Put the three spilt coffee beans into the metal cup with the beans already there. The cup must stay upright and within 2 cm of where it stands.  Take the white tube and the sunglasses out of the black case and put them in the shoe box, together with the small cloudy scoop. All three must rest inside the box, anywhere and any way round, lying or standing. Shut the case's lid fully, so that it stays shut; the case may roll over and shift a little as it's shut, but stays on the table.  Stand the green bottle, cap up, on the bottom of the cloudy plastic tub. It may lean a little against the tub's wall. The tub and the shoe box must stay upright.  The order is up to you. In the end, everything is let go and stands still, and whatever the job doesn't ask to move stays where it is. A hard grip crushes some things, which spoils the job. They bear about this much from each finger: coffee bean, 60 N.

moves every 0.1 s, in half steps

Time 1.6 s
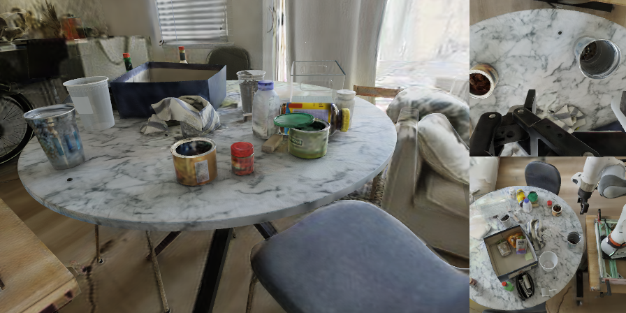C526 R422489369497600506414494550088e328411293

R498522499499514502460
R497544497497528505460
R495566497496542507460
R497580497495550509460
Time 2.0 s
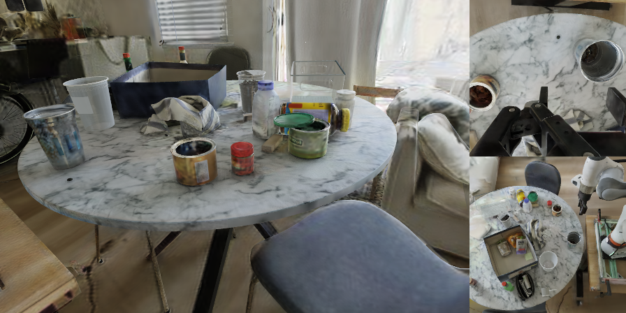C526 R421494368495600504420493560059e329409295

R496586499495554509463
R498588499494556509474
R498588499494556509484
R498586499494558509494
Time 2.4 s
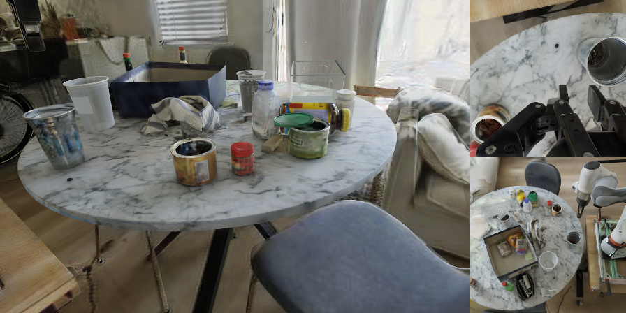C526 R420507367491600503438492578028e331406301

R498586499495558509500
R498586499495558509500
R499586498495558509500
R497586497494558509500
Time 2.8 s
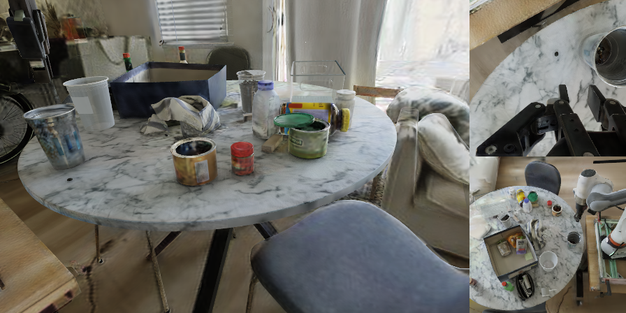C526 R419519367487599503462492592028e336401308

R497588497493558511500
R497588497493558511500
R499588498493558511500
R499588498493558511500
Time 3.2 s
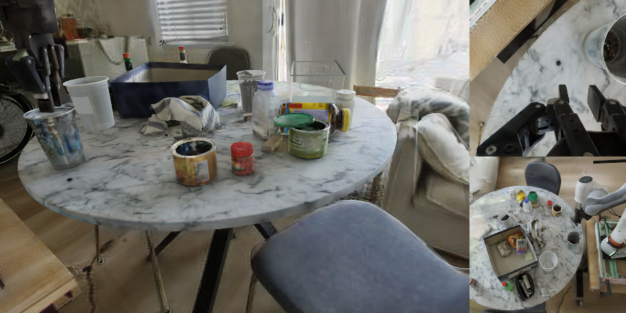C526 R418531366483598505489493599028e344397316

R499588498491558510500
R499588496491556510500
R501566496494542507500
R501560496494538507500
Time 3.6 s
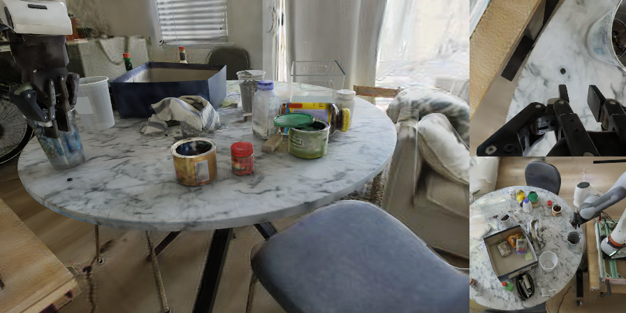C526 R417541366479598506511496599028e354395323

R501552498495534505500
R502548499497534505500
R502540501497528503500
R502536501498522501500
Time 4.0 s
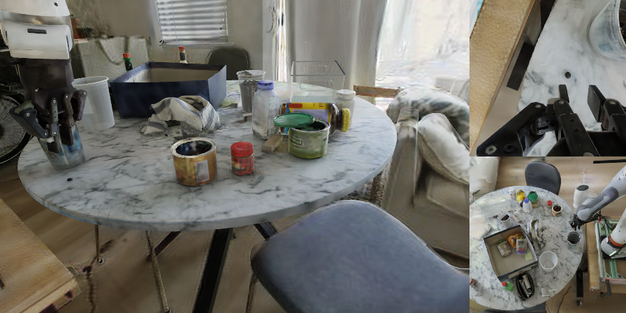C526 R417548365477597507525498597028e362394328

R503530503498516501500
R503526505498512499500
R504524507498512499500
R504522507500510500500
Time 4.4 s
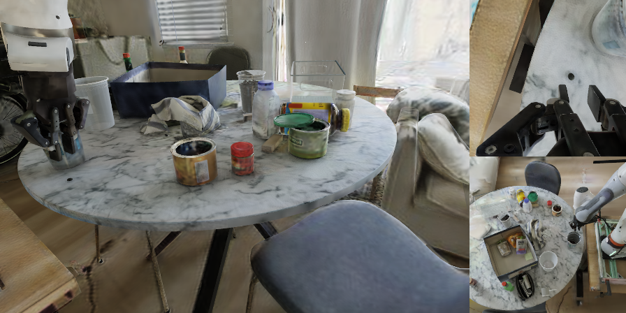C526 R417552365477597507530500595028e367395332

R505522505500510500500
R505518505500508500500
R507512504500506500500
R509508505
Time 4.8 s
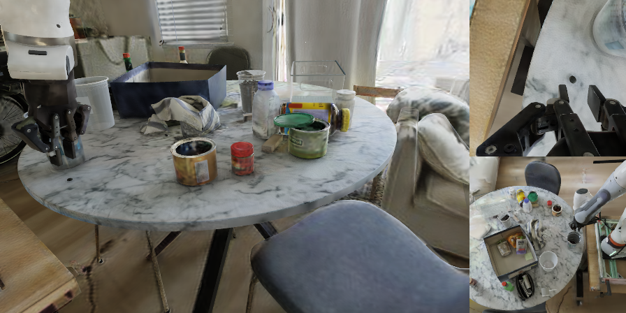C526 R416554365477597507533501594028e369395334

R509504505
R509502506
R509502506
R507500504
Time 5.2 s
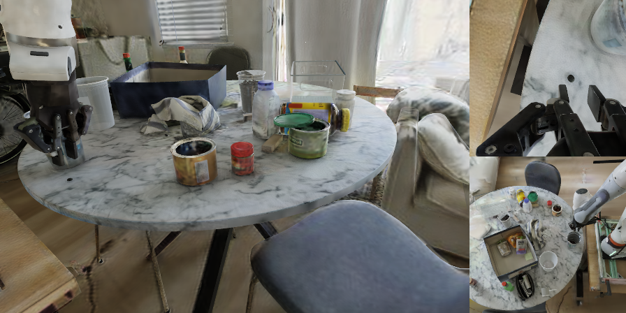C526 R417555365477597508534500594028e370395335

R506500502
hold
hold
hold
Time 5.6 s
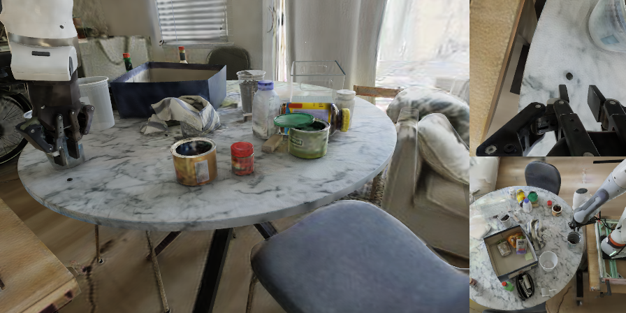C526 R417555365477597508535500594028e370395335

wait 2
R496506501
R491510502
R489512501
R487514501
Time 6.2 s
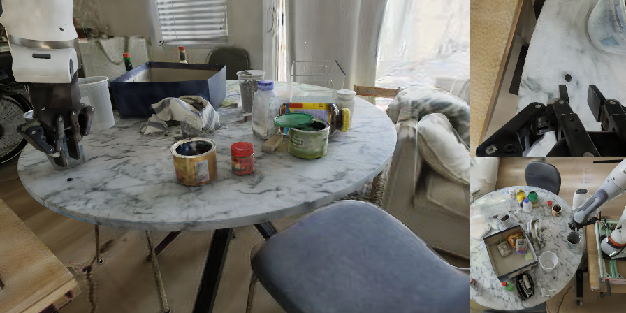C526 R417556366477597509535500594028e371396336

R485516500
R486516498
R484516498
R484518498
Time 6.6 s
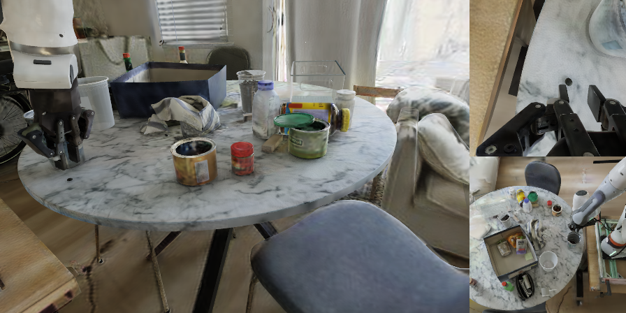C526 R416558366477597509535500594028e373396338

R484516498
R484518498
R486518498
R486518498
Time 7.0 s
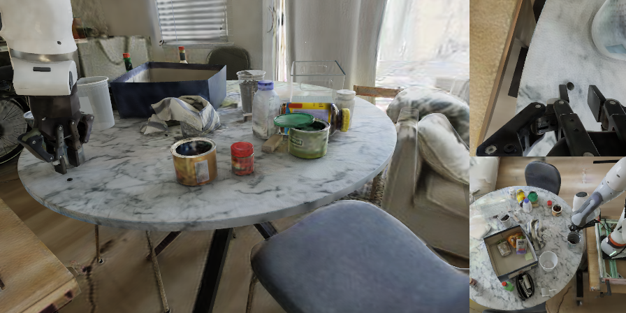C526 R415560367477597509535500594028e375397340

R486518498
R487520501
R489518501
R489518501
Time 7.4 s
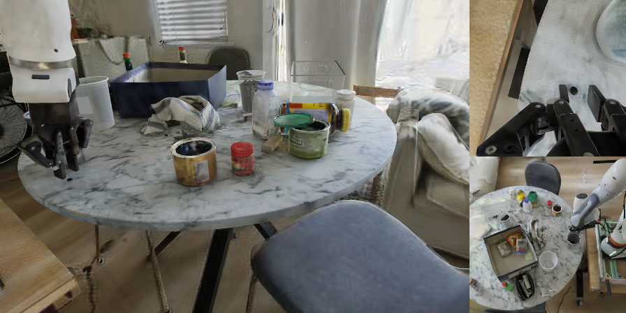C526 R414562366477597509535500594028e377397343

R491518504
R493514504
R495512505
R497512505
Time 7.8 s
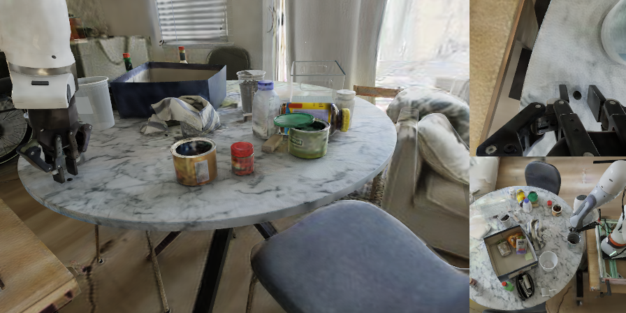C526 R413564366477597509535500594028e379398346

R497510505
R497510505
R497510505
R496510507
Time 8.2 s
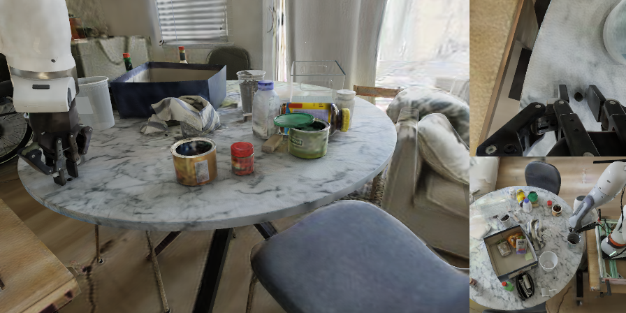C526 R413566366477597509535500594028e380399347

R496510507
R500500500500500500500
hold
hold
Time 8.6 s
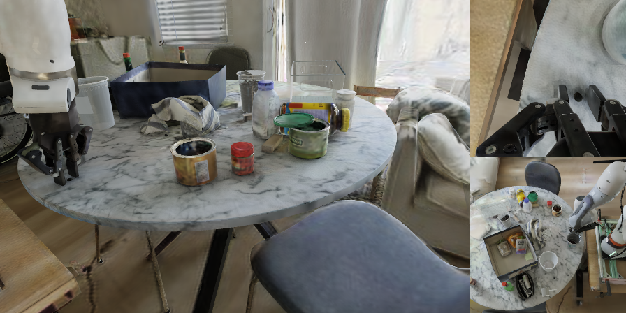C526 R413566366477597509535499593028e381399347

hold
R500500500500500500472
R500500500500500500472
R500500500500500500474
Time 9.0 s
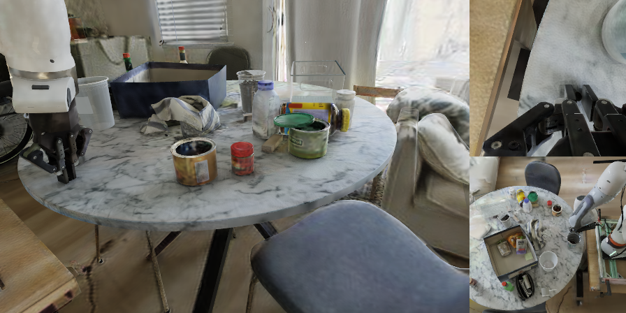C526 R413566366478597509536499593012e380399347

R498500499500500500485
R498500499500500500491
R498500499500500500491
R498500499500500500491
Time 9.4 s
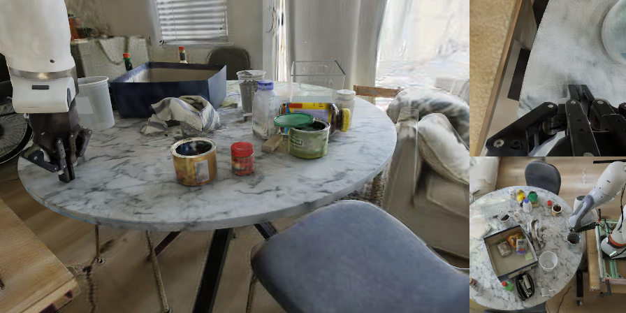C526 R413566366478597509536499593009e380399347

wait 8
R498474499500488500491
R498448499499476498491
R498410499501466498491
R491378502503462497491
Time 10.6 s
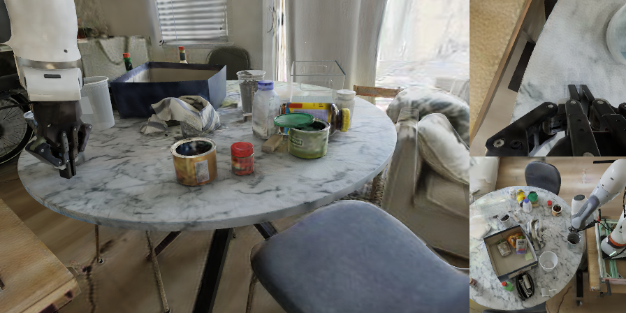C526 R414563366477597503523502597009e379398344

R487356501507458498491
R482346497507458496491
R478346496506456493491
R476350496504454493491
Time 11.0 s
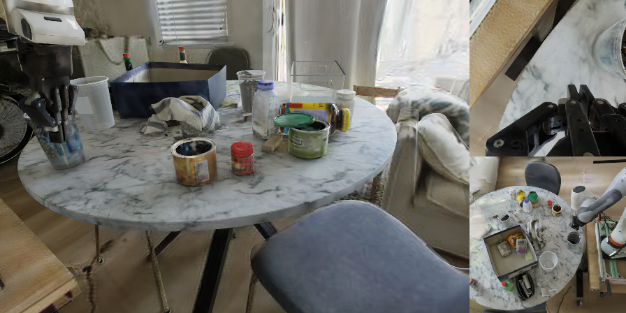C526 R416545367477597499500501600009e360394327

R469366508504452493491
R463382521503452495491
R456412542503454495491
R447438558501454496491
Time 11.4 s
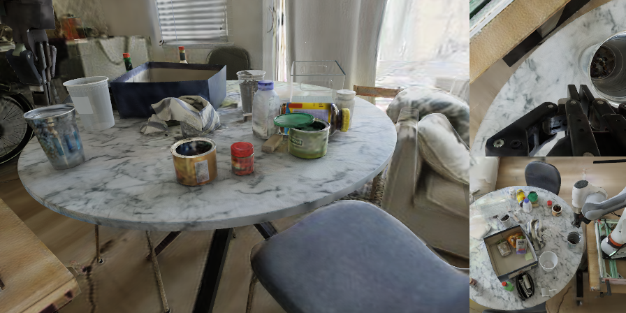C526 R412527371482598496474500597009e342398314

R443470568501454498491
R440492571500456500491
R447514560499466502491
R457530553501476502491
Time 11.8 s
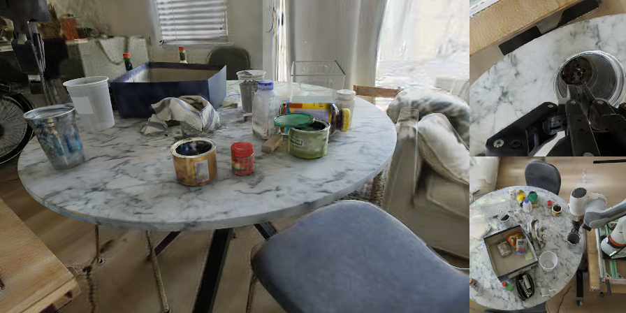C526 R405525380486599491455502589009e342398312

R471544540501486504491
R478556529503492505491
R483562518503496505491
R485566510
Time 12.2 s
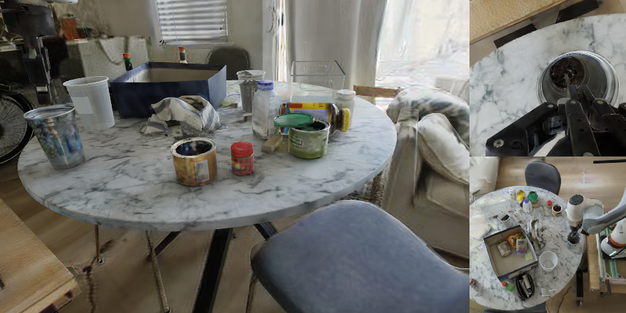C526 R403532384487599491451501587009e348396318

R486548507
R486544505
R488538505
R488536505
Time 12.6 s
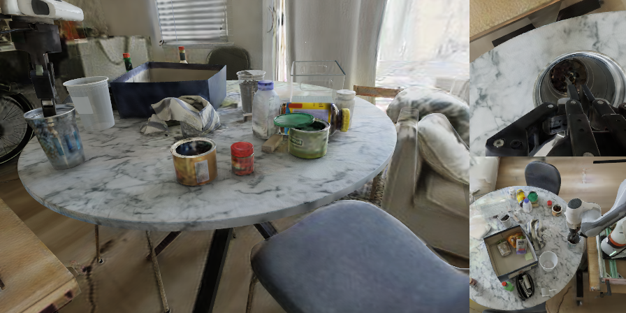C526 R403538384486599491451502587009e353395323

R486528505
R486526505
R486522505
R487522503
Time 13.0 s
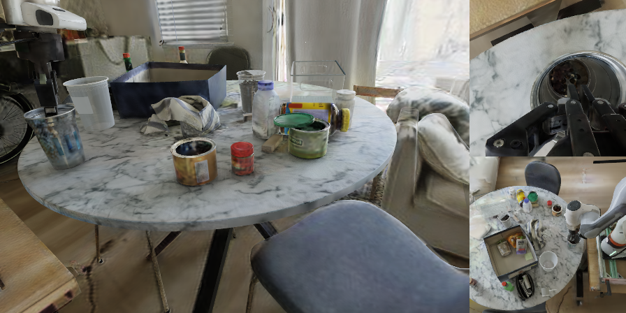C526 R403542384486599491451502587009e356395327

R487522503
R487522503
R487520503
R487514503
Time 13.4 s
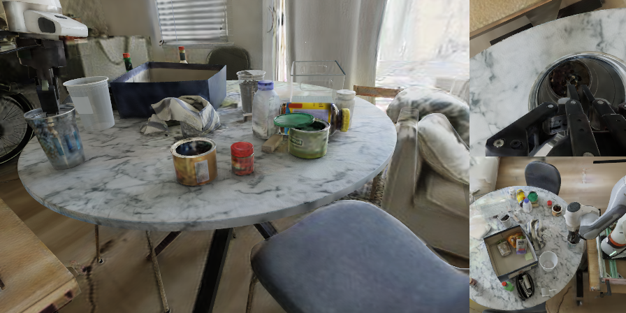C526 R403545385486599491451501587009e358394330

R489508503
R489504503
R489500503
R489500503
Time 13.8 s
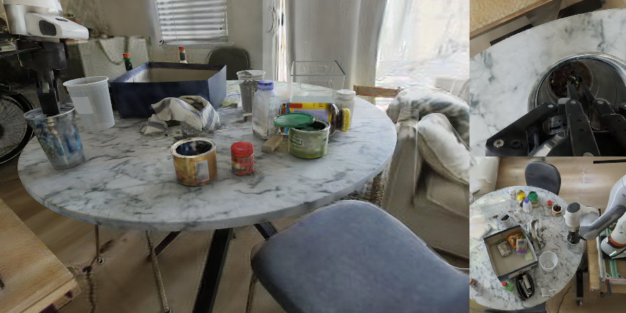C526 R403546384486599490451501587009e359394331

R489500503
R491500502
R494500498
R497498497
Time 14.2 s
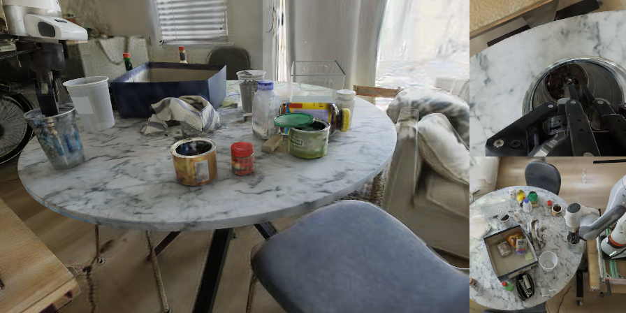C526 R402546385485599491451500587009e359394331

hold
hold
R500496500
R500496500
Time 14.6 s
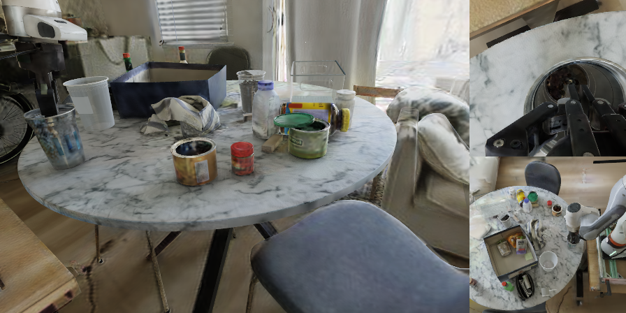C526 R402546385485598492451500587009e359394330

hold
hold
hold
hold
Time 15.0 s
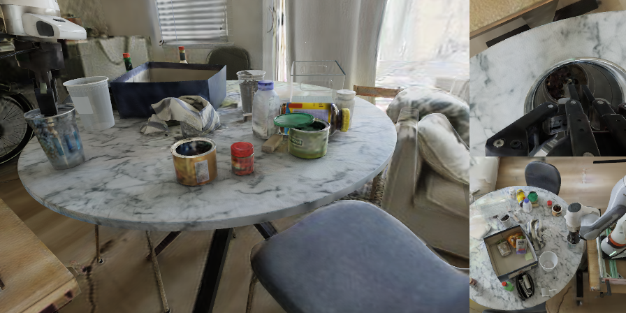C526 R402546385485599492451500587009e358394330

hold
hold
hold
R500500500498500501514
R500500500498500501507
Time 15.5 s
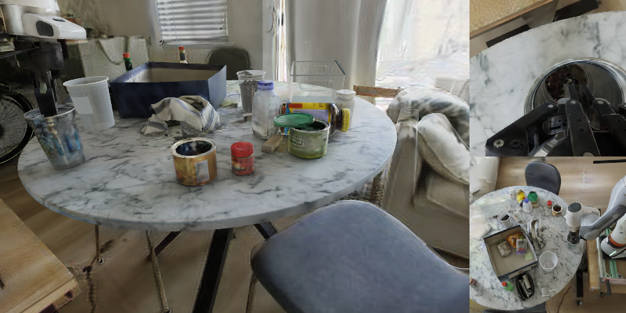C526 R402546385485599492451499587013e358394329

R500472500498500499507
R500444500501500498500
R497404505502500494500
R495372511503500490500
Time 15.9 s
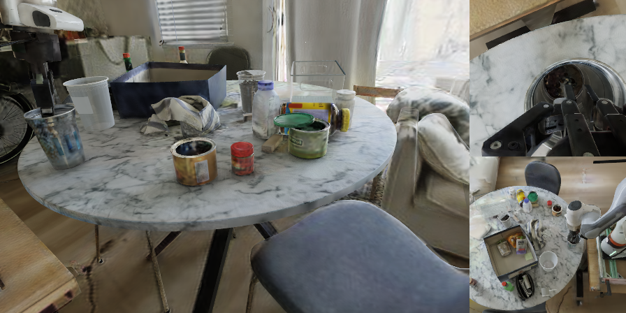C526 R401540385484599493450499587016e354395324

R479380525503502488500
R464400536501502488500
R449446544501504488500
R438482554499504489500
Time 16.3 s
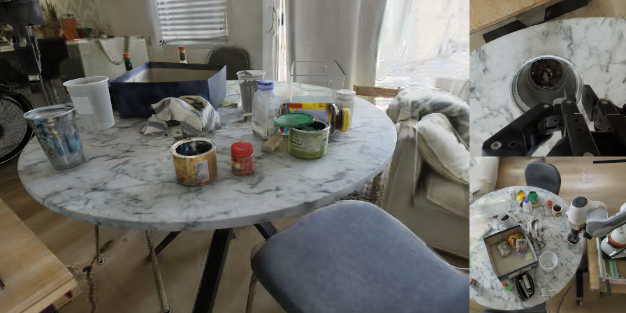C526 R396526391489599496449498586016e344398311

R435512557498506493500
R435528557498506493500
R440538563500506494500
R442544563500506494500
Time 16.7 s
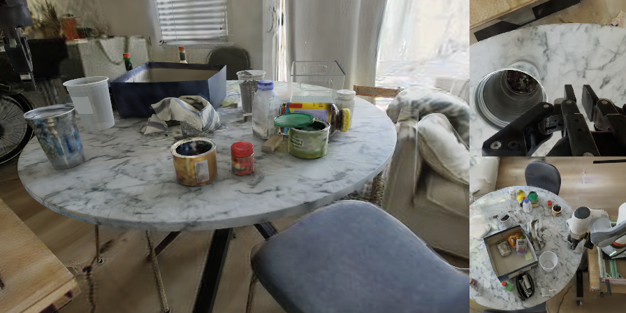C526 R386528400492600498449498586016e344398312

R439546567500506494500
R438546568498506493500
R438546570498506493500
R437544574500506494500
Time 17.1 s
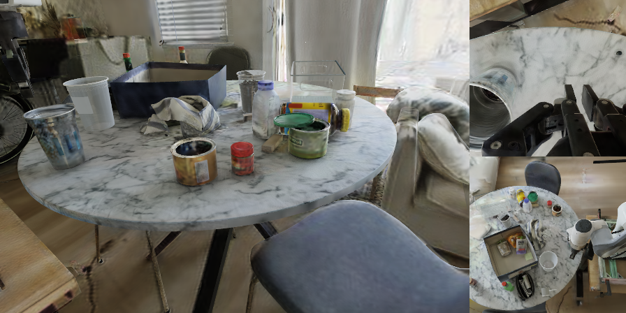C526 R378533407496600499449499586016e348396319

R434544578499506496500
R431544579501506496500
R431552579
R435556574501504498500
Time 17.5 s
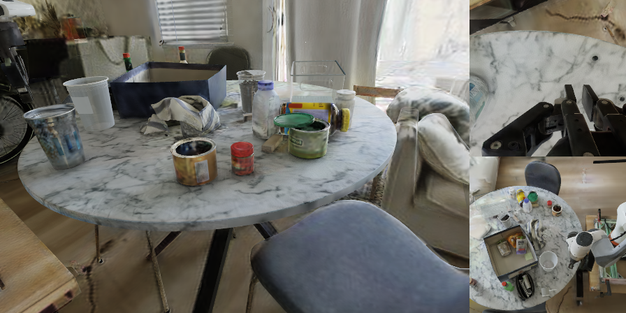C526 R369538416499600501450499586016e350395330

R452548557
R463554546
R471556538
R476556535
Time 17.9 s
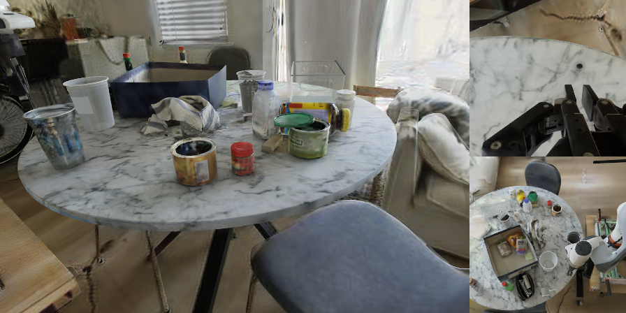C526 R364544421500600501449499586016e354395340

R480552530
R485546527
R488542524
R490536520
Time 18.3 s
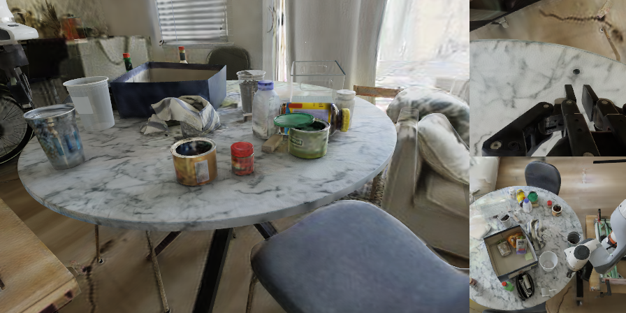C526 R363549423500600500450500586016e357396347

R489534518
R490532516
R490532516
R492530516
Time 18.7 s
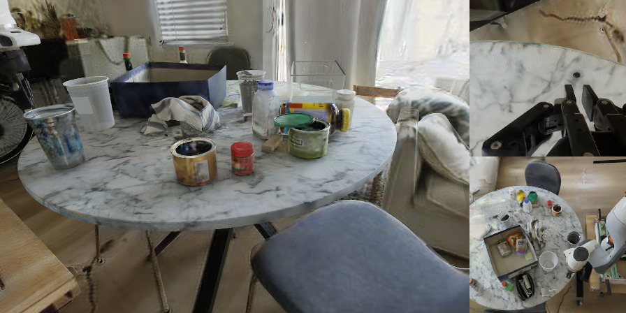C526 R362552423500600500450500586016e359397351

R492524516
R494518515
R494512515
R494510515
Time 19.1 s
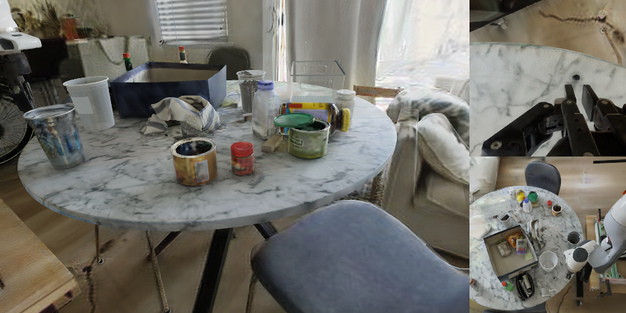C526 R362553423500600500450500586016e360398353

R494510513
R494510513
R495510511
R495508509
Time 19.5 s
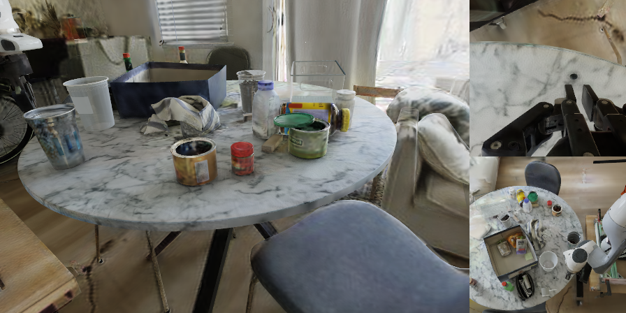C526 R362554425500600500451500587016e361398355

R497506505
R498502501
hold
hold
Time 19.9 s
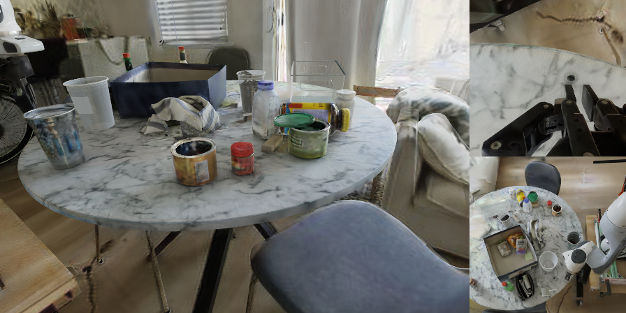C526 R361555425499600500451500587016e362399356

R501496498
R501496498
R501496498
R501496498
R502496499
R502496499
R502496499
R502496499
R501496498
R501498496
R501498496
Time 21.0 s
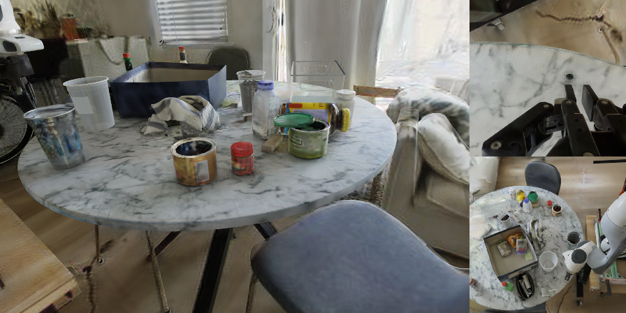C526 R361555426499600500451499587016e362398356

R500500494
R500500494
R500500494
hold
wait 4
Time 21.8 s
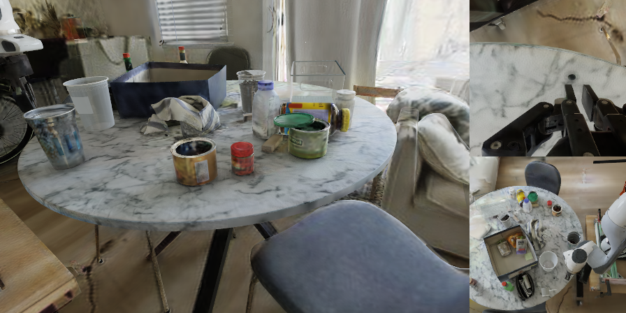C526 R362555425500600500451499587016e362398355

R498506499498500499512
R496512499498500499512
R496516499498500499510
R496522499
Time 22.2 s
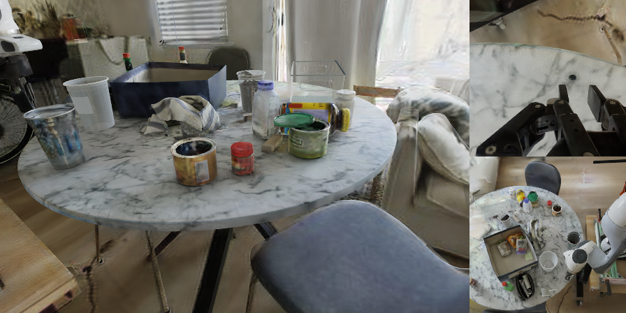C526 R361555425500600500451500587028e362398355

R496528501
R496530501
R495532505
R496534507
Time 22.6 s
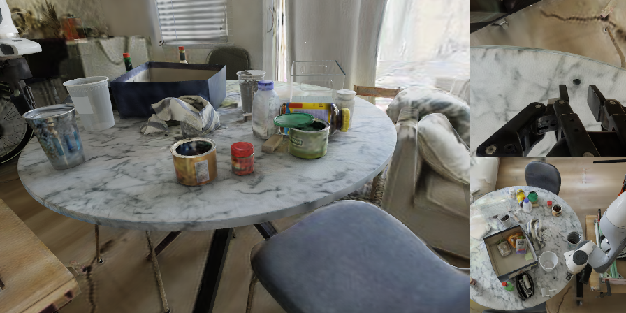C526 R361557424501600499451501587028e363399357

R495532509
R495534509
R495534511
R496532514
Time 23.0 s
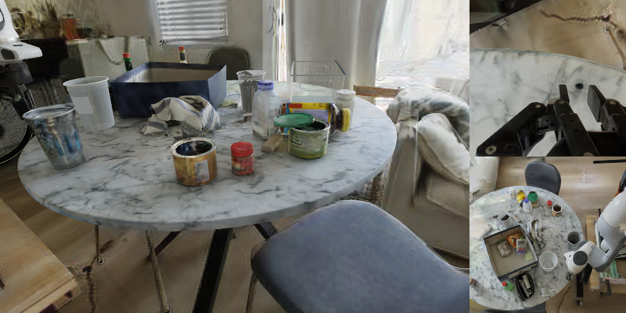C526 R361559423501600499451501587028e364400360

R496534514
R496534515
R498532516
R498534516
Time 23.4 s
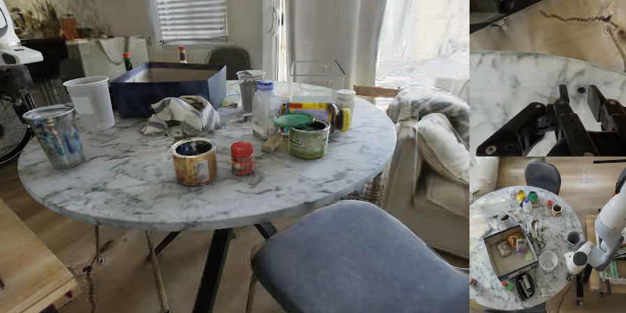C526 R361562423501600499451501587028e365401362

R498536516
R498534516
R496532515
R498530516
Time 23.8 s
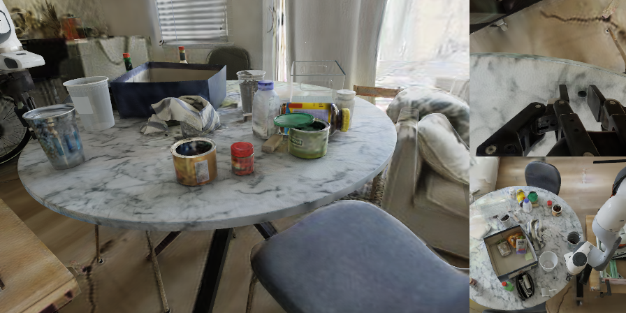C526 R361564423501600499451501587028e366402365

R498528514
R498528514
R498528514
R498524514
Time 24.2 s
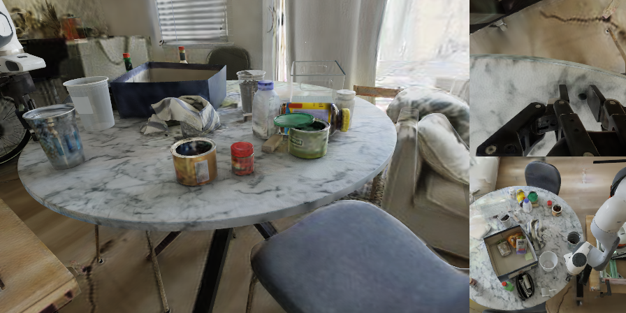C526 R361565423501600499451501587028e367403367

R500522515
R501520513
R501518513
R501518513
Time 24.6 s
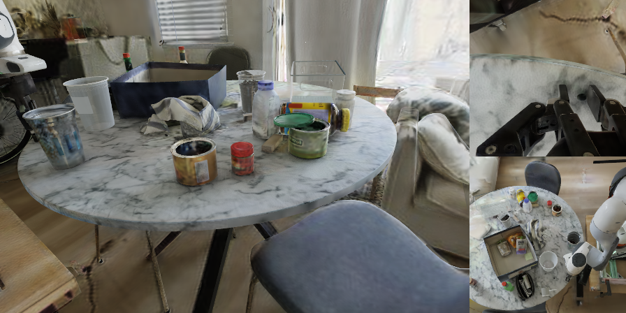C526 R361566424501600499451501587028e367404368

R499516510
R498514506
R500500500500500500500
R500500500
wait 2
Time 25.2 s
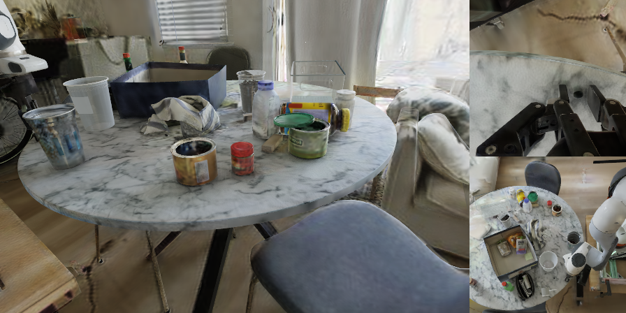C526 R361566425501600500451500587028e367404368

R500500500500500500472
R500500500500500500472
R500500500500500500474
R499496496500500500485
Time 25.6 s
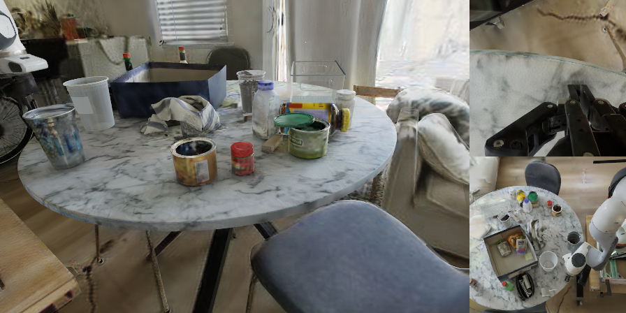C526 R361566425501600500451500587010e367404368

R499496496500500500490
R499496496500500500490
R499496496500500500490
R499496496
R499496496
R499496496
R499496496
R499496496
R499496496
R499496496
R501496496
R501496496
R503496497
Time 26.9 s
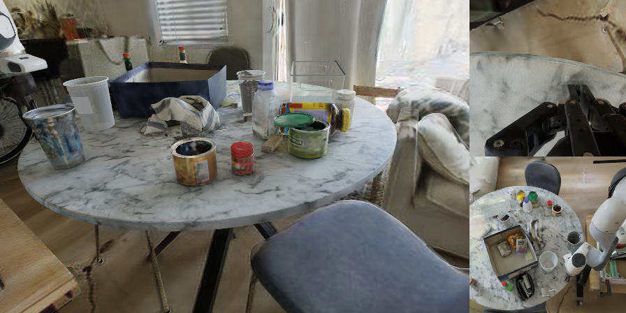C526 R361566425501600500451500587010e367404368

R502496499
R504496499
R504496501
R503496503
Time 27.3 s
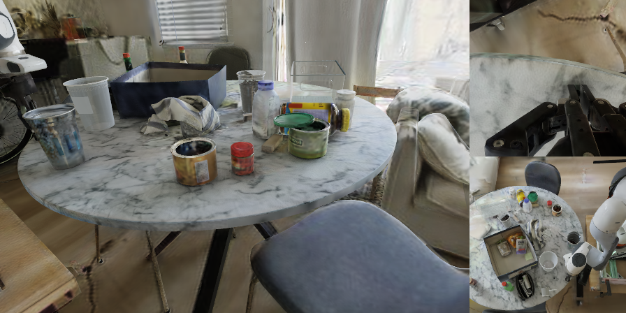C526 R361566424500600500451500587010e367404368

R503496503
R501496502
hold
hold
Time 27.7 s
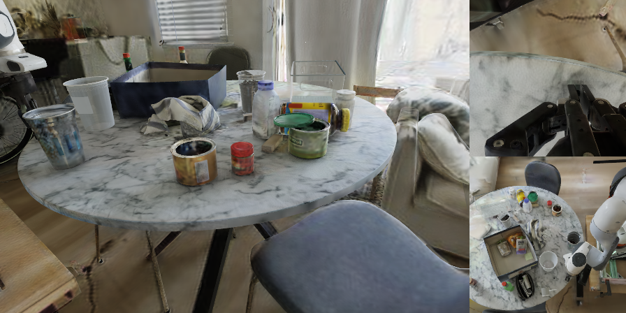C526 R361565425501600501451500587010e367403367

hold
hold
hold
hold
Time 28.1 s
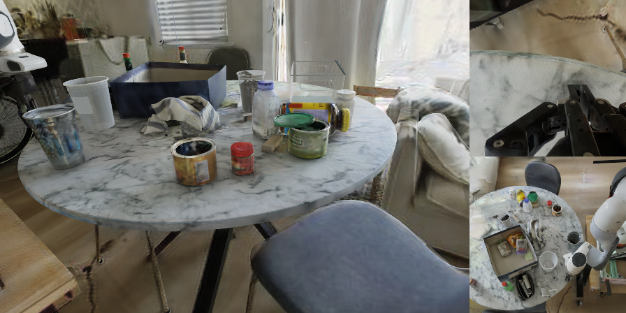C526 R361565425501600501451500587010e367403367

hold
R502474499498490501490
R503446495495482503490
R519414484495470503490
R534390474496462501490
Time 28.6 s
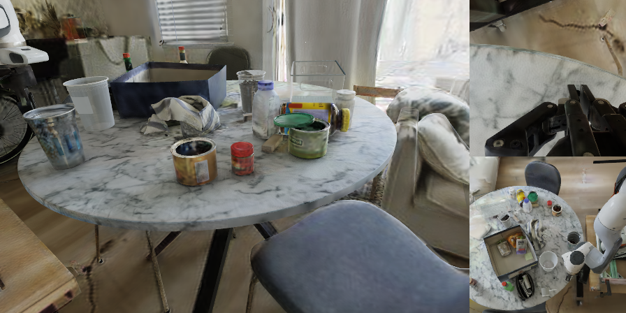C526 R360561424497600498445500584010e366401363

R548392459496460499490
R555402450496462499490
R558418445498464499490
R561432442498466499490
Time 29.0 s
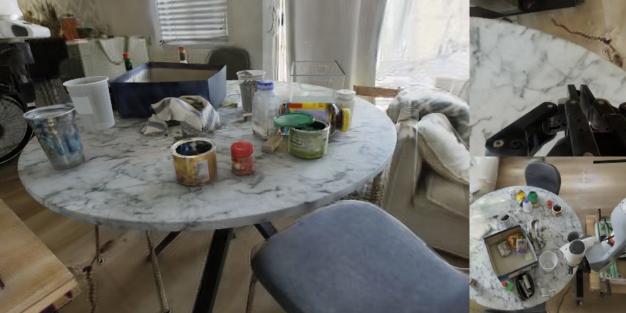C526 R368546417496600494429502570010e355395343

R565442443498468501490
R565448443498468501490
R564448445497468503490
R562448446497468503490
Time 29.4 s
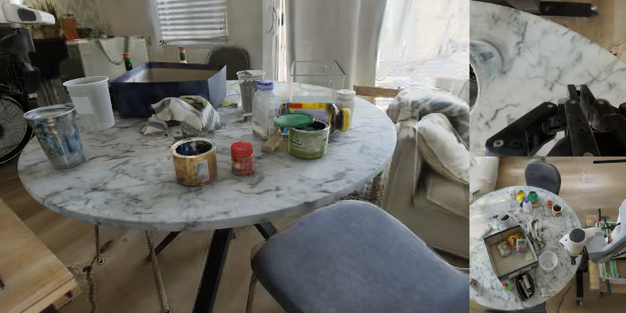C526 R376540409496600491419502559010e350395333

R564448447497468503490
R566448445498468501490
R571448444496466501490
R571448442496466499490
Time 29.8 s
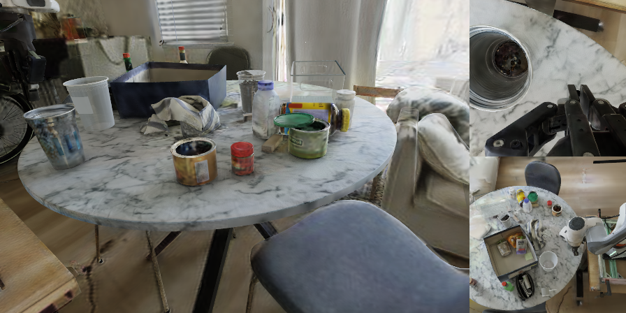C526 R385533400494599488410500543010e346396322

R573448445496466499490
R573450443496466499490
R576458441496468501490
R576468440496468501490
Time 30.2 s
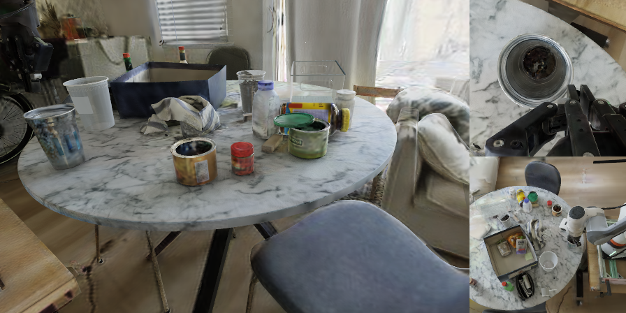C526 R393527392495599485404499530010e343397316

R570492448496476499490
R561512456496482499490
R545534471499490498490
R536548483499494498490
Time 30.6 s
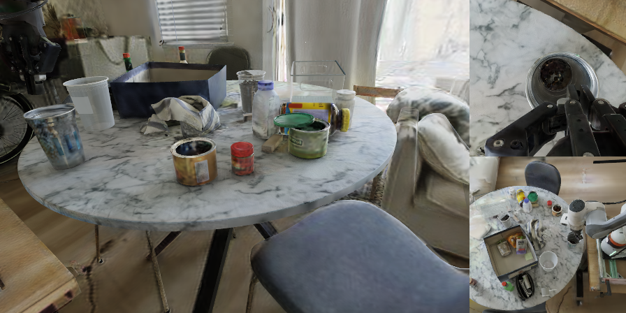C526 R401527384495598483402498520010e343398315

R528560495
R527566501
R523552506
R523548508
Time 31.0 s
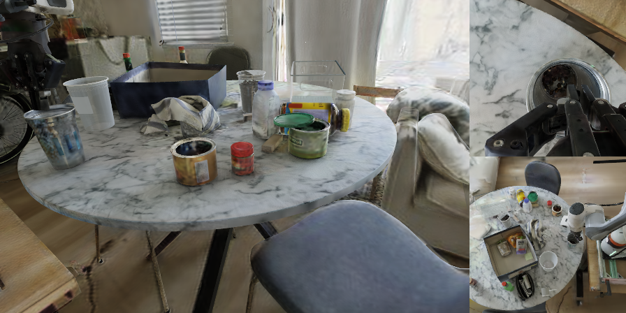C526 R401535383495598483402498519010e347396320

R525544509
R525542509
R523534508
R523532508
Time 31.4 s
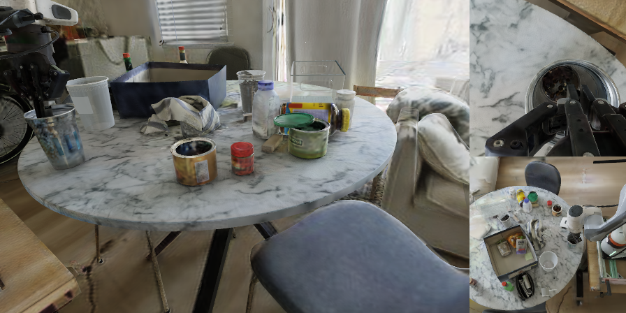C526 R401539383495598482402498518010e350395324

R522528510
R522528510
R520528510
R521530508
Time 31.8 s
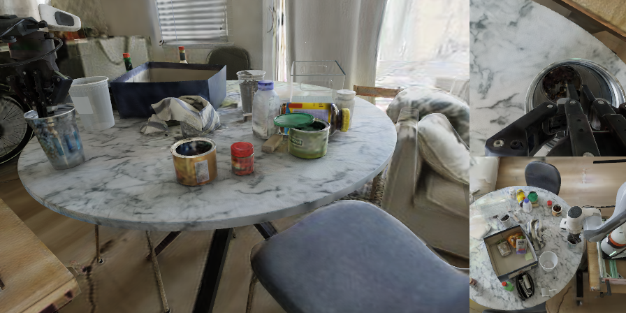C526 R402542383494598482402498518010e353395327

R519526507
R519520507
R518514509
R520510510502502494490
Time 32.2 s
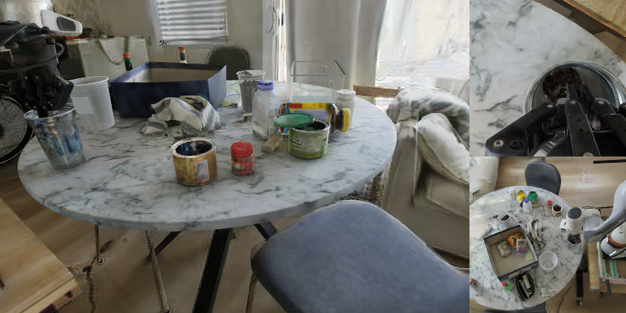C526 R402544383495598482402498517010e355394329

R520508510502502494490
R516508508
R511506507
R507504506
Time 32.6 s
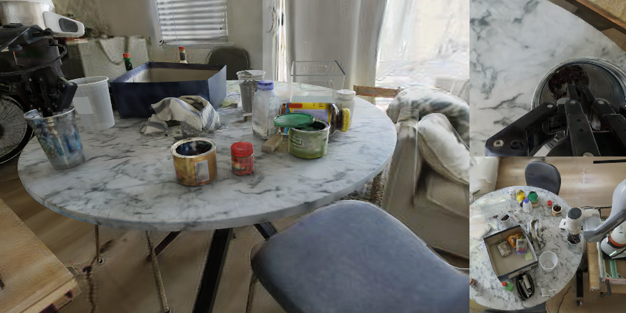C526 R404545383497598483402500518010e356394330

R505500505
R503498505
R499498504
hold
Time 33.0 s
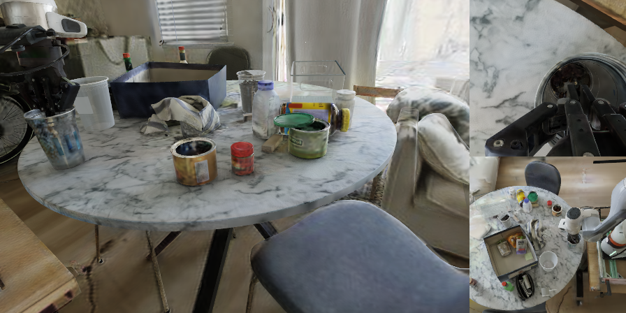C526 R405545384497598483402500519010e357394331

hold
R496498499
R496498499
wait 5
R499498498500500500514
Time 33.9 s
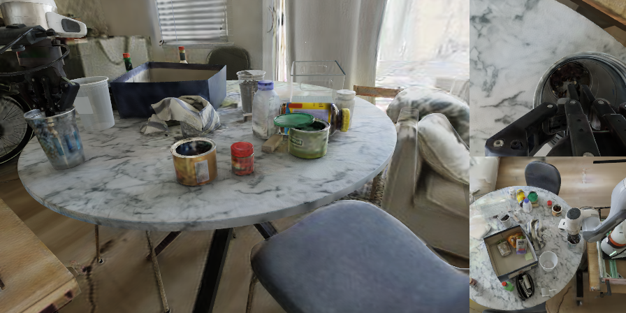C526 R404545384497598483402500518010e357394331

R499498498500500500506
R498470499503512497506
R498442499505522495500
R494404509508536492500
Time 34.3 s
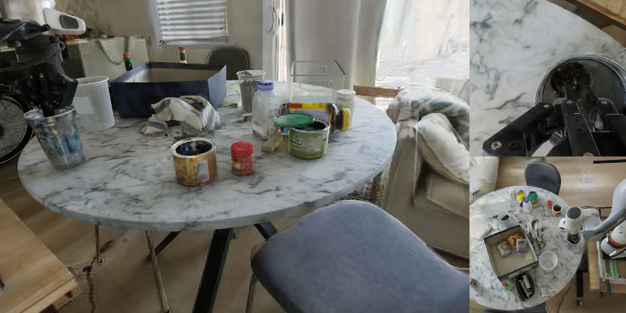C526 R404542384497598483403501524015e354395328

R489376518513546489500
R478376536516548488500
R469386548516544488500
R457416561514542487500
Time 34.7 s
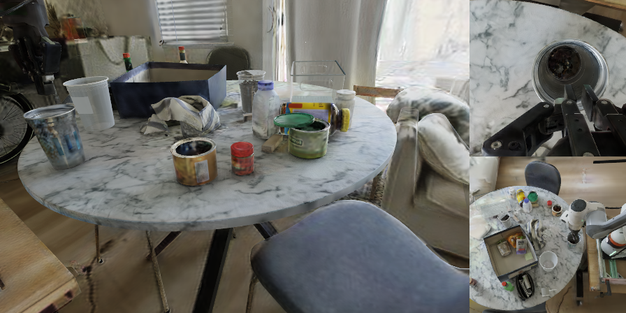C526 R403527388499599488410504544015e343398315

R452442572511540489500
R448468579509540490500
R446486585508540494500
R448500588508540494500
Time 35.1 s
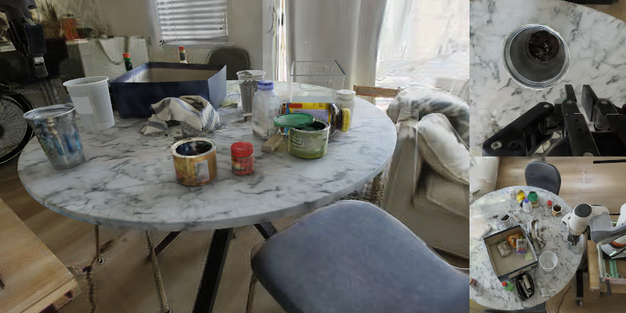C526 R395520399504600494423507563015e338400311

R450510594510540494500
R451518599510540494500
R450524601510540494500
R450526603509540496500
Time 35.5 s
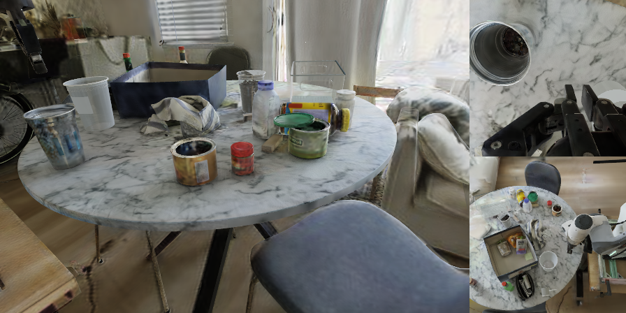C526 R389520411509600498437508577015e338398316

R449526605509540496500
R449526605511540497500
R452526603511540497500
R454528602509540496500
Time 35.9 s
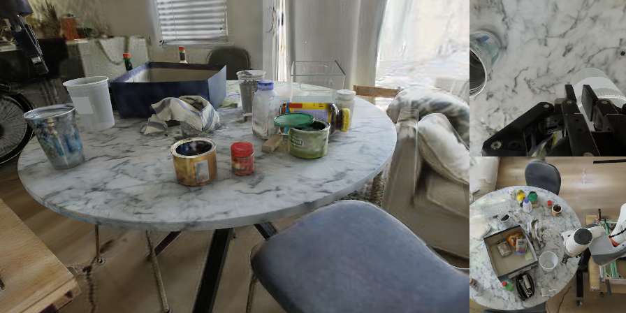C526 R382522422513599501452505588015e340397324

R456532602509540496500
R459540601509538496500
R457550598509538496500
R459564593508534500500
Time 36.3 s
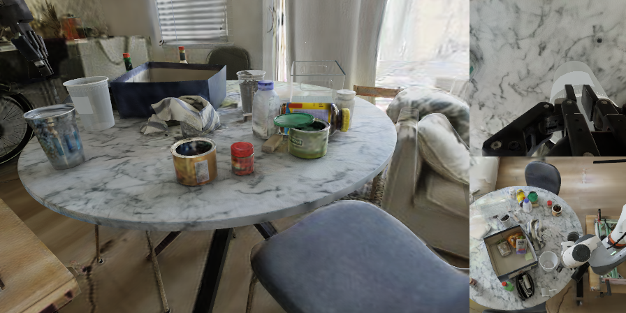C526 R376525434519598502471504596015e343396335

R458576588508530502500
R461590577506518508500
R461596568505510512500
R467578553502506515500
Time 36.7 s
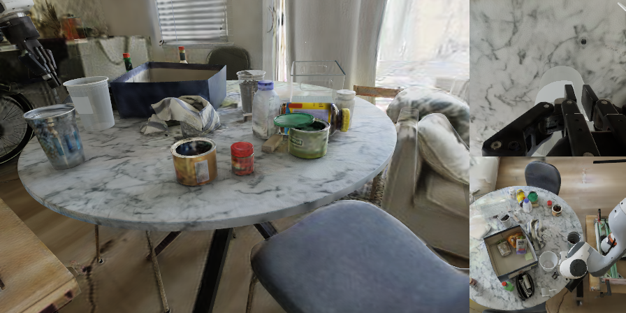C526 R373536442525597502482502598015e357397350

R468574543502504515500
R474566536502502515500
R478562529503500511500
R479554525503500511500
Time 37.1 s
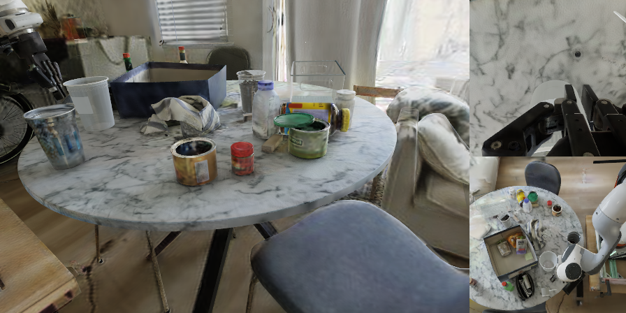C526 R372544445523597502484502599015e369400359

R478548521502500509500
R478540519502500509500
R478534519502498509500
R481530518502498509500
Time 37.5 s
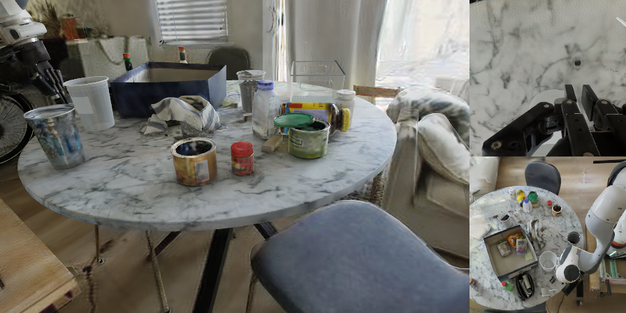C526 R371549446522598502484502599015e374403364

R483530516502498507500
R484530514504498507500
R482528514504500507500
R482522514504500507500
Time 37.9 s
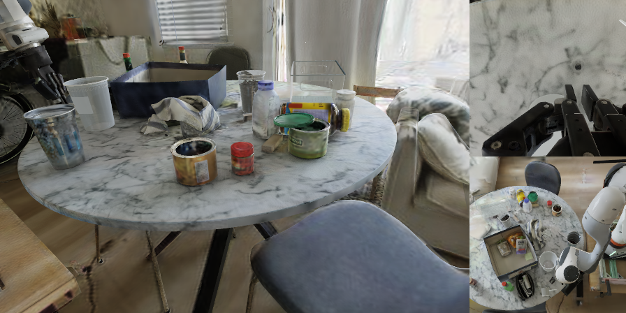C526 R371552446522598502484502599015e376404366

R482516514502500507500
R484512514502498507500
R484508514502498507500
R484508512502498507500
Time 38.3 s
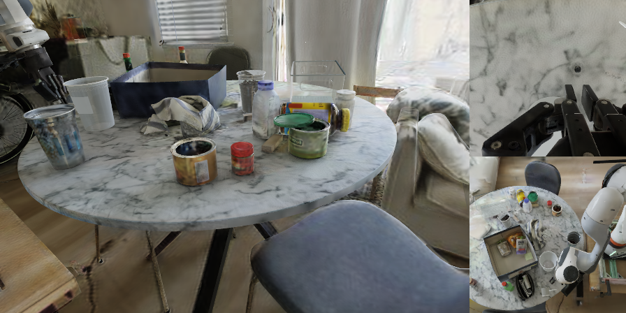C526 R371553446522598502484502599015e376405367

R484508512502498507500
R487508511502498507500
R490506508
R495504505
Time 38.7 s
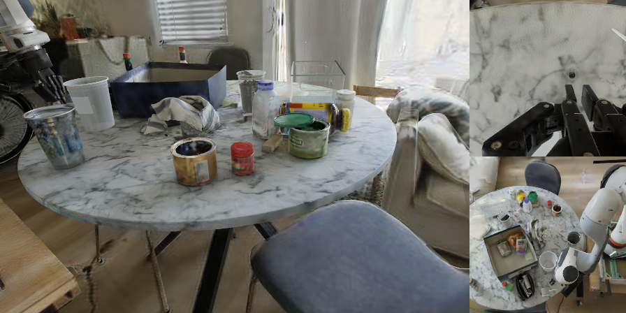C526 R369554448519598503484500599015e377406368

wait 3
R502498499
R502498499
R502498499
R502498499
R502498499
R502498499
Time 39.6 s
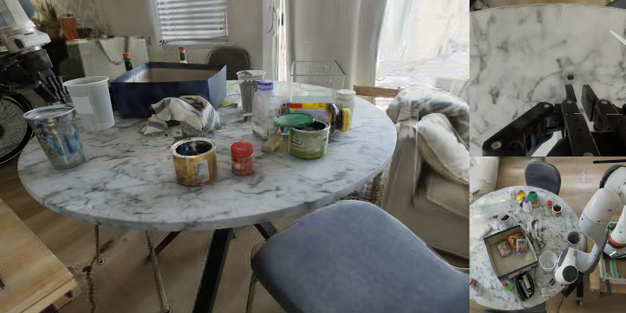C526 R368554448518598503484500599015e378406368

R502498499
R502498499
hold
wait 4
R504504499500500500512
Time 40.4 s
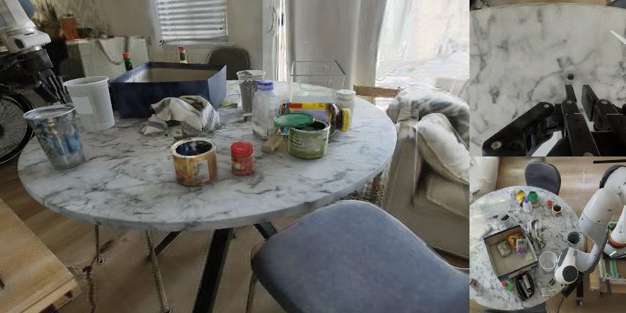C526 R369554448518598503483500599016e378406368

R506508500500500500512
R506512500500500500510
R504516501
R501522502
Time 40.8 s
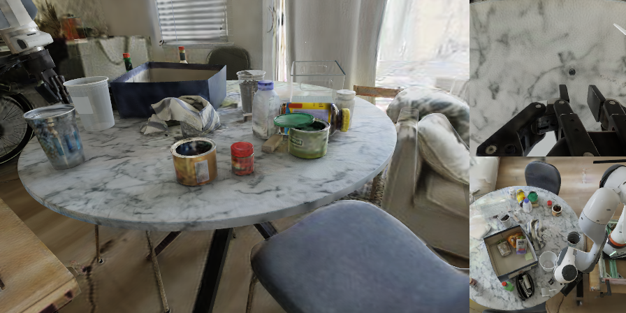C526 R371555448519598504483500599027e378406368

R498524501
R493528502
R491530504
R490530506
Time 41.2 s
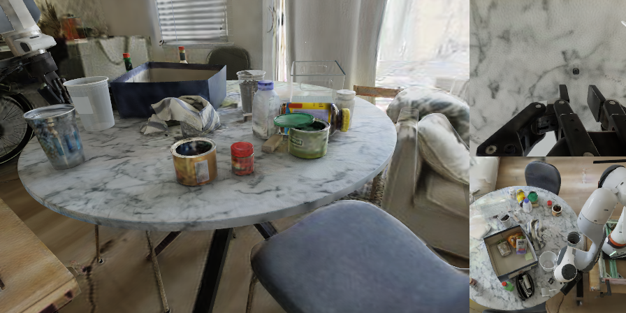C526 R372557447519598503481500598027e379407369

R490530508
R492532508499506502500
R492530508499506502500
R492530508499506502500
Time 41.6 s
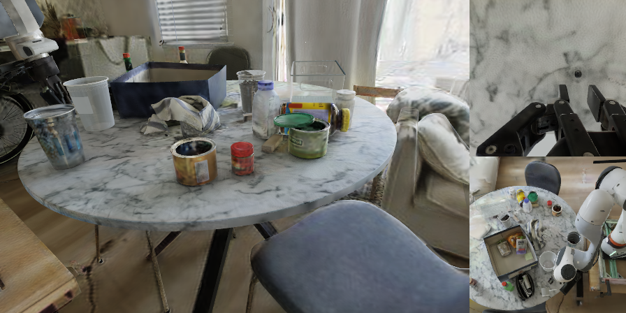C526 R372559447519598503481501598027e381408371

R490532508501506502500
R490530508502506501500
R490532508502506501500
R490532508499506502500
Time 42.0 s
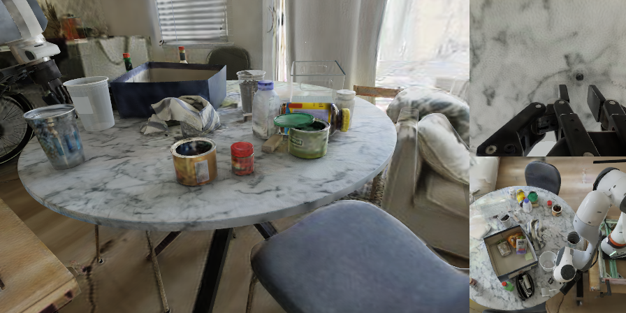C526 R373561447519598503481500598027e382410373

R490530508499506502500
R492526508499506502500
R492526508501506502500
R490524508502506501500
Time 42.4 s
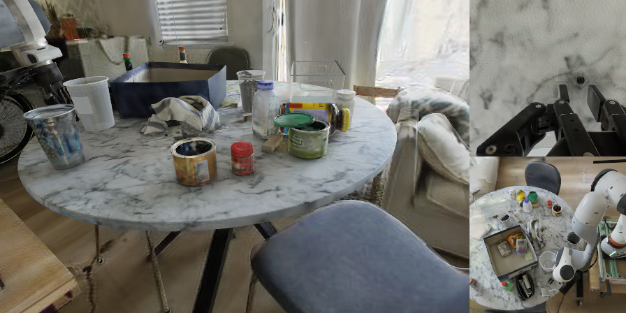C526 R373564448519598503481501598027e383411374

R490524508502506501500
R490524506500506500500
R488520505499506502500
R490518506499506502500
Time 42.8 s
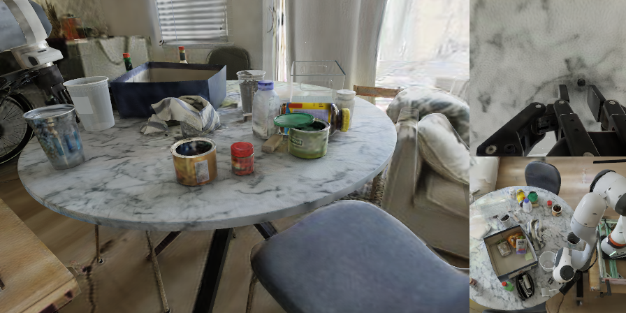C526 R373565448519598503481500598027e383412375

R490516506499506502500
R490514506
R490514506
R490514506
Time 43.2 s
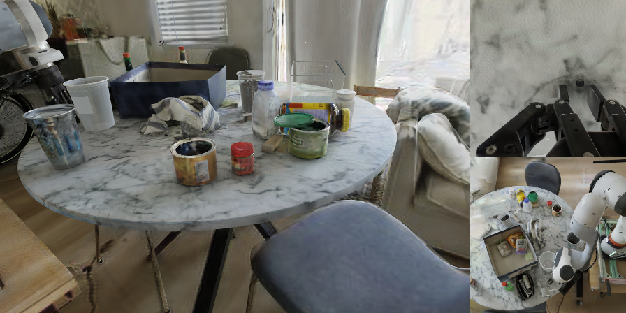C526 R373565448519598503482500598027e383412376

R491512504
R493510502
R496506501
R499506498
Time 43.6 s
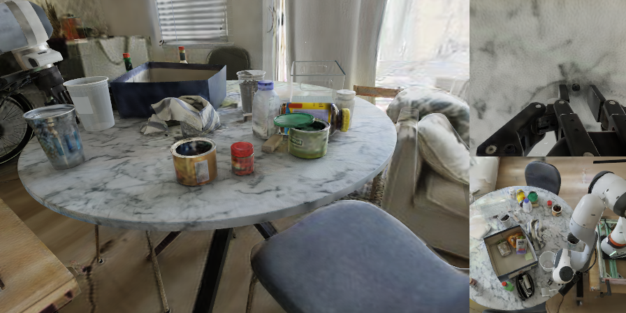C526 R372566449518598503483500599027e383413377

R499506498
R499506496
R499508496500500500472
R499506496500500500472
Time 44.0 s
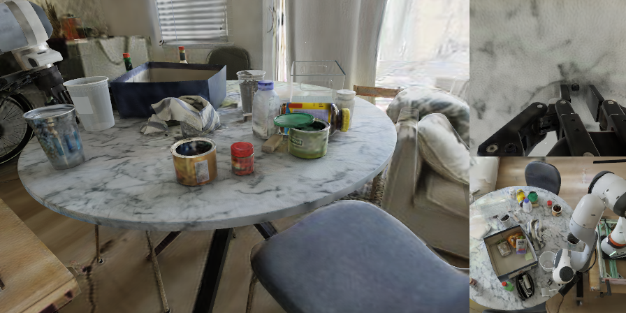C526 R372566449519598503484500599025e383413377

R499508496498500499475
R499508496498500501485
R500502494498500501493
R500502494498500501493
R500502494498500501493
R500502494
R500502494
R500502494
R500502494
R500502494
R500502494
R500502494
R500502494
R500502494
R500502494
R500502494
R500502494
R500474494497500503493
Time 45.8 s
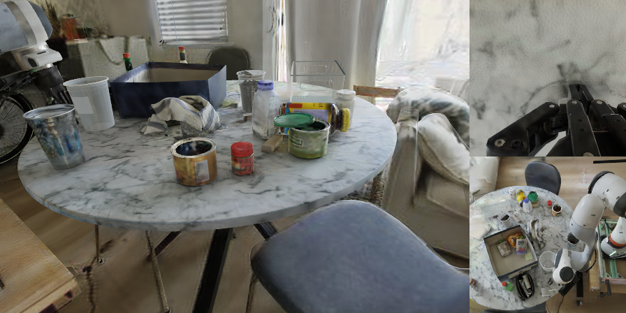C526 R372566449519598504484499599007e383413377

R500446494498500506493
R500400494497498510493
R504356493497496512493
R514326485497494510493
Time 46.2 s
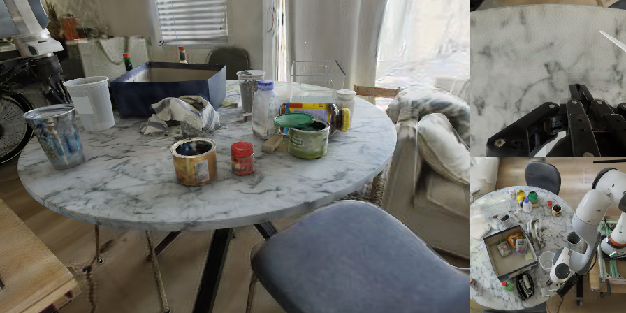C526 R369556453509600502487499599007e382409371

R522362473498492499493
R523364461497490497493
R523368444494492498493
R525354438493492502493
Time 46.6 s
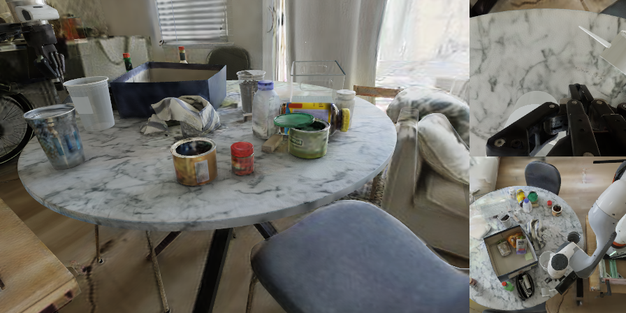C526 R369539453503600502486498599007e372400359

R540364428496492499493
R545380417497492495493
R548410403499492496493
R549434395499494498493
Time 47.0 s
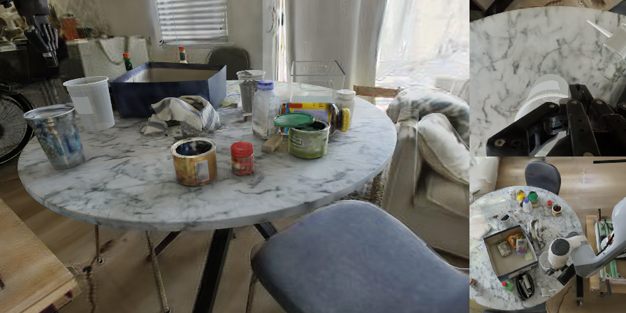C526 R374520445499600500485500599007e350396344

R548456389498494501493
R546470388499494504493
R542482387499494504493
R540490389500496506493
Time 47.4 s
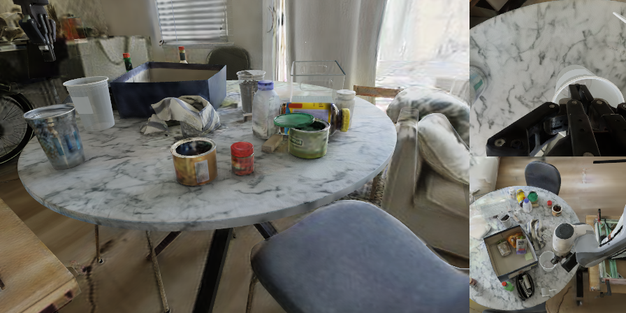C526 R380516434497600499484501599007e342396336

R536494388500496506493
R536496389500496506493
R533496391500494506493
R533494393502494507493
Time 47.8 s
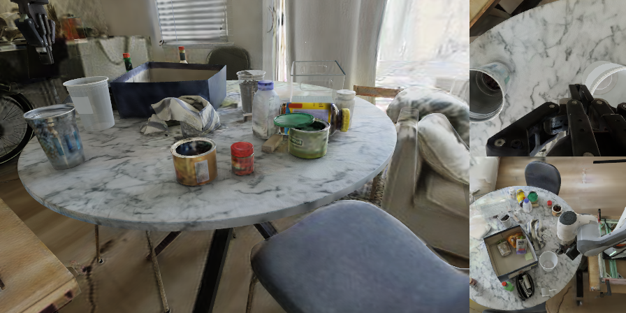C526 R388516419493600497484502599007e337397329

R530494394502494509493
R530494396502494509493
R530500396502496509493
R532504397502496509493
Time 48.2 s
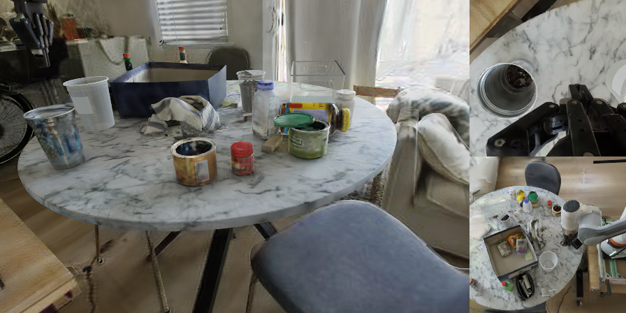C526 R393516407488599496484502599007e335398324

R534514397502496507493
R535522398502494507493
R531534407501494504493
R526540418501494504493
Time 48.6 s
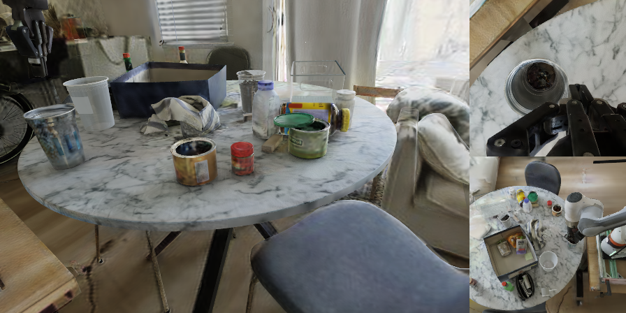C526 R398520395483598496484501599007e334399322

R522546433
R520550447502494499493
R518556457501494496493
R516560465501494496493
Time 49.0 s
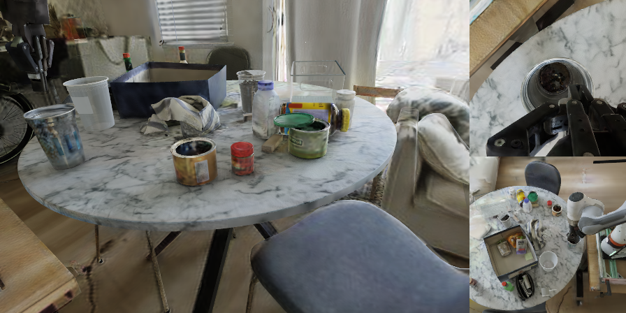C526 R400526389482598496483501599007e335398323

R514564471
R513564474
R512548478
R509544482
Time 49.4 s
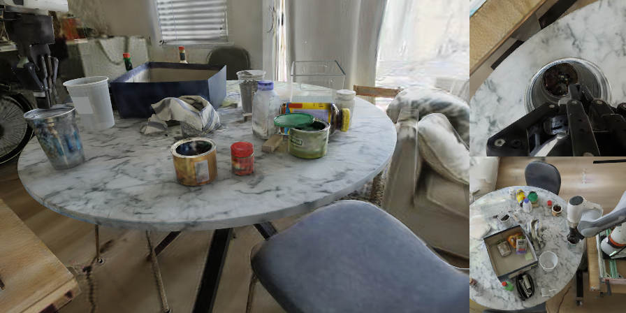C526 R400535387482598496483501599007e341396327

R510540486
R508538486
R507532487
R506528487
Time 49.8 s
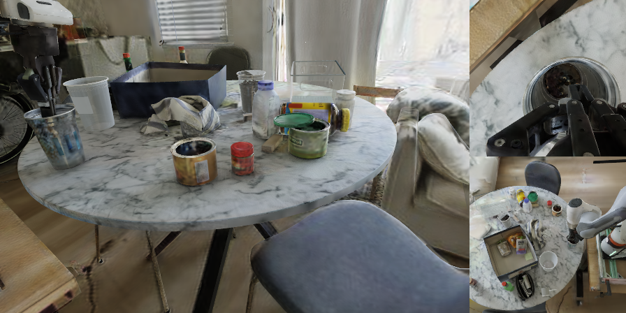C526 R401539386482598496483501599007e346395330

R505524489
R505522489
R505524489
R503524488
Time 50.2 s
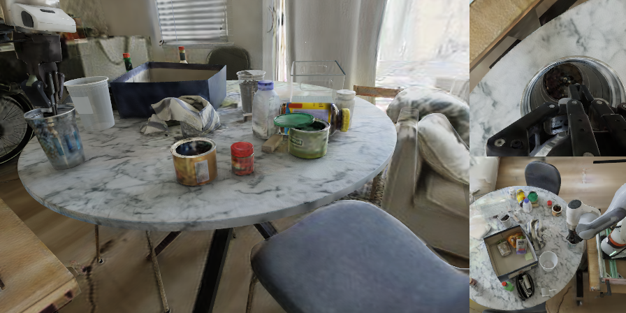C526 R401542387482598496483501599007e349395333

R503520488
R503514488
R503508488
R505504489
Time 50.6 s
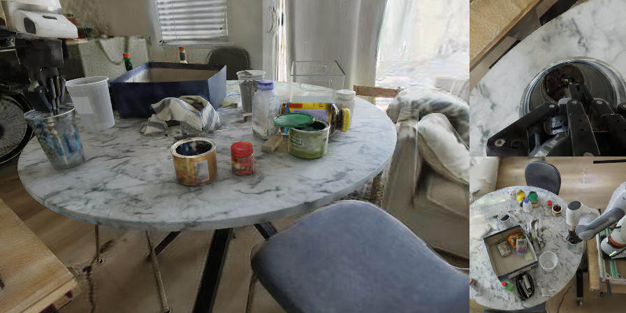C526 R401544386482598495483501599007e352395334

R505502489
R503500488e479502503
R502498492e479502503
R502496494
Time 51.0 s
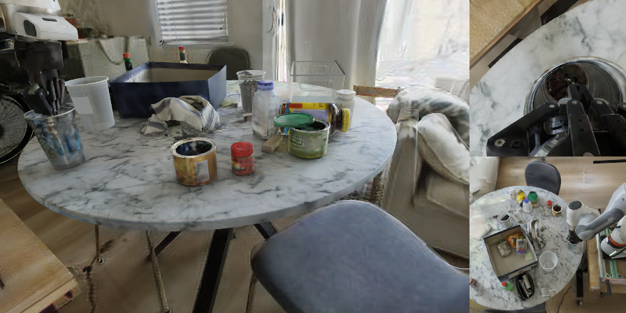C526 R401545385482598496481501598007e351395335

R501494496
R501494498
R498496499
hold
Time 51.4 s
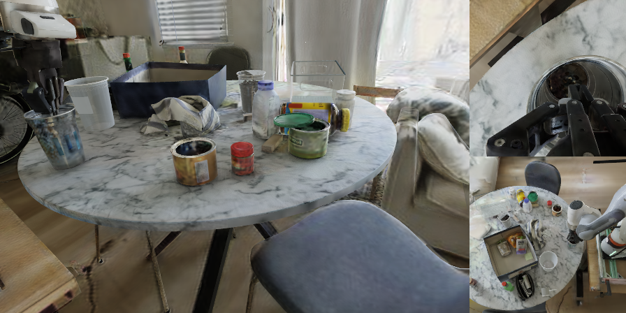C526 R402545385484599497481500598007e349395335

hold
hold
hold
hold
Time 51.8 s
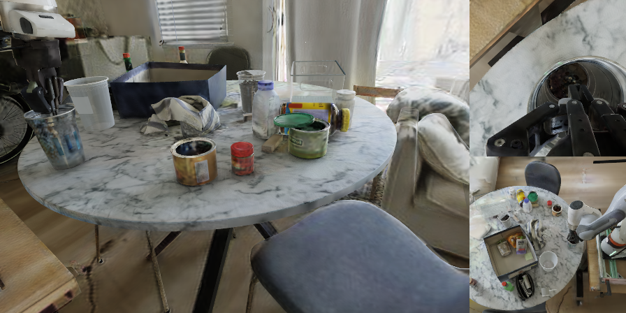C526 R402544385484599497481500598007e348395335

R499500502499502502514
R499500502499502502509
R499474502500504500509
R499446502500508500500
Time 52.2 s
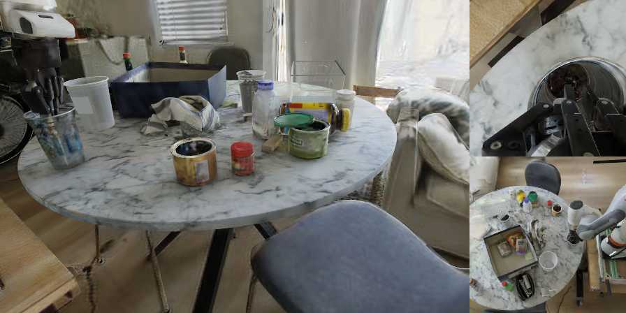C526 R401544385483599497481500598016e347395334

R496402507501514498500
R498368516500518494500
R489368532500520492500
R482384545501520490500
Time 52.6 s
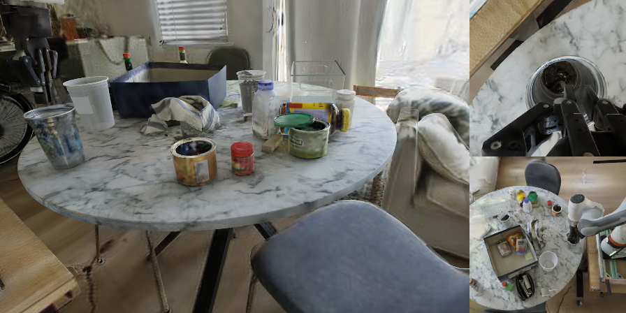C526 R401529388484599498487500599016e334398326

R470422560498518491500
R458454572498518493500
R454480581497518495500
R452496587497518497500
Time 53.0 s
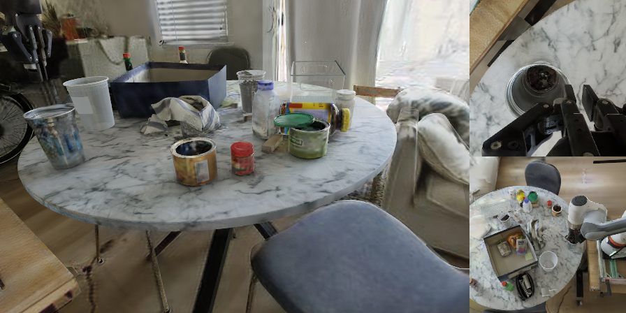C526 R395522397489599499494500600016e327401322

R455502592497516497500
R458508596498516499500
R459510601500518500500
R458512603500518500500
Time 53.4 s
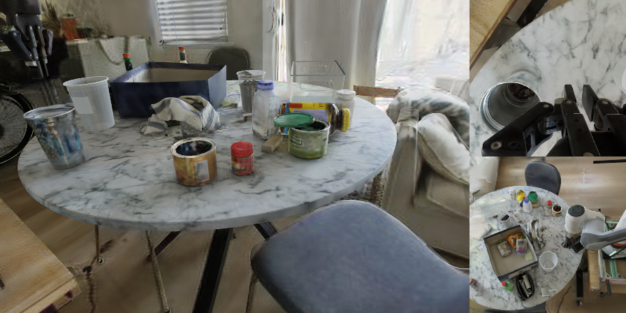C526 R390522406491600499499501600016e328400325

R456514604500518500500
R453514606500518500500
R453512606500518500500
R455512606500518500500
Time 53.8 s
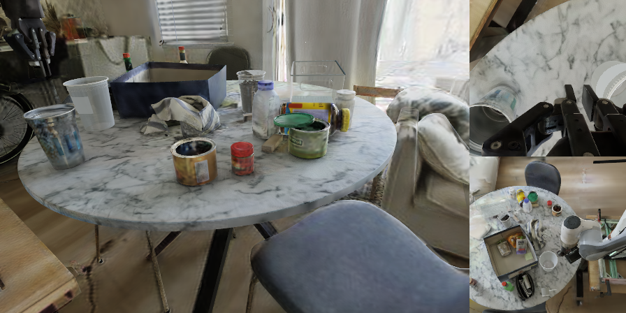C526 R382523420493600500507501600016e334398331

R460512605500516500500
R464512604499516498500
R466512605499516498500
R464512606498516499500
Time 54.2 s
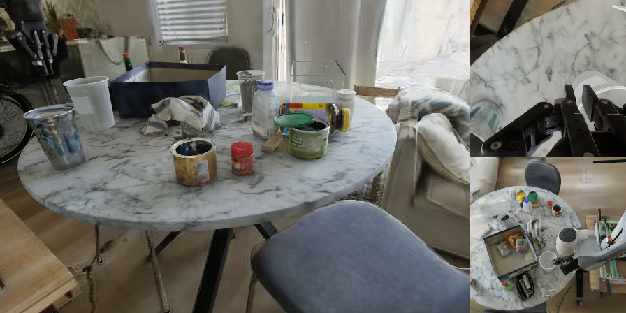C526 R376524433496600499513501599016e340397339

R463512608500518500500
R461512610502518501500
R459512609502518501500
R456512610501516502500
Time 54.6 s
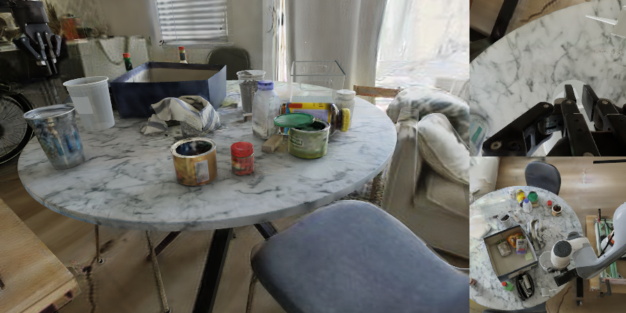C526 R371526444500600499519501598016e350397347

R456510612503518505500
R453510616505518505500
R453514614504518507500
R450520611502518507500
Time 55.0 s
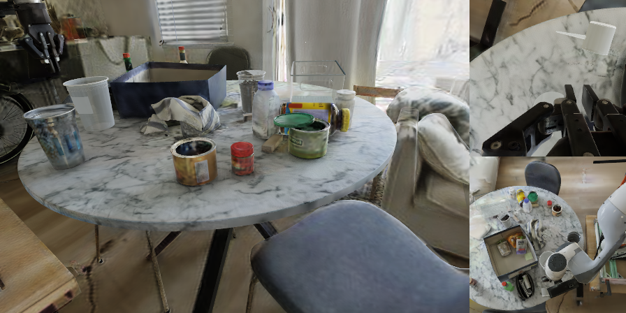C526 R366526456502600500524499597016e364398355

R452534603500518506500
R458546594497518503500
R471542571497516503500
R481552555495512503500
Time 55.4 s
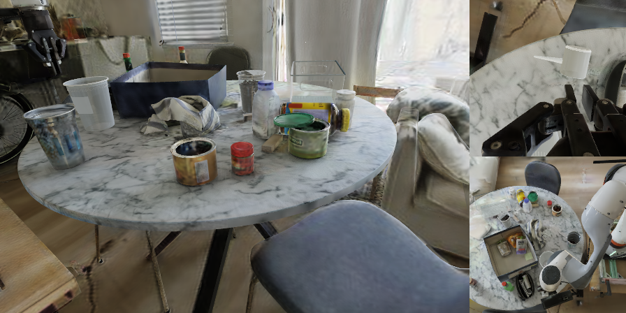C526 R358530469500600501530499596016e377405366

R491554543498508501500
R496554538498508499500
R498548532499506498500
R497544528499506498500
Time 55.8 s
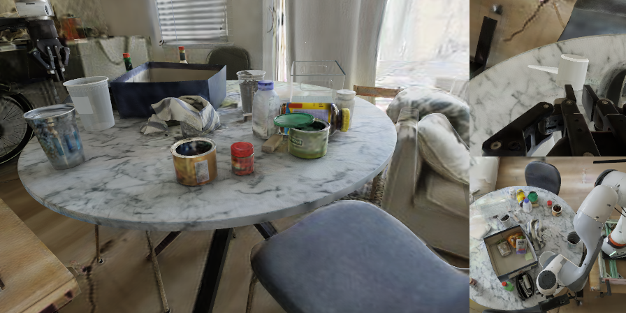C526 R357536472499600500531500595016e380409372

R500538525
R501536521
R503534519
R503534519
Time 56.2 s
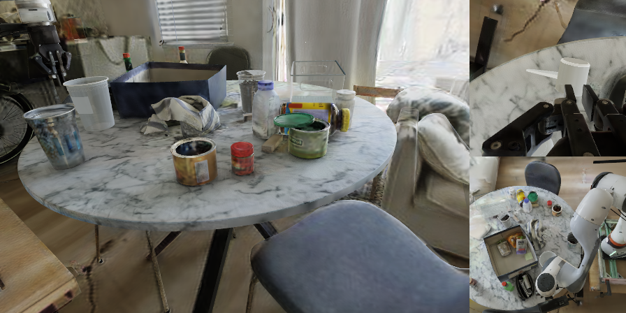C526 R356540472499600499531502595016e382411375

R503534519502506499500
R503532519504506499500
R503526519504504499500
R503520519504504499500
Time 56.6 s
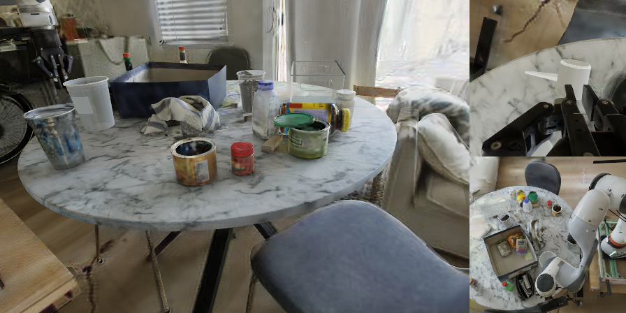C526 R357542472499600499531502595016e382412376

R504516518503504497500
R504514518503504497500
R504514518503504497500
R500514515
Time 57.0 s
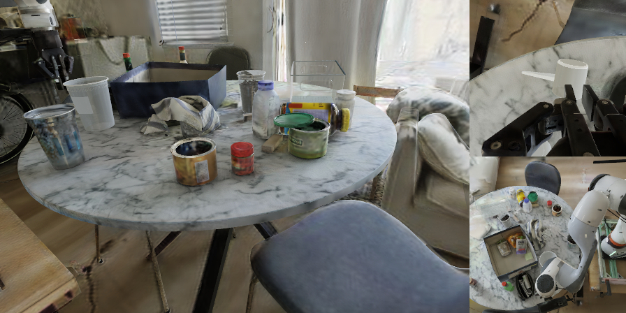C526 R357542473500600499532501595016e382413377

R499510510
R500506506
hold
hold
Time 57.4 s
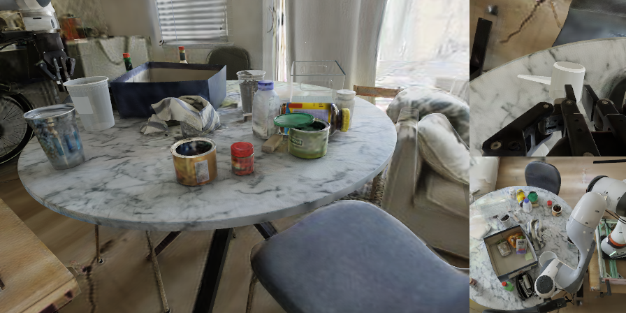C526 R357544475500600500533500594016e383414379

hold
hold
hold
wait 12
R499498498500500500540
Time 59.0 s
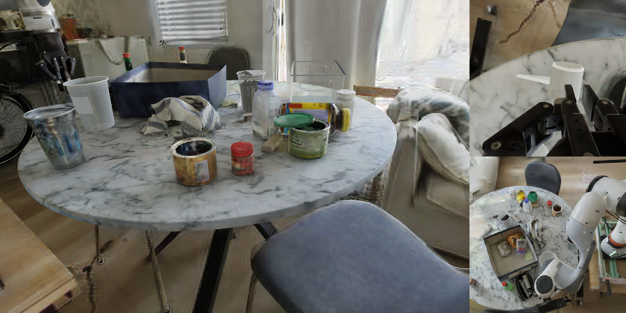C526 R357544475500600500533500594017e383414379

R499500496500500500540
R499524498500500500540
R496548499500500500531
R498566501500500500521
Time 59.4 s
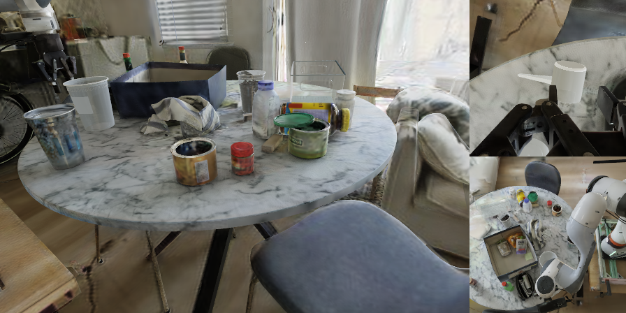C526 R357546474501600500532500595052e383415379

R495576505499502502512
R494574509
R495564511
R496554514
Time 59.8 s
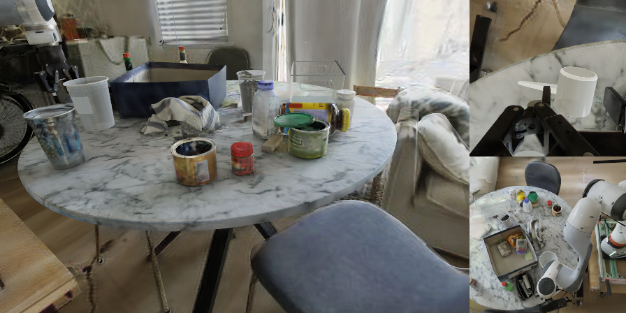C526 R357554473501600499532500595060e383418383

R498546516
R497540518
R497538518
R497538518
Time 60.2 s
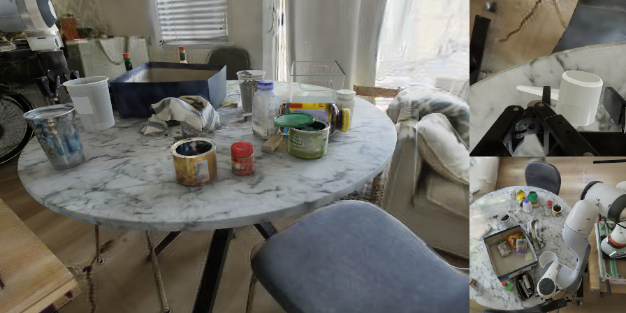C526 R357557473501600499532500595060e384419384

R497538518
R497536518
R497530518
R497526518
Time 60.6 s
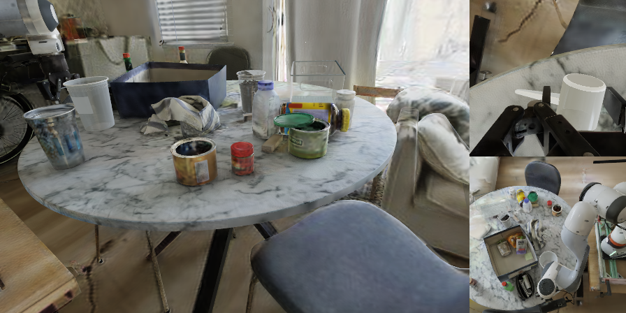C526 R357559473501600499532500595060e384421385

R499522518
R499520518
R500520516
R498520516
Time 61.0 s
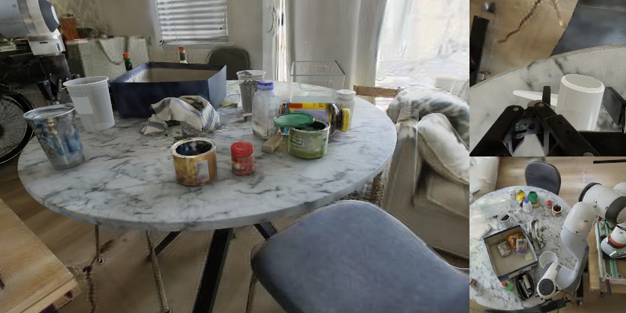C526 R357560473501600499532500595060e384421386

R498518514
R497514510
R498508506
hold
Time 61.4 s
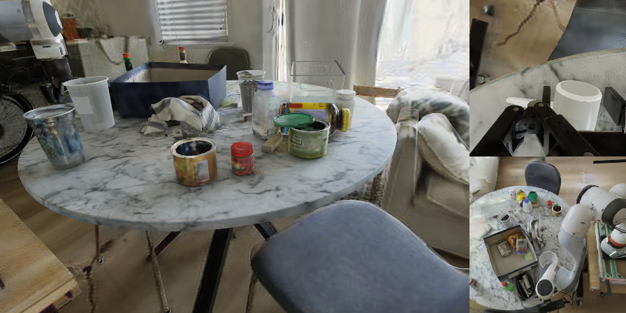C526 R356563475500600499533501594060e385424388

hold
R501494498
R501494498
R501494496
R501494496
R501494496
R501494496
R501494496
R501496496
R501496496
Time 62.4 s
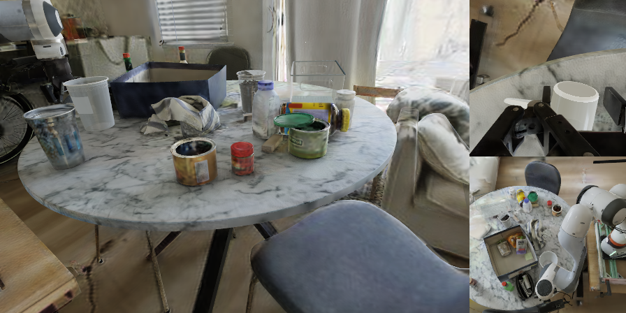C526 R356562476500600500533500594060e385424388

R501498496
R502498494
R500500494
R500500494
R500500494
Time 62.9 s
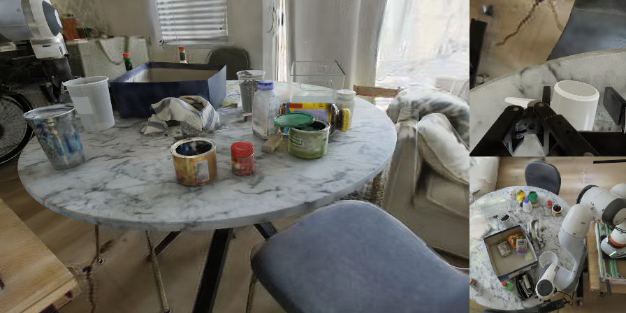C526 R356562475500600500533500594060e385423388

R501500496
hold
hold
hold
R500500500500500500460
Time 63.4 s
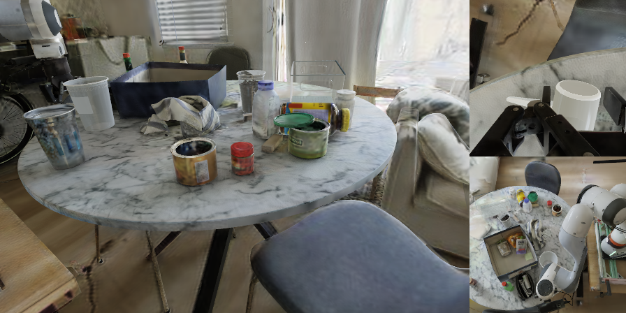C526 R356562475500600500533500594059e384423388

R500500500500500500460
R500500500500500500460
R500500500500500500460
R500502500499500502460
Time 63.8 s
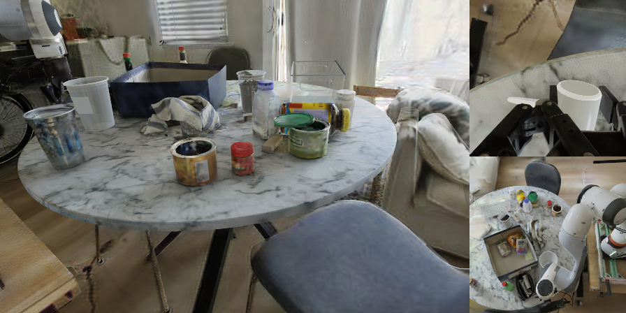C526 R356562475500600500533500594047e384423388

R500502500499500502460
hold
hold
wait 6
R499472502
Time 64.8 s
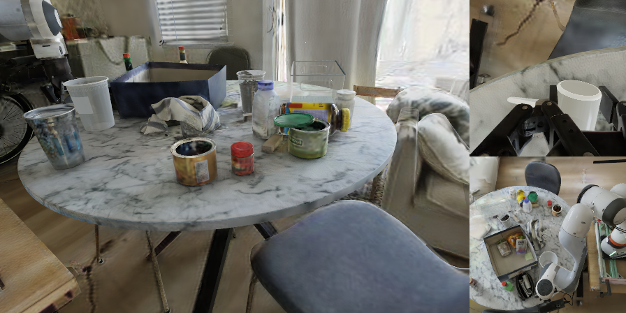C526 R356562475500600500534500594047e385423387

R499444502
R499398502
R505362497
R519342497500496494490
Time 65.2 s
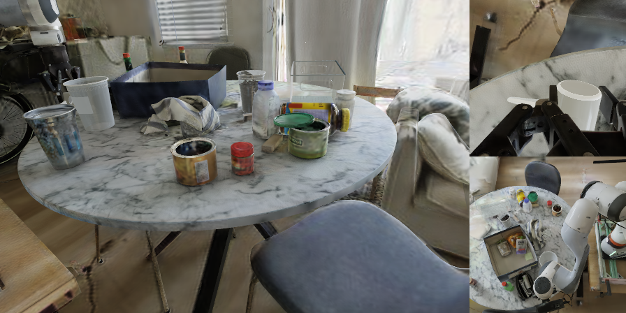C526 R356550477497600500534501594047e384418383

R534336497500496494490
R550362499500490494490
R561390504498484493490
R571422513497474495490
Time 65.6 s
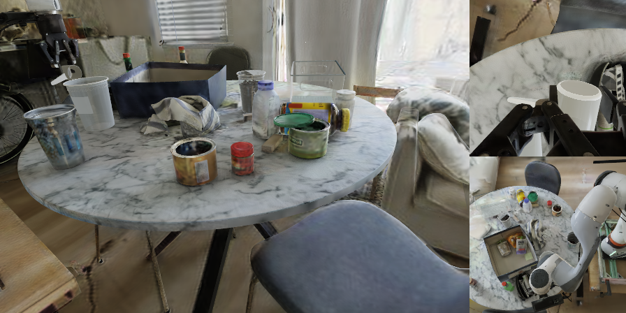C526 R363531478500600501530499595047e380409373

R575442522497466497490
R579460529498460501490
R582470534498458501490
R583478539497458503490
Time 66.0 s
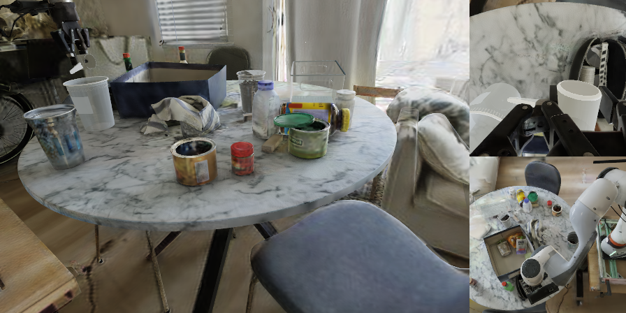C526 R374525480501600501515499599047e381409371

R582486542497458503490
R583492547497458503490
R587496548498458501490
R590498549498458499490
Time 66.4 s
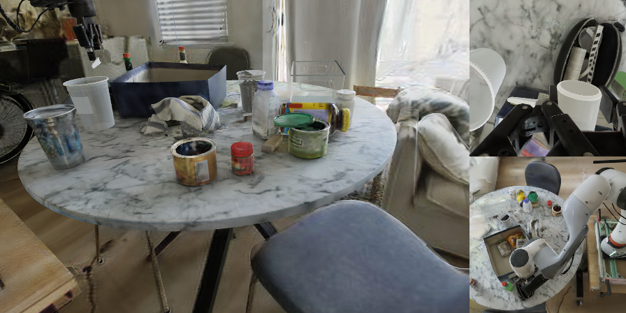C526 R387522484500600501492499600047e387412372

R594498550498458499490
R596498550498458499490
R599498549498458499490
R599498549496458499490
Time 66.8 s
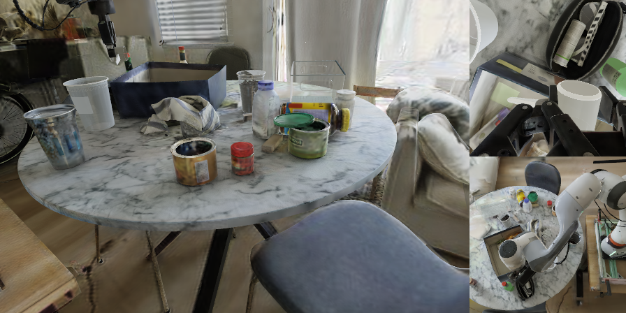C526 R400521489499600501472499596047e393416375

R599500549497458497490
R599502549497458497490
R599506549499458498490
R601514548498458499490
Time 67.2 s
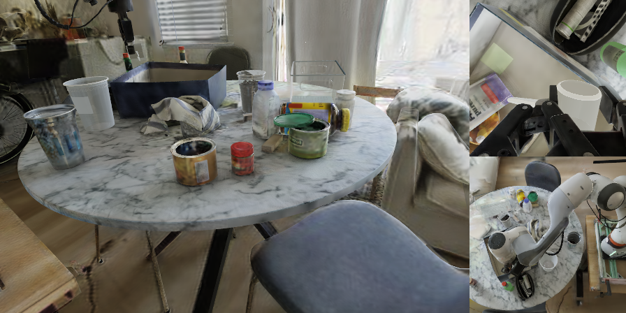C526 R413521495499600501453498588047e398423379

R601524548497458497490
R596540544497462497490e527580553
R590556543497468497490
R573574538497478497490
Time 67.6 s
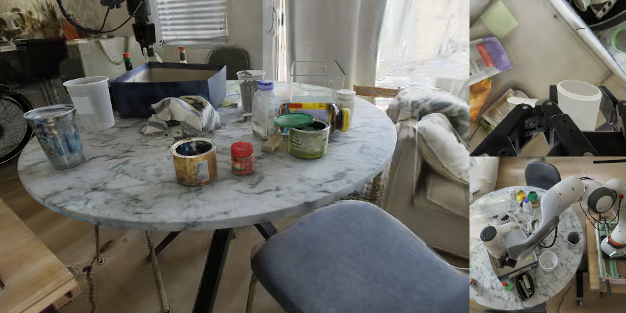C526 R425525499498600502438498578047e402431383

R562586533497486497490
R547594527495494497490
R537600524497496495490
R529602522498498493490
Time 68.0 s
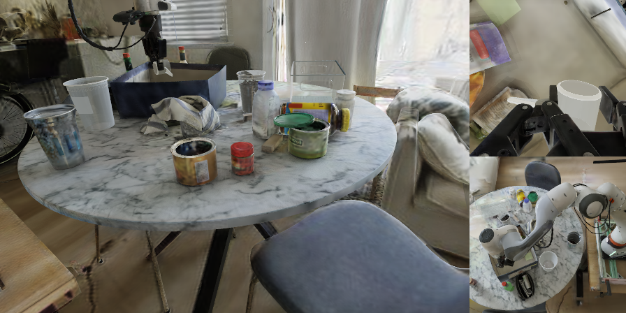C526 R430538501497600500435498576047e405439387

R523600521500498494490
R520574518500498494490
R519566515500500494490
R521558516500500492490
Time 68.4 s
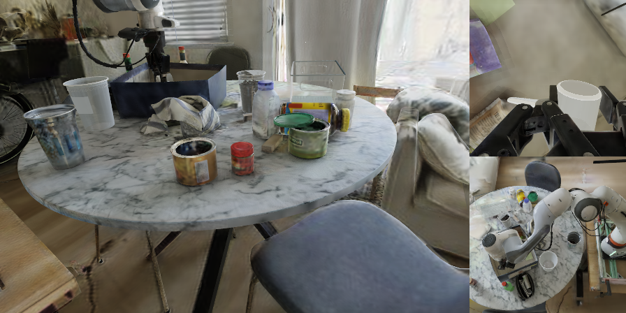C526 R430548501496600499435498576047e406445390

R521556514500500492490
R519550513500500492490
R517546513500500492490
R519540513500500492490
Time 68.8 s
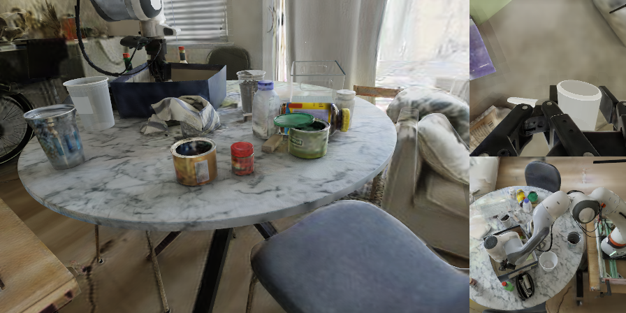C526 R430555501496600500435498576047e407449391

R520536511500500492490
R520534511500500492490e489522518
R518532511500500492490e489520518
R516532510500500492490
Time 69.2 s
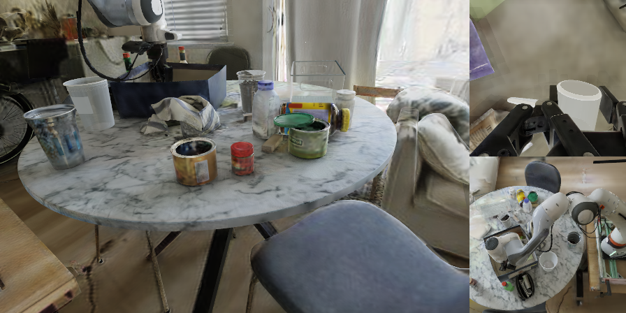C526 R431558501498600500435499576047e407450392

R511528511
R510522511
R511518511
R511514511
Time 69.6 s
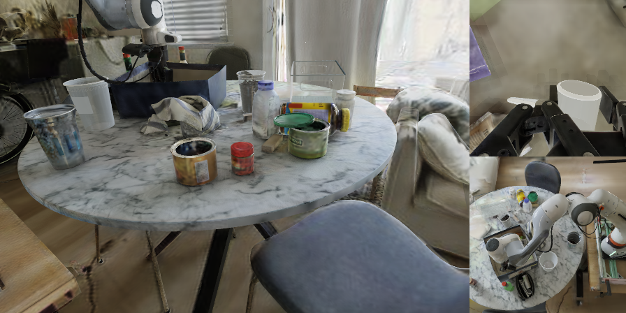C526 R431560502498600500434499575047e406451392

R511512511
R510512511
R510512511
R508512508
R506510508
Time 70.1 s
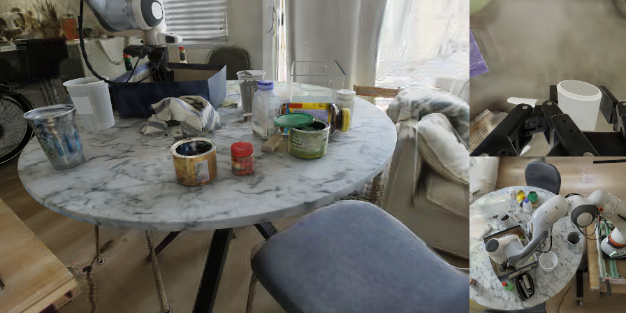C526 R432561503500600500434500576047e406452393

R505506503
R504502501
hold
R502498499
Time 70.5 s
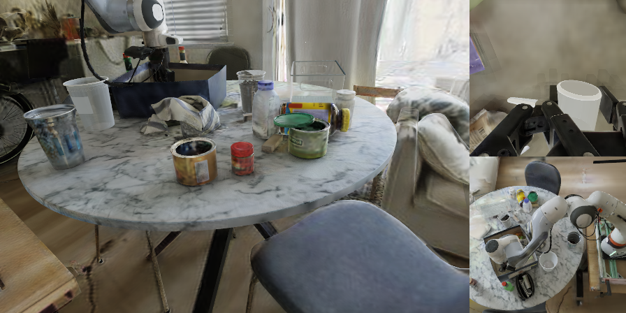C526 R432562503500600500435500576047e405453394

hold
hold
hold
hold
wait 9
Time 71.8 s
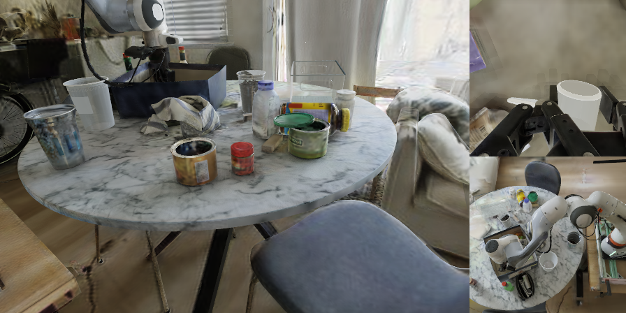C526 R433561503500600500434500576047e405453394

R499498498499500502514
R499498498499500502511
R499498498499500502511
R499498498499500502506
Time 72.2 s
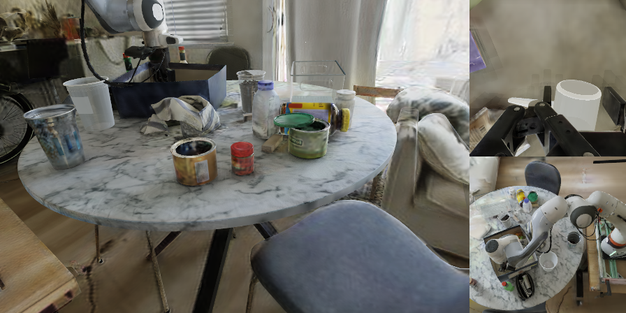C526 R433561503500600500434500576058e405453394

R499470498
R499442498
R499396496
R500358492
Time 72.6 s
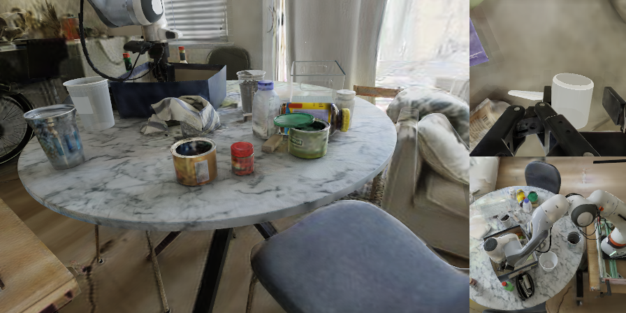C526 R433555504500600501435499576058e405450393

R496332491
R490324489
R475338493
R461356498
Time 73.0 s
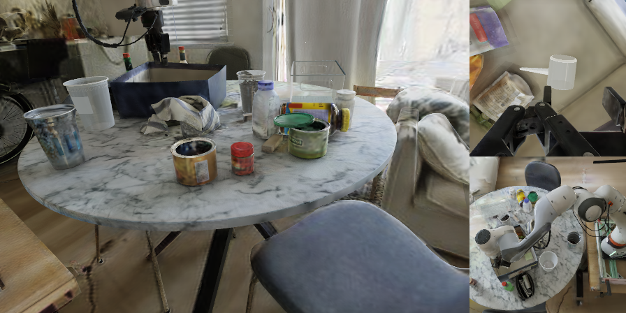C526 R431530505501600501435500576058e402440390

R451392506497514503500e457452499
R447418511499530504500e455466507
R442442516498544501500
R441454520498552499500
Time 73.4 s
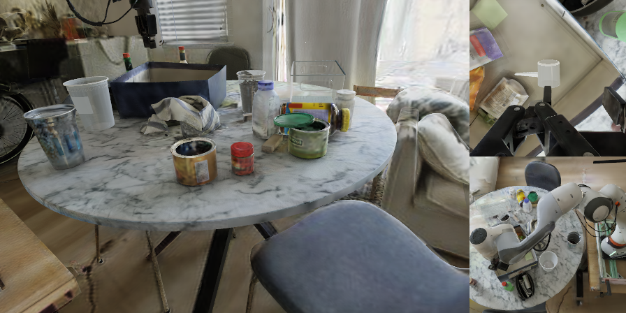C526 R425519506500600501443499582058e398434389

R436462522498556499500
R436464524498558501500
R434468524499558502500
R436470524499558502500
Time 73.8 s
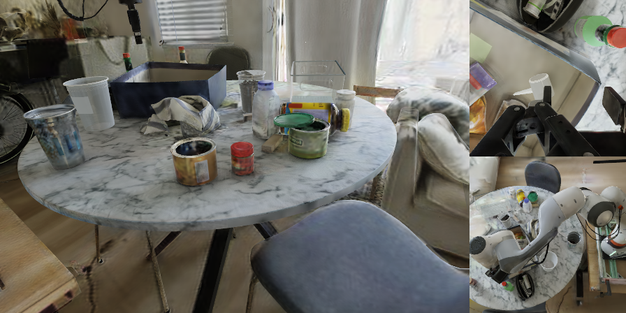C526 R413514510501600501471500596058e392433392

R434472524499558502500
R434472522498558501500
R452476516498542501500
R457480515498540501500
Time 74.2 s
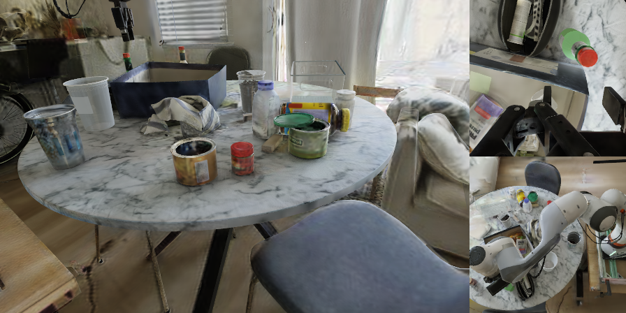C526 R405512513501600500494500600058e388433394

R463484515499536502500
R465488515499536504500
R470490513499528504500
R477500510499518504500
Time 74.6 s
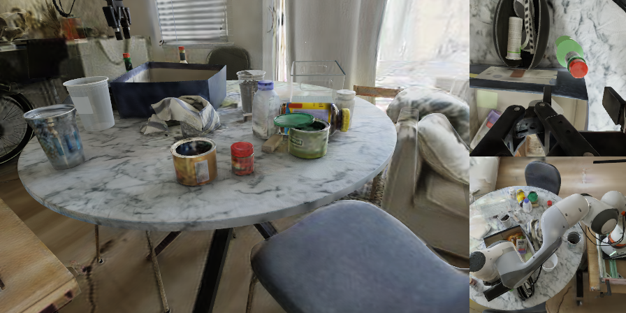C526 R399511515502600500511500599058e385433395

R483508510499512504500
R487514509499508504500
R487518509499506504500
R487520511501504504500
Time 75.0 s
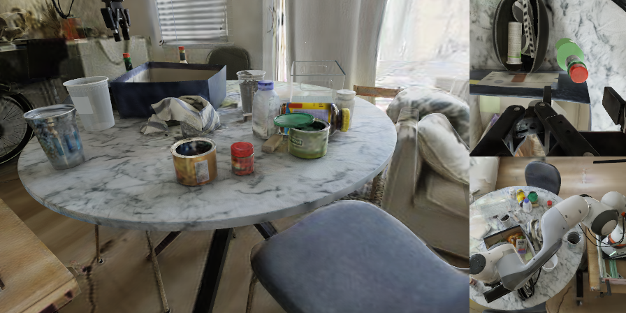C526 R398512515502600499514500599058e384434396

R484520512501504504500
R486516513
R490512514
R492508514
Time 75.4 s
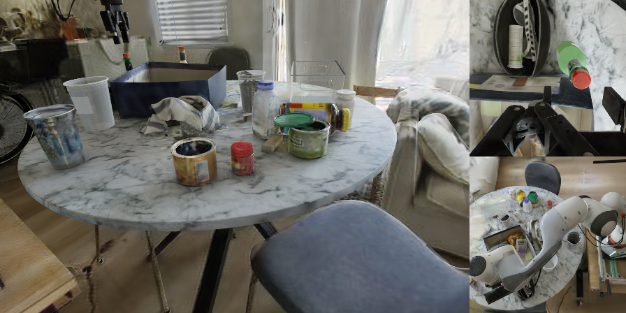C526 R397514514501600498515501599058e384435397

R494504513
R494504513
R494502515
R494502513
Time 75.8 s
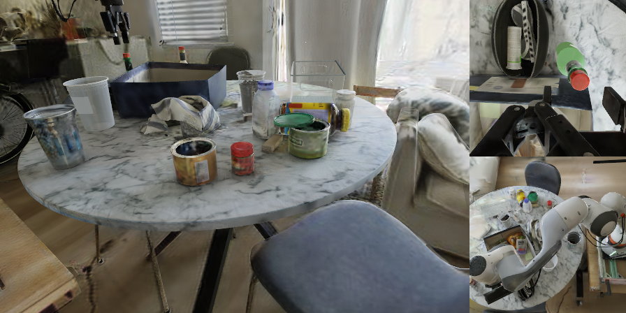C526 R397514515501600499515501599058e384435397

R495502509
R498500508
R499500504
hold
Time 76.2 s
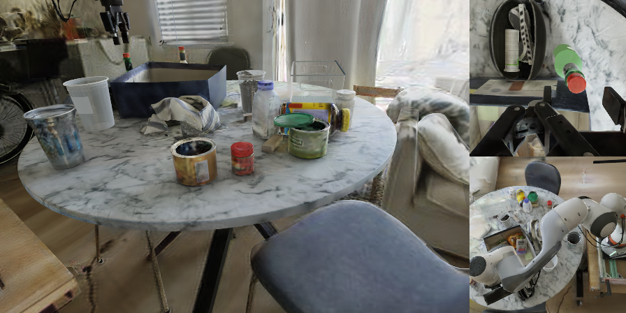C526 R396515516500600500516500599058e384435397

hold
hold
R503518503500500500494
R506536508500500500494
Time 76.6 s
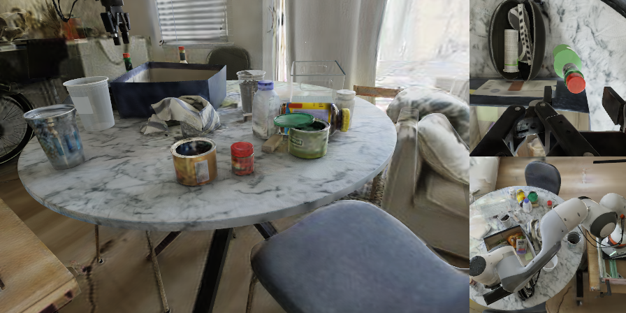C526 R397515516500600500516500599054e384436398

R506534508500500500494
R506540508
R506538508
R506534508
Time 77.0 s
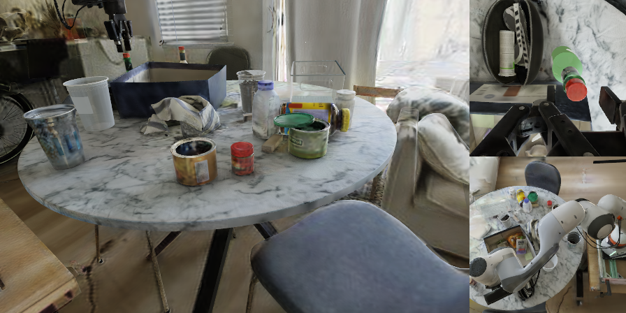C526 R397521517499600500517500599051e384438399

R507526506
R505522503
R506518502
R506516502
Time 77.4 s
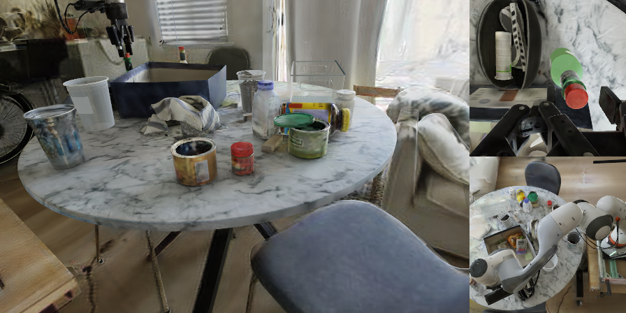C526 R397525518498600500517500599051e385440400

R506518500
R506520500
R504518499
R505514497
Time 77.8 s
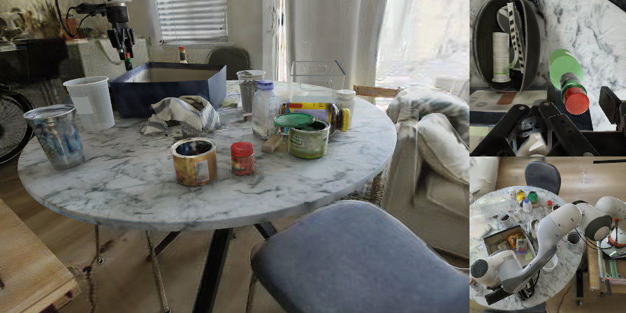C526 R397528518498600500517500599051e385442400

R505508497
R505502497
R505500495
R505500495
R507500496
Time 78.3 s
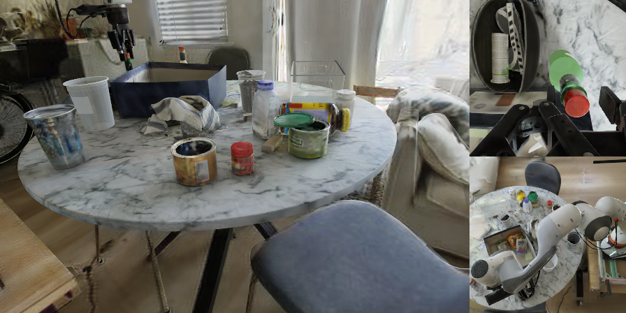C526 R397528518498600500517500599051e385442400

R505500495
R503500495
R501500496
R499500496
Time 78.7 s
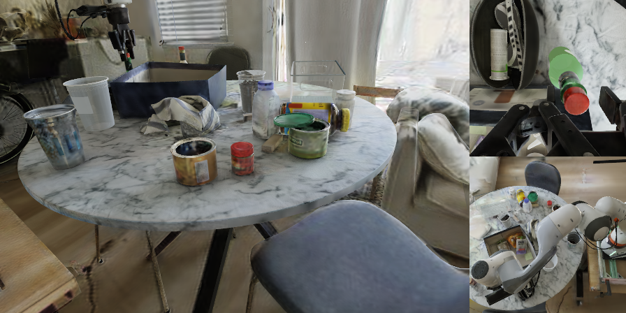C526 R398529518500600500516500599051e385442400

R499498496
R499498496
R499496496
R499496496
R501496496
R501496496
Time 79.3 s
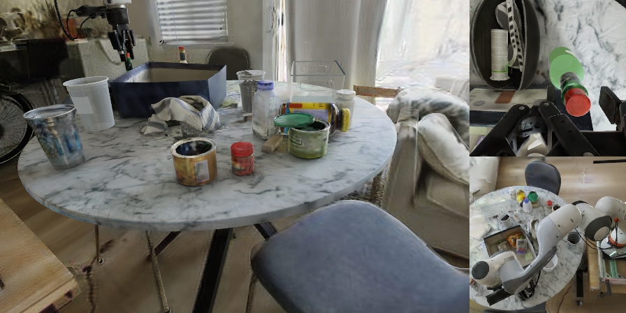C526 R398529518500600500516500599051e385442400

R501496496
hold
hold
hold
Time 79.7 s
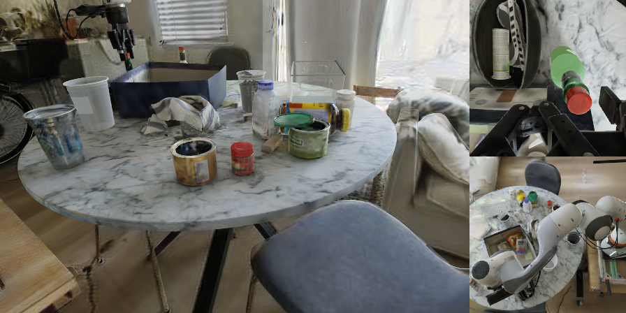C526 R398528518500600500516500599051e385441400

hold
hold
hold
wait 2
R498500501500500500460
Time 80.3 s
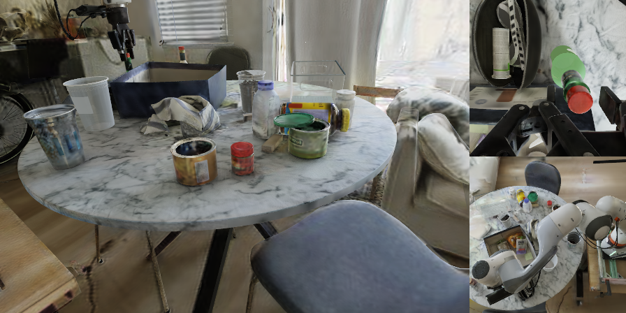C526 R398528518500600500516500599050e385441400

R498500501500500500460
R498500501500500500460
R498500501500500500462
R499500502500500500472
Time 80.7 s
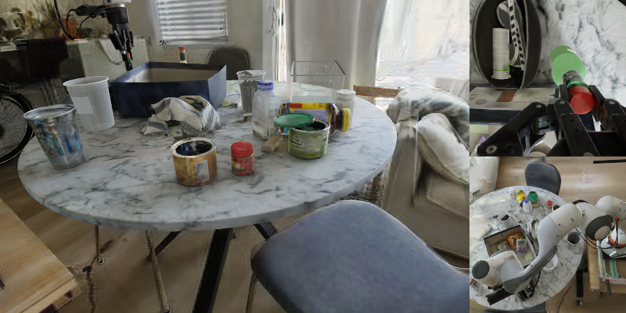C526 R398528518500600500516500599027e385441400

R499500502500500500473
R499500502500500500473
R499500502500500500474
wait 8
R499472502
R499444502
R501398498
R502360492498502499490
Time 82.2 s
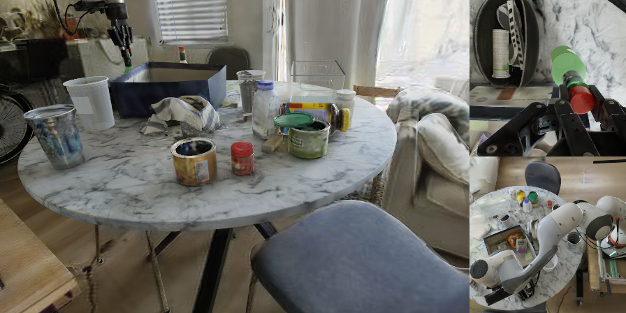C526 R398523518500600501516499599026e384440399

R503338474
R499330458498504499490
R495356443
R492382430
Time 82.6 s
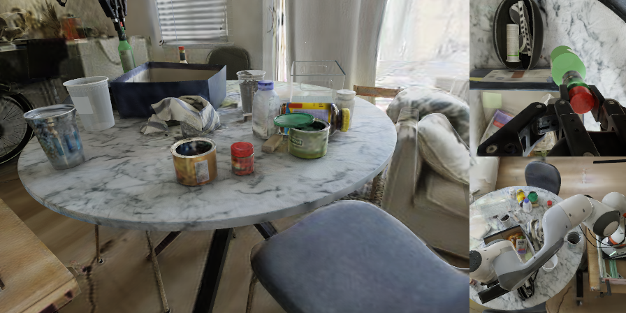C526 R398502516502600501517498598026e382433396

R493412415497502505490
R495434403495502505490
R495446393495502505490
R493452386
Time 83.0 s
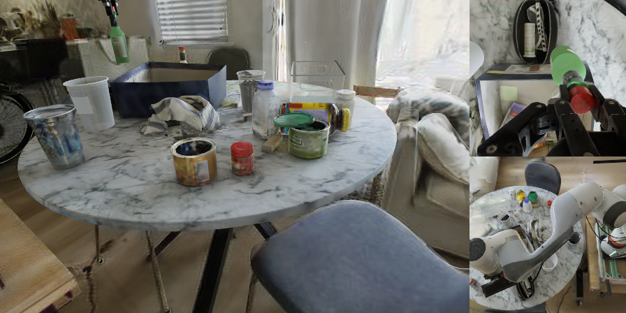C526 R398491508501600501519499598026e382423388

R492456384e468400394
R492458384e458402392
R493460384
R498462384502498499490
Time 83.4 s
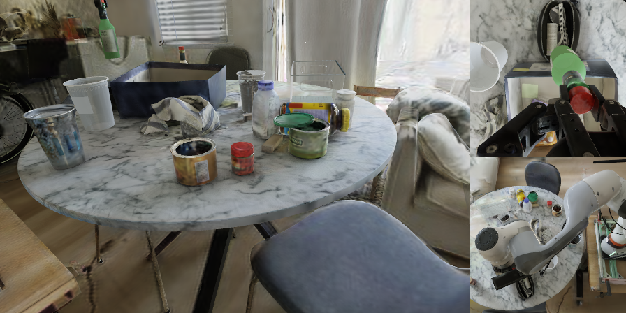C526 R396484493500600498521502598026e379411375

R502462385
R502462385
R501460386504498501490
R501460388
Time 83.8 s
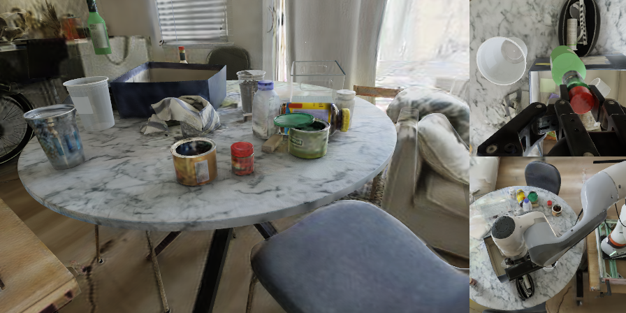C526 R395480479500600498522502598026e372402363

R500458390
R500458392
R498464392506498500490
R497468394506498500490
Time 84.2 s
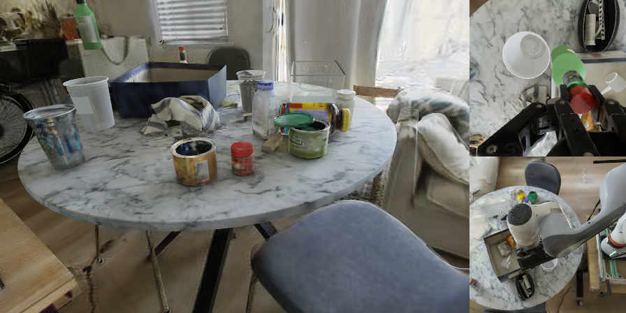C526 R395475465500600497523503597026e364397351

R495484393506498502490
R497498396506496502490
R497524408506496502490
R498546421508496502490
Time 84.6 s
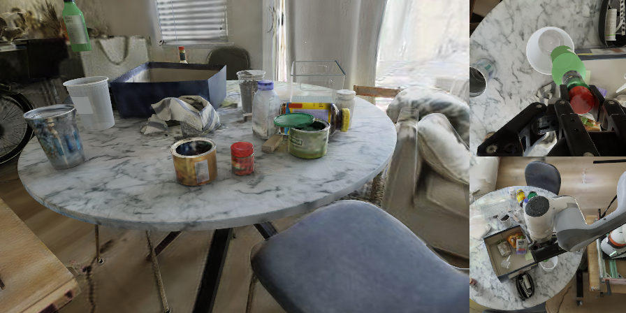C526 R394476451501600496524503597026e355395341

R498566444508496502490
R498578460508494502490
R500582477508494502490
R499584489508494502490
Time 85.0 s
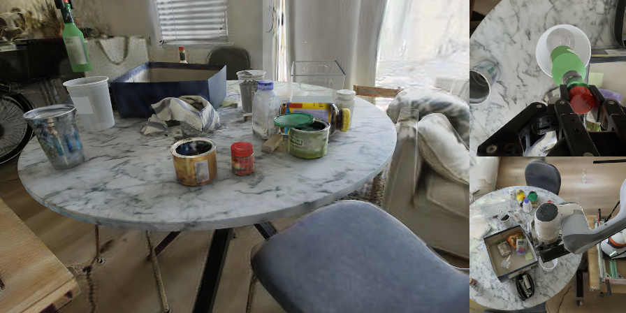C526 R394489445502600497524503597026e352395337

R499582498507494504490
R497582503507494504490
R495584509507494504490
R495588511505494503490
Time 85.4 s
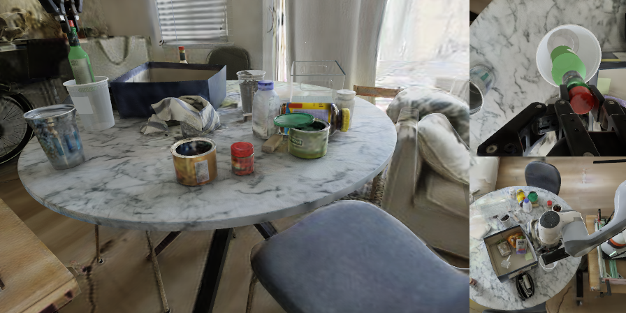C526 R394502443502600498524502597026e353395339

R496588514505494503490
R499586512503494503490
R501560513
R505552514
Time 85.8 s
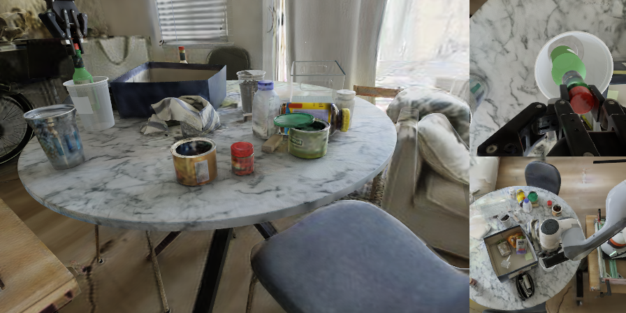C526 R393515443500600498522502597026e357395343

R505544514
R507542514
R505536514
R505530514
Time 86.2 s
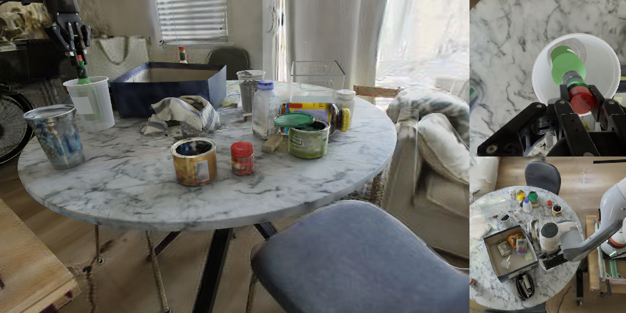C526 R393522443500600498521502598026e360396346

R505524514
R505520512
R507518512
R507516512
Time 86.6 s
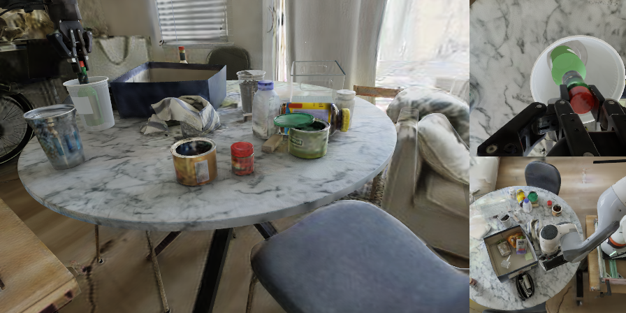C526 R393526443499600498521502598026e362396348

R507516512
R507514512
R505508512
R506502510
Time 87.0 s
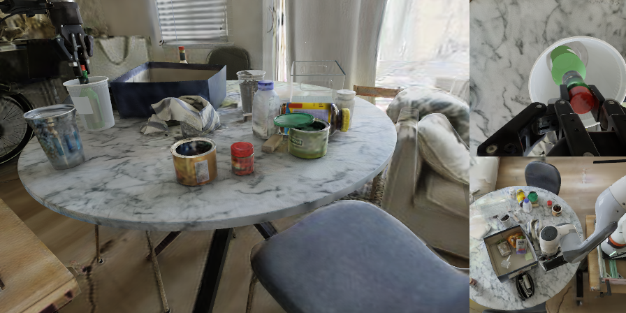C526 R393528443500600498521502598026e363397350

R506500510
R506500510
R506500510
R506500510
R506500508
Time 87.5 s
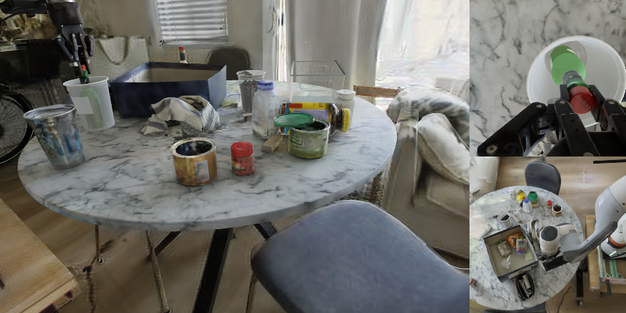C526 R393528444500600499521501598026e363397350

R505500505
R503500505
hold
hold
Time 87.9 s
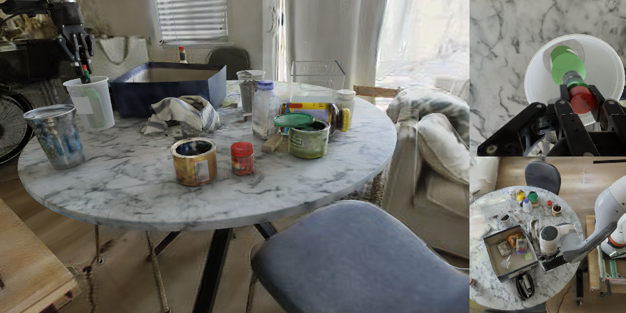C526 R394528444500600500521500598026e363397350

hold
R501500502500500500520
R501500502500500500520
R499498502500500500520
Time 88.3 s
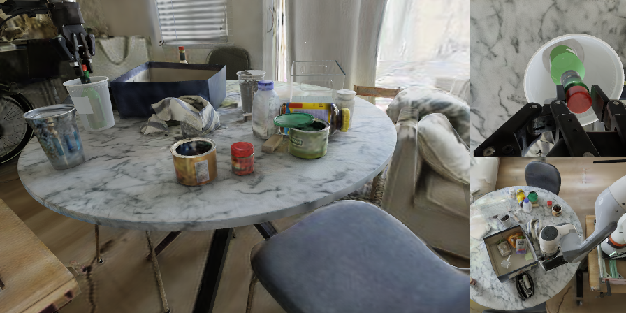C526 R394528445501600500521500598038e363397350

R499500502500500500513
R498474499
R498448499
R497414503
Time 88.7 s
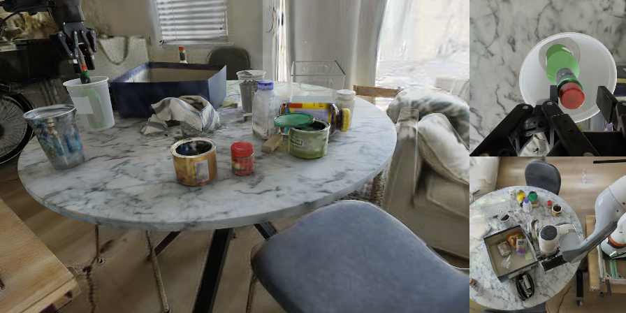C526 R395525446501600501521499598046e363397349

R493388504
R485414525
R478452544
R472496559498500506500
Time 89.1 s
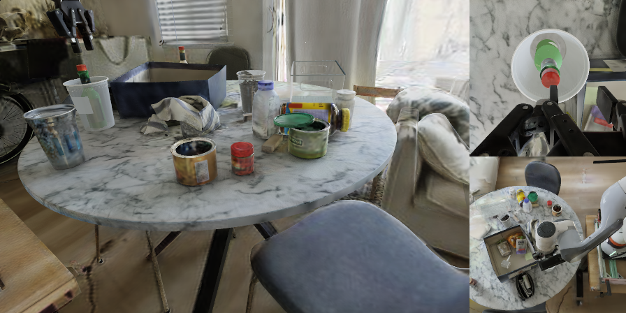C526 R395513451503600502521497598046e361396348

R471526569496500507500
R476542576494500507500
R479548586494500507500
R480550590497500505500
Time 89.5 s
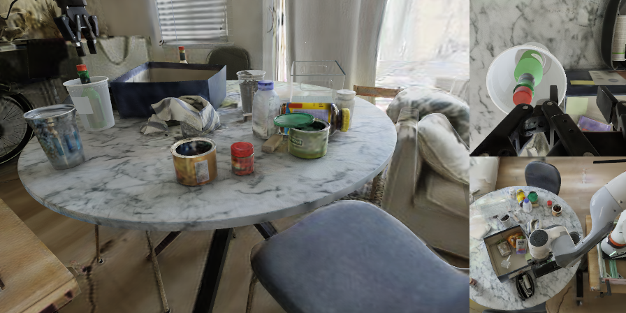C526 R392518461502600501522498598046e368399356

R480548592
R479546594
R479544594
R479544594
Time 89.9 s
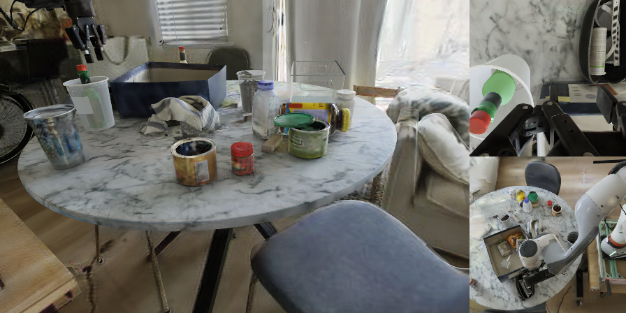C526 R390524474501600502522498598046e376405367

R482544592
R483546589
R486544585494500500500
R490534561494500500500
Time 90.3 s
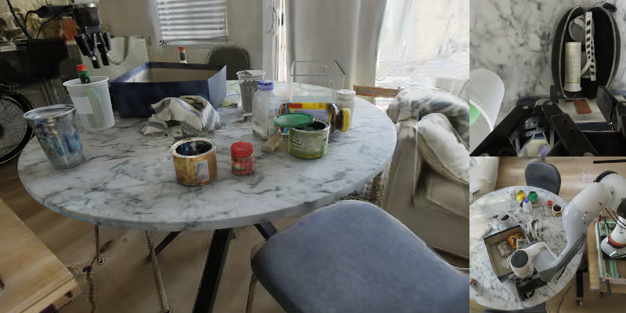C526 R387530487500600503522497598046e381412377

R492538547494500500500
R495540534494500500500
R497540526492500498500
R497534520492500498500
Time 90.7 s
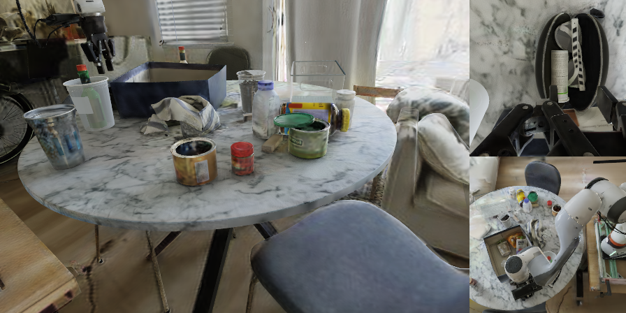C526 R387534493499600503522498598046e383418383

R495530511494500498500
R497526503494498498500
R499522498495498497500
R499520498
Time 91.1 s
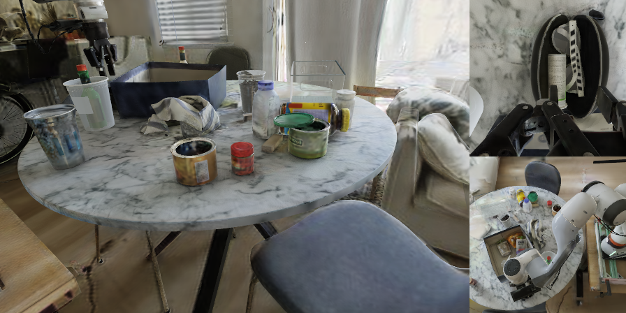C526 R386539494499600501522499598046e384421386

R499520498
R496520499
R498520499
R498514499
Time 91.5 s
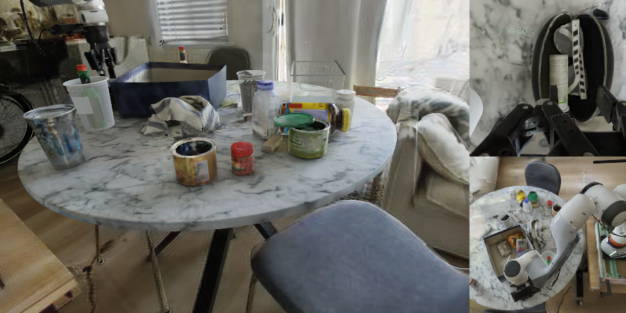C526 R386542494499600500522500598046e384422387

R498510499
R498504499
hold
hold
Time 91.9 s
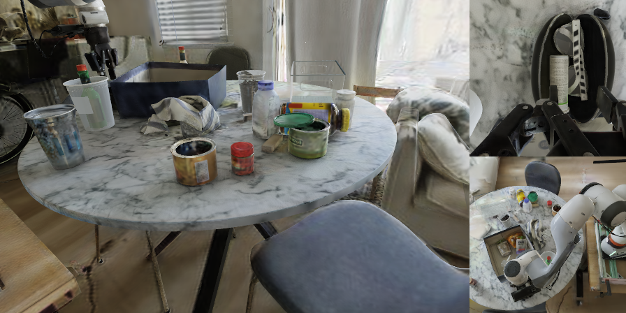C526 R386542494499600500522500598046e384423387

hold
hold
hold
hold
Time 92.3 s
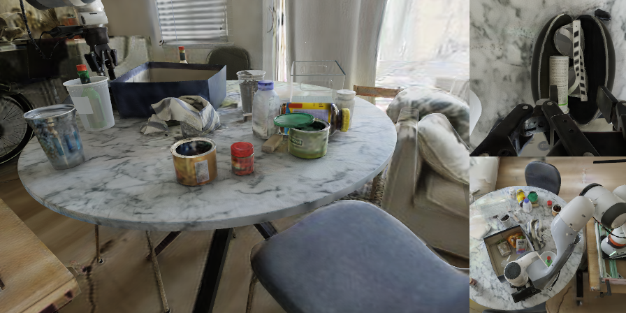C526 R386543494500600500521500598046e383423388

hold
hold
hold
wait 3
R499498498499500502479
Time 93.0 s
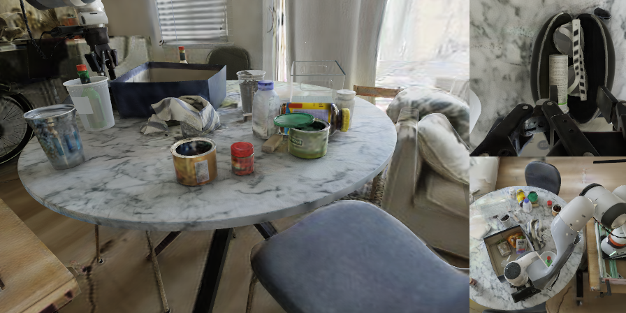C526 R386543494501600500521500598046e383423388

R499498498499500502479
R499518498499500502482
R498536499499500502493
R498552499
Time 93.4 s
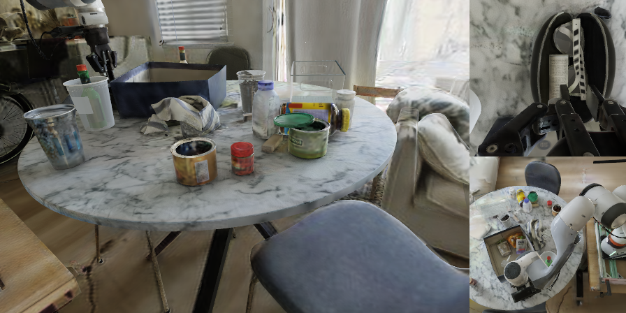C526 R386543494501600500522500598026e383423388

R498560501
R496562501
R497552503
R497544503
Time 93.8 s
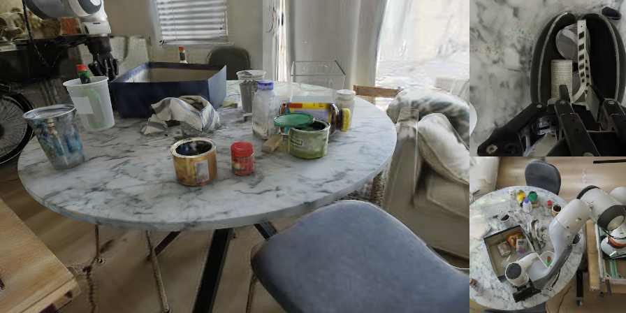C526 R386550494499600500522501598026e384426390

R498538506
R500534506
R500534506
R502534507
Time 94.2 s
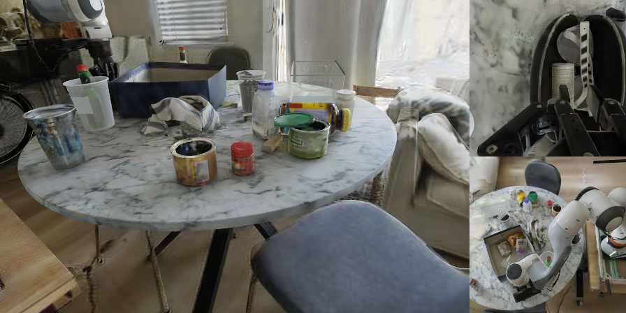C526 R386553494499600500522501598026e384427391

R502534507
R502528507
R502522507
R502518507
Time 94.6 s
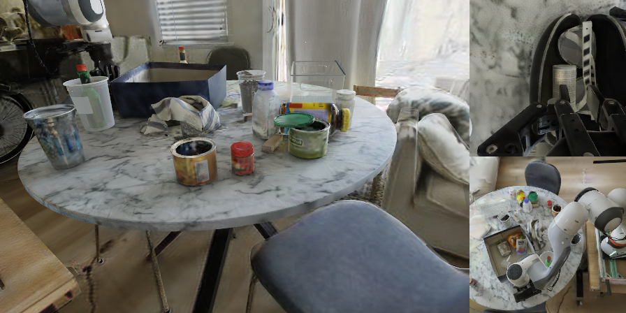C526 R386555494499600499522501598026e384428392

R502516509
R500514508
R500510506
R500506506
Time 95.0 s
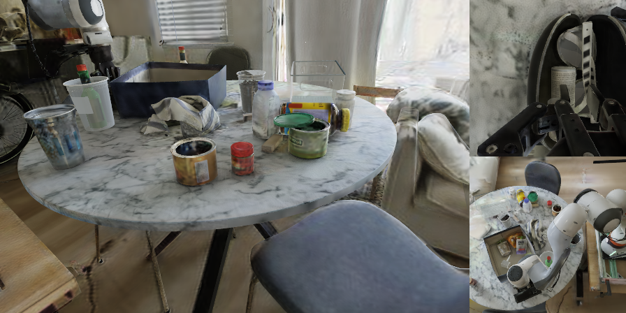C526 R386557494500600500521500598026e384429393

R503502505
hold
hold
hold
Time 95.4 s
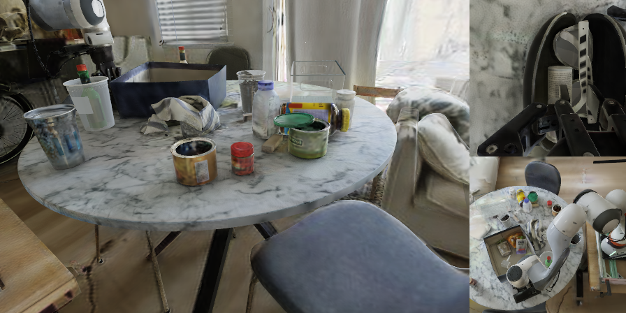C526 R386557495500600500522500598026e385430393

R499498496
R499498496
R499498496
R499498496
R499498496
R499498496
R499498496
R499498496
R499498496
R499498496
R499498496
R499498496
R499498496
R499498496
R499498496498500499540
R499498496498500499540
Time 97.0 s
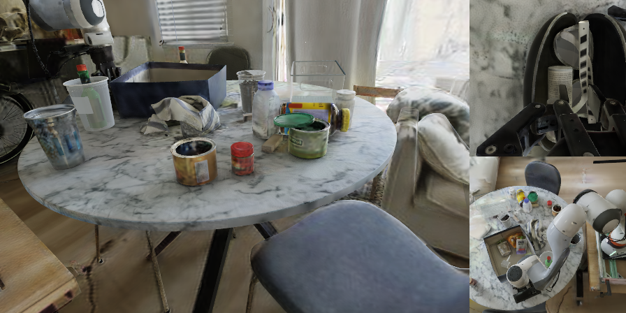C526 R386557495500600500522500598033e385430393

R499498498500500500540
R501498498500500500540
R500498500500500500540
R500498500500500500530
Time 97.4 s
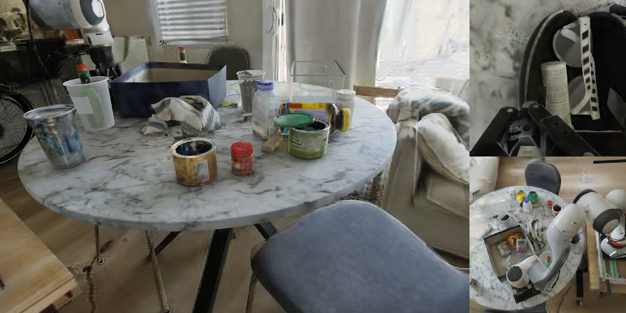C526 R386557495500600499522501598067e385430393

R500498500501500498520
R500498500500500500510
hold
hold
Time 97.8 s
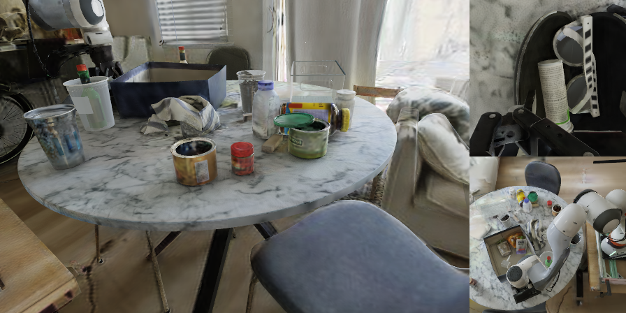C526 R386557495500600500521500598088e384430393

hold
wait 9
R500500500500500500460
R500500500500500500460
R509496490487492501460
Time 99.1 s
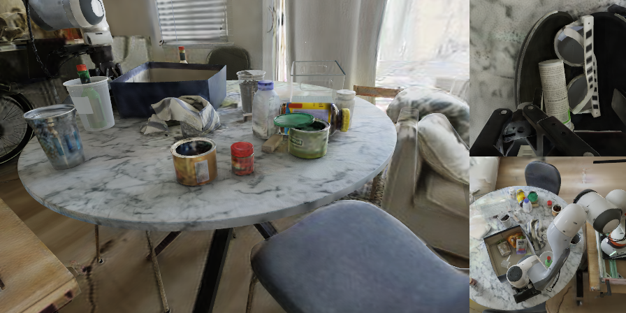C526 R386557494500600499521501598070e384430393

R515494481476482504468
R520492480467474506478
R520494489465470507489
R508512500477478510500
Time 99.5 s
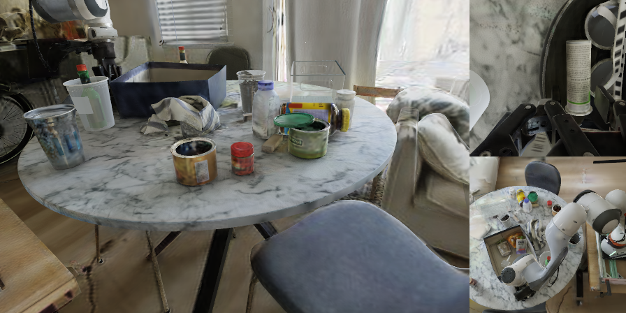C526 R390554488502599484513515598042e385430393

R499532510487484509500
R492544514495490509500
R490544514498494508500
R492538514498494506500
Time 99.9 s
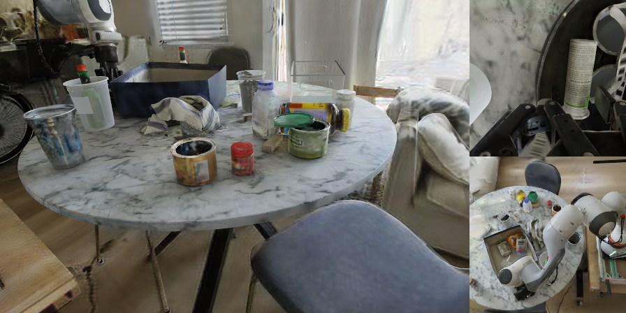C526 R390557486501598478509522597043e385434396

R493534517500496506500
R495532517501496504500
R497532518503496505500
R497528520503494503500
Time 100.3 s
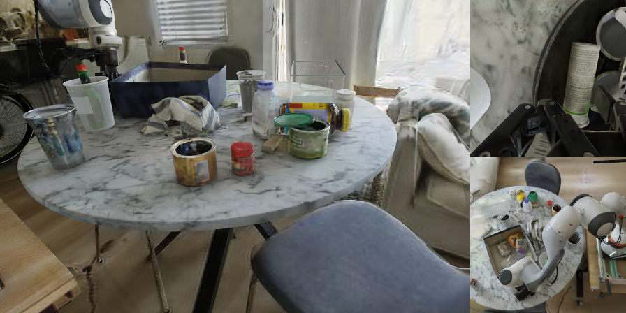C526 R390560486500597477509523597043e386435396

R498522522503494503500
R500520523505494503500
R500518525505496503500
R500518525505496503500
R500518525505496503500
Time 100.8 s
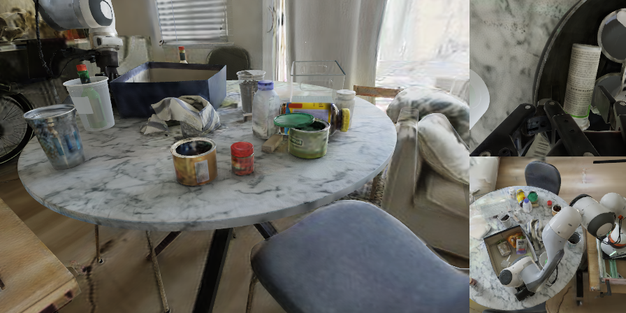C526 R390561486500597477508523597043e386436397

R500516523503496503500
R500514516
R499508510
R499508504
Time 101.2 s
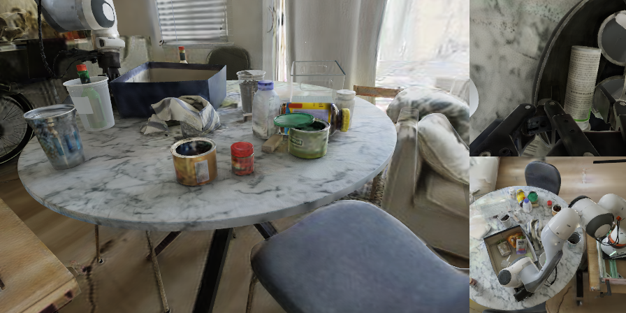C526 R390562489499598479506521598043e386438398

R498508499
R499506498
R497506497
R497506495500500500460
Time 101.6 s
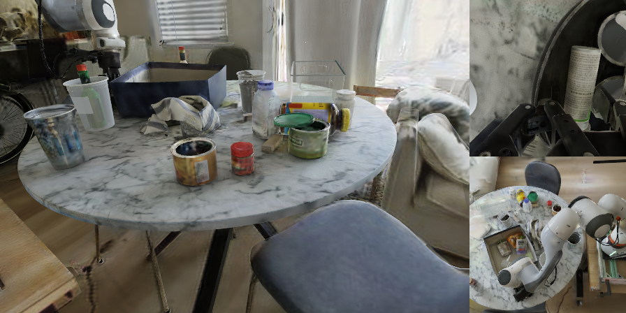C526 R390562489499598479506521598042e386438398

R497506495500500500460
R497506495500500500460
R500504494498500499470
R500502494498500499472
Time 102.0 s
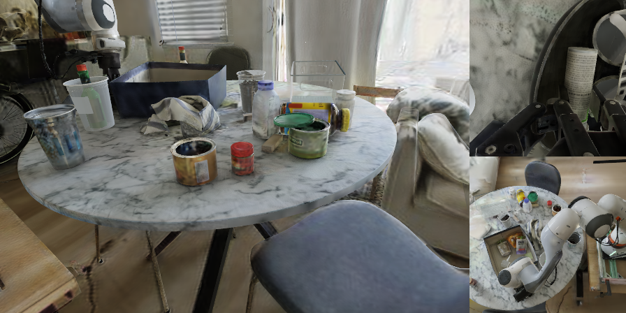C526 R390562489499598480506520598028e386438398

R500502494498500499472
R500502494498500499472
R500502494
R500502494
R500502494
R500502494
R500502494
R500502494
R500502494
R500502494
R500502494
R500502494
R500502494
R500502494
R501478498
R501452504
R501420511
R500390516
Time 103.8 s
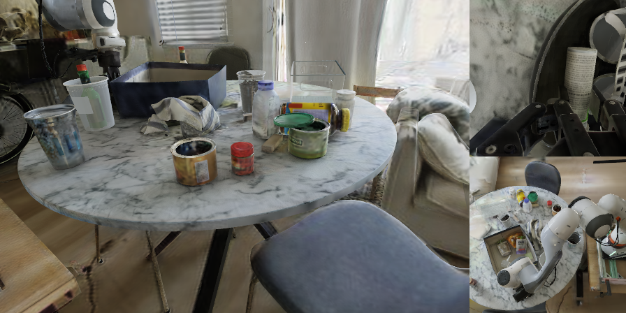C526 R390560490499598479506521598027e386438398

R500360516
R497342512502502501490
R498324501504504501490
R498316491506506502490
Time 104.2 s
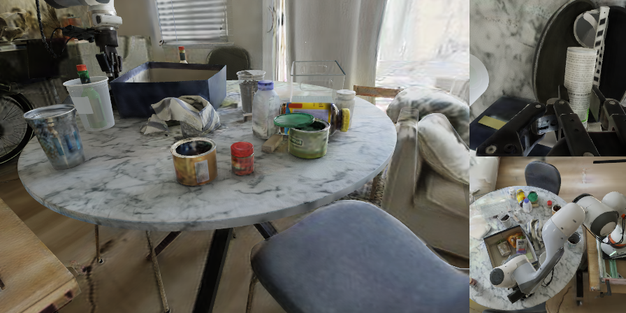C526 R390542494500598481507519598027e384433395

R498356485
R514368473
R529378462503504503490
R543390454503504503490e491434442
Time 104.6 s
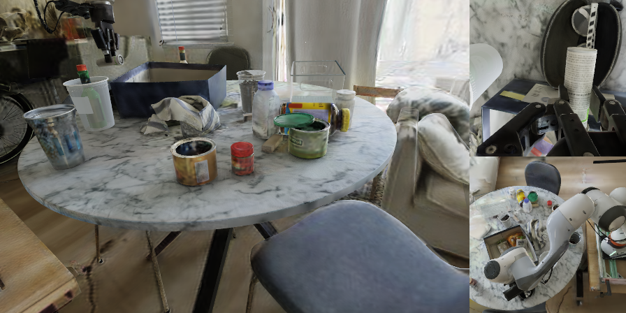C526 R393525494500599484509516598027e383425390

R553396448503504503490e494434438
R557404441503504503490
R558412437
R559418435502504501490
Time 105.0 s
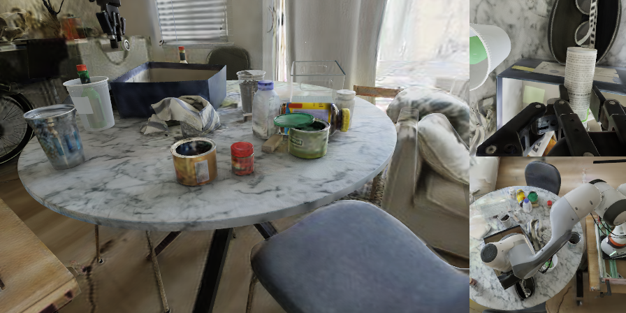C526 R403514490500599486510514598027e384419384

R559420435502504501490
R559420435504504501490
R557420434504504501490
R561434433504504501490
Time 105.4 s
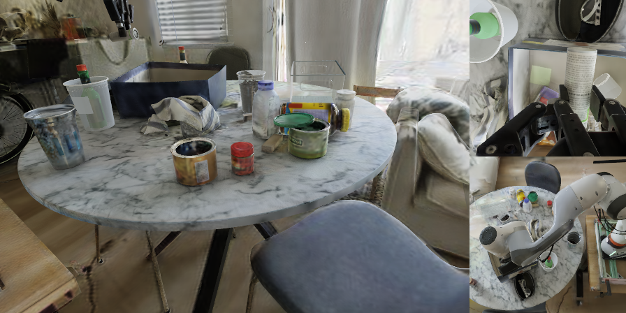C526 R414506485500599488512511599027e385415379

R564446432
R549488439
R535524447
R514556462
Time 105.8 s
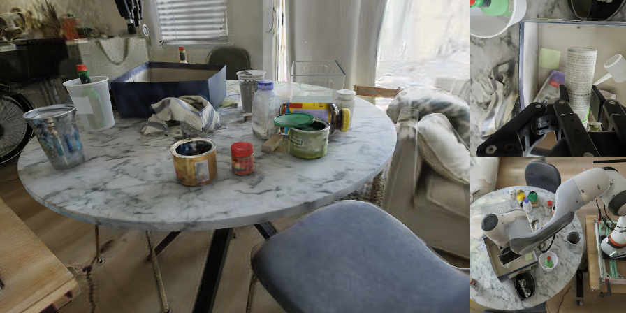C526 R423506478500599488513512598027e386413375

R500572475
R494578484
R495580488
R498580491
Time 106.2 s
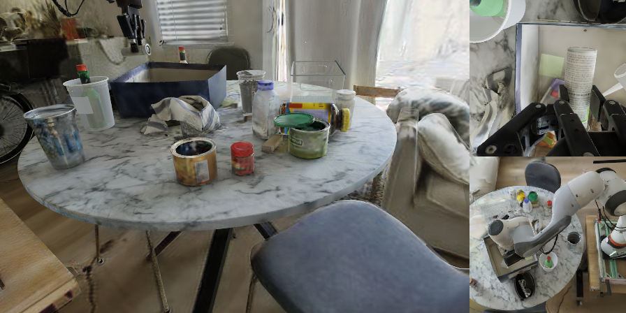C526 R423520477498599488512512599027e388415377

R502580492
R504580493
R503578495503504497490
R503578497503506497490e501516519
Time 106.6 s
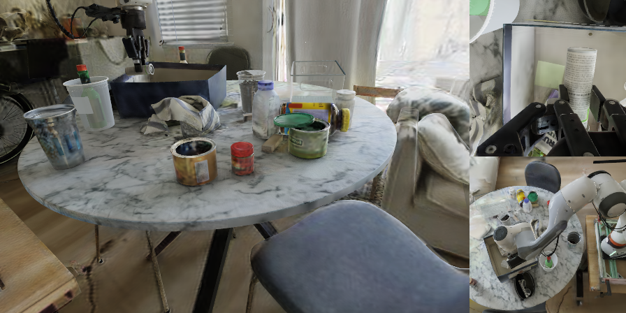C526 R423535476497599488511512599027e391419380

R503578497503506497490e500520523
R502578499502506494490
R498574501503506497490
R499548502503506497490
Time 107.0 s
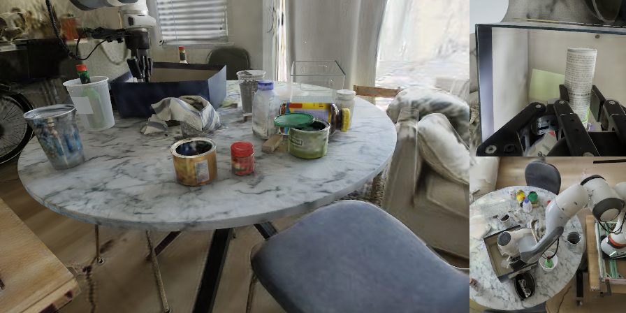C526 R423549476497599488511512599027e392424384

R502540501503506497490
R504532501502506494490
R506528502502506494490
R503522503502506494490
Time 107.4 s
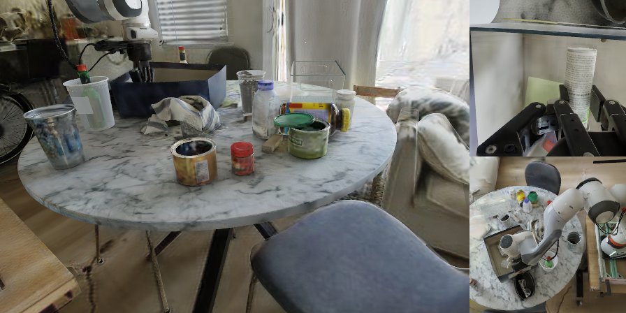C526 R423556475497599488511512599027e393427386

R503518503503506495490
R505512503503506495490
R505508503503506495490
R505504503501506496490
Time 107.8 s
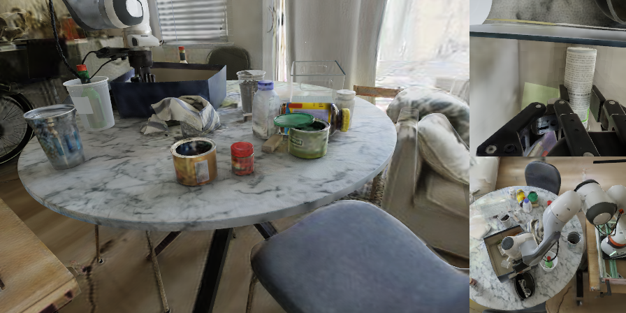C526 R422561475497599488511512599027e394429388

R505504503501506496490
R505502505502506494490
R506502508503506495490
R506496508503506495490
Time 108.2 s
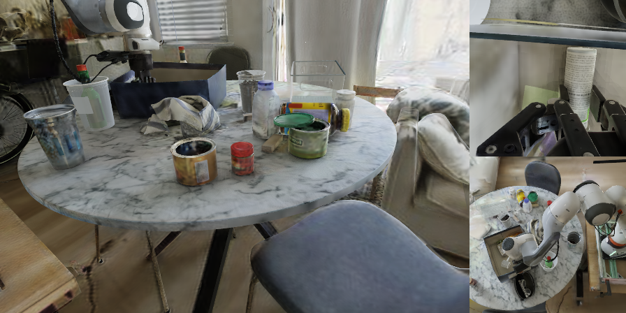C526 R422563475497599488511512599027e394430388

R506494508503506495490
R506494508503506495490
R506494508503506495490
R506494508503506495490
R506494508503506495490
R505494505501504496490
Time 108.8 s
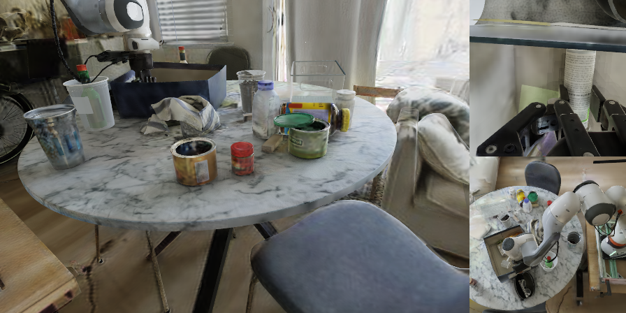C526 R423563475498599489512511599027e394430388

R502494501
R501496498
R501494498
R501494498
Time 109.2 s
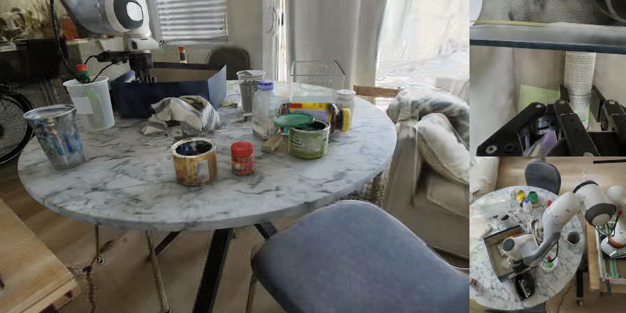C526 R423563476499599489514511598027e394430388

R501494498
R501494498500500500514
R501494498500500500513
R501494498500500500513
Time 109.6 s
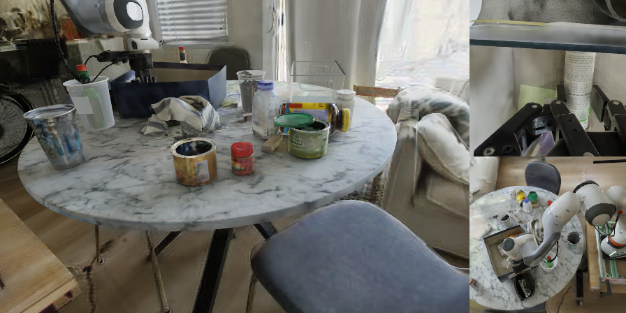C526 R423563476499599489514511598033e394430388

R501494498500500500507
R498470499
R498444499502500501500
R497402497504502499500
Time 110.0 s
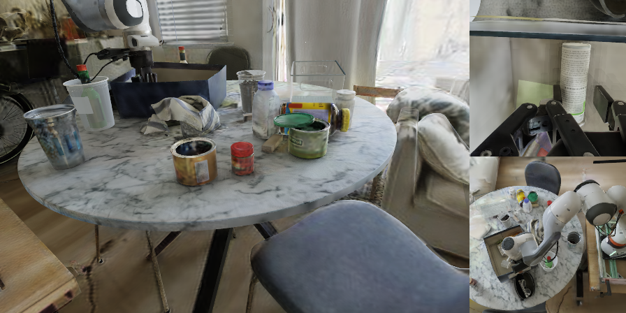C526 R424559477500600491514509599040e393428387

R494370492506502502500
R483348485505502503500
R474340481505502505500
R460356485505502505500
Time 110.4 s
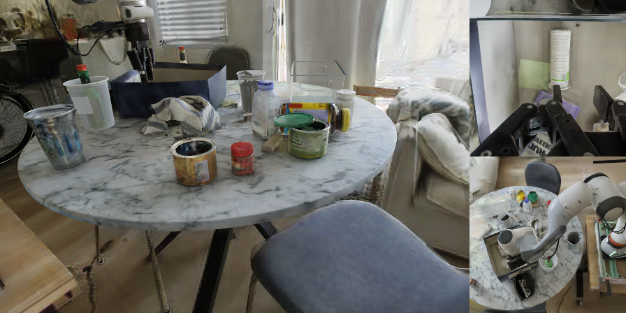C526 R425541479503600495516504599040e390420382

R446376492504500507500
R431412502502500507500
R421440510502500507500
R414470519502500507500
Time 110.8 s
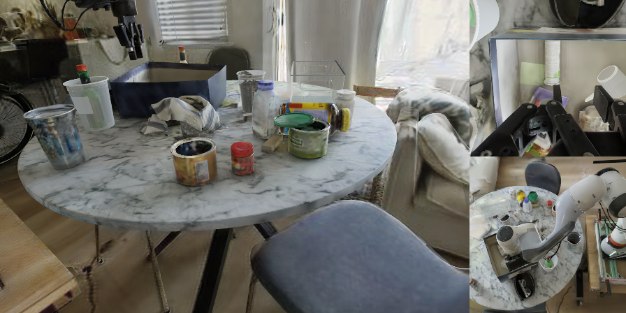C526 R419524482504600499516500599040e384413376

R408488525502502507500
R407504529500502506500
R408512534502502507500
R411518538502502507500
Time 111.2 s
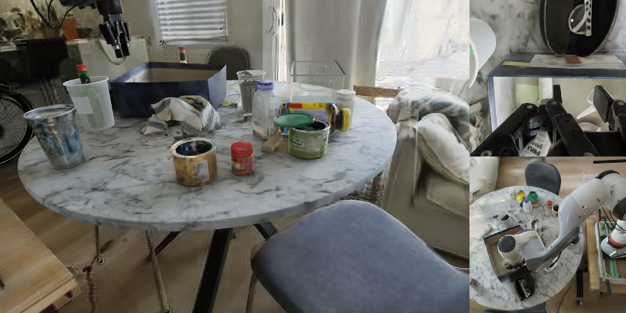C526 R405522487503600501516499599040e380412377

R416522544505502505500
R419532549505502505500
R422538552505502505500
R430550552505502503500e489532543
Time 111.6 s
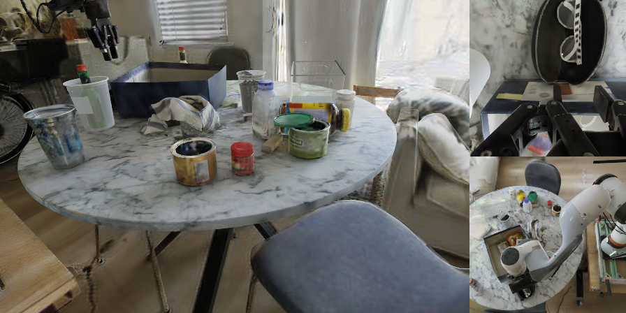C526 R393525492502600503517497598040e378414380

R439558552e490536547
R460548541
R473552532
R485552527
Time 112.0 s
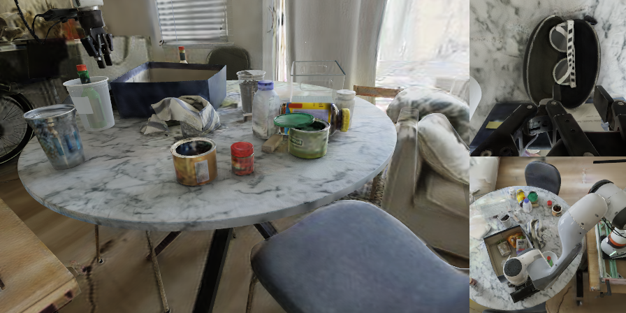C526 R386531496502600504517495598040e376417384

R491552525
R492548523
R494544521
R495538517
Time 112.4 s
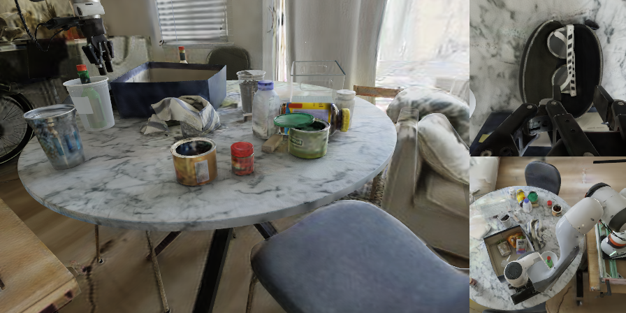C526 R385536497502600504517495598040e376419387

R498534516
R500532515
R500530515
R498530514
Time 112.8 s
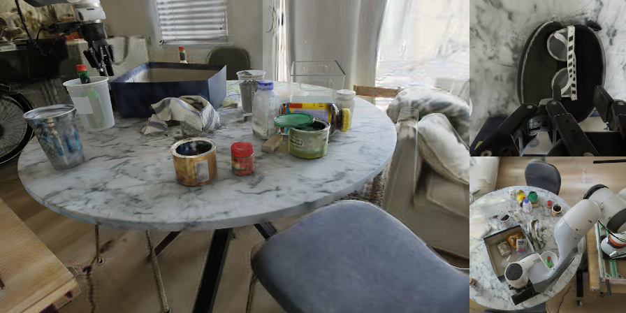C526 R384540498502600504517495598040e377421388

R498528514
R498522514
R498518514
R498514514
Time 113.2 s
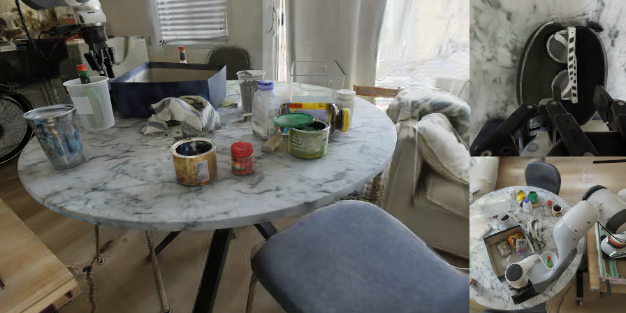C526 R384541498502600504517495598040e377422389

R501512513
R499510510
R500508508
R501504504
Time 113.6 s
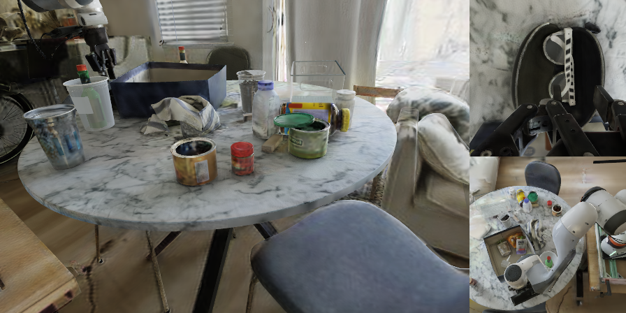C526 R384543499501600504518495598040e377423390

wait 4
R499498498
R499498498
R499498496
R499498496
R499498496
R499498496
R499498496
R499498496
R499498496
R499498496
R499498496
R499498496
R499498496
R499498496
R497518495504492499492
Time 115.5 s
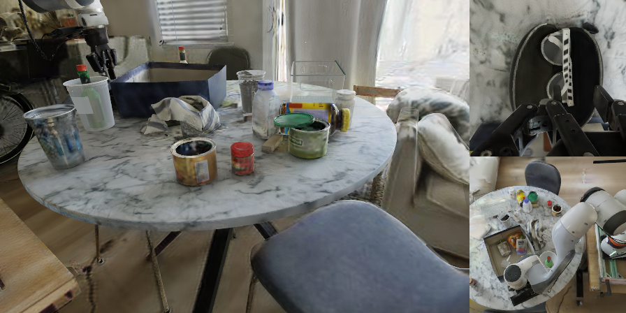C526 R384543500501600505518495598039e377423391

R495538495506484500492
R495558497510478501493
R496568499510474501500
R499558504510478503500
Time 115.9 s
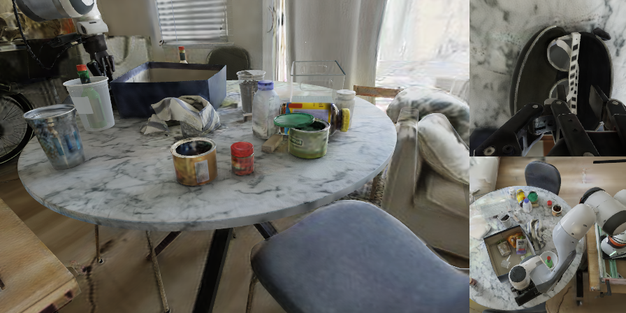C526 R383549498502600508510492599032e378424391

R504556509508484502500
R505550514505490503500
R504546516503494503500
R506540516504494501500
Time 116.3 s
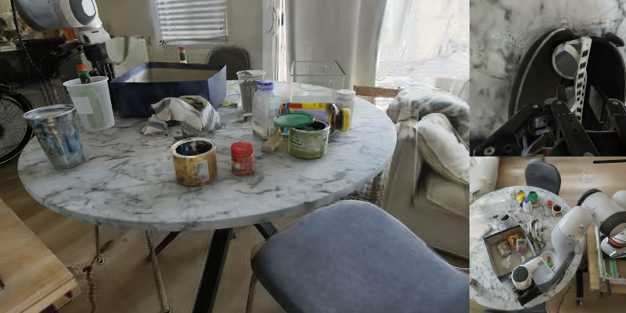C526 R383554498501600508507491599032e379426392

R507536519504496501500
R507534520504496501500
R507534520
R508534523
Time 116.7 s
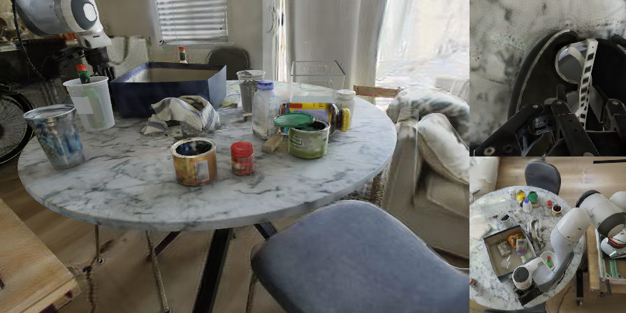C526 R382558497501600508506492599032e379427393

R508534523
R508530525
R508524525
R508520525
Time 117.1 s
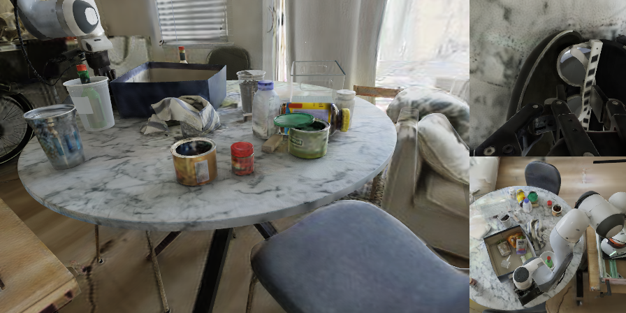C526 R383560497501600508506492599032e380429394

R508516525
R508514525
R505514520
R503512513
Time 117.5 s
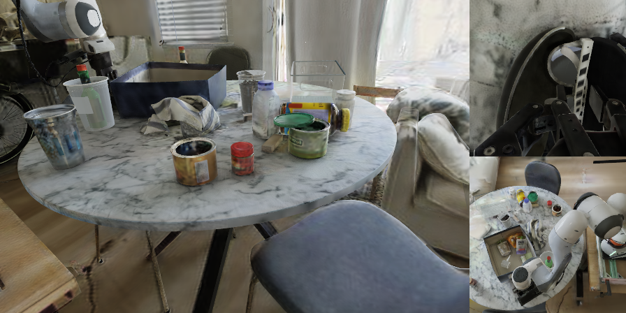C526 R383561499501600510505490599032e380430395

R502508509
hold
hold
R499494498
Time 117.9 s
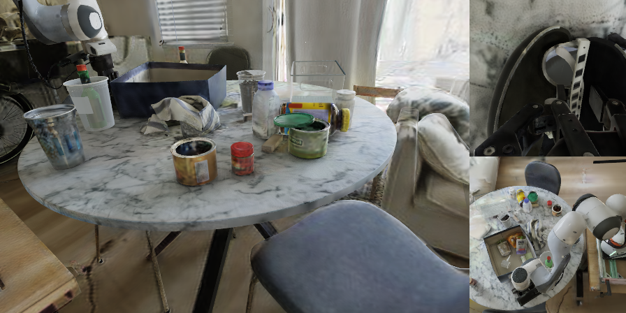C526 R384563501501599510504490599032e380432396

R499494496
R500496494
R500496494
R500496494
R500496494
R500496494
R500496494
R500496494
R500496494
R500496494
R500498494
R500498494
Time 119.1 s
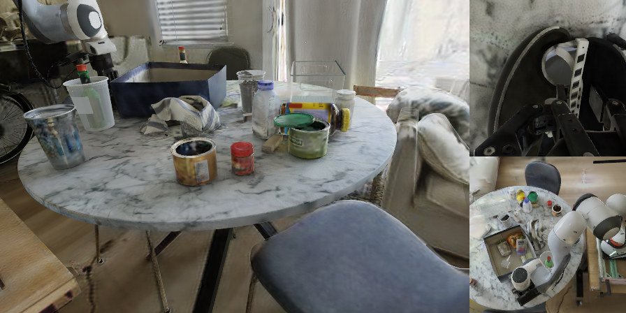C526 R384562501501599510504490599032e380432396

R499500496
hold
hold
hold
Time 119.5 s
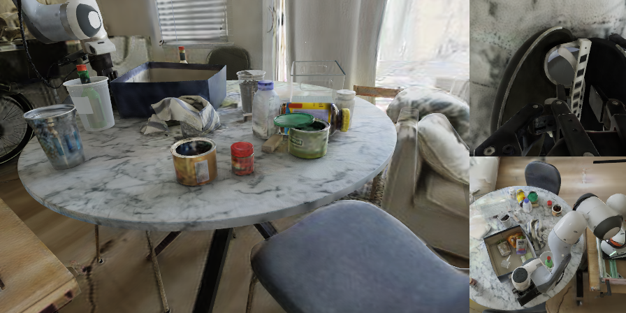C526 R383562500501599510504490599032e380431396

R500500500500500500468
R500500500500500500468
R500500500500500500470
R500500500500500500481
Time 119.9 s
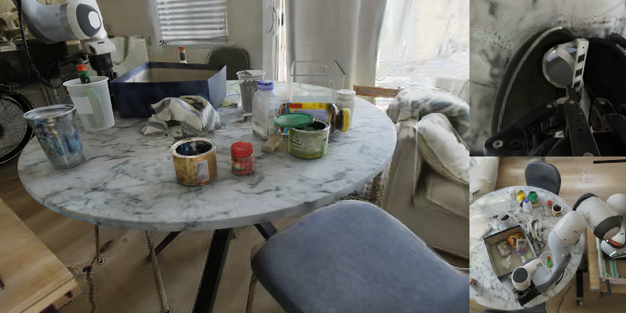C526 R383562500501599510504490599011e380431396

R500500500500500500488
R500500500500500500488
R500500500500500500488
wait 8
R499474498
R500448494
R498416491
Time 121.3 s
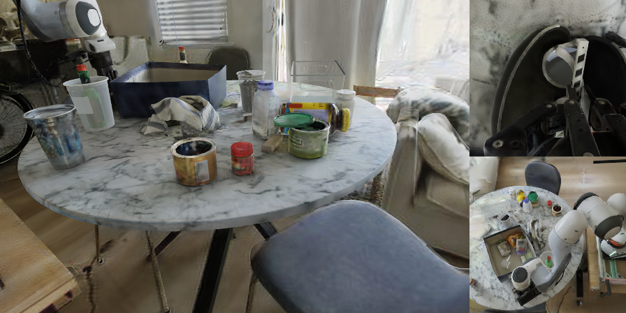C526 R384559500502599511504489599011e379429395

R497394487
R494378484
R493370481499500504490
R496360482499502504490
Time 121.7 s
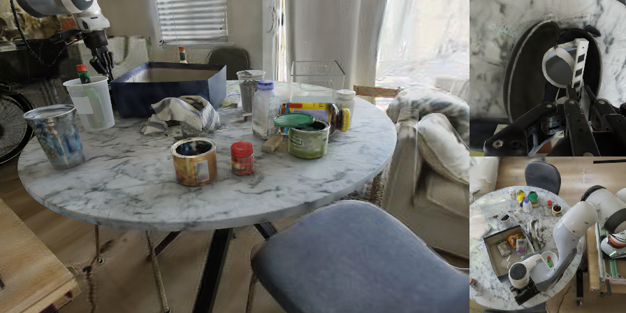C526 R384542500502599511506489599011e378421388

R502352484
R519360482499504504490
R534370482
R548396484
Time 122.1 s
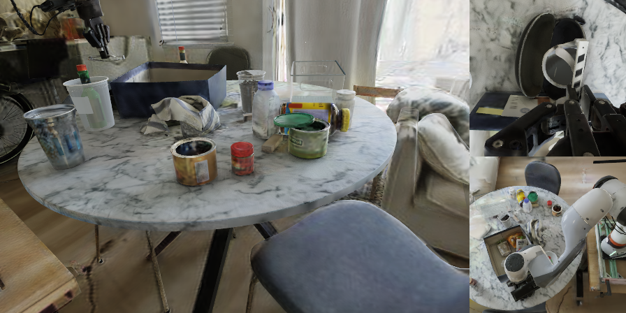C526 R388521497502599511508489599011e376413380

R555416488499502504490
R558428493
R559434497
R558434499501500504490
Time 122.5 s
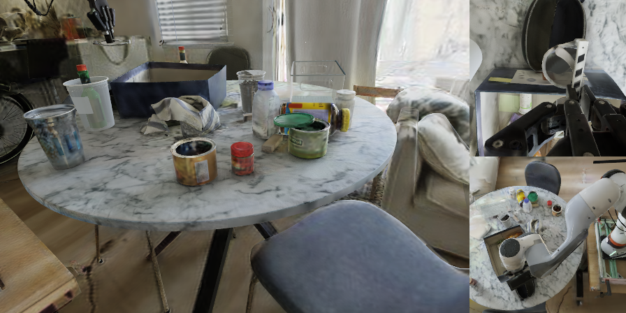C526 R396511494503599510510490599011e376409375

R560432499
R560428499501502504490
R560428499
R562428500
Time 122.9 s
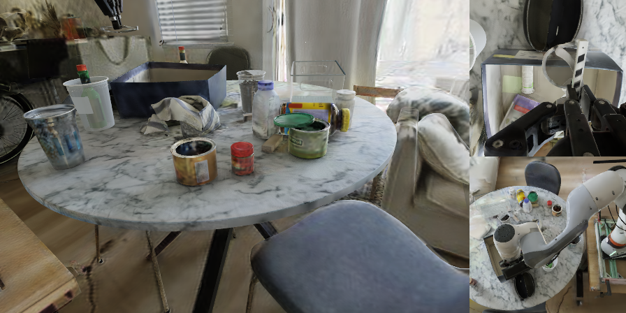C526 R406501492503599510512490599011e377408372

R564428500501502504490
R570436500
R575442499
R575476499
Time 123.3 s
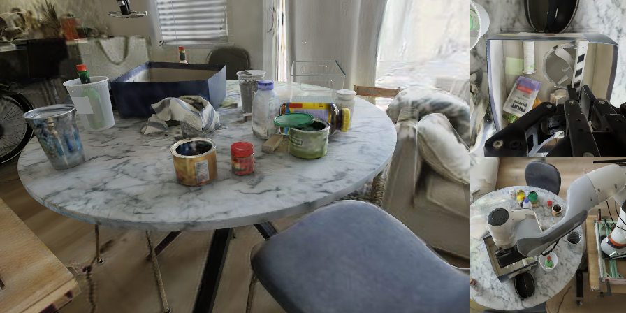C526 R417490490503599510514490599011e379407370

R575506499501500504490
R555548504
R539576510
R520598520e518526534
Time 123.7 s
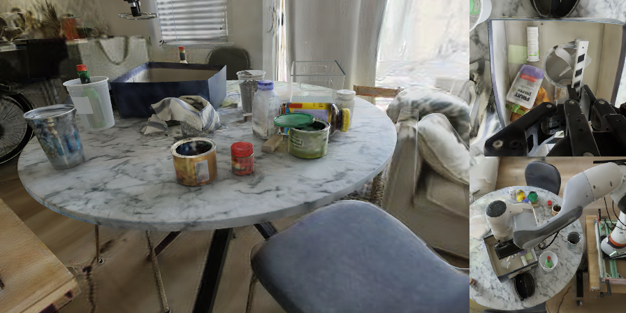C526 R425494487502600509515491599011e381408370

R510608523e515528535
R506608524
R502606523
R503602521
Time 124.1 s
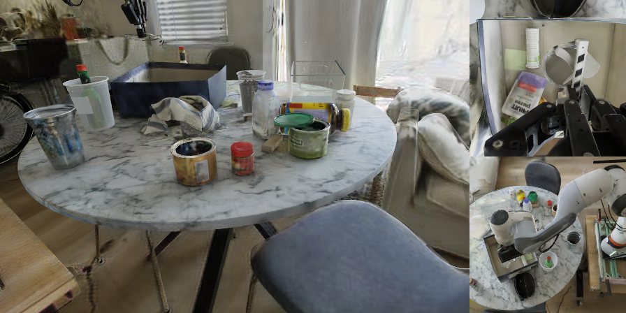C526 R426508487501600508515492599011e383411373

R503602519
R505602520
R505604520
R507604520
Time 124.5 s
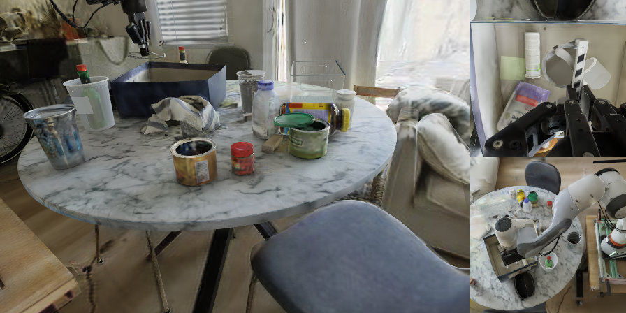C526 R425523487500600509515491598011e385414377

R507606520
R509606521
R509606519503498495490
R509606521503498495490
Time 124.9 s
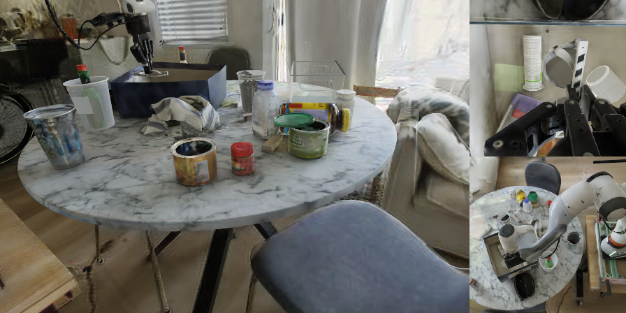C526 R425538487500600509515491599011e388419381

R507604520
R507578520
R507572520
R507562520
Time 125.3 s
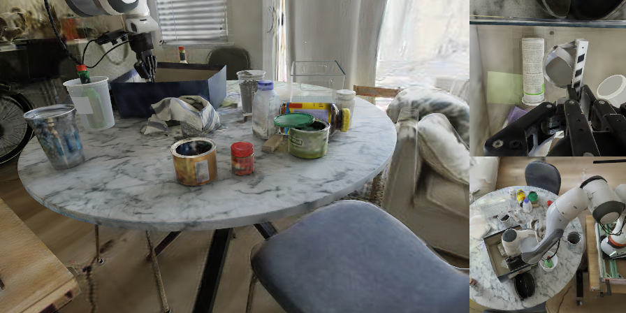C526 R425549487500600509514491599011e390423385

R509558521
R507554520
R506548522
R506544522
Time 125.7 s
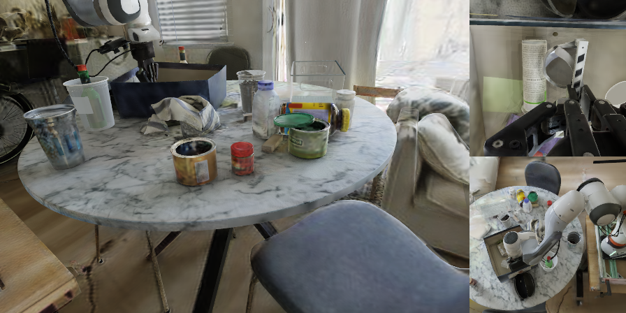C526 R425555487500600509513491599011e391426387

R508538523
R508536525
R508534525
R508534525
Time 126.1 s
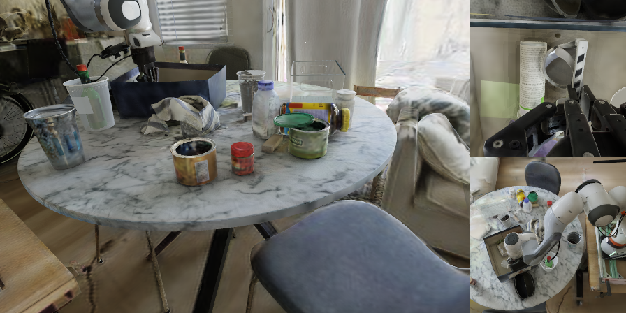C526 R425558486500600509513491599011e391428388

R508534525
R510528525
R510524525
R509518527
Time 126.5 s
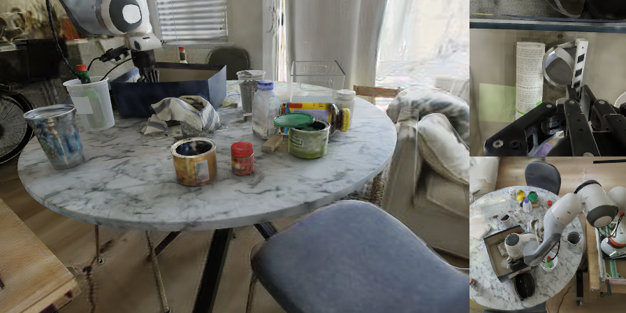C526 R425560486500600509513491599011e392429389

R509516527
R509514527
R507516527
R506516522
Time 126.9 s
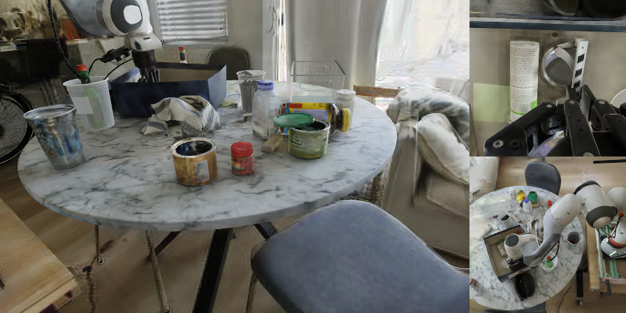C526 R426561488501599510514490599011e392430389

R504514516
R504508509
R503500503
R502496499
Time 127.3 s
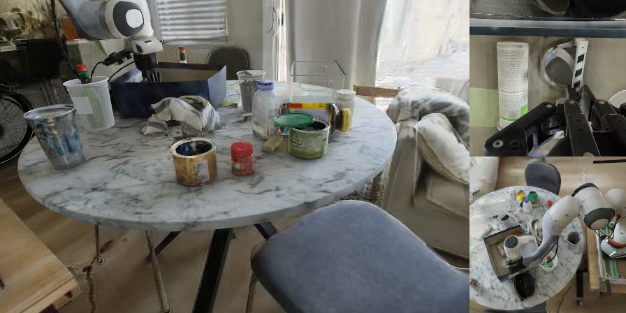C526 R426562490502599511514489598011e392432391

R501496496
R499496496
R499496496
R499496496
R499496496
R499496496
R499496496
R499496496
R499496496
R499496496
R499496496
R497496495
R497496495
R497498495
R497500495
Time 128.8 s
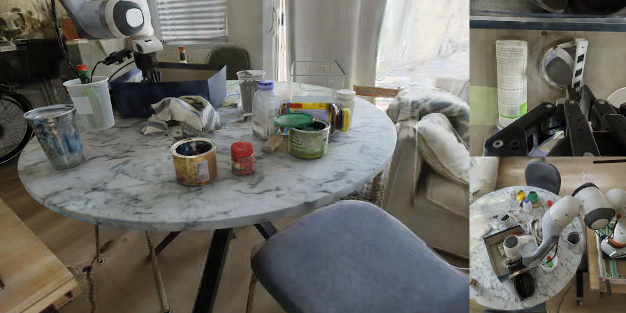C526 R427562490502599511514489598011e392432391

R497500495
R497500495
hold
hold
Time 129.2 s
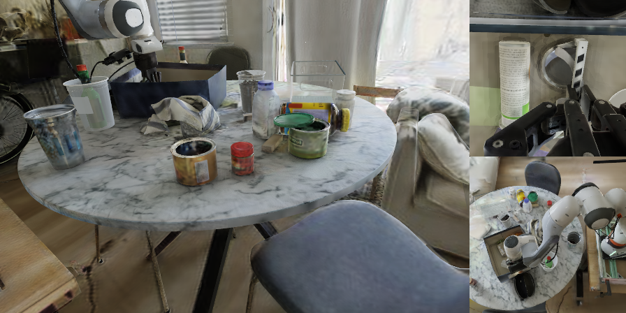C526 R426562490502599511514489598011e392431391

hold
hold
hold
R499500502500500500519
R499500502500500500519
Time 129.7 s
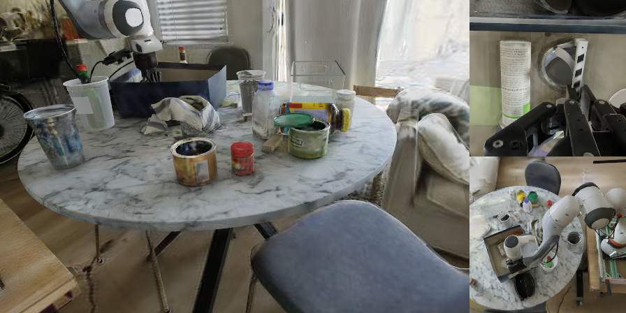C526 R426562489502599511514489598015e392431390

R499500502500500500519
R499500502500500500510
R499474502
R499448502
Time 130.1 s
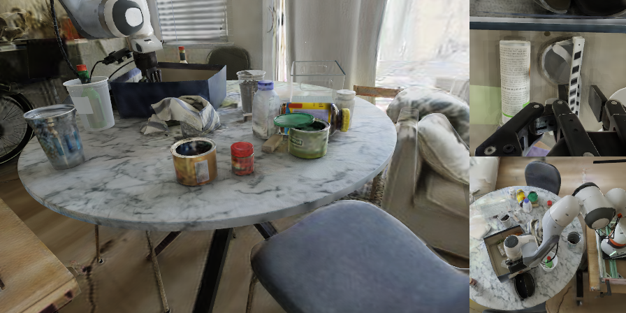C526 R426562489502599511514489598030e392431390

R498404499
R496370499502502501500
R492350498
R487342494505504503500
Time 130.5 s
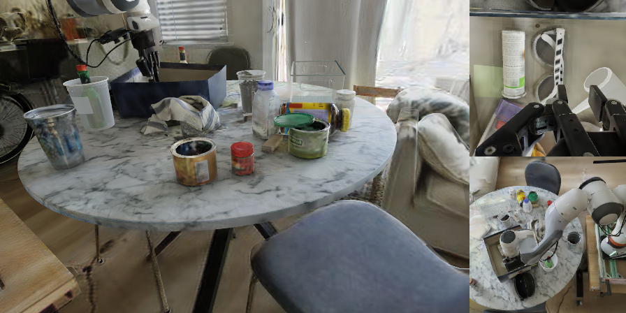C526 R427546491503599511514488598030e390424386

R470358496505504503500
R457378499505502503500
R436412506
R424440513503504505500
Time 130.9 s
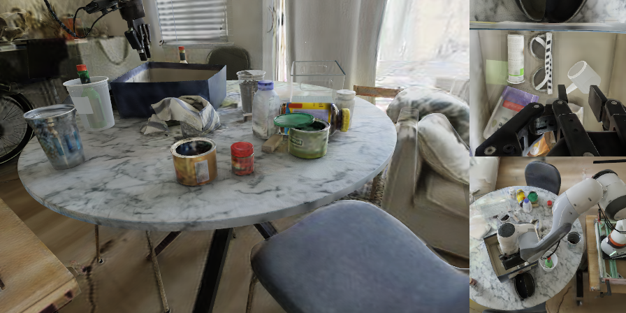C526 R424525491504599514514486598030e384415378

R412470520503504505500
R406488525503506503500
R406502527503506503500
R408510527503506503500
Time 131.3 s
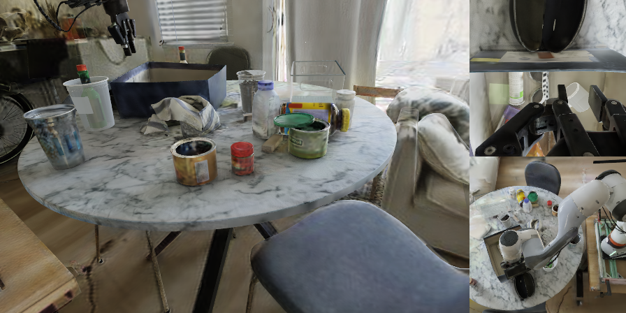C526 R409521494503599514515486598030e380412377

R414518529504504501500
R419524532506504500500
R425536534506504500500
R429548535507504498500
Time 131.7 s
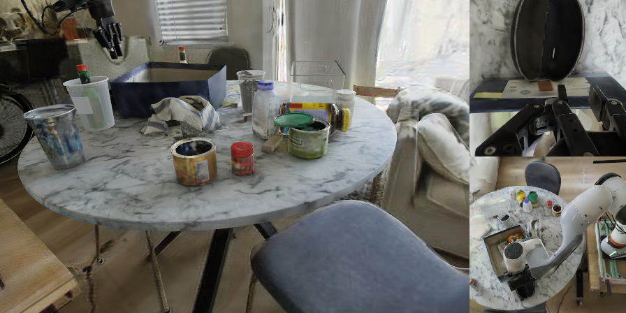C526 R398523496502599514516486598030e376412379

R439564535506504500500
R449576536506504500500
R468564533506502500500
R482566530
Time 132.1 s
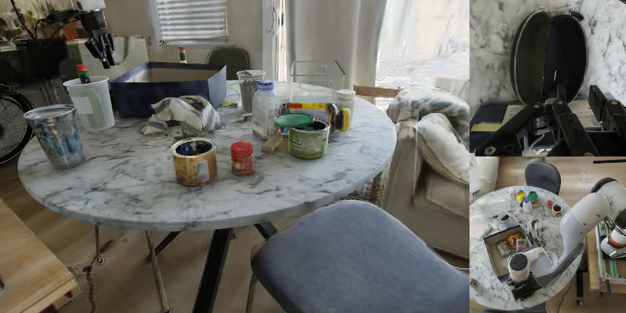C526 R388531498503599515517485597030e375414382

R490560528
R493558527
R495550526e491528533
R498546524e490526530
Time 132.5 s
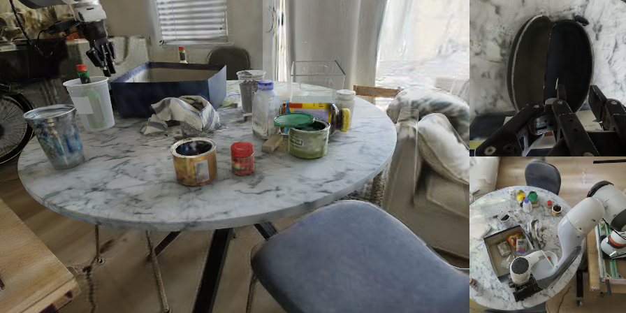C526 R387538499503599515516485598030e375417385

R498540524
R496534524
R496532522504504501500
R498532522504504501500
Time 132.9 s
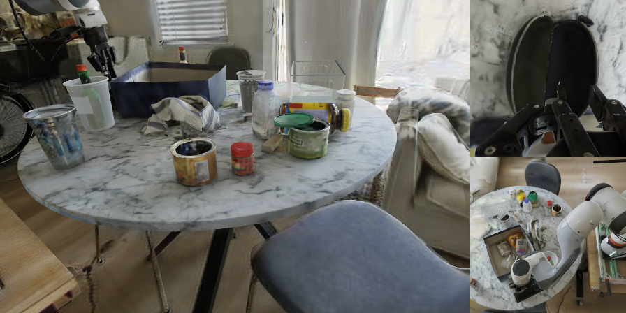C526 R386542499504599515516485598030e374419387

R498532524506504502500
R498530524506504502500
R498524524506504502500
R498520522
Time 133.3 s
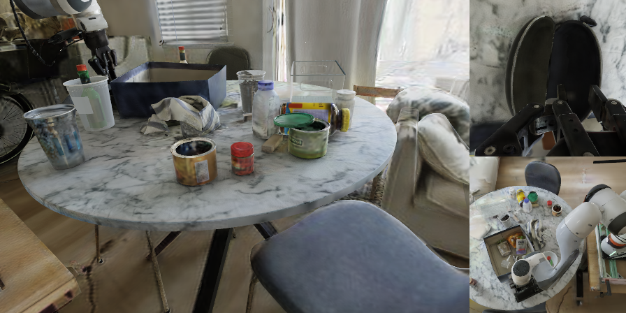C526 R386544499503599515516485598030e375420388

R498514524
R498512524
R498512524
R500512523
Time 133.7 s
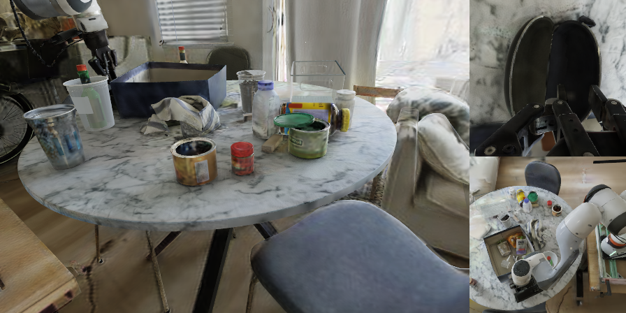C526 R386544500503599516517484597030e375420388

R499512520
R500510516
R498506514
R500502508
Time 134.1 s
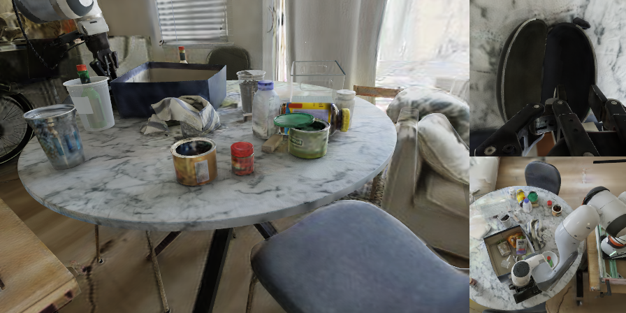C526 R386546501503599517518483597030e374422390

R501498504
hold
hold
R499498496
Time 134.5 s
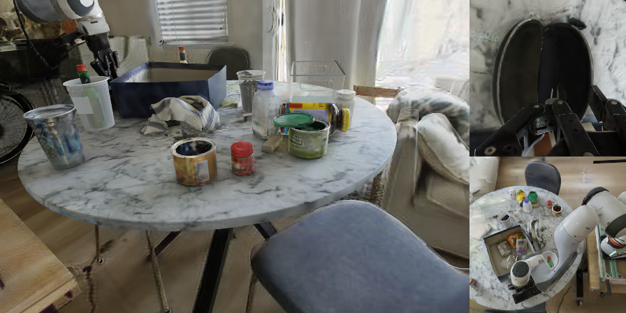C526 R386546503503598517518482597030e374422390

R499500496
R499500496
R499500496
R499500496
R499500496
R499500496
R499500496
R499500496
R499500496
R499500496
R499500496
R499500496498498499540
R499500496500498500540
R501498498500498500540
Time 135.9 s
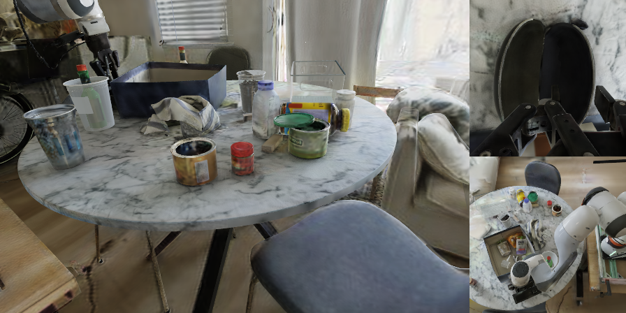C526 R386546502503599517518483597047e374422390

R501498498500498500540
R501498498500498500534
R501498498500498500524
R508516502500504500514
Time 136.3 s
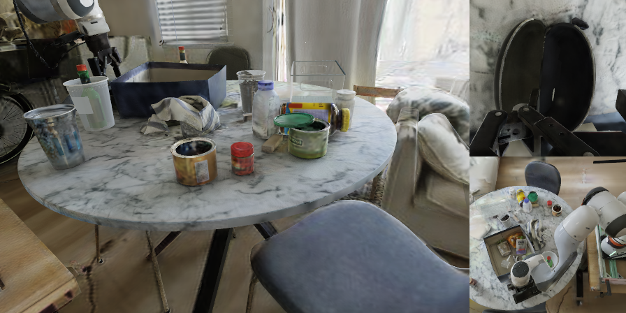C526 R386546502503599517518483597081e374422390

R515534504500510500500
R518558511500510500500
R516576517500510500500
R510568523502508499500
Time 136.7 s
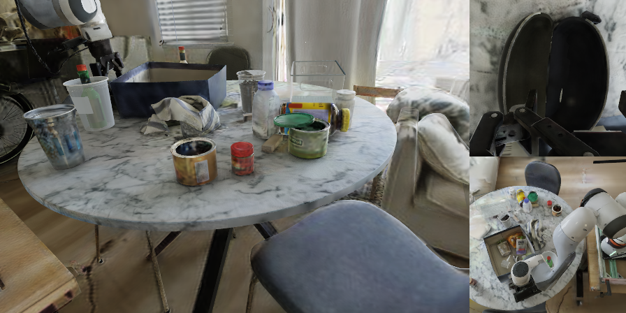C526 R388552500503599514519485597086e375424392

R508564531504508499500
R507556535505508497500
R507550535505506497500
R507544535505506497500
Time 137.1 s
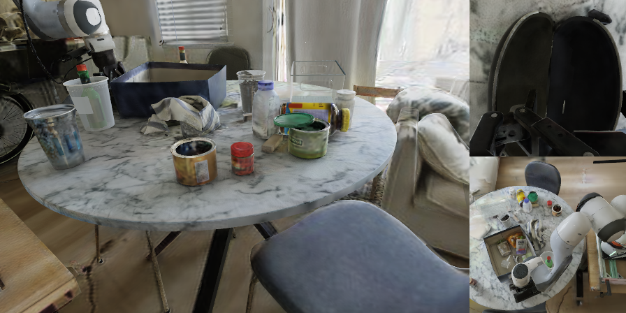C526 R388559501503599514520486597086e376429395

R508540533505506497500
R510536532505506497500
R511532530505506497500
R511530530505506497500
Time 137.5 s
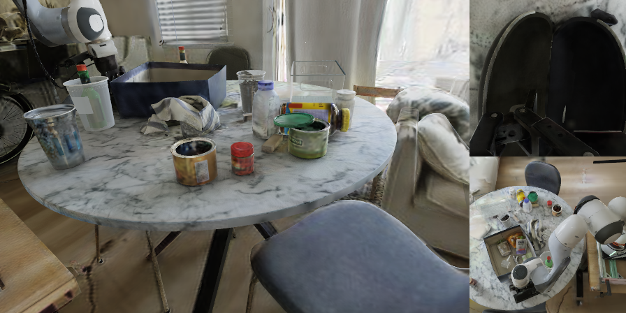C526 R388563502502599514520486597086e376432397

R509530529507506496500
R509530529507504496500
R508526525505504495500
R508520523505504497500
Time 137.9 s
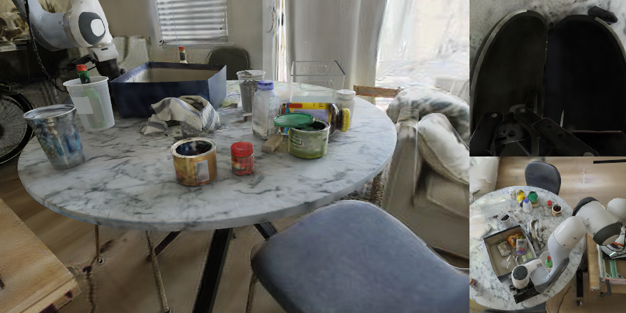C526 R388566503502599515521485597086e376434398

R508514523505504497500
R508512523505504497500
R508512523505504497500
R509512521505504497500
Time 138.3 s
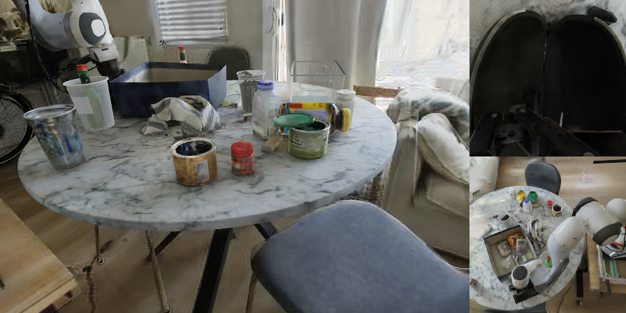C526 R388566504502599515521485597086e376434399

R507512519503504497500
R505514512
R502514507
R501514502
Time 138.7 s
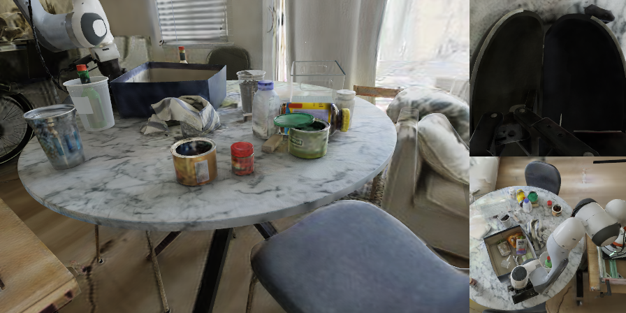C526 R389566506504599516522483596086e376435399

R500514500
R500514500
R499514498
R498510491500500500481
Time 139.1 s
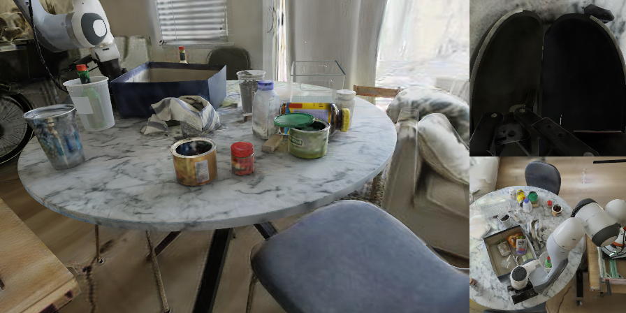C526 R389566506504599517522483596085e376435399

R496506484500500500481
R496506482500500500483
R495510480498500499494
R495512480
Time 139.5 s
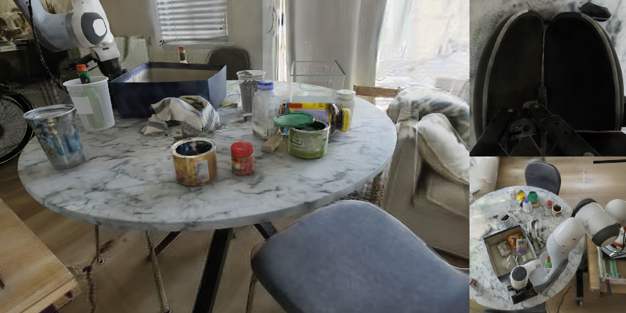C526 R389565506504598518522482596067e376435399

R495510480
R495510480
R495510480
R495510480
R495510480
R494510476498502499491
R493510473498502499491
R493510473498500499492
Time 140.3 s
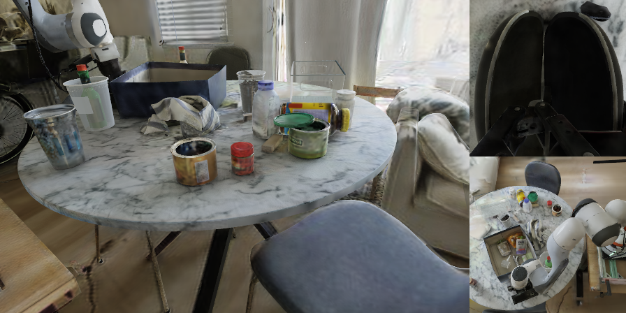C526 R389566506504598518522482596058e376435399

R494506476
R494506476
R494506476
R494506476
R494506476
R494506476
R494506476
R493506473498500501490
R494506469498500501490
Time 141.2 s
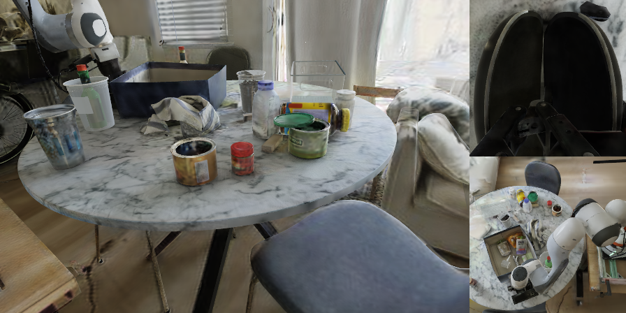C526 R389565506504598518522482596052e376435399

R494506469498500501492
R493506471
R494506469
R494508469
R494508469
R494508469
R494508469
R494508469
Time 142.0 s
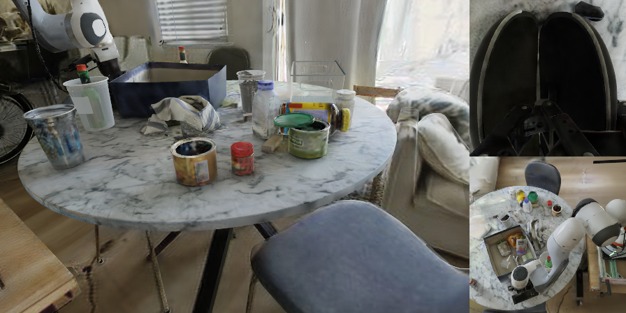C526 R389565506504598518522481596048e376435399

R492506467496500501490
R491506464496500501490
R491506464496500501491
R490510460e498486491
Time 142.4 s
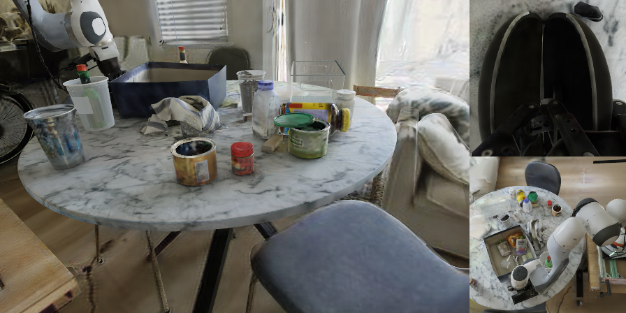C526 R389564507505598519522481596038e376434399

R490510460
R492510461
R492508461
R492508461
R492508461
R492508461
R492508461494500500508
R492508461494500500508
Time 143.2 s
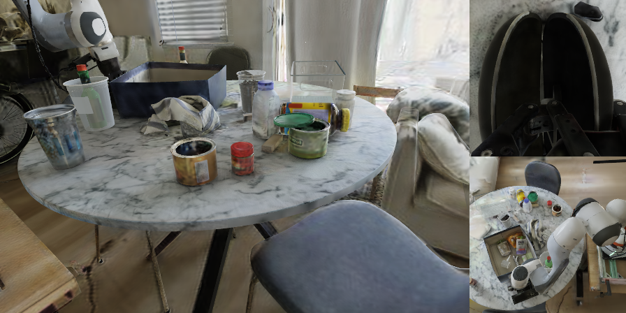C526 R389565507505598519522481596039e376434399

R491480463496500501507
R495446472
R496408476
R498372483
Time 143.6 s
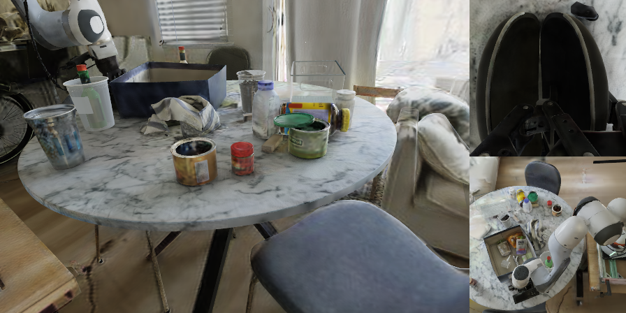C526 R389561505505598519522481596046e375431397

R495374464
R489390441499502502500
R486426430
R484454429
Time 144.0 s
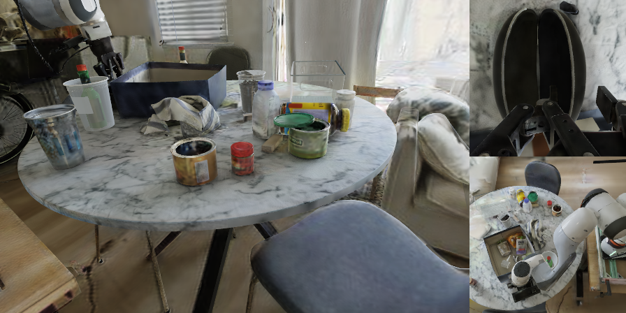C526 R390548502507598519522480596046e374423391

R485470440
R486476453
R487476461503500505500
R487474463505500505500
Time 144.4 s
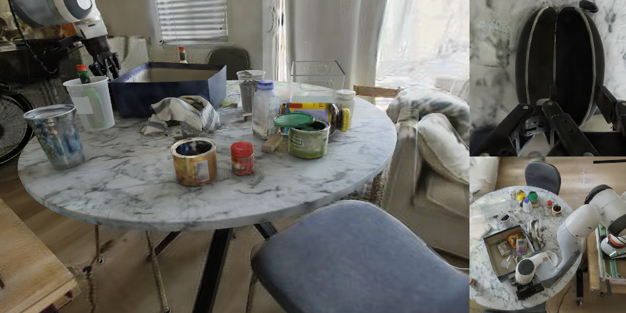C526 R389548497507598518522481596046e373420388

R487474470505500505500
R490474475
R491474481
R491476485
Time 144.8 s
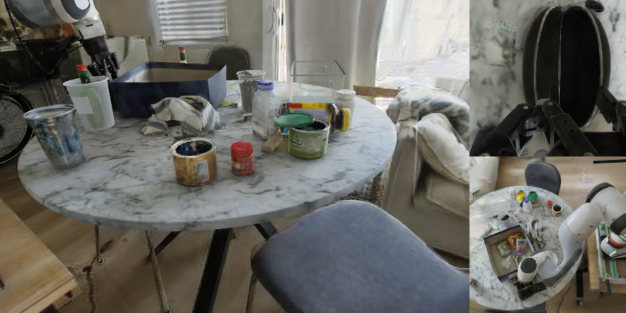C526 R389548495506598519522480596046e373418387

R491476487
R491478487
R493480488
R496484491
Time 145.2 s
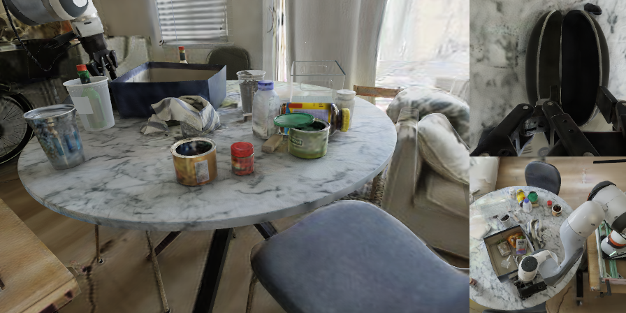C526 R388545494505598520523479595046e373417385

R498492493
hold
hold
R501506504
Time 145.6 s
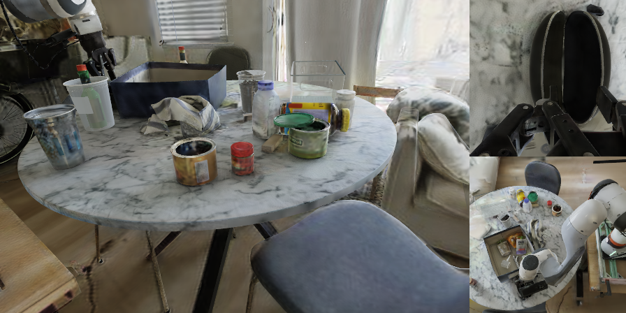C526 R387544493504598520522480595046e373415384

R500504506
R500504506
R500504506
R500504506
R500504506
R500504506
R500504506
R500504506
R500502506
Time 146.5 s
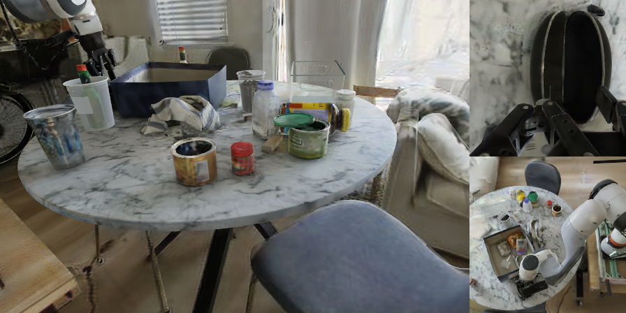C526 R387544493504598520522480595046e373415384

R500502506
R501500504
hold
hold
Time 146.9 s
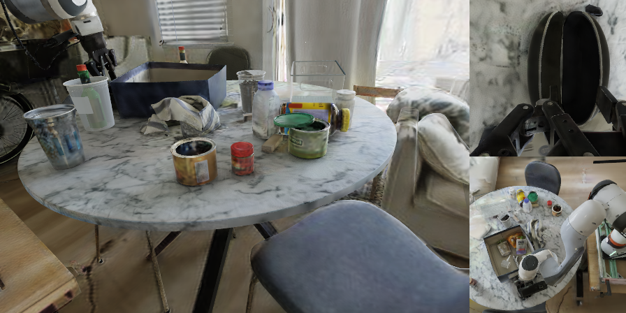C526 R388545494504598520522479595046e374416384

hold
hold
hold
R501500498499500498540
R501500498499500498540
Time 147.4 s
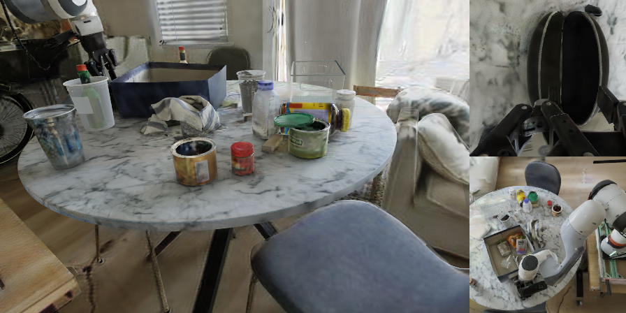C526 R387545494504598520522479595053e373416384

R501500498499500498540
R501500498499500498530
R502500499499502498520
R505500497499502498510
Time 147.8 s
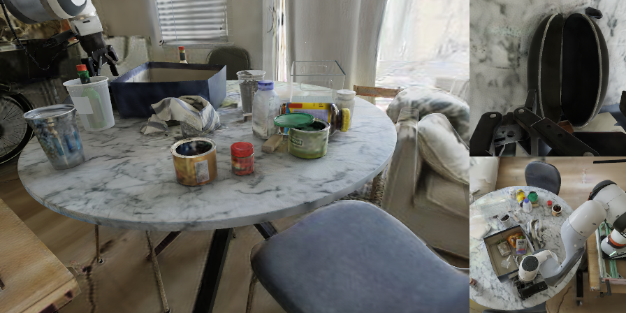C526 R387545494504598520522479595087e373416384

R504510499498500499500
R504520499498498499500
R502530501498496499500
R503534505500494500500
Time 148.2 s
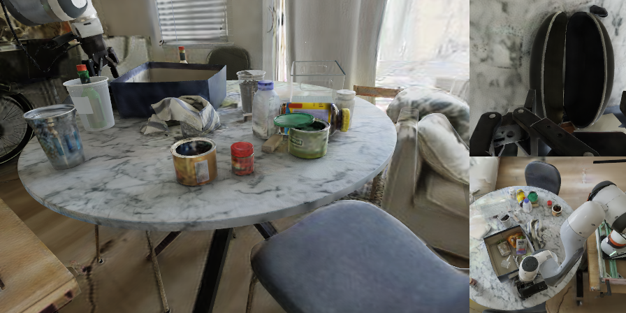C526 R387547493504598519521480596088e373417385

R502528507
R504522509
R504518509
R506516510
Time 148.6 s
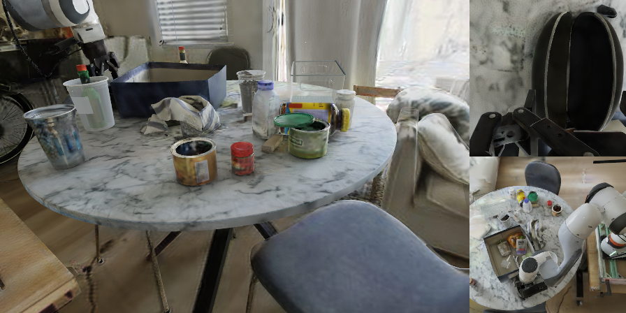C526 R387550493504598518521481596088e374419387

R505516512
R503516511
R503516511
R503512511
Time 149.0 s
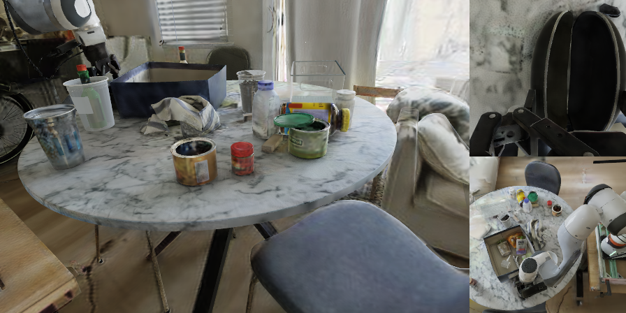C526 R387553493504598518521481596088e374420388

R504508509
R502504509
R502502507
R502502507
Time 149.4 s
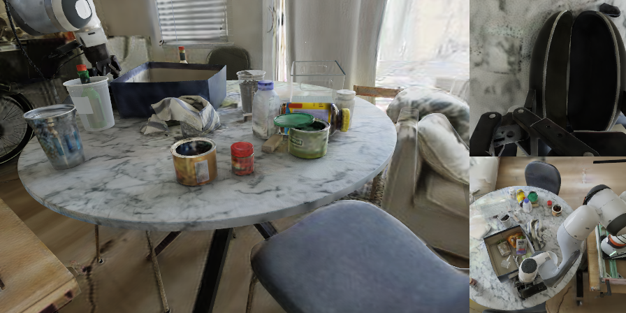C526 R387553494504598519521481596088e375420389

R502502507
R501502504
hold
hold
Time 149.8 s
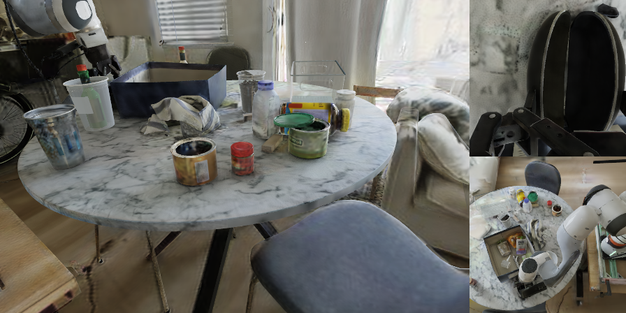C526 R387553495504598520519480596088e375421389

hold
R501500498500500500460
R501502498500500500460
R501502498498500499460
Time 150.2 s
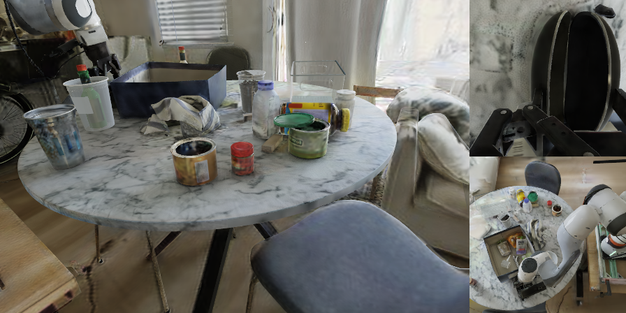C526 R388551496505597522519478596070e374420388

R499514487496500501460
R496524482494500500465
R495534478491500502476
R495542474491500502486
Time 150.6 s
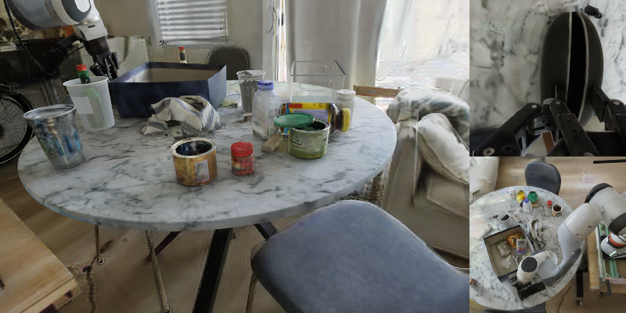C526 R388547498505597524518475595032e374419387

R493546471489502503500
R494548469489502503500
R494548469489502503500
R494548469489502503500
R494548469489502503500
R494548469489502503500
R494548469489502503500
R494548469489502503500
R494548469489502503500
R494548469489502503500
R492530467489502503500
R493510465489502503500
R491488463489502503500
R492468461489502503500
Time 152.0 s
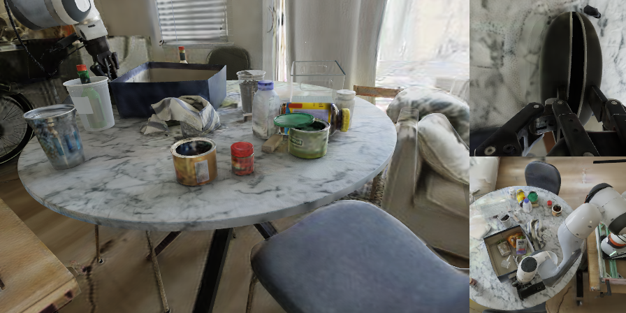C526 R388547498505597523518476595030e374419387

R490450460489502503500
R491436464493502502500
R488442468495500503500
R488458468495500505500
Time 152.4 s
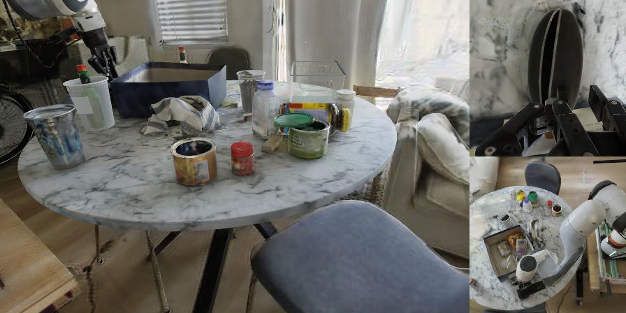C526 R389541497506597522518477596030e373416385

R486476465495502505500
R488486468495502505500
R487490470495502505500
R487490472495502505500
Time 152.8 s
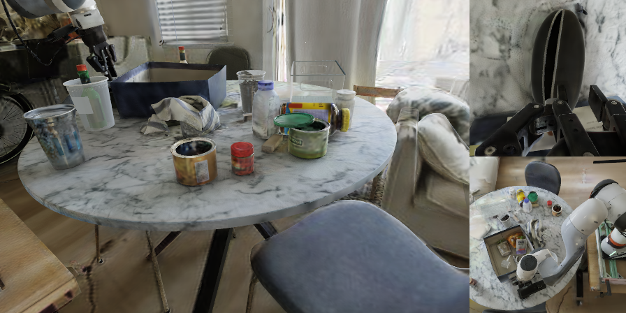C526 R388540496506597521518478596030e373415383

R490488477495502505500
R493488481
R497490489
R499496496
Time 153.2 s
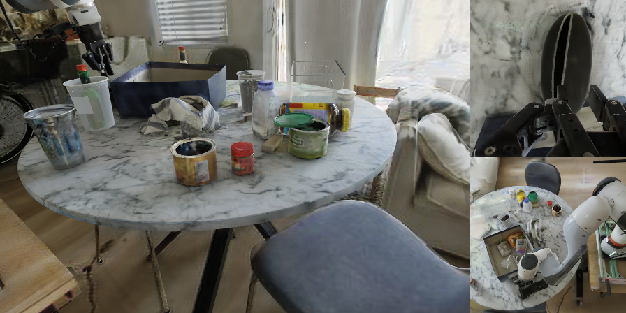C526 R387538493504598520519480596030e373413381

hold
R501504504
R501506504
R500504506
R500504506
R500504506
R500504506
R500504506
R500504506
R500504506
R500502506
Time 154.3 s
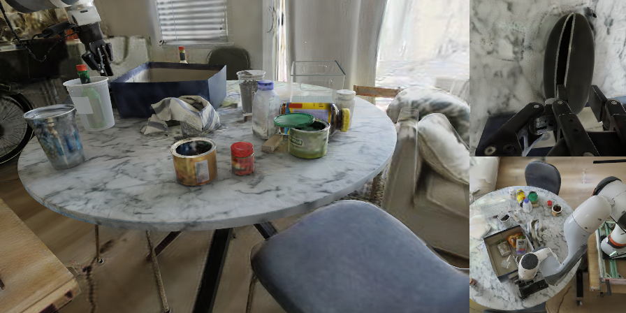C526 R387539492504598519519480596030e373413381

R502502507
R502500507
R501500504
hold
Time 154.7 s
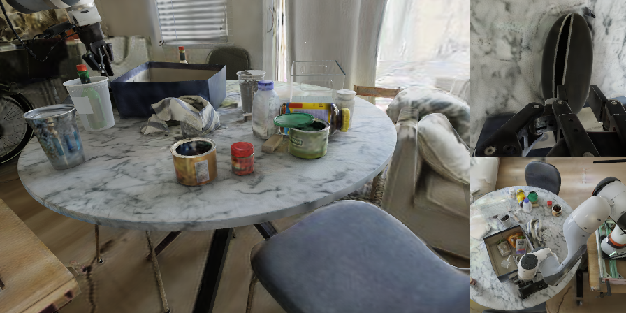C526 R387539493504598519519480596030e373413381

hold
hold
hold
R500500500500500500540
R500500500500500500540
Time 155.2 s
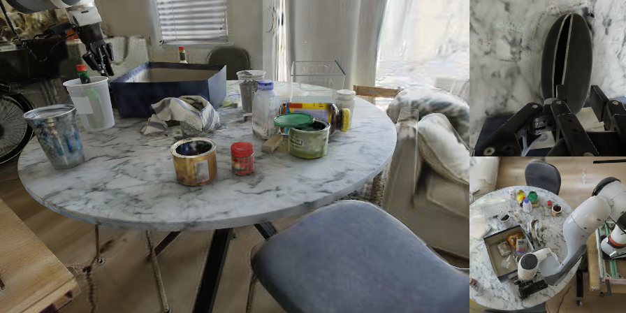C526 R387539493504598519519480596037e373413381

R500500500500500500540
R500500500500500500540
R500500500500500500536
R500500500500500500526
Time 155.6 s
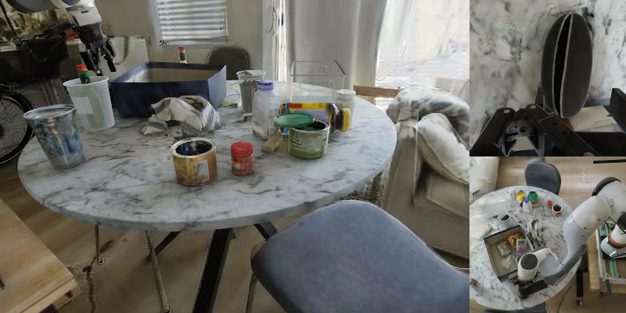C526 R387539493504598519519480596076e373414382

R501520502504500499516
R505540505509502498507
R506560508511502497500
R509576505511504497500
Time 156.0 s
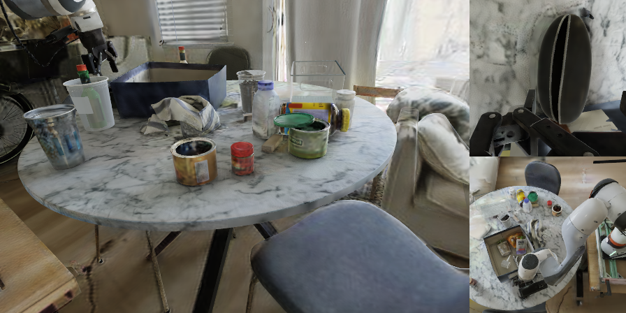C526 R387542494504597522519478596088e374415383

R508560500507504496500
R505554503505504497500
R503542505503504497500
R502536509503504497500
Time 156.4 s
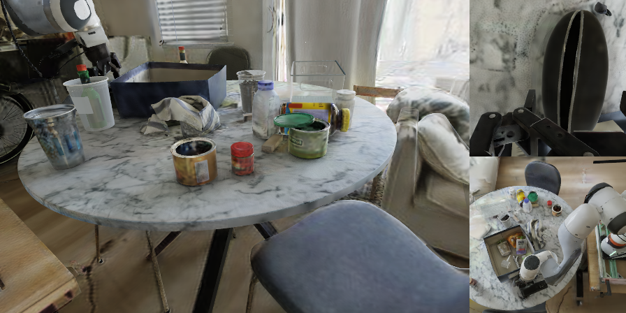C526 R388552495503597524519476595088e375420388

R503528511503504497500
R505526514503504497500
R505524514502504494500
R505522512502504494500
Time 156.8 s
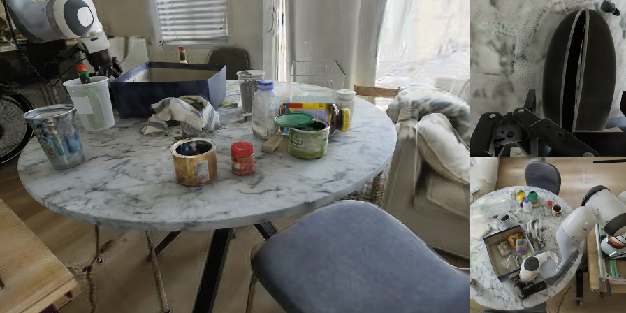C526 R388556495503597524519476595088e375422390

R503520511501504496500
R503520511503504497500
R505520512503504497500
R506516510503504497500
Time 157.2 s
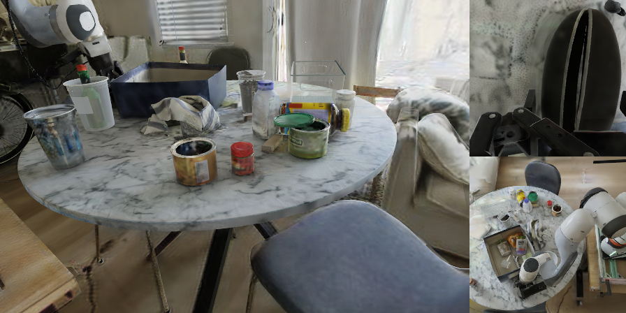C526 R388559496504597524519476595088e376424392

R504512507503504497500
R502506507503504497500
R503502505503504497500
R503500505501504496500
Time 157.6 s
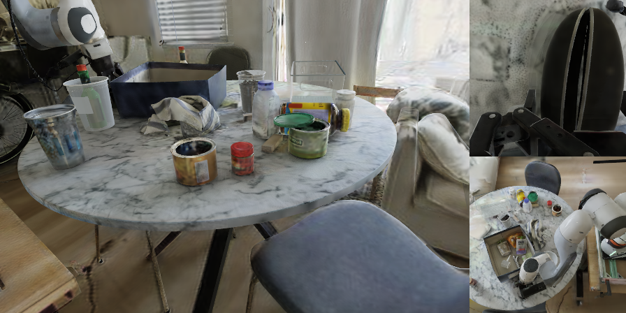C526 R389560497504597525519475595088e376425392

R503498505501504496500
hold
hold
hold
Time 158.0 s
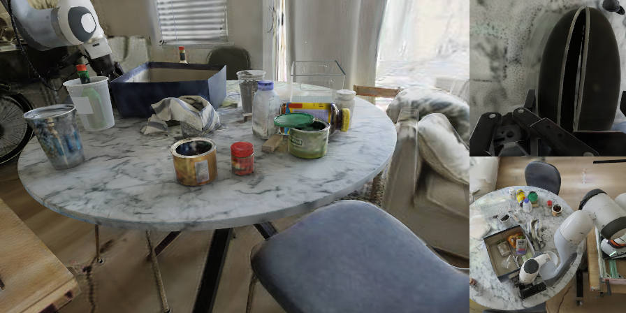C526 R389560497505597525520475595088e375425393

hold
R501502498500500500460
R500500500500500500460
R500500500500500500460
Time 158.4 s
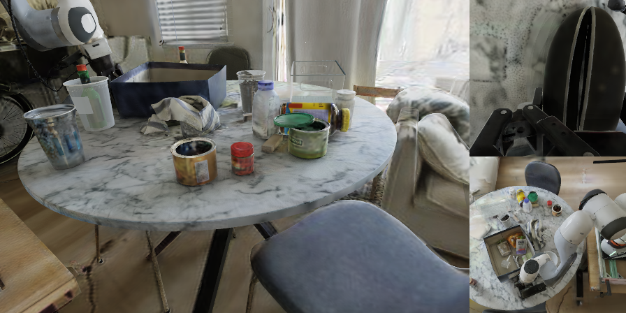C526 R389560497506597525520475595072e375425393

R500500500500500500470
R501500498500500500476
R501500498500500500476
R501500498500500500476
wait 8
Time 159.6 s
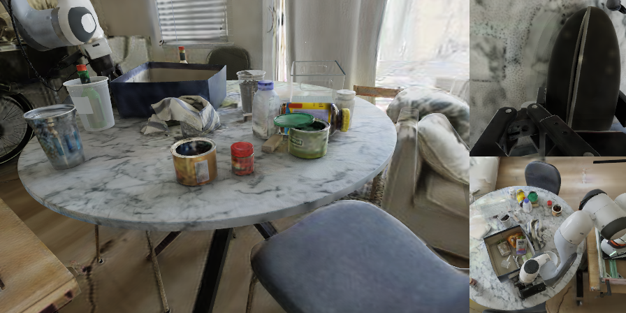C526 R389560497506597525520474595069e375425393

R499500498500500500519
R499500498500500500519
R499500498500500500519
R499500498500500500512
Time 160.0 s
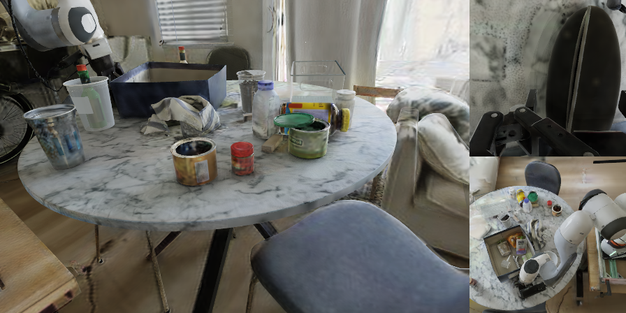C526 R389560497506597525520474595087e375425392

R496472491
R496444484
R493398471
R488358458
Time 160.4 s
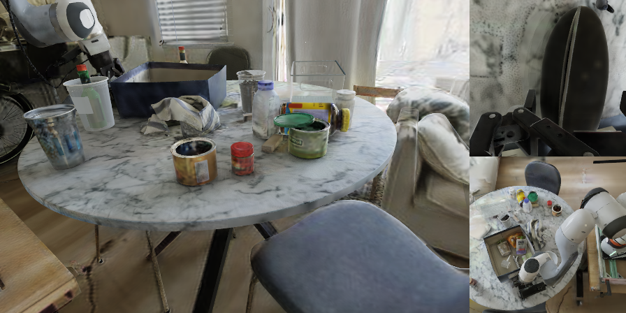C526 R389554498506596527520472594088e374422390

R484332442
R484368442
R484368436495500503500
R485390438495498503500
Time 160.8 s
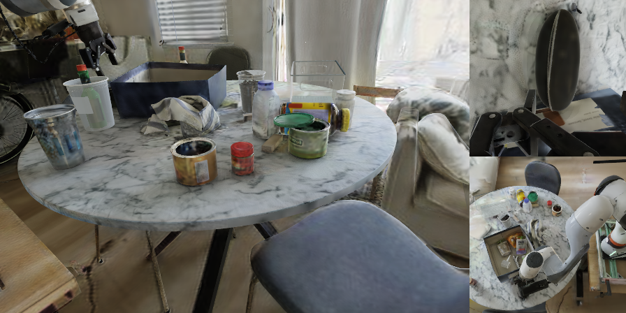C526 R389536495508596528521471593088e372412380

R486400443493498504500
R488430453493496504500
R489456464495494505500
R491480473495494505500
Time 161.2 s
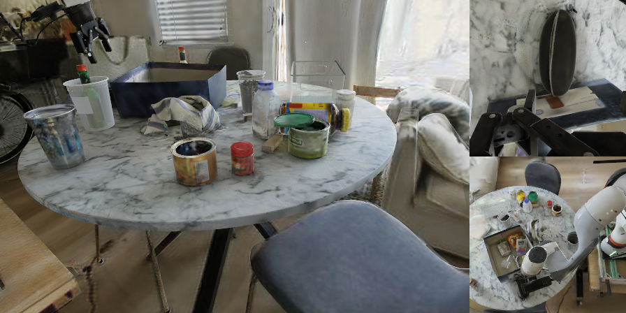C526 R388524490508596527522472593088e369406371

R492494477495494505500
R493496481495494503500
R492494483495494503500
R493492488495496503500
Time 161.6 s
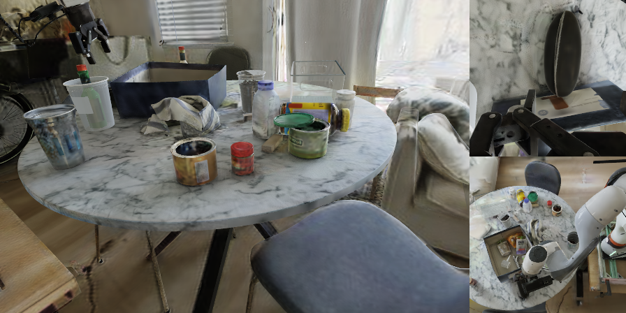C526 R387525489507596526521473594088e369406371

R496490491
R498492493
R501496498
hold
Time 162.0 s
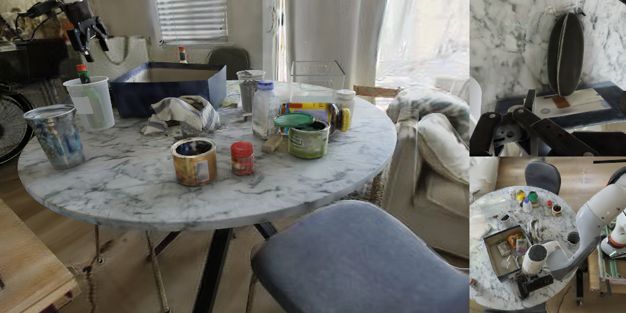C526 R387523488506597525520475595088e369405369

hold
hold
hold
hold
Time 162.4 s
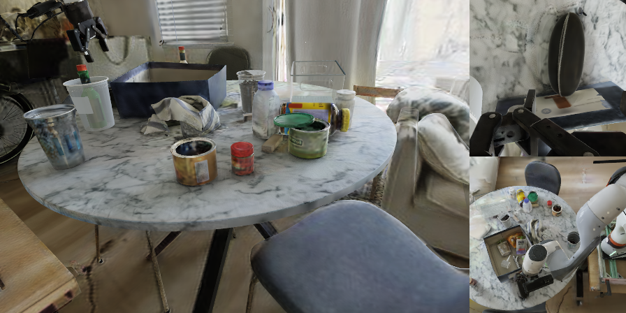C526 R387523488506597525520475595088e369405369

hold
hold
hold
hold
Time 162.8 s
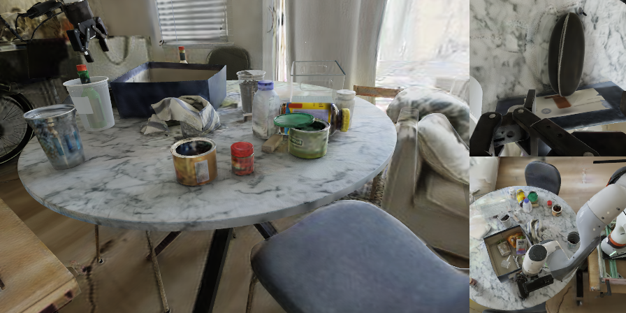C526 R387523488506597525520475595088e369405369

hold
hold
hold
hold
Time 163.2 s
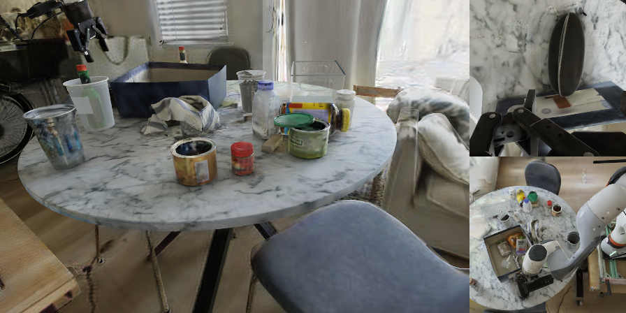C526 R387523488506597525520475595088e369405369

done
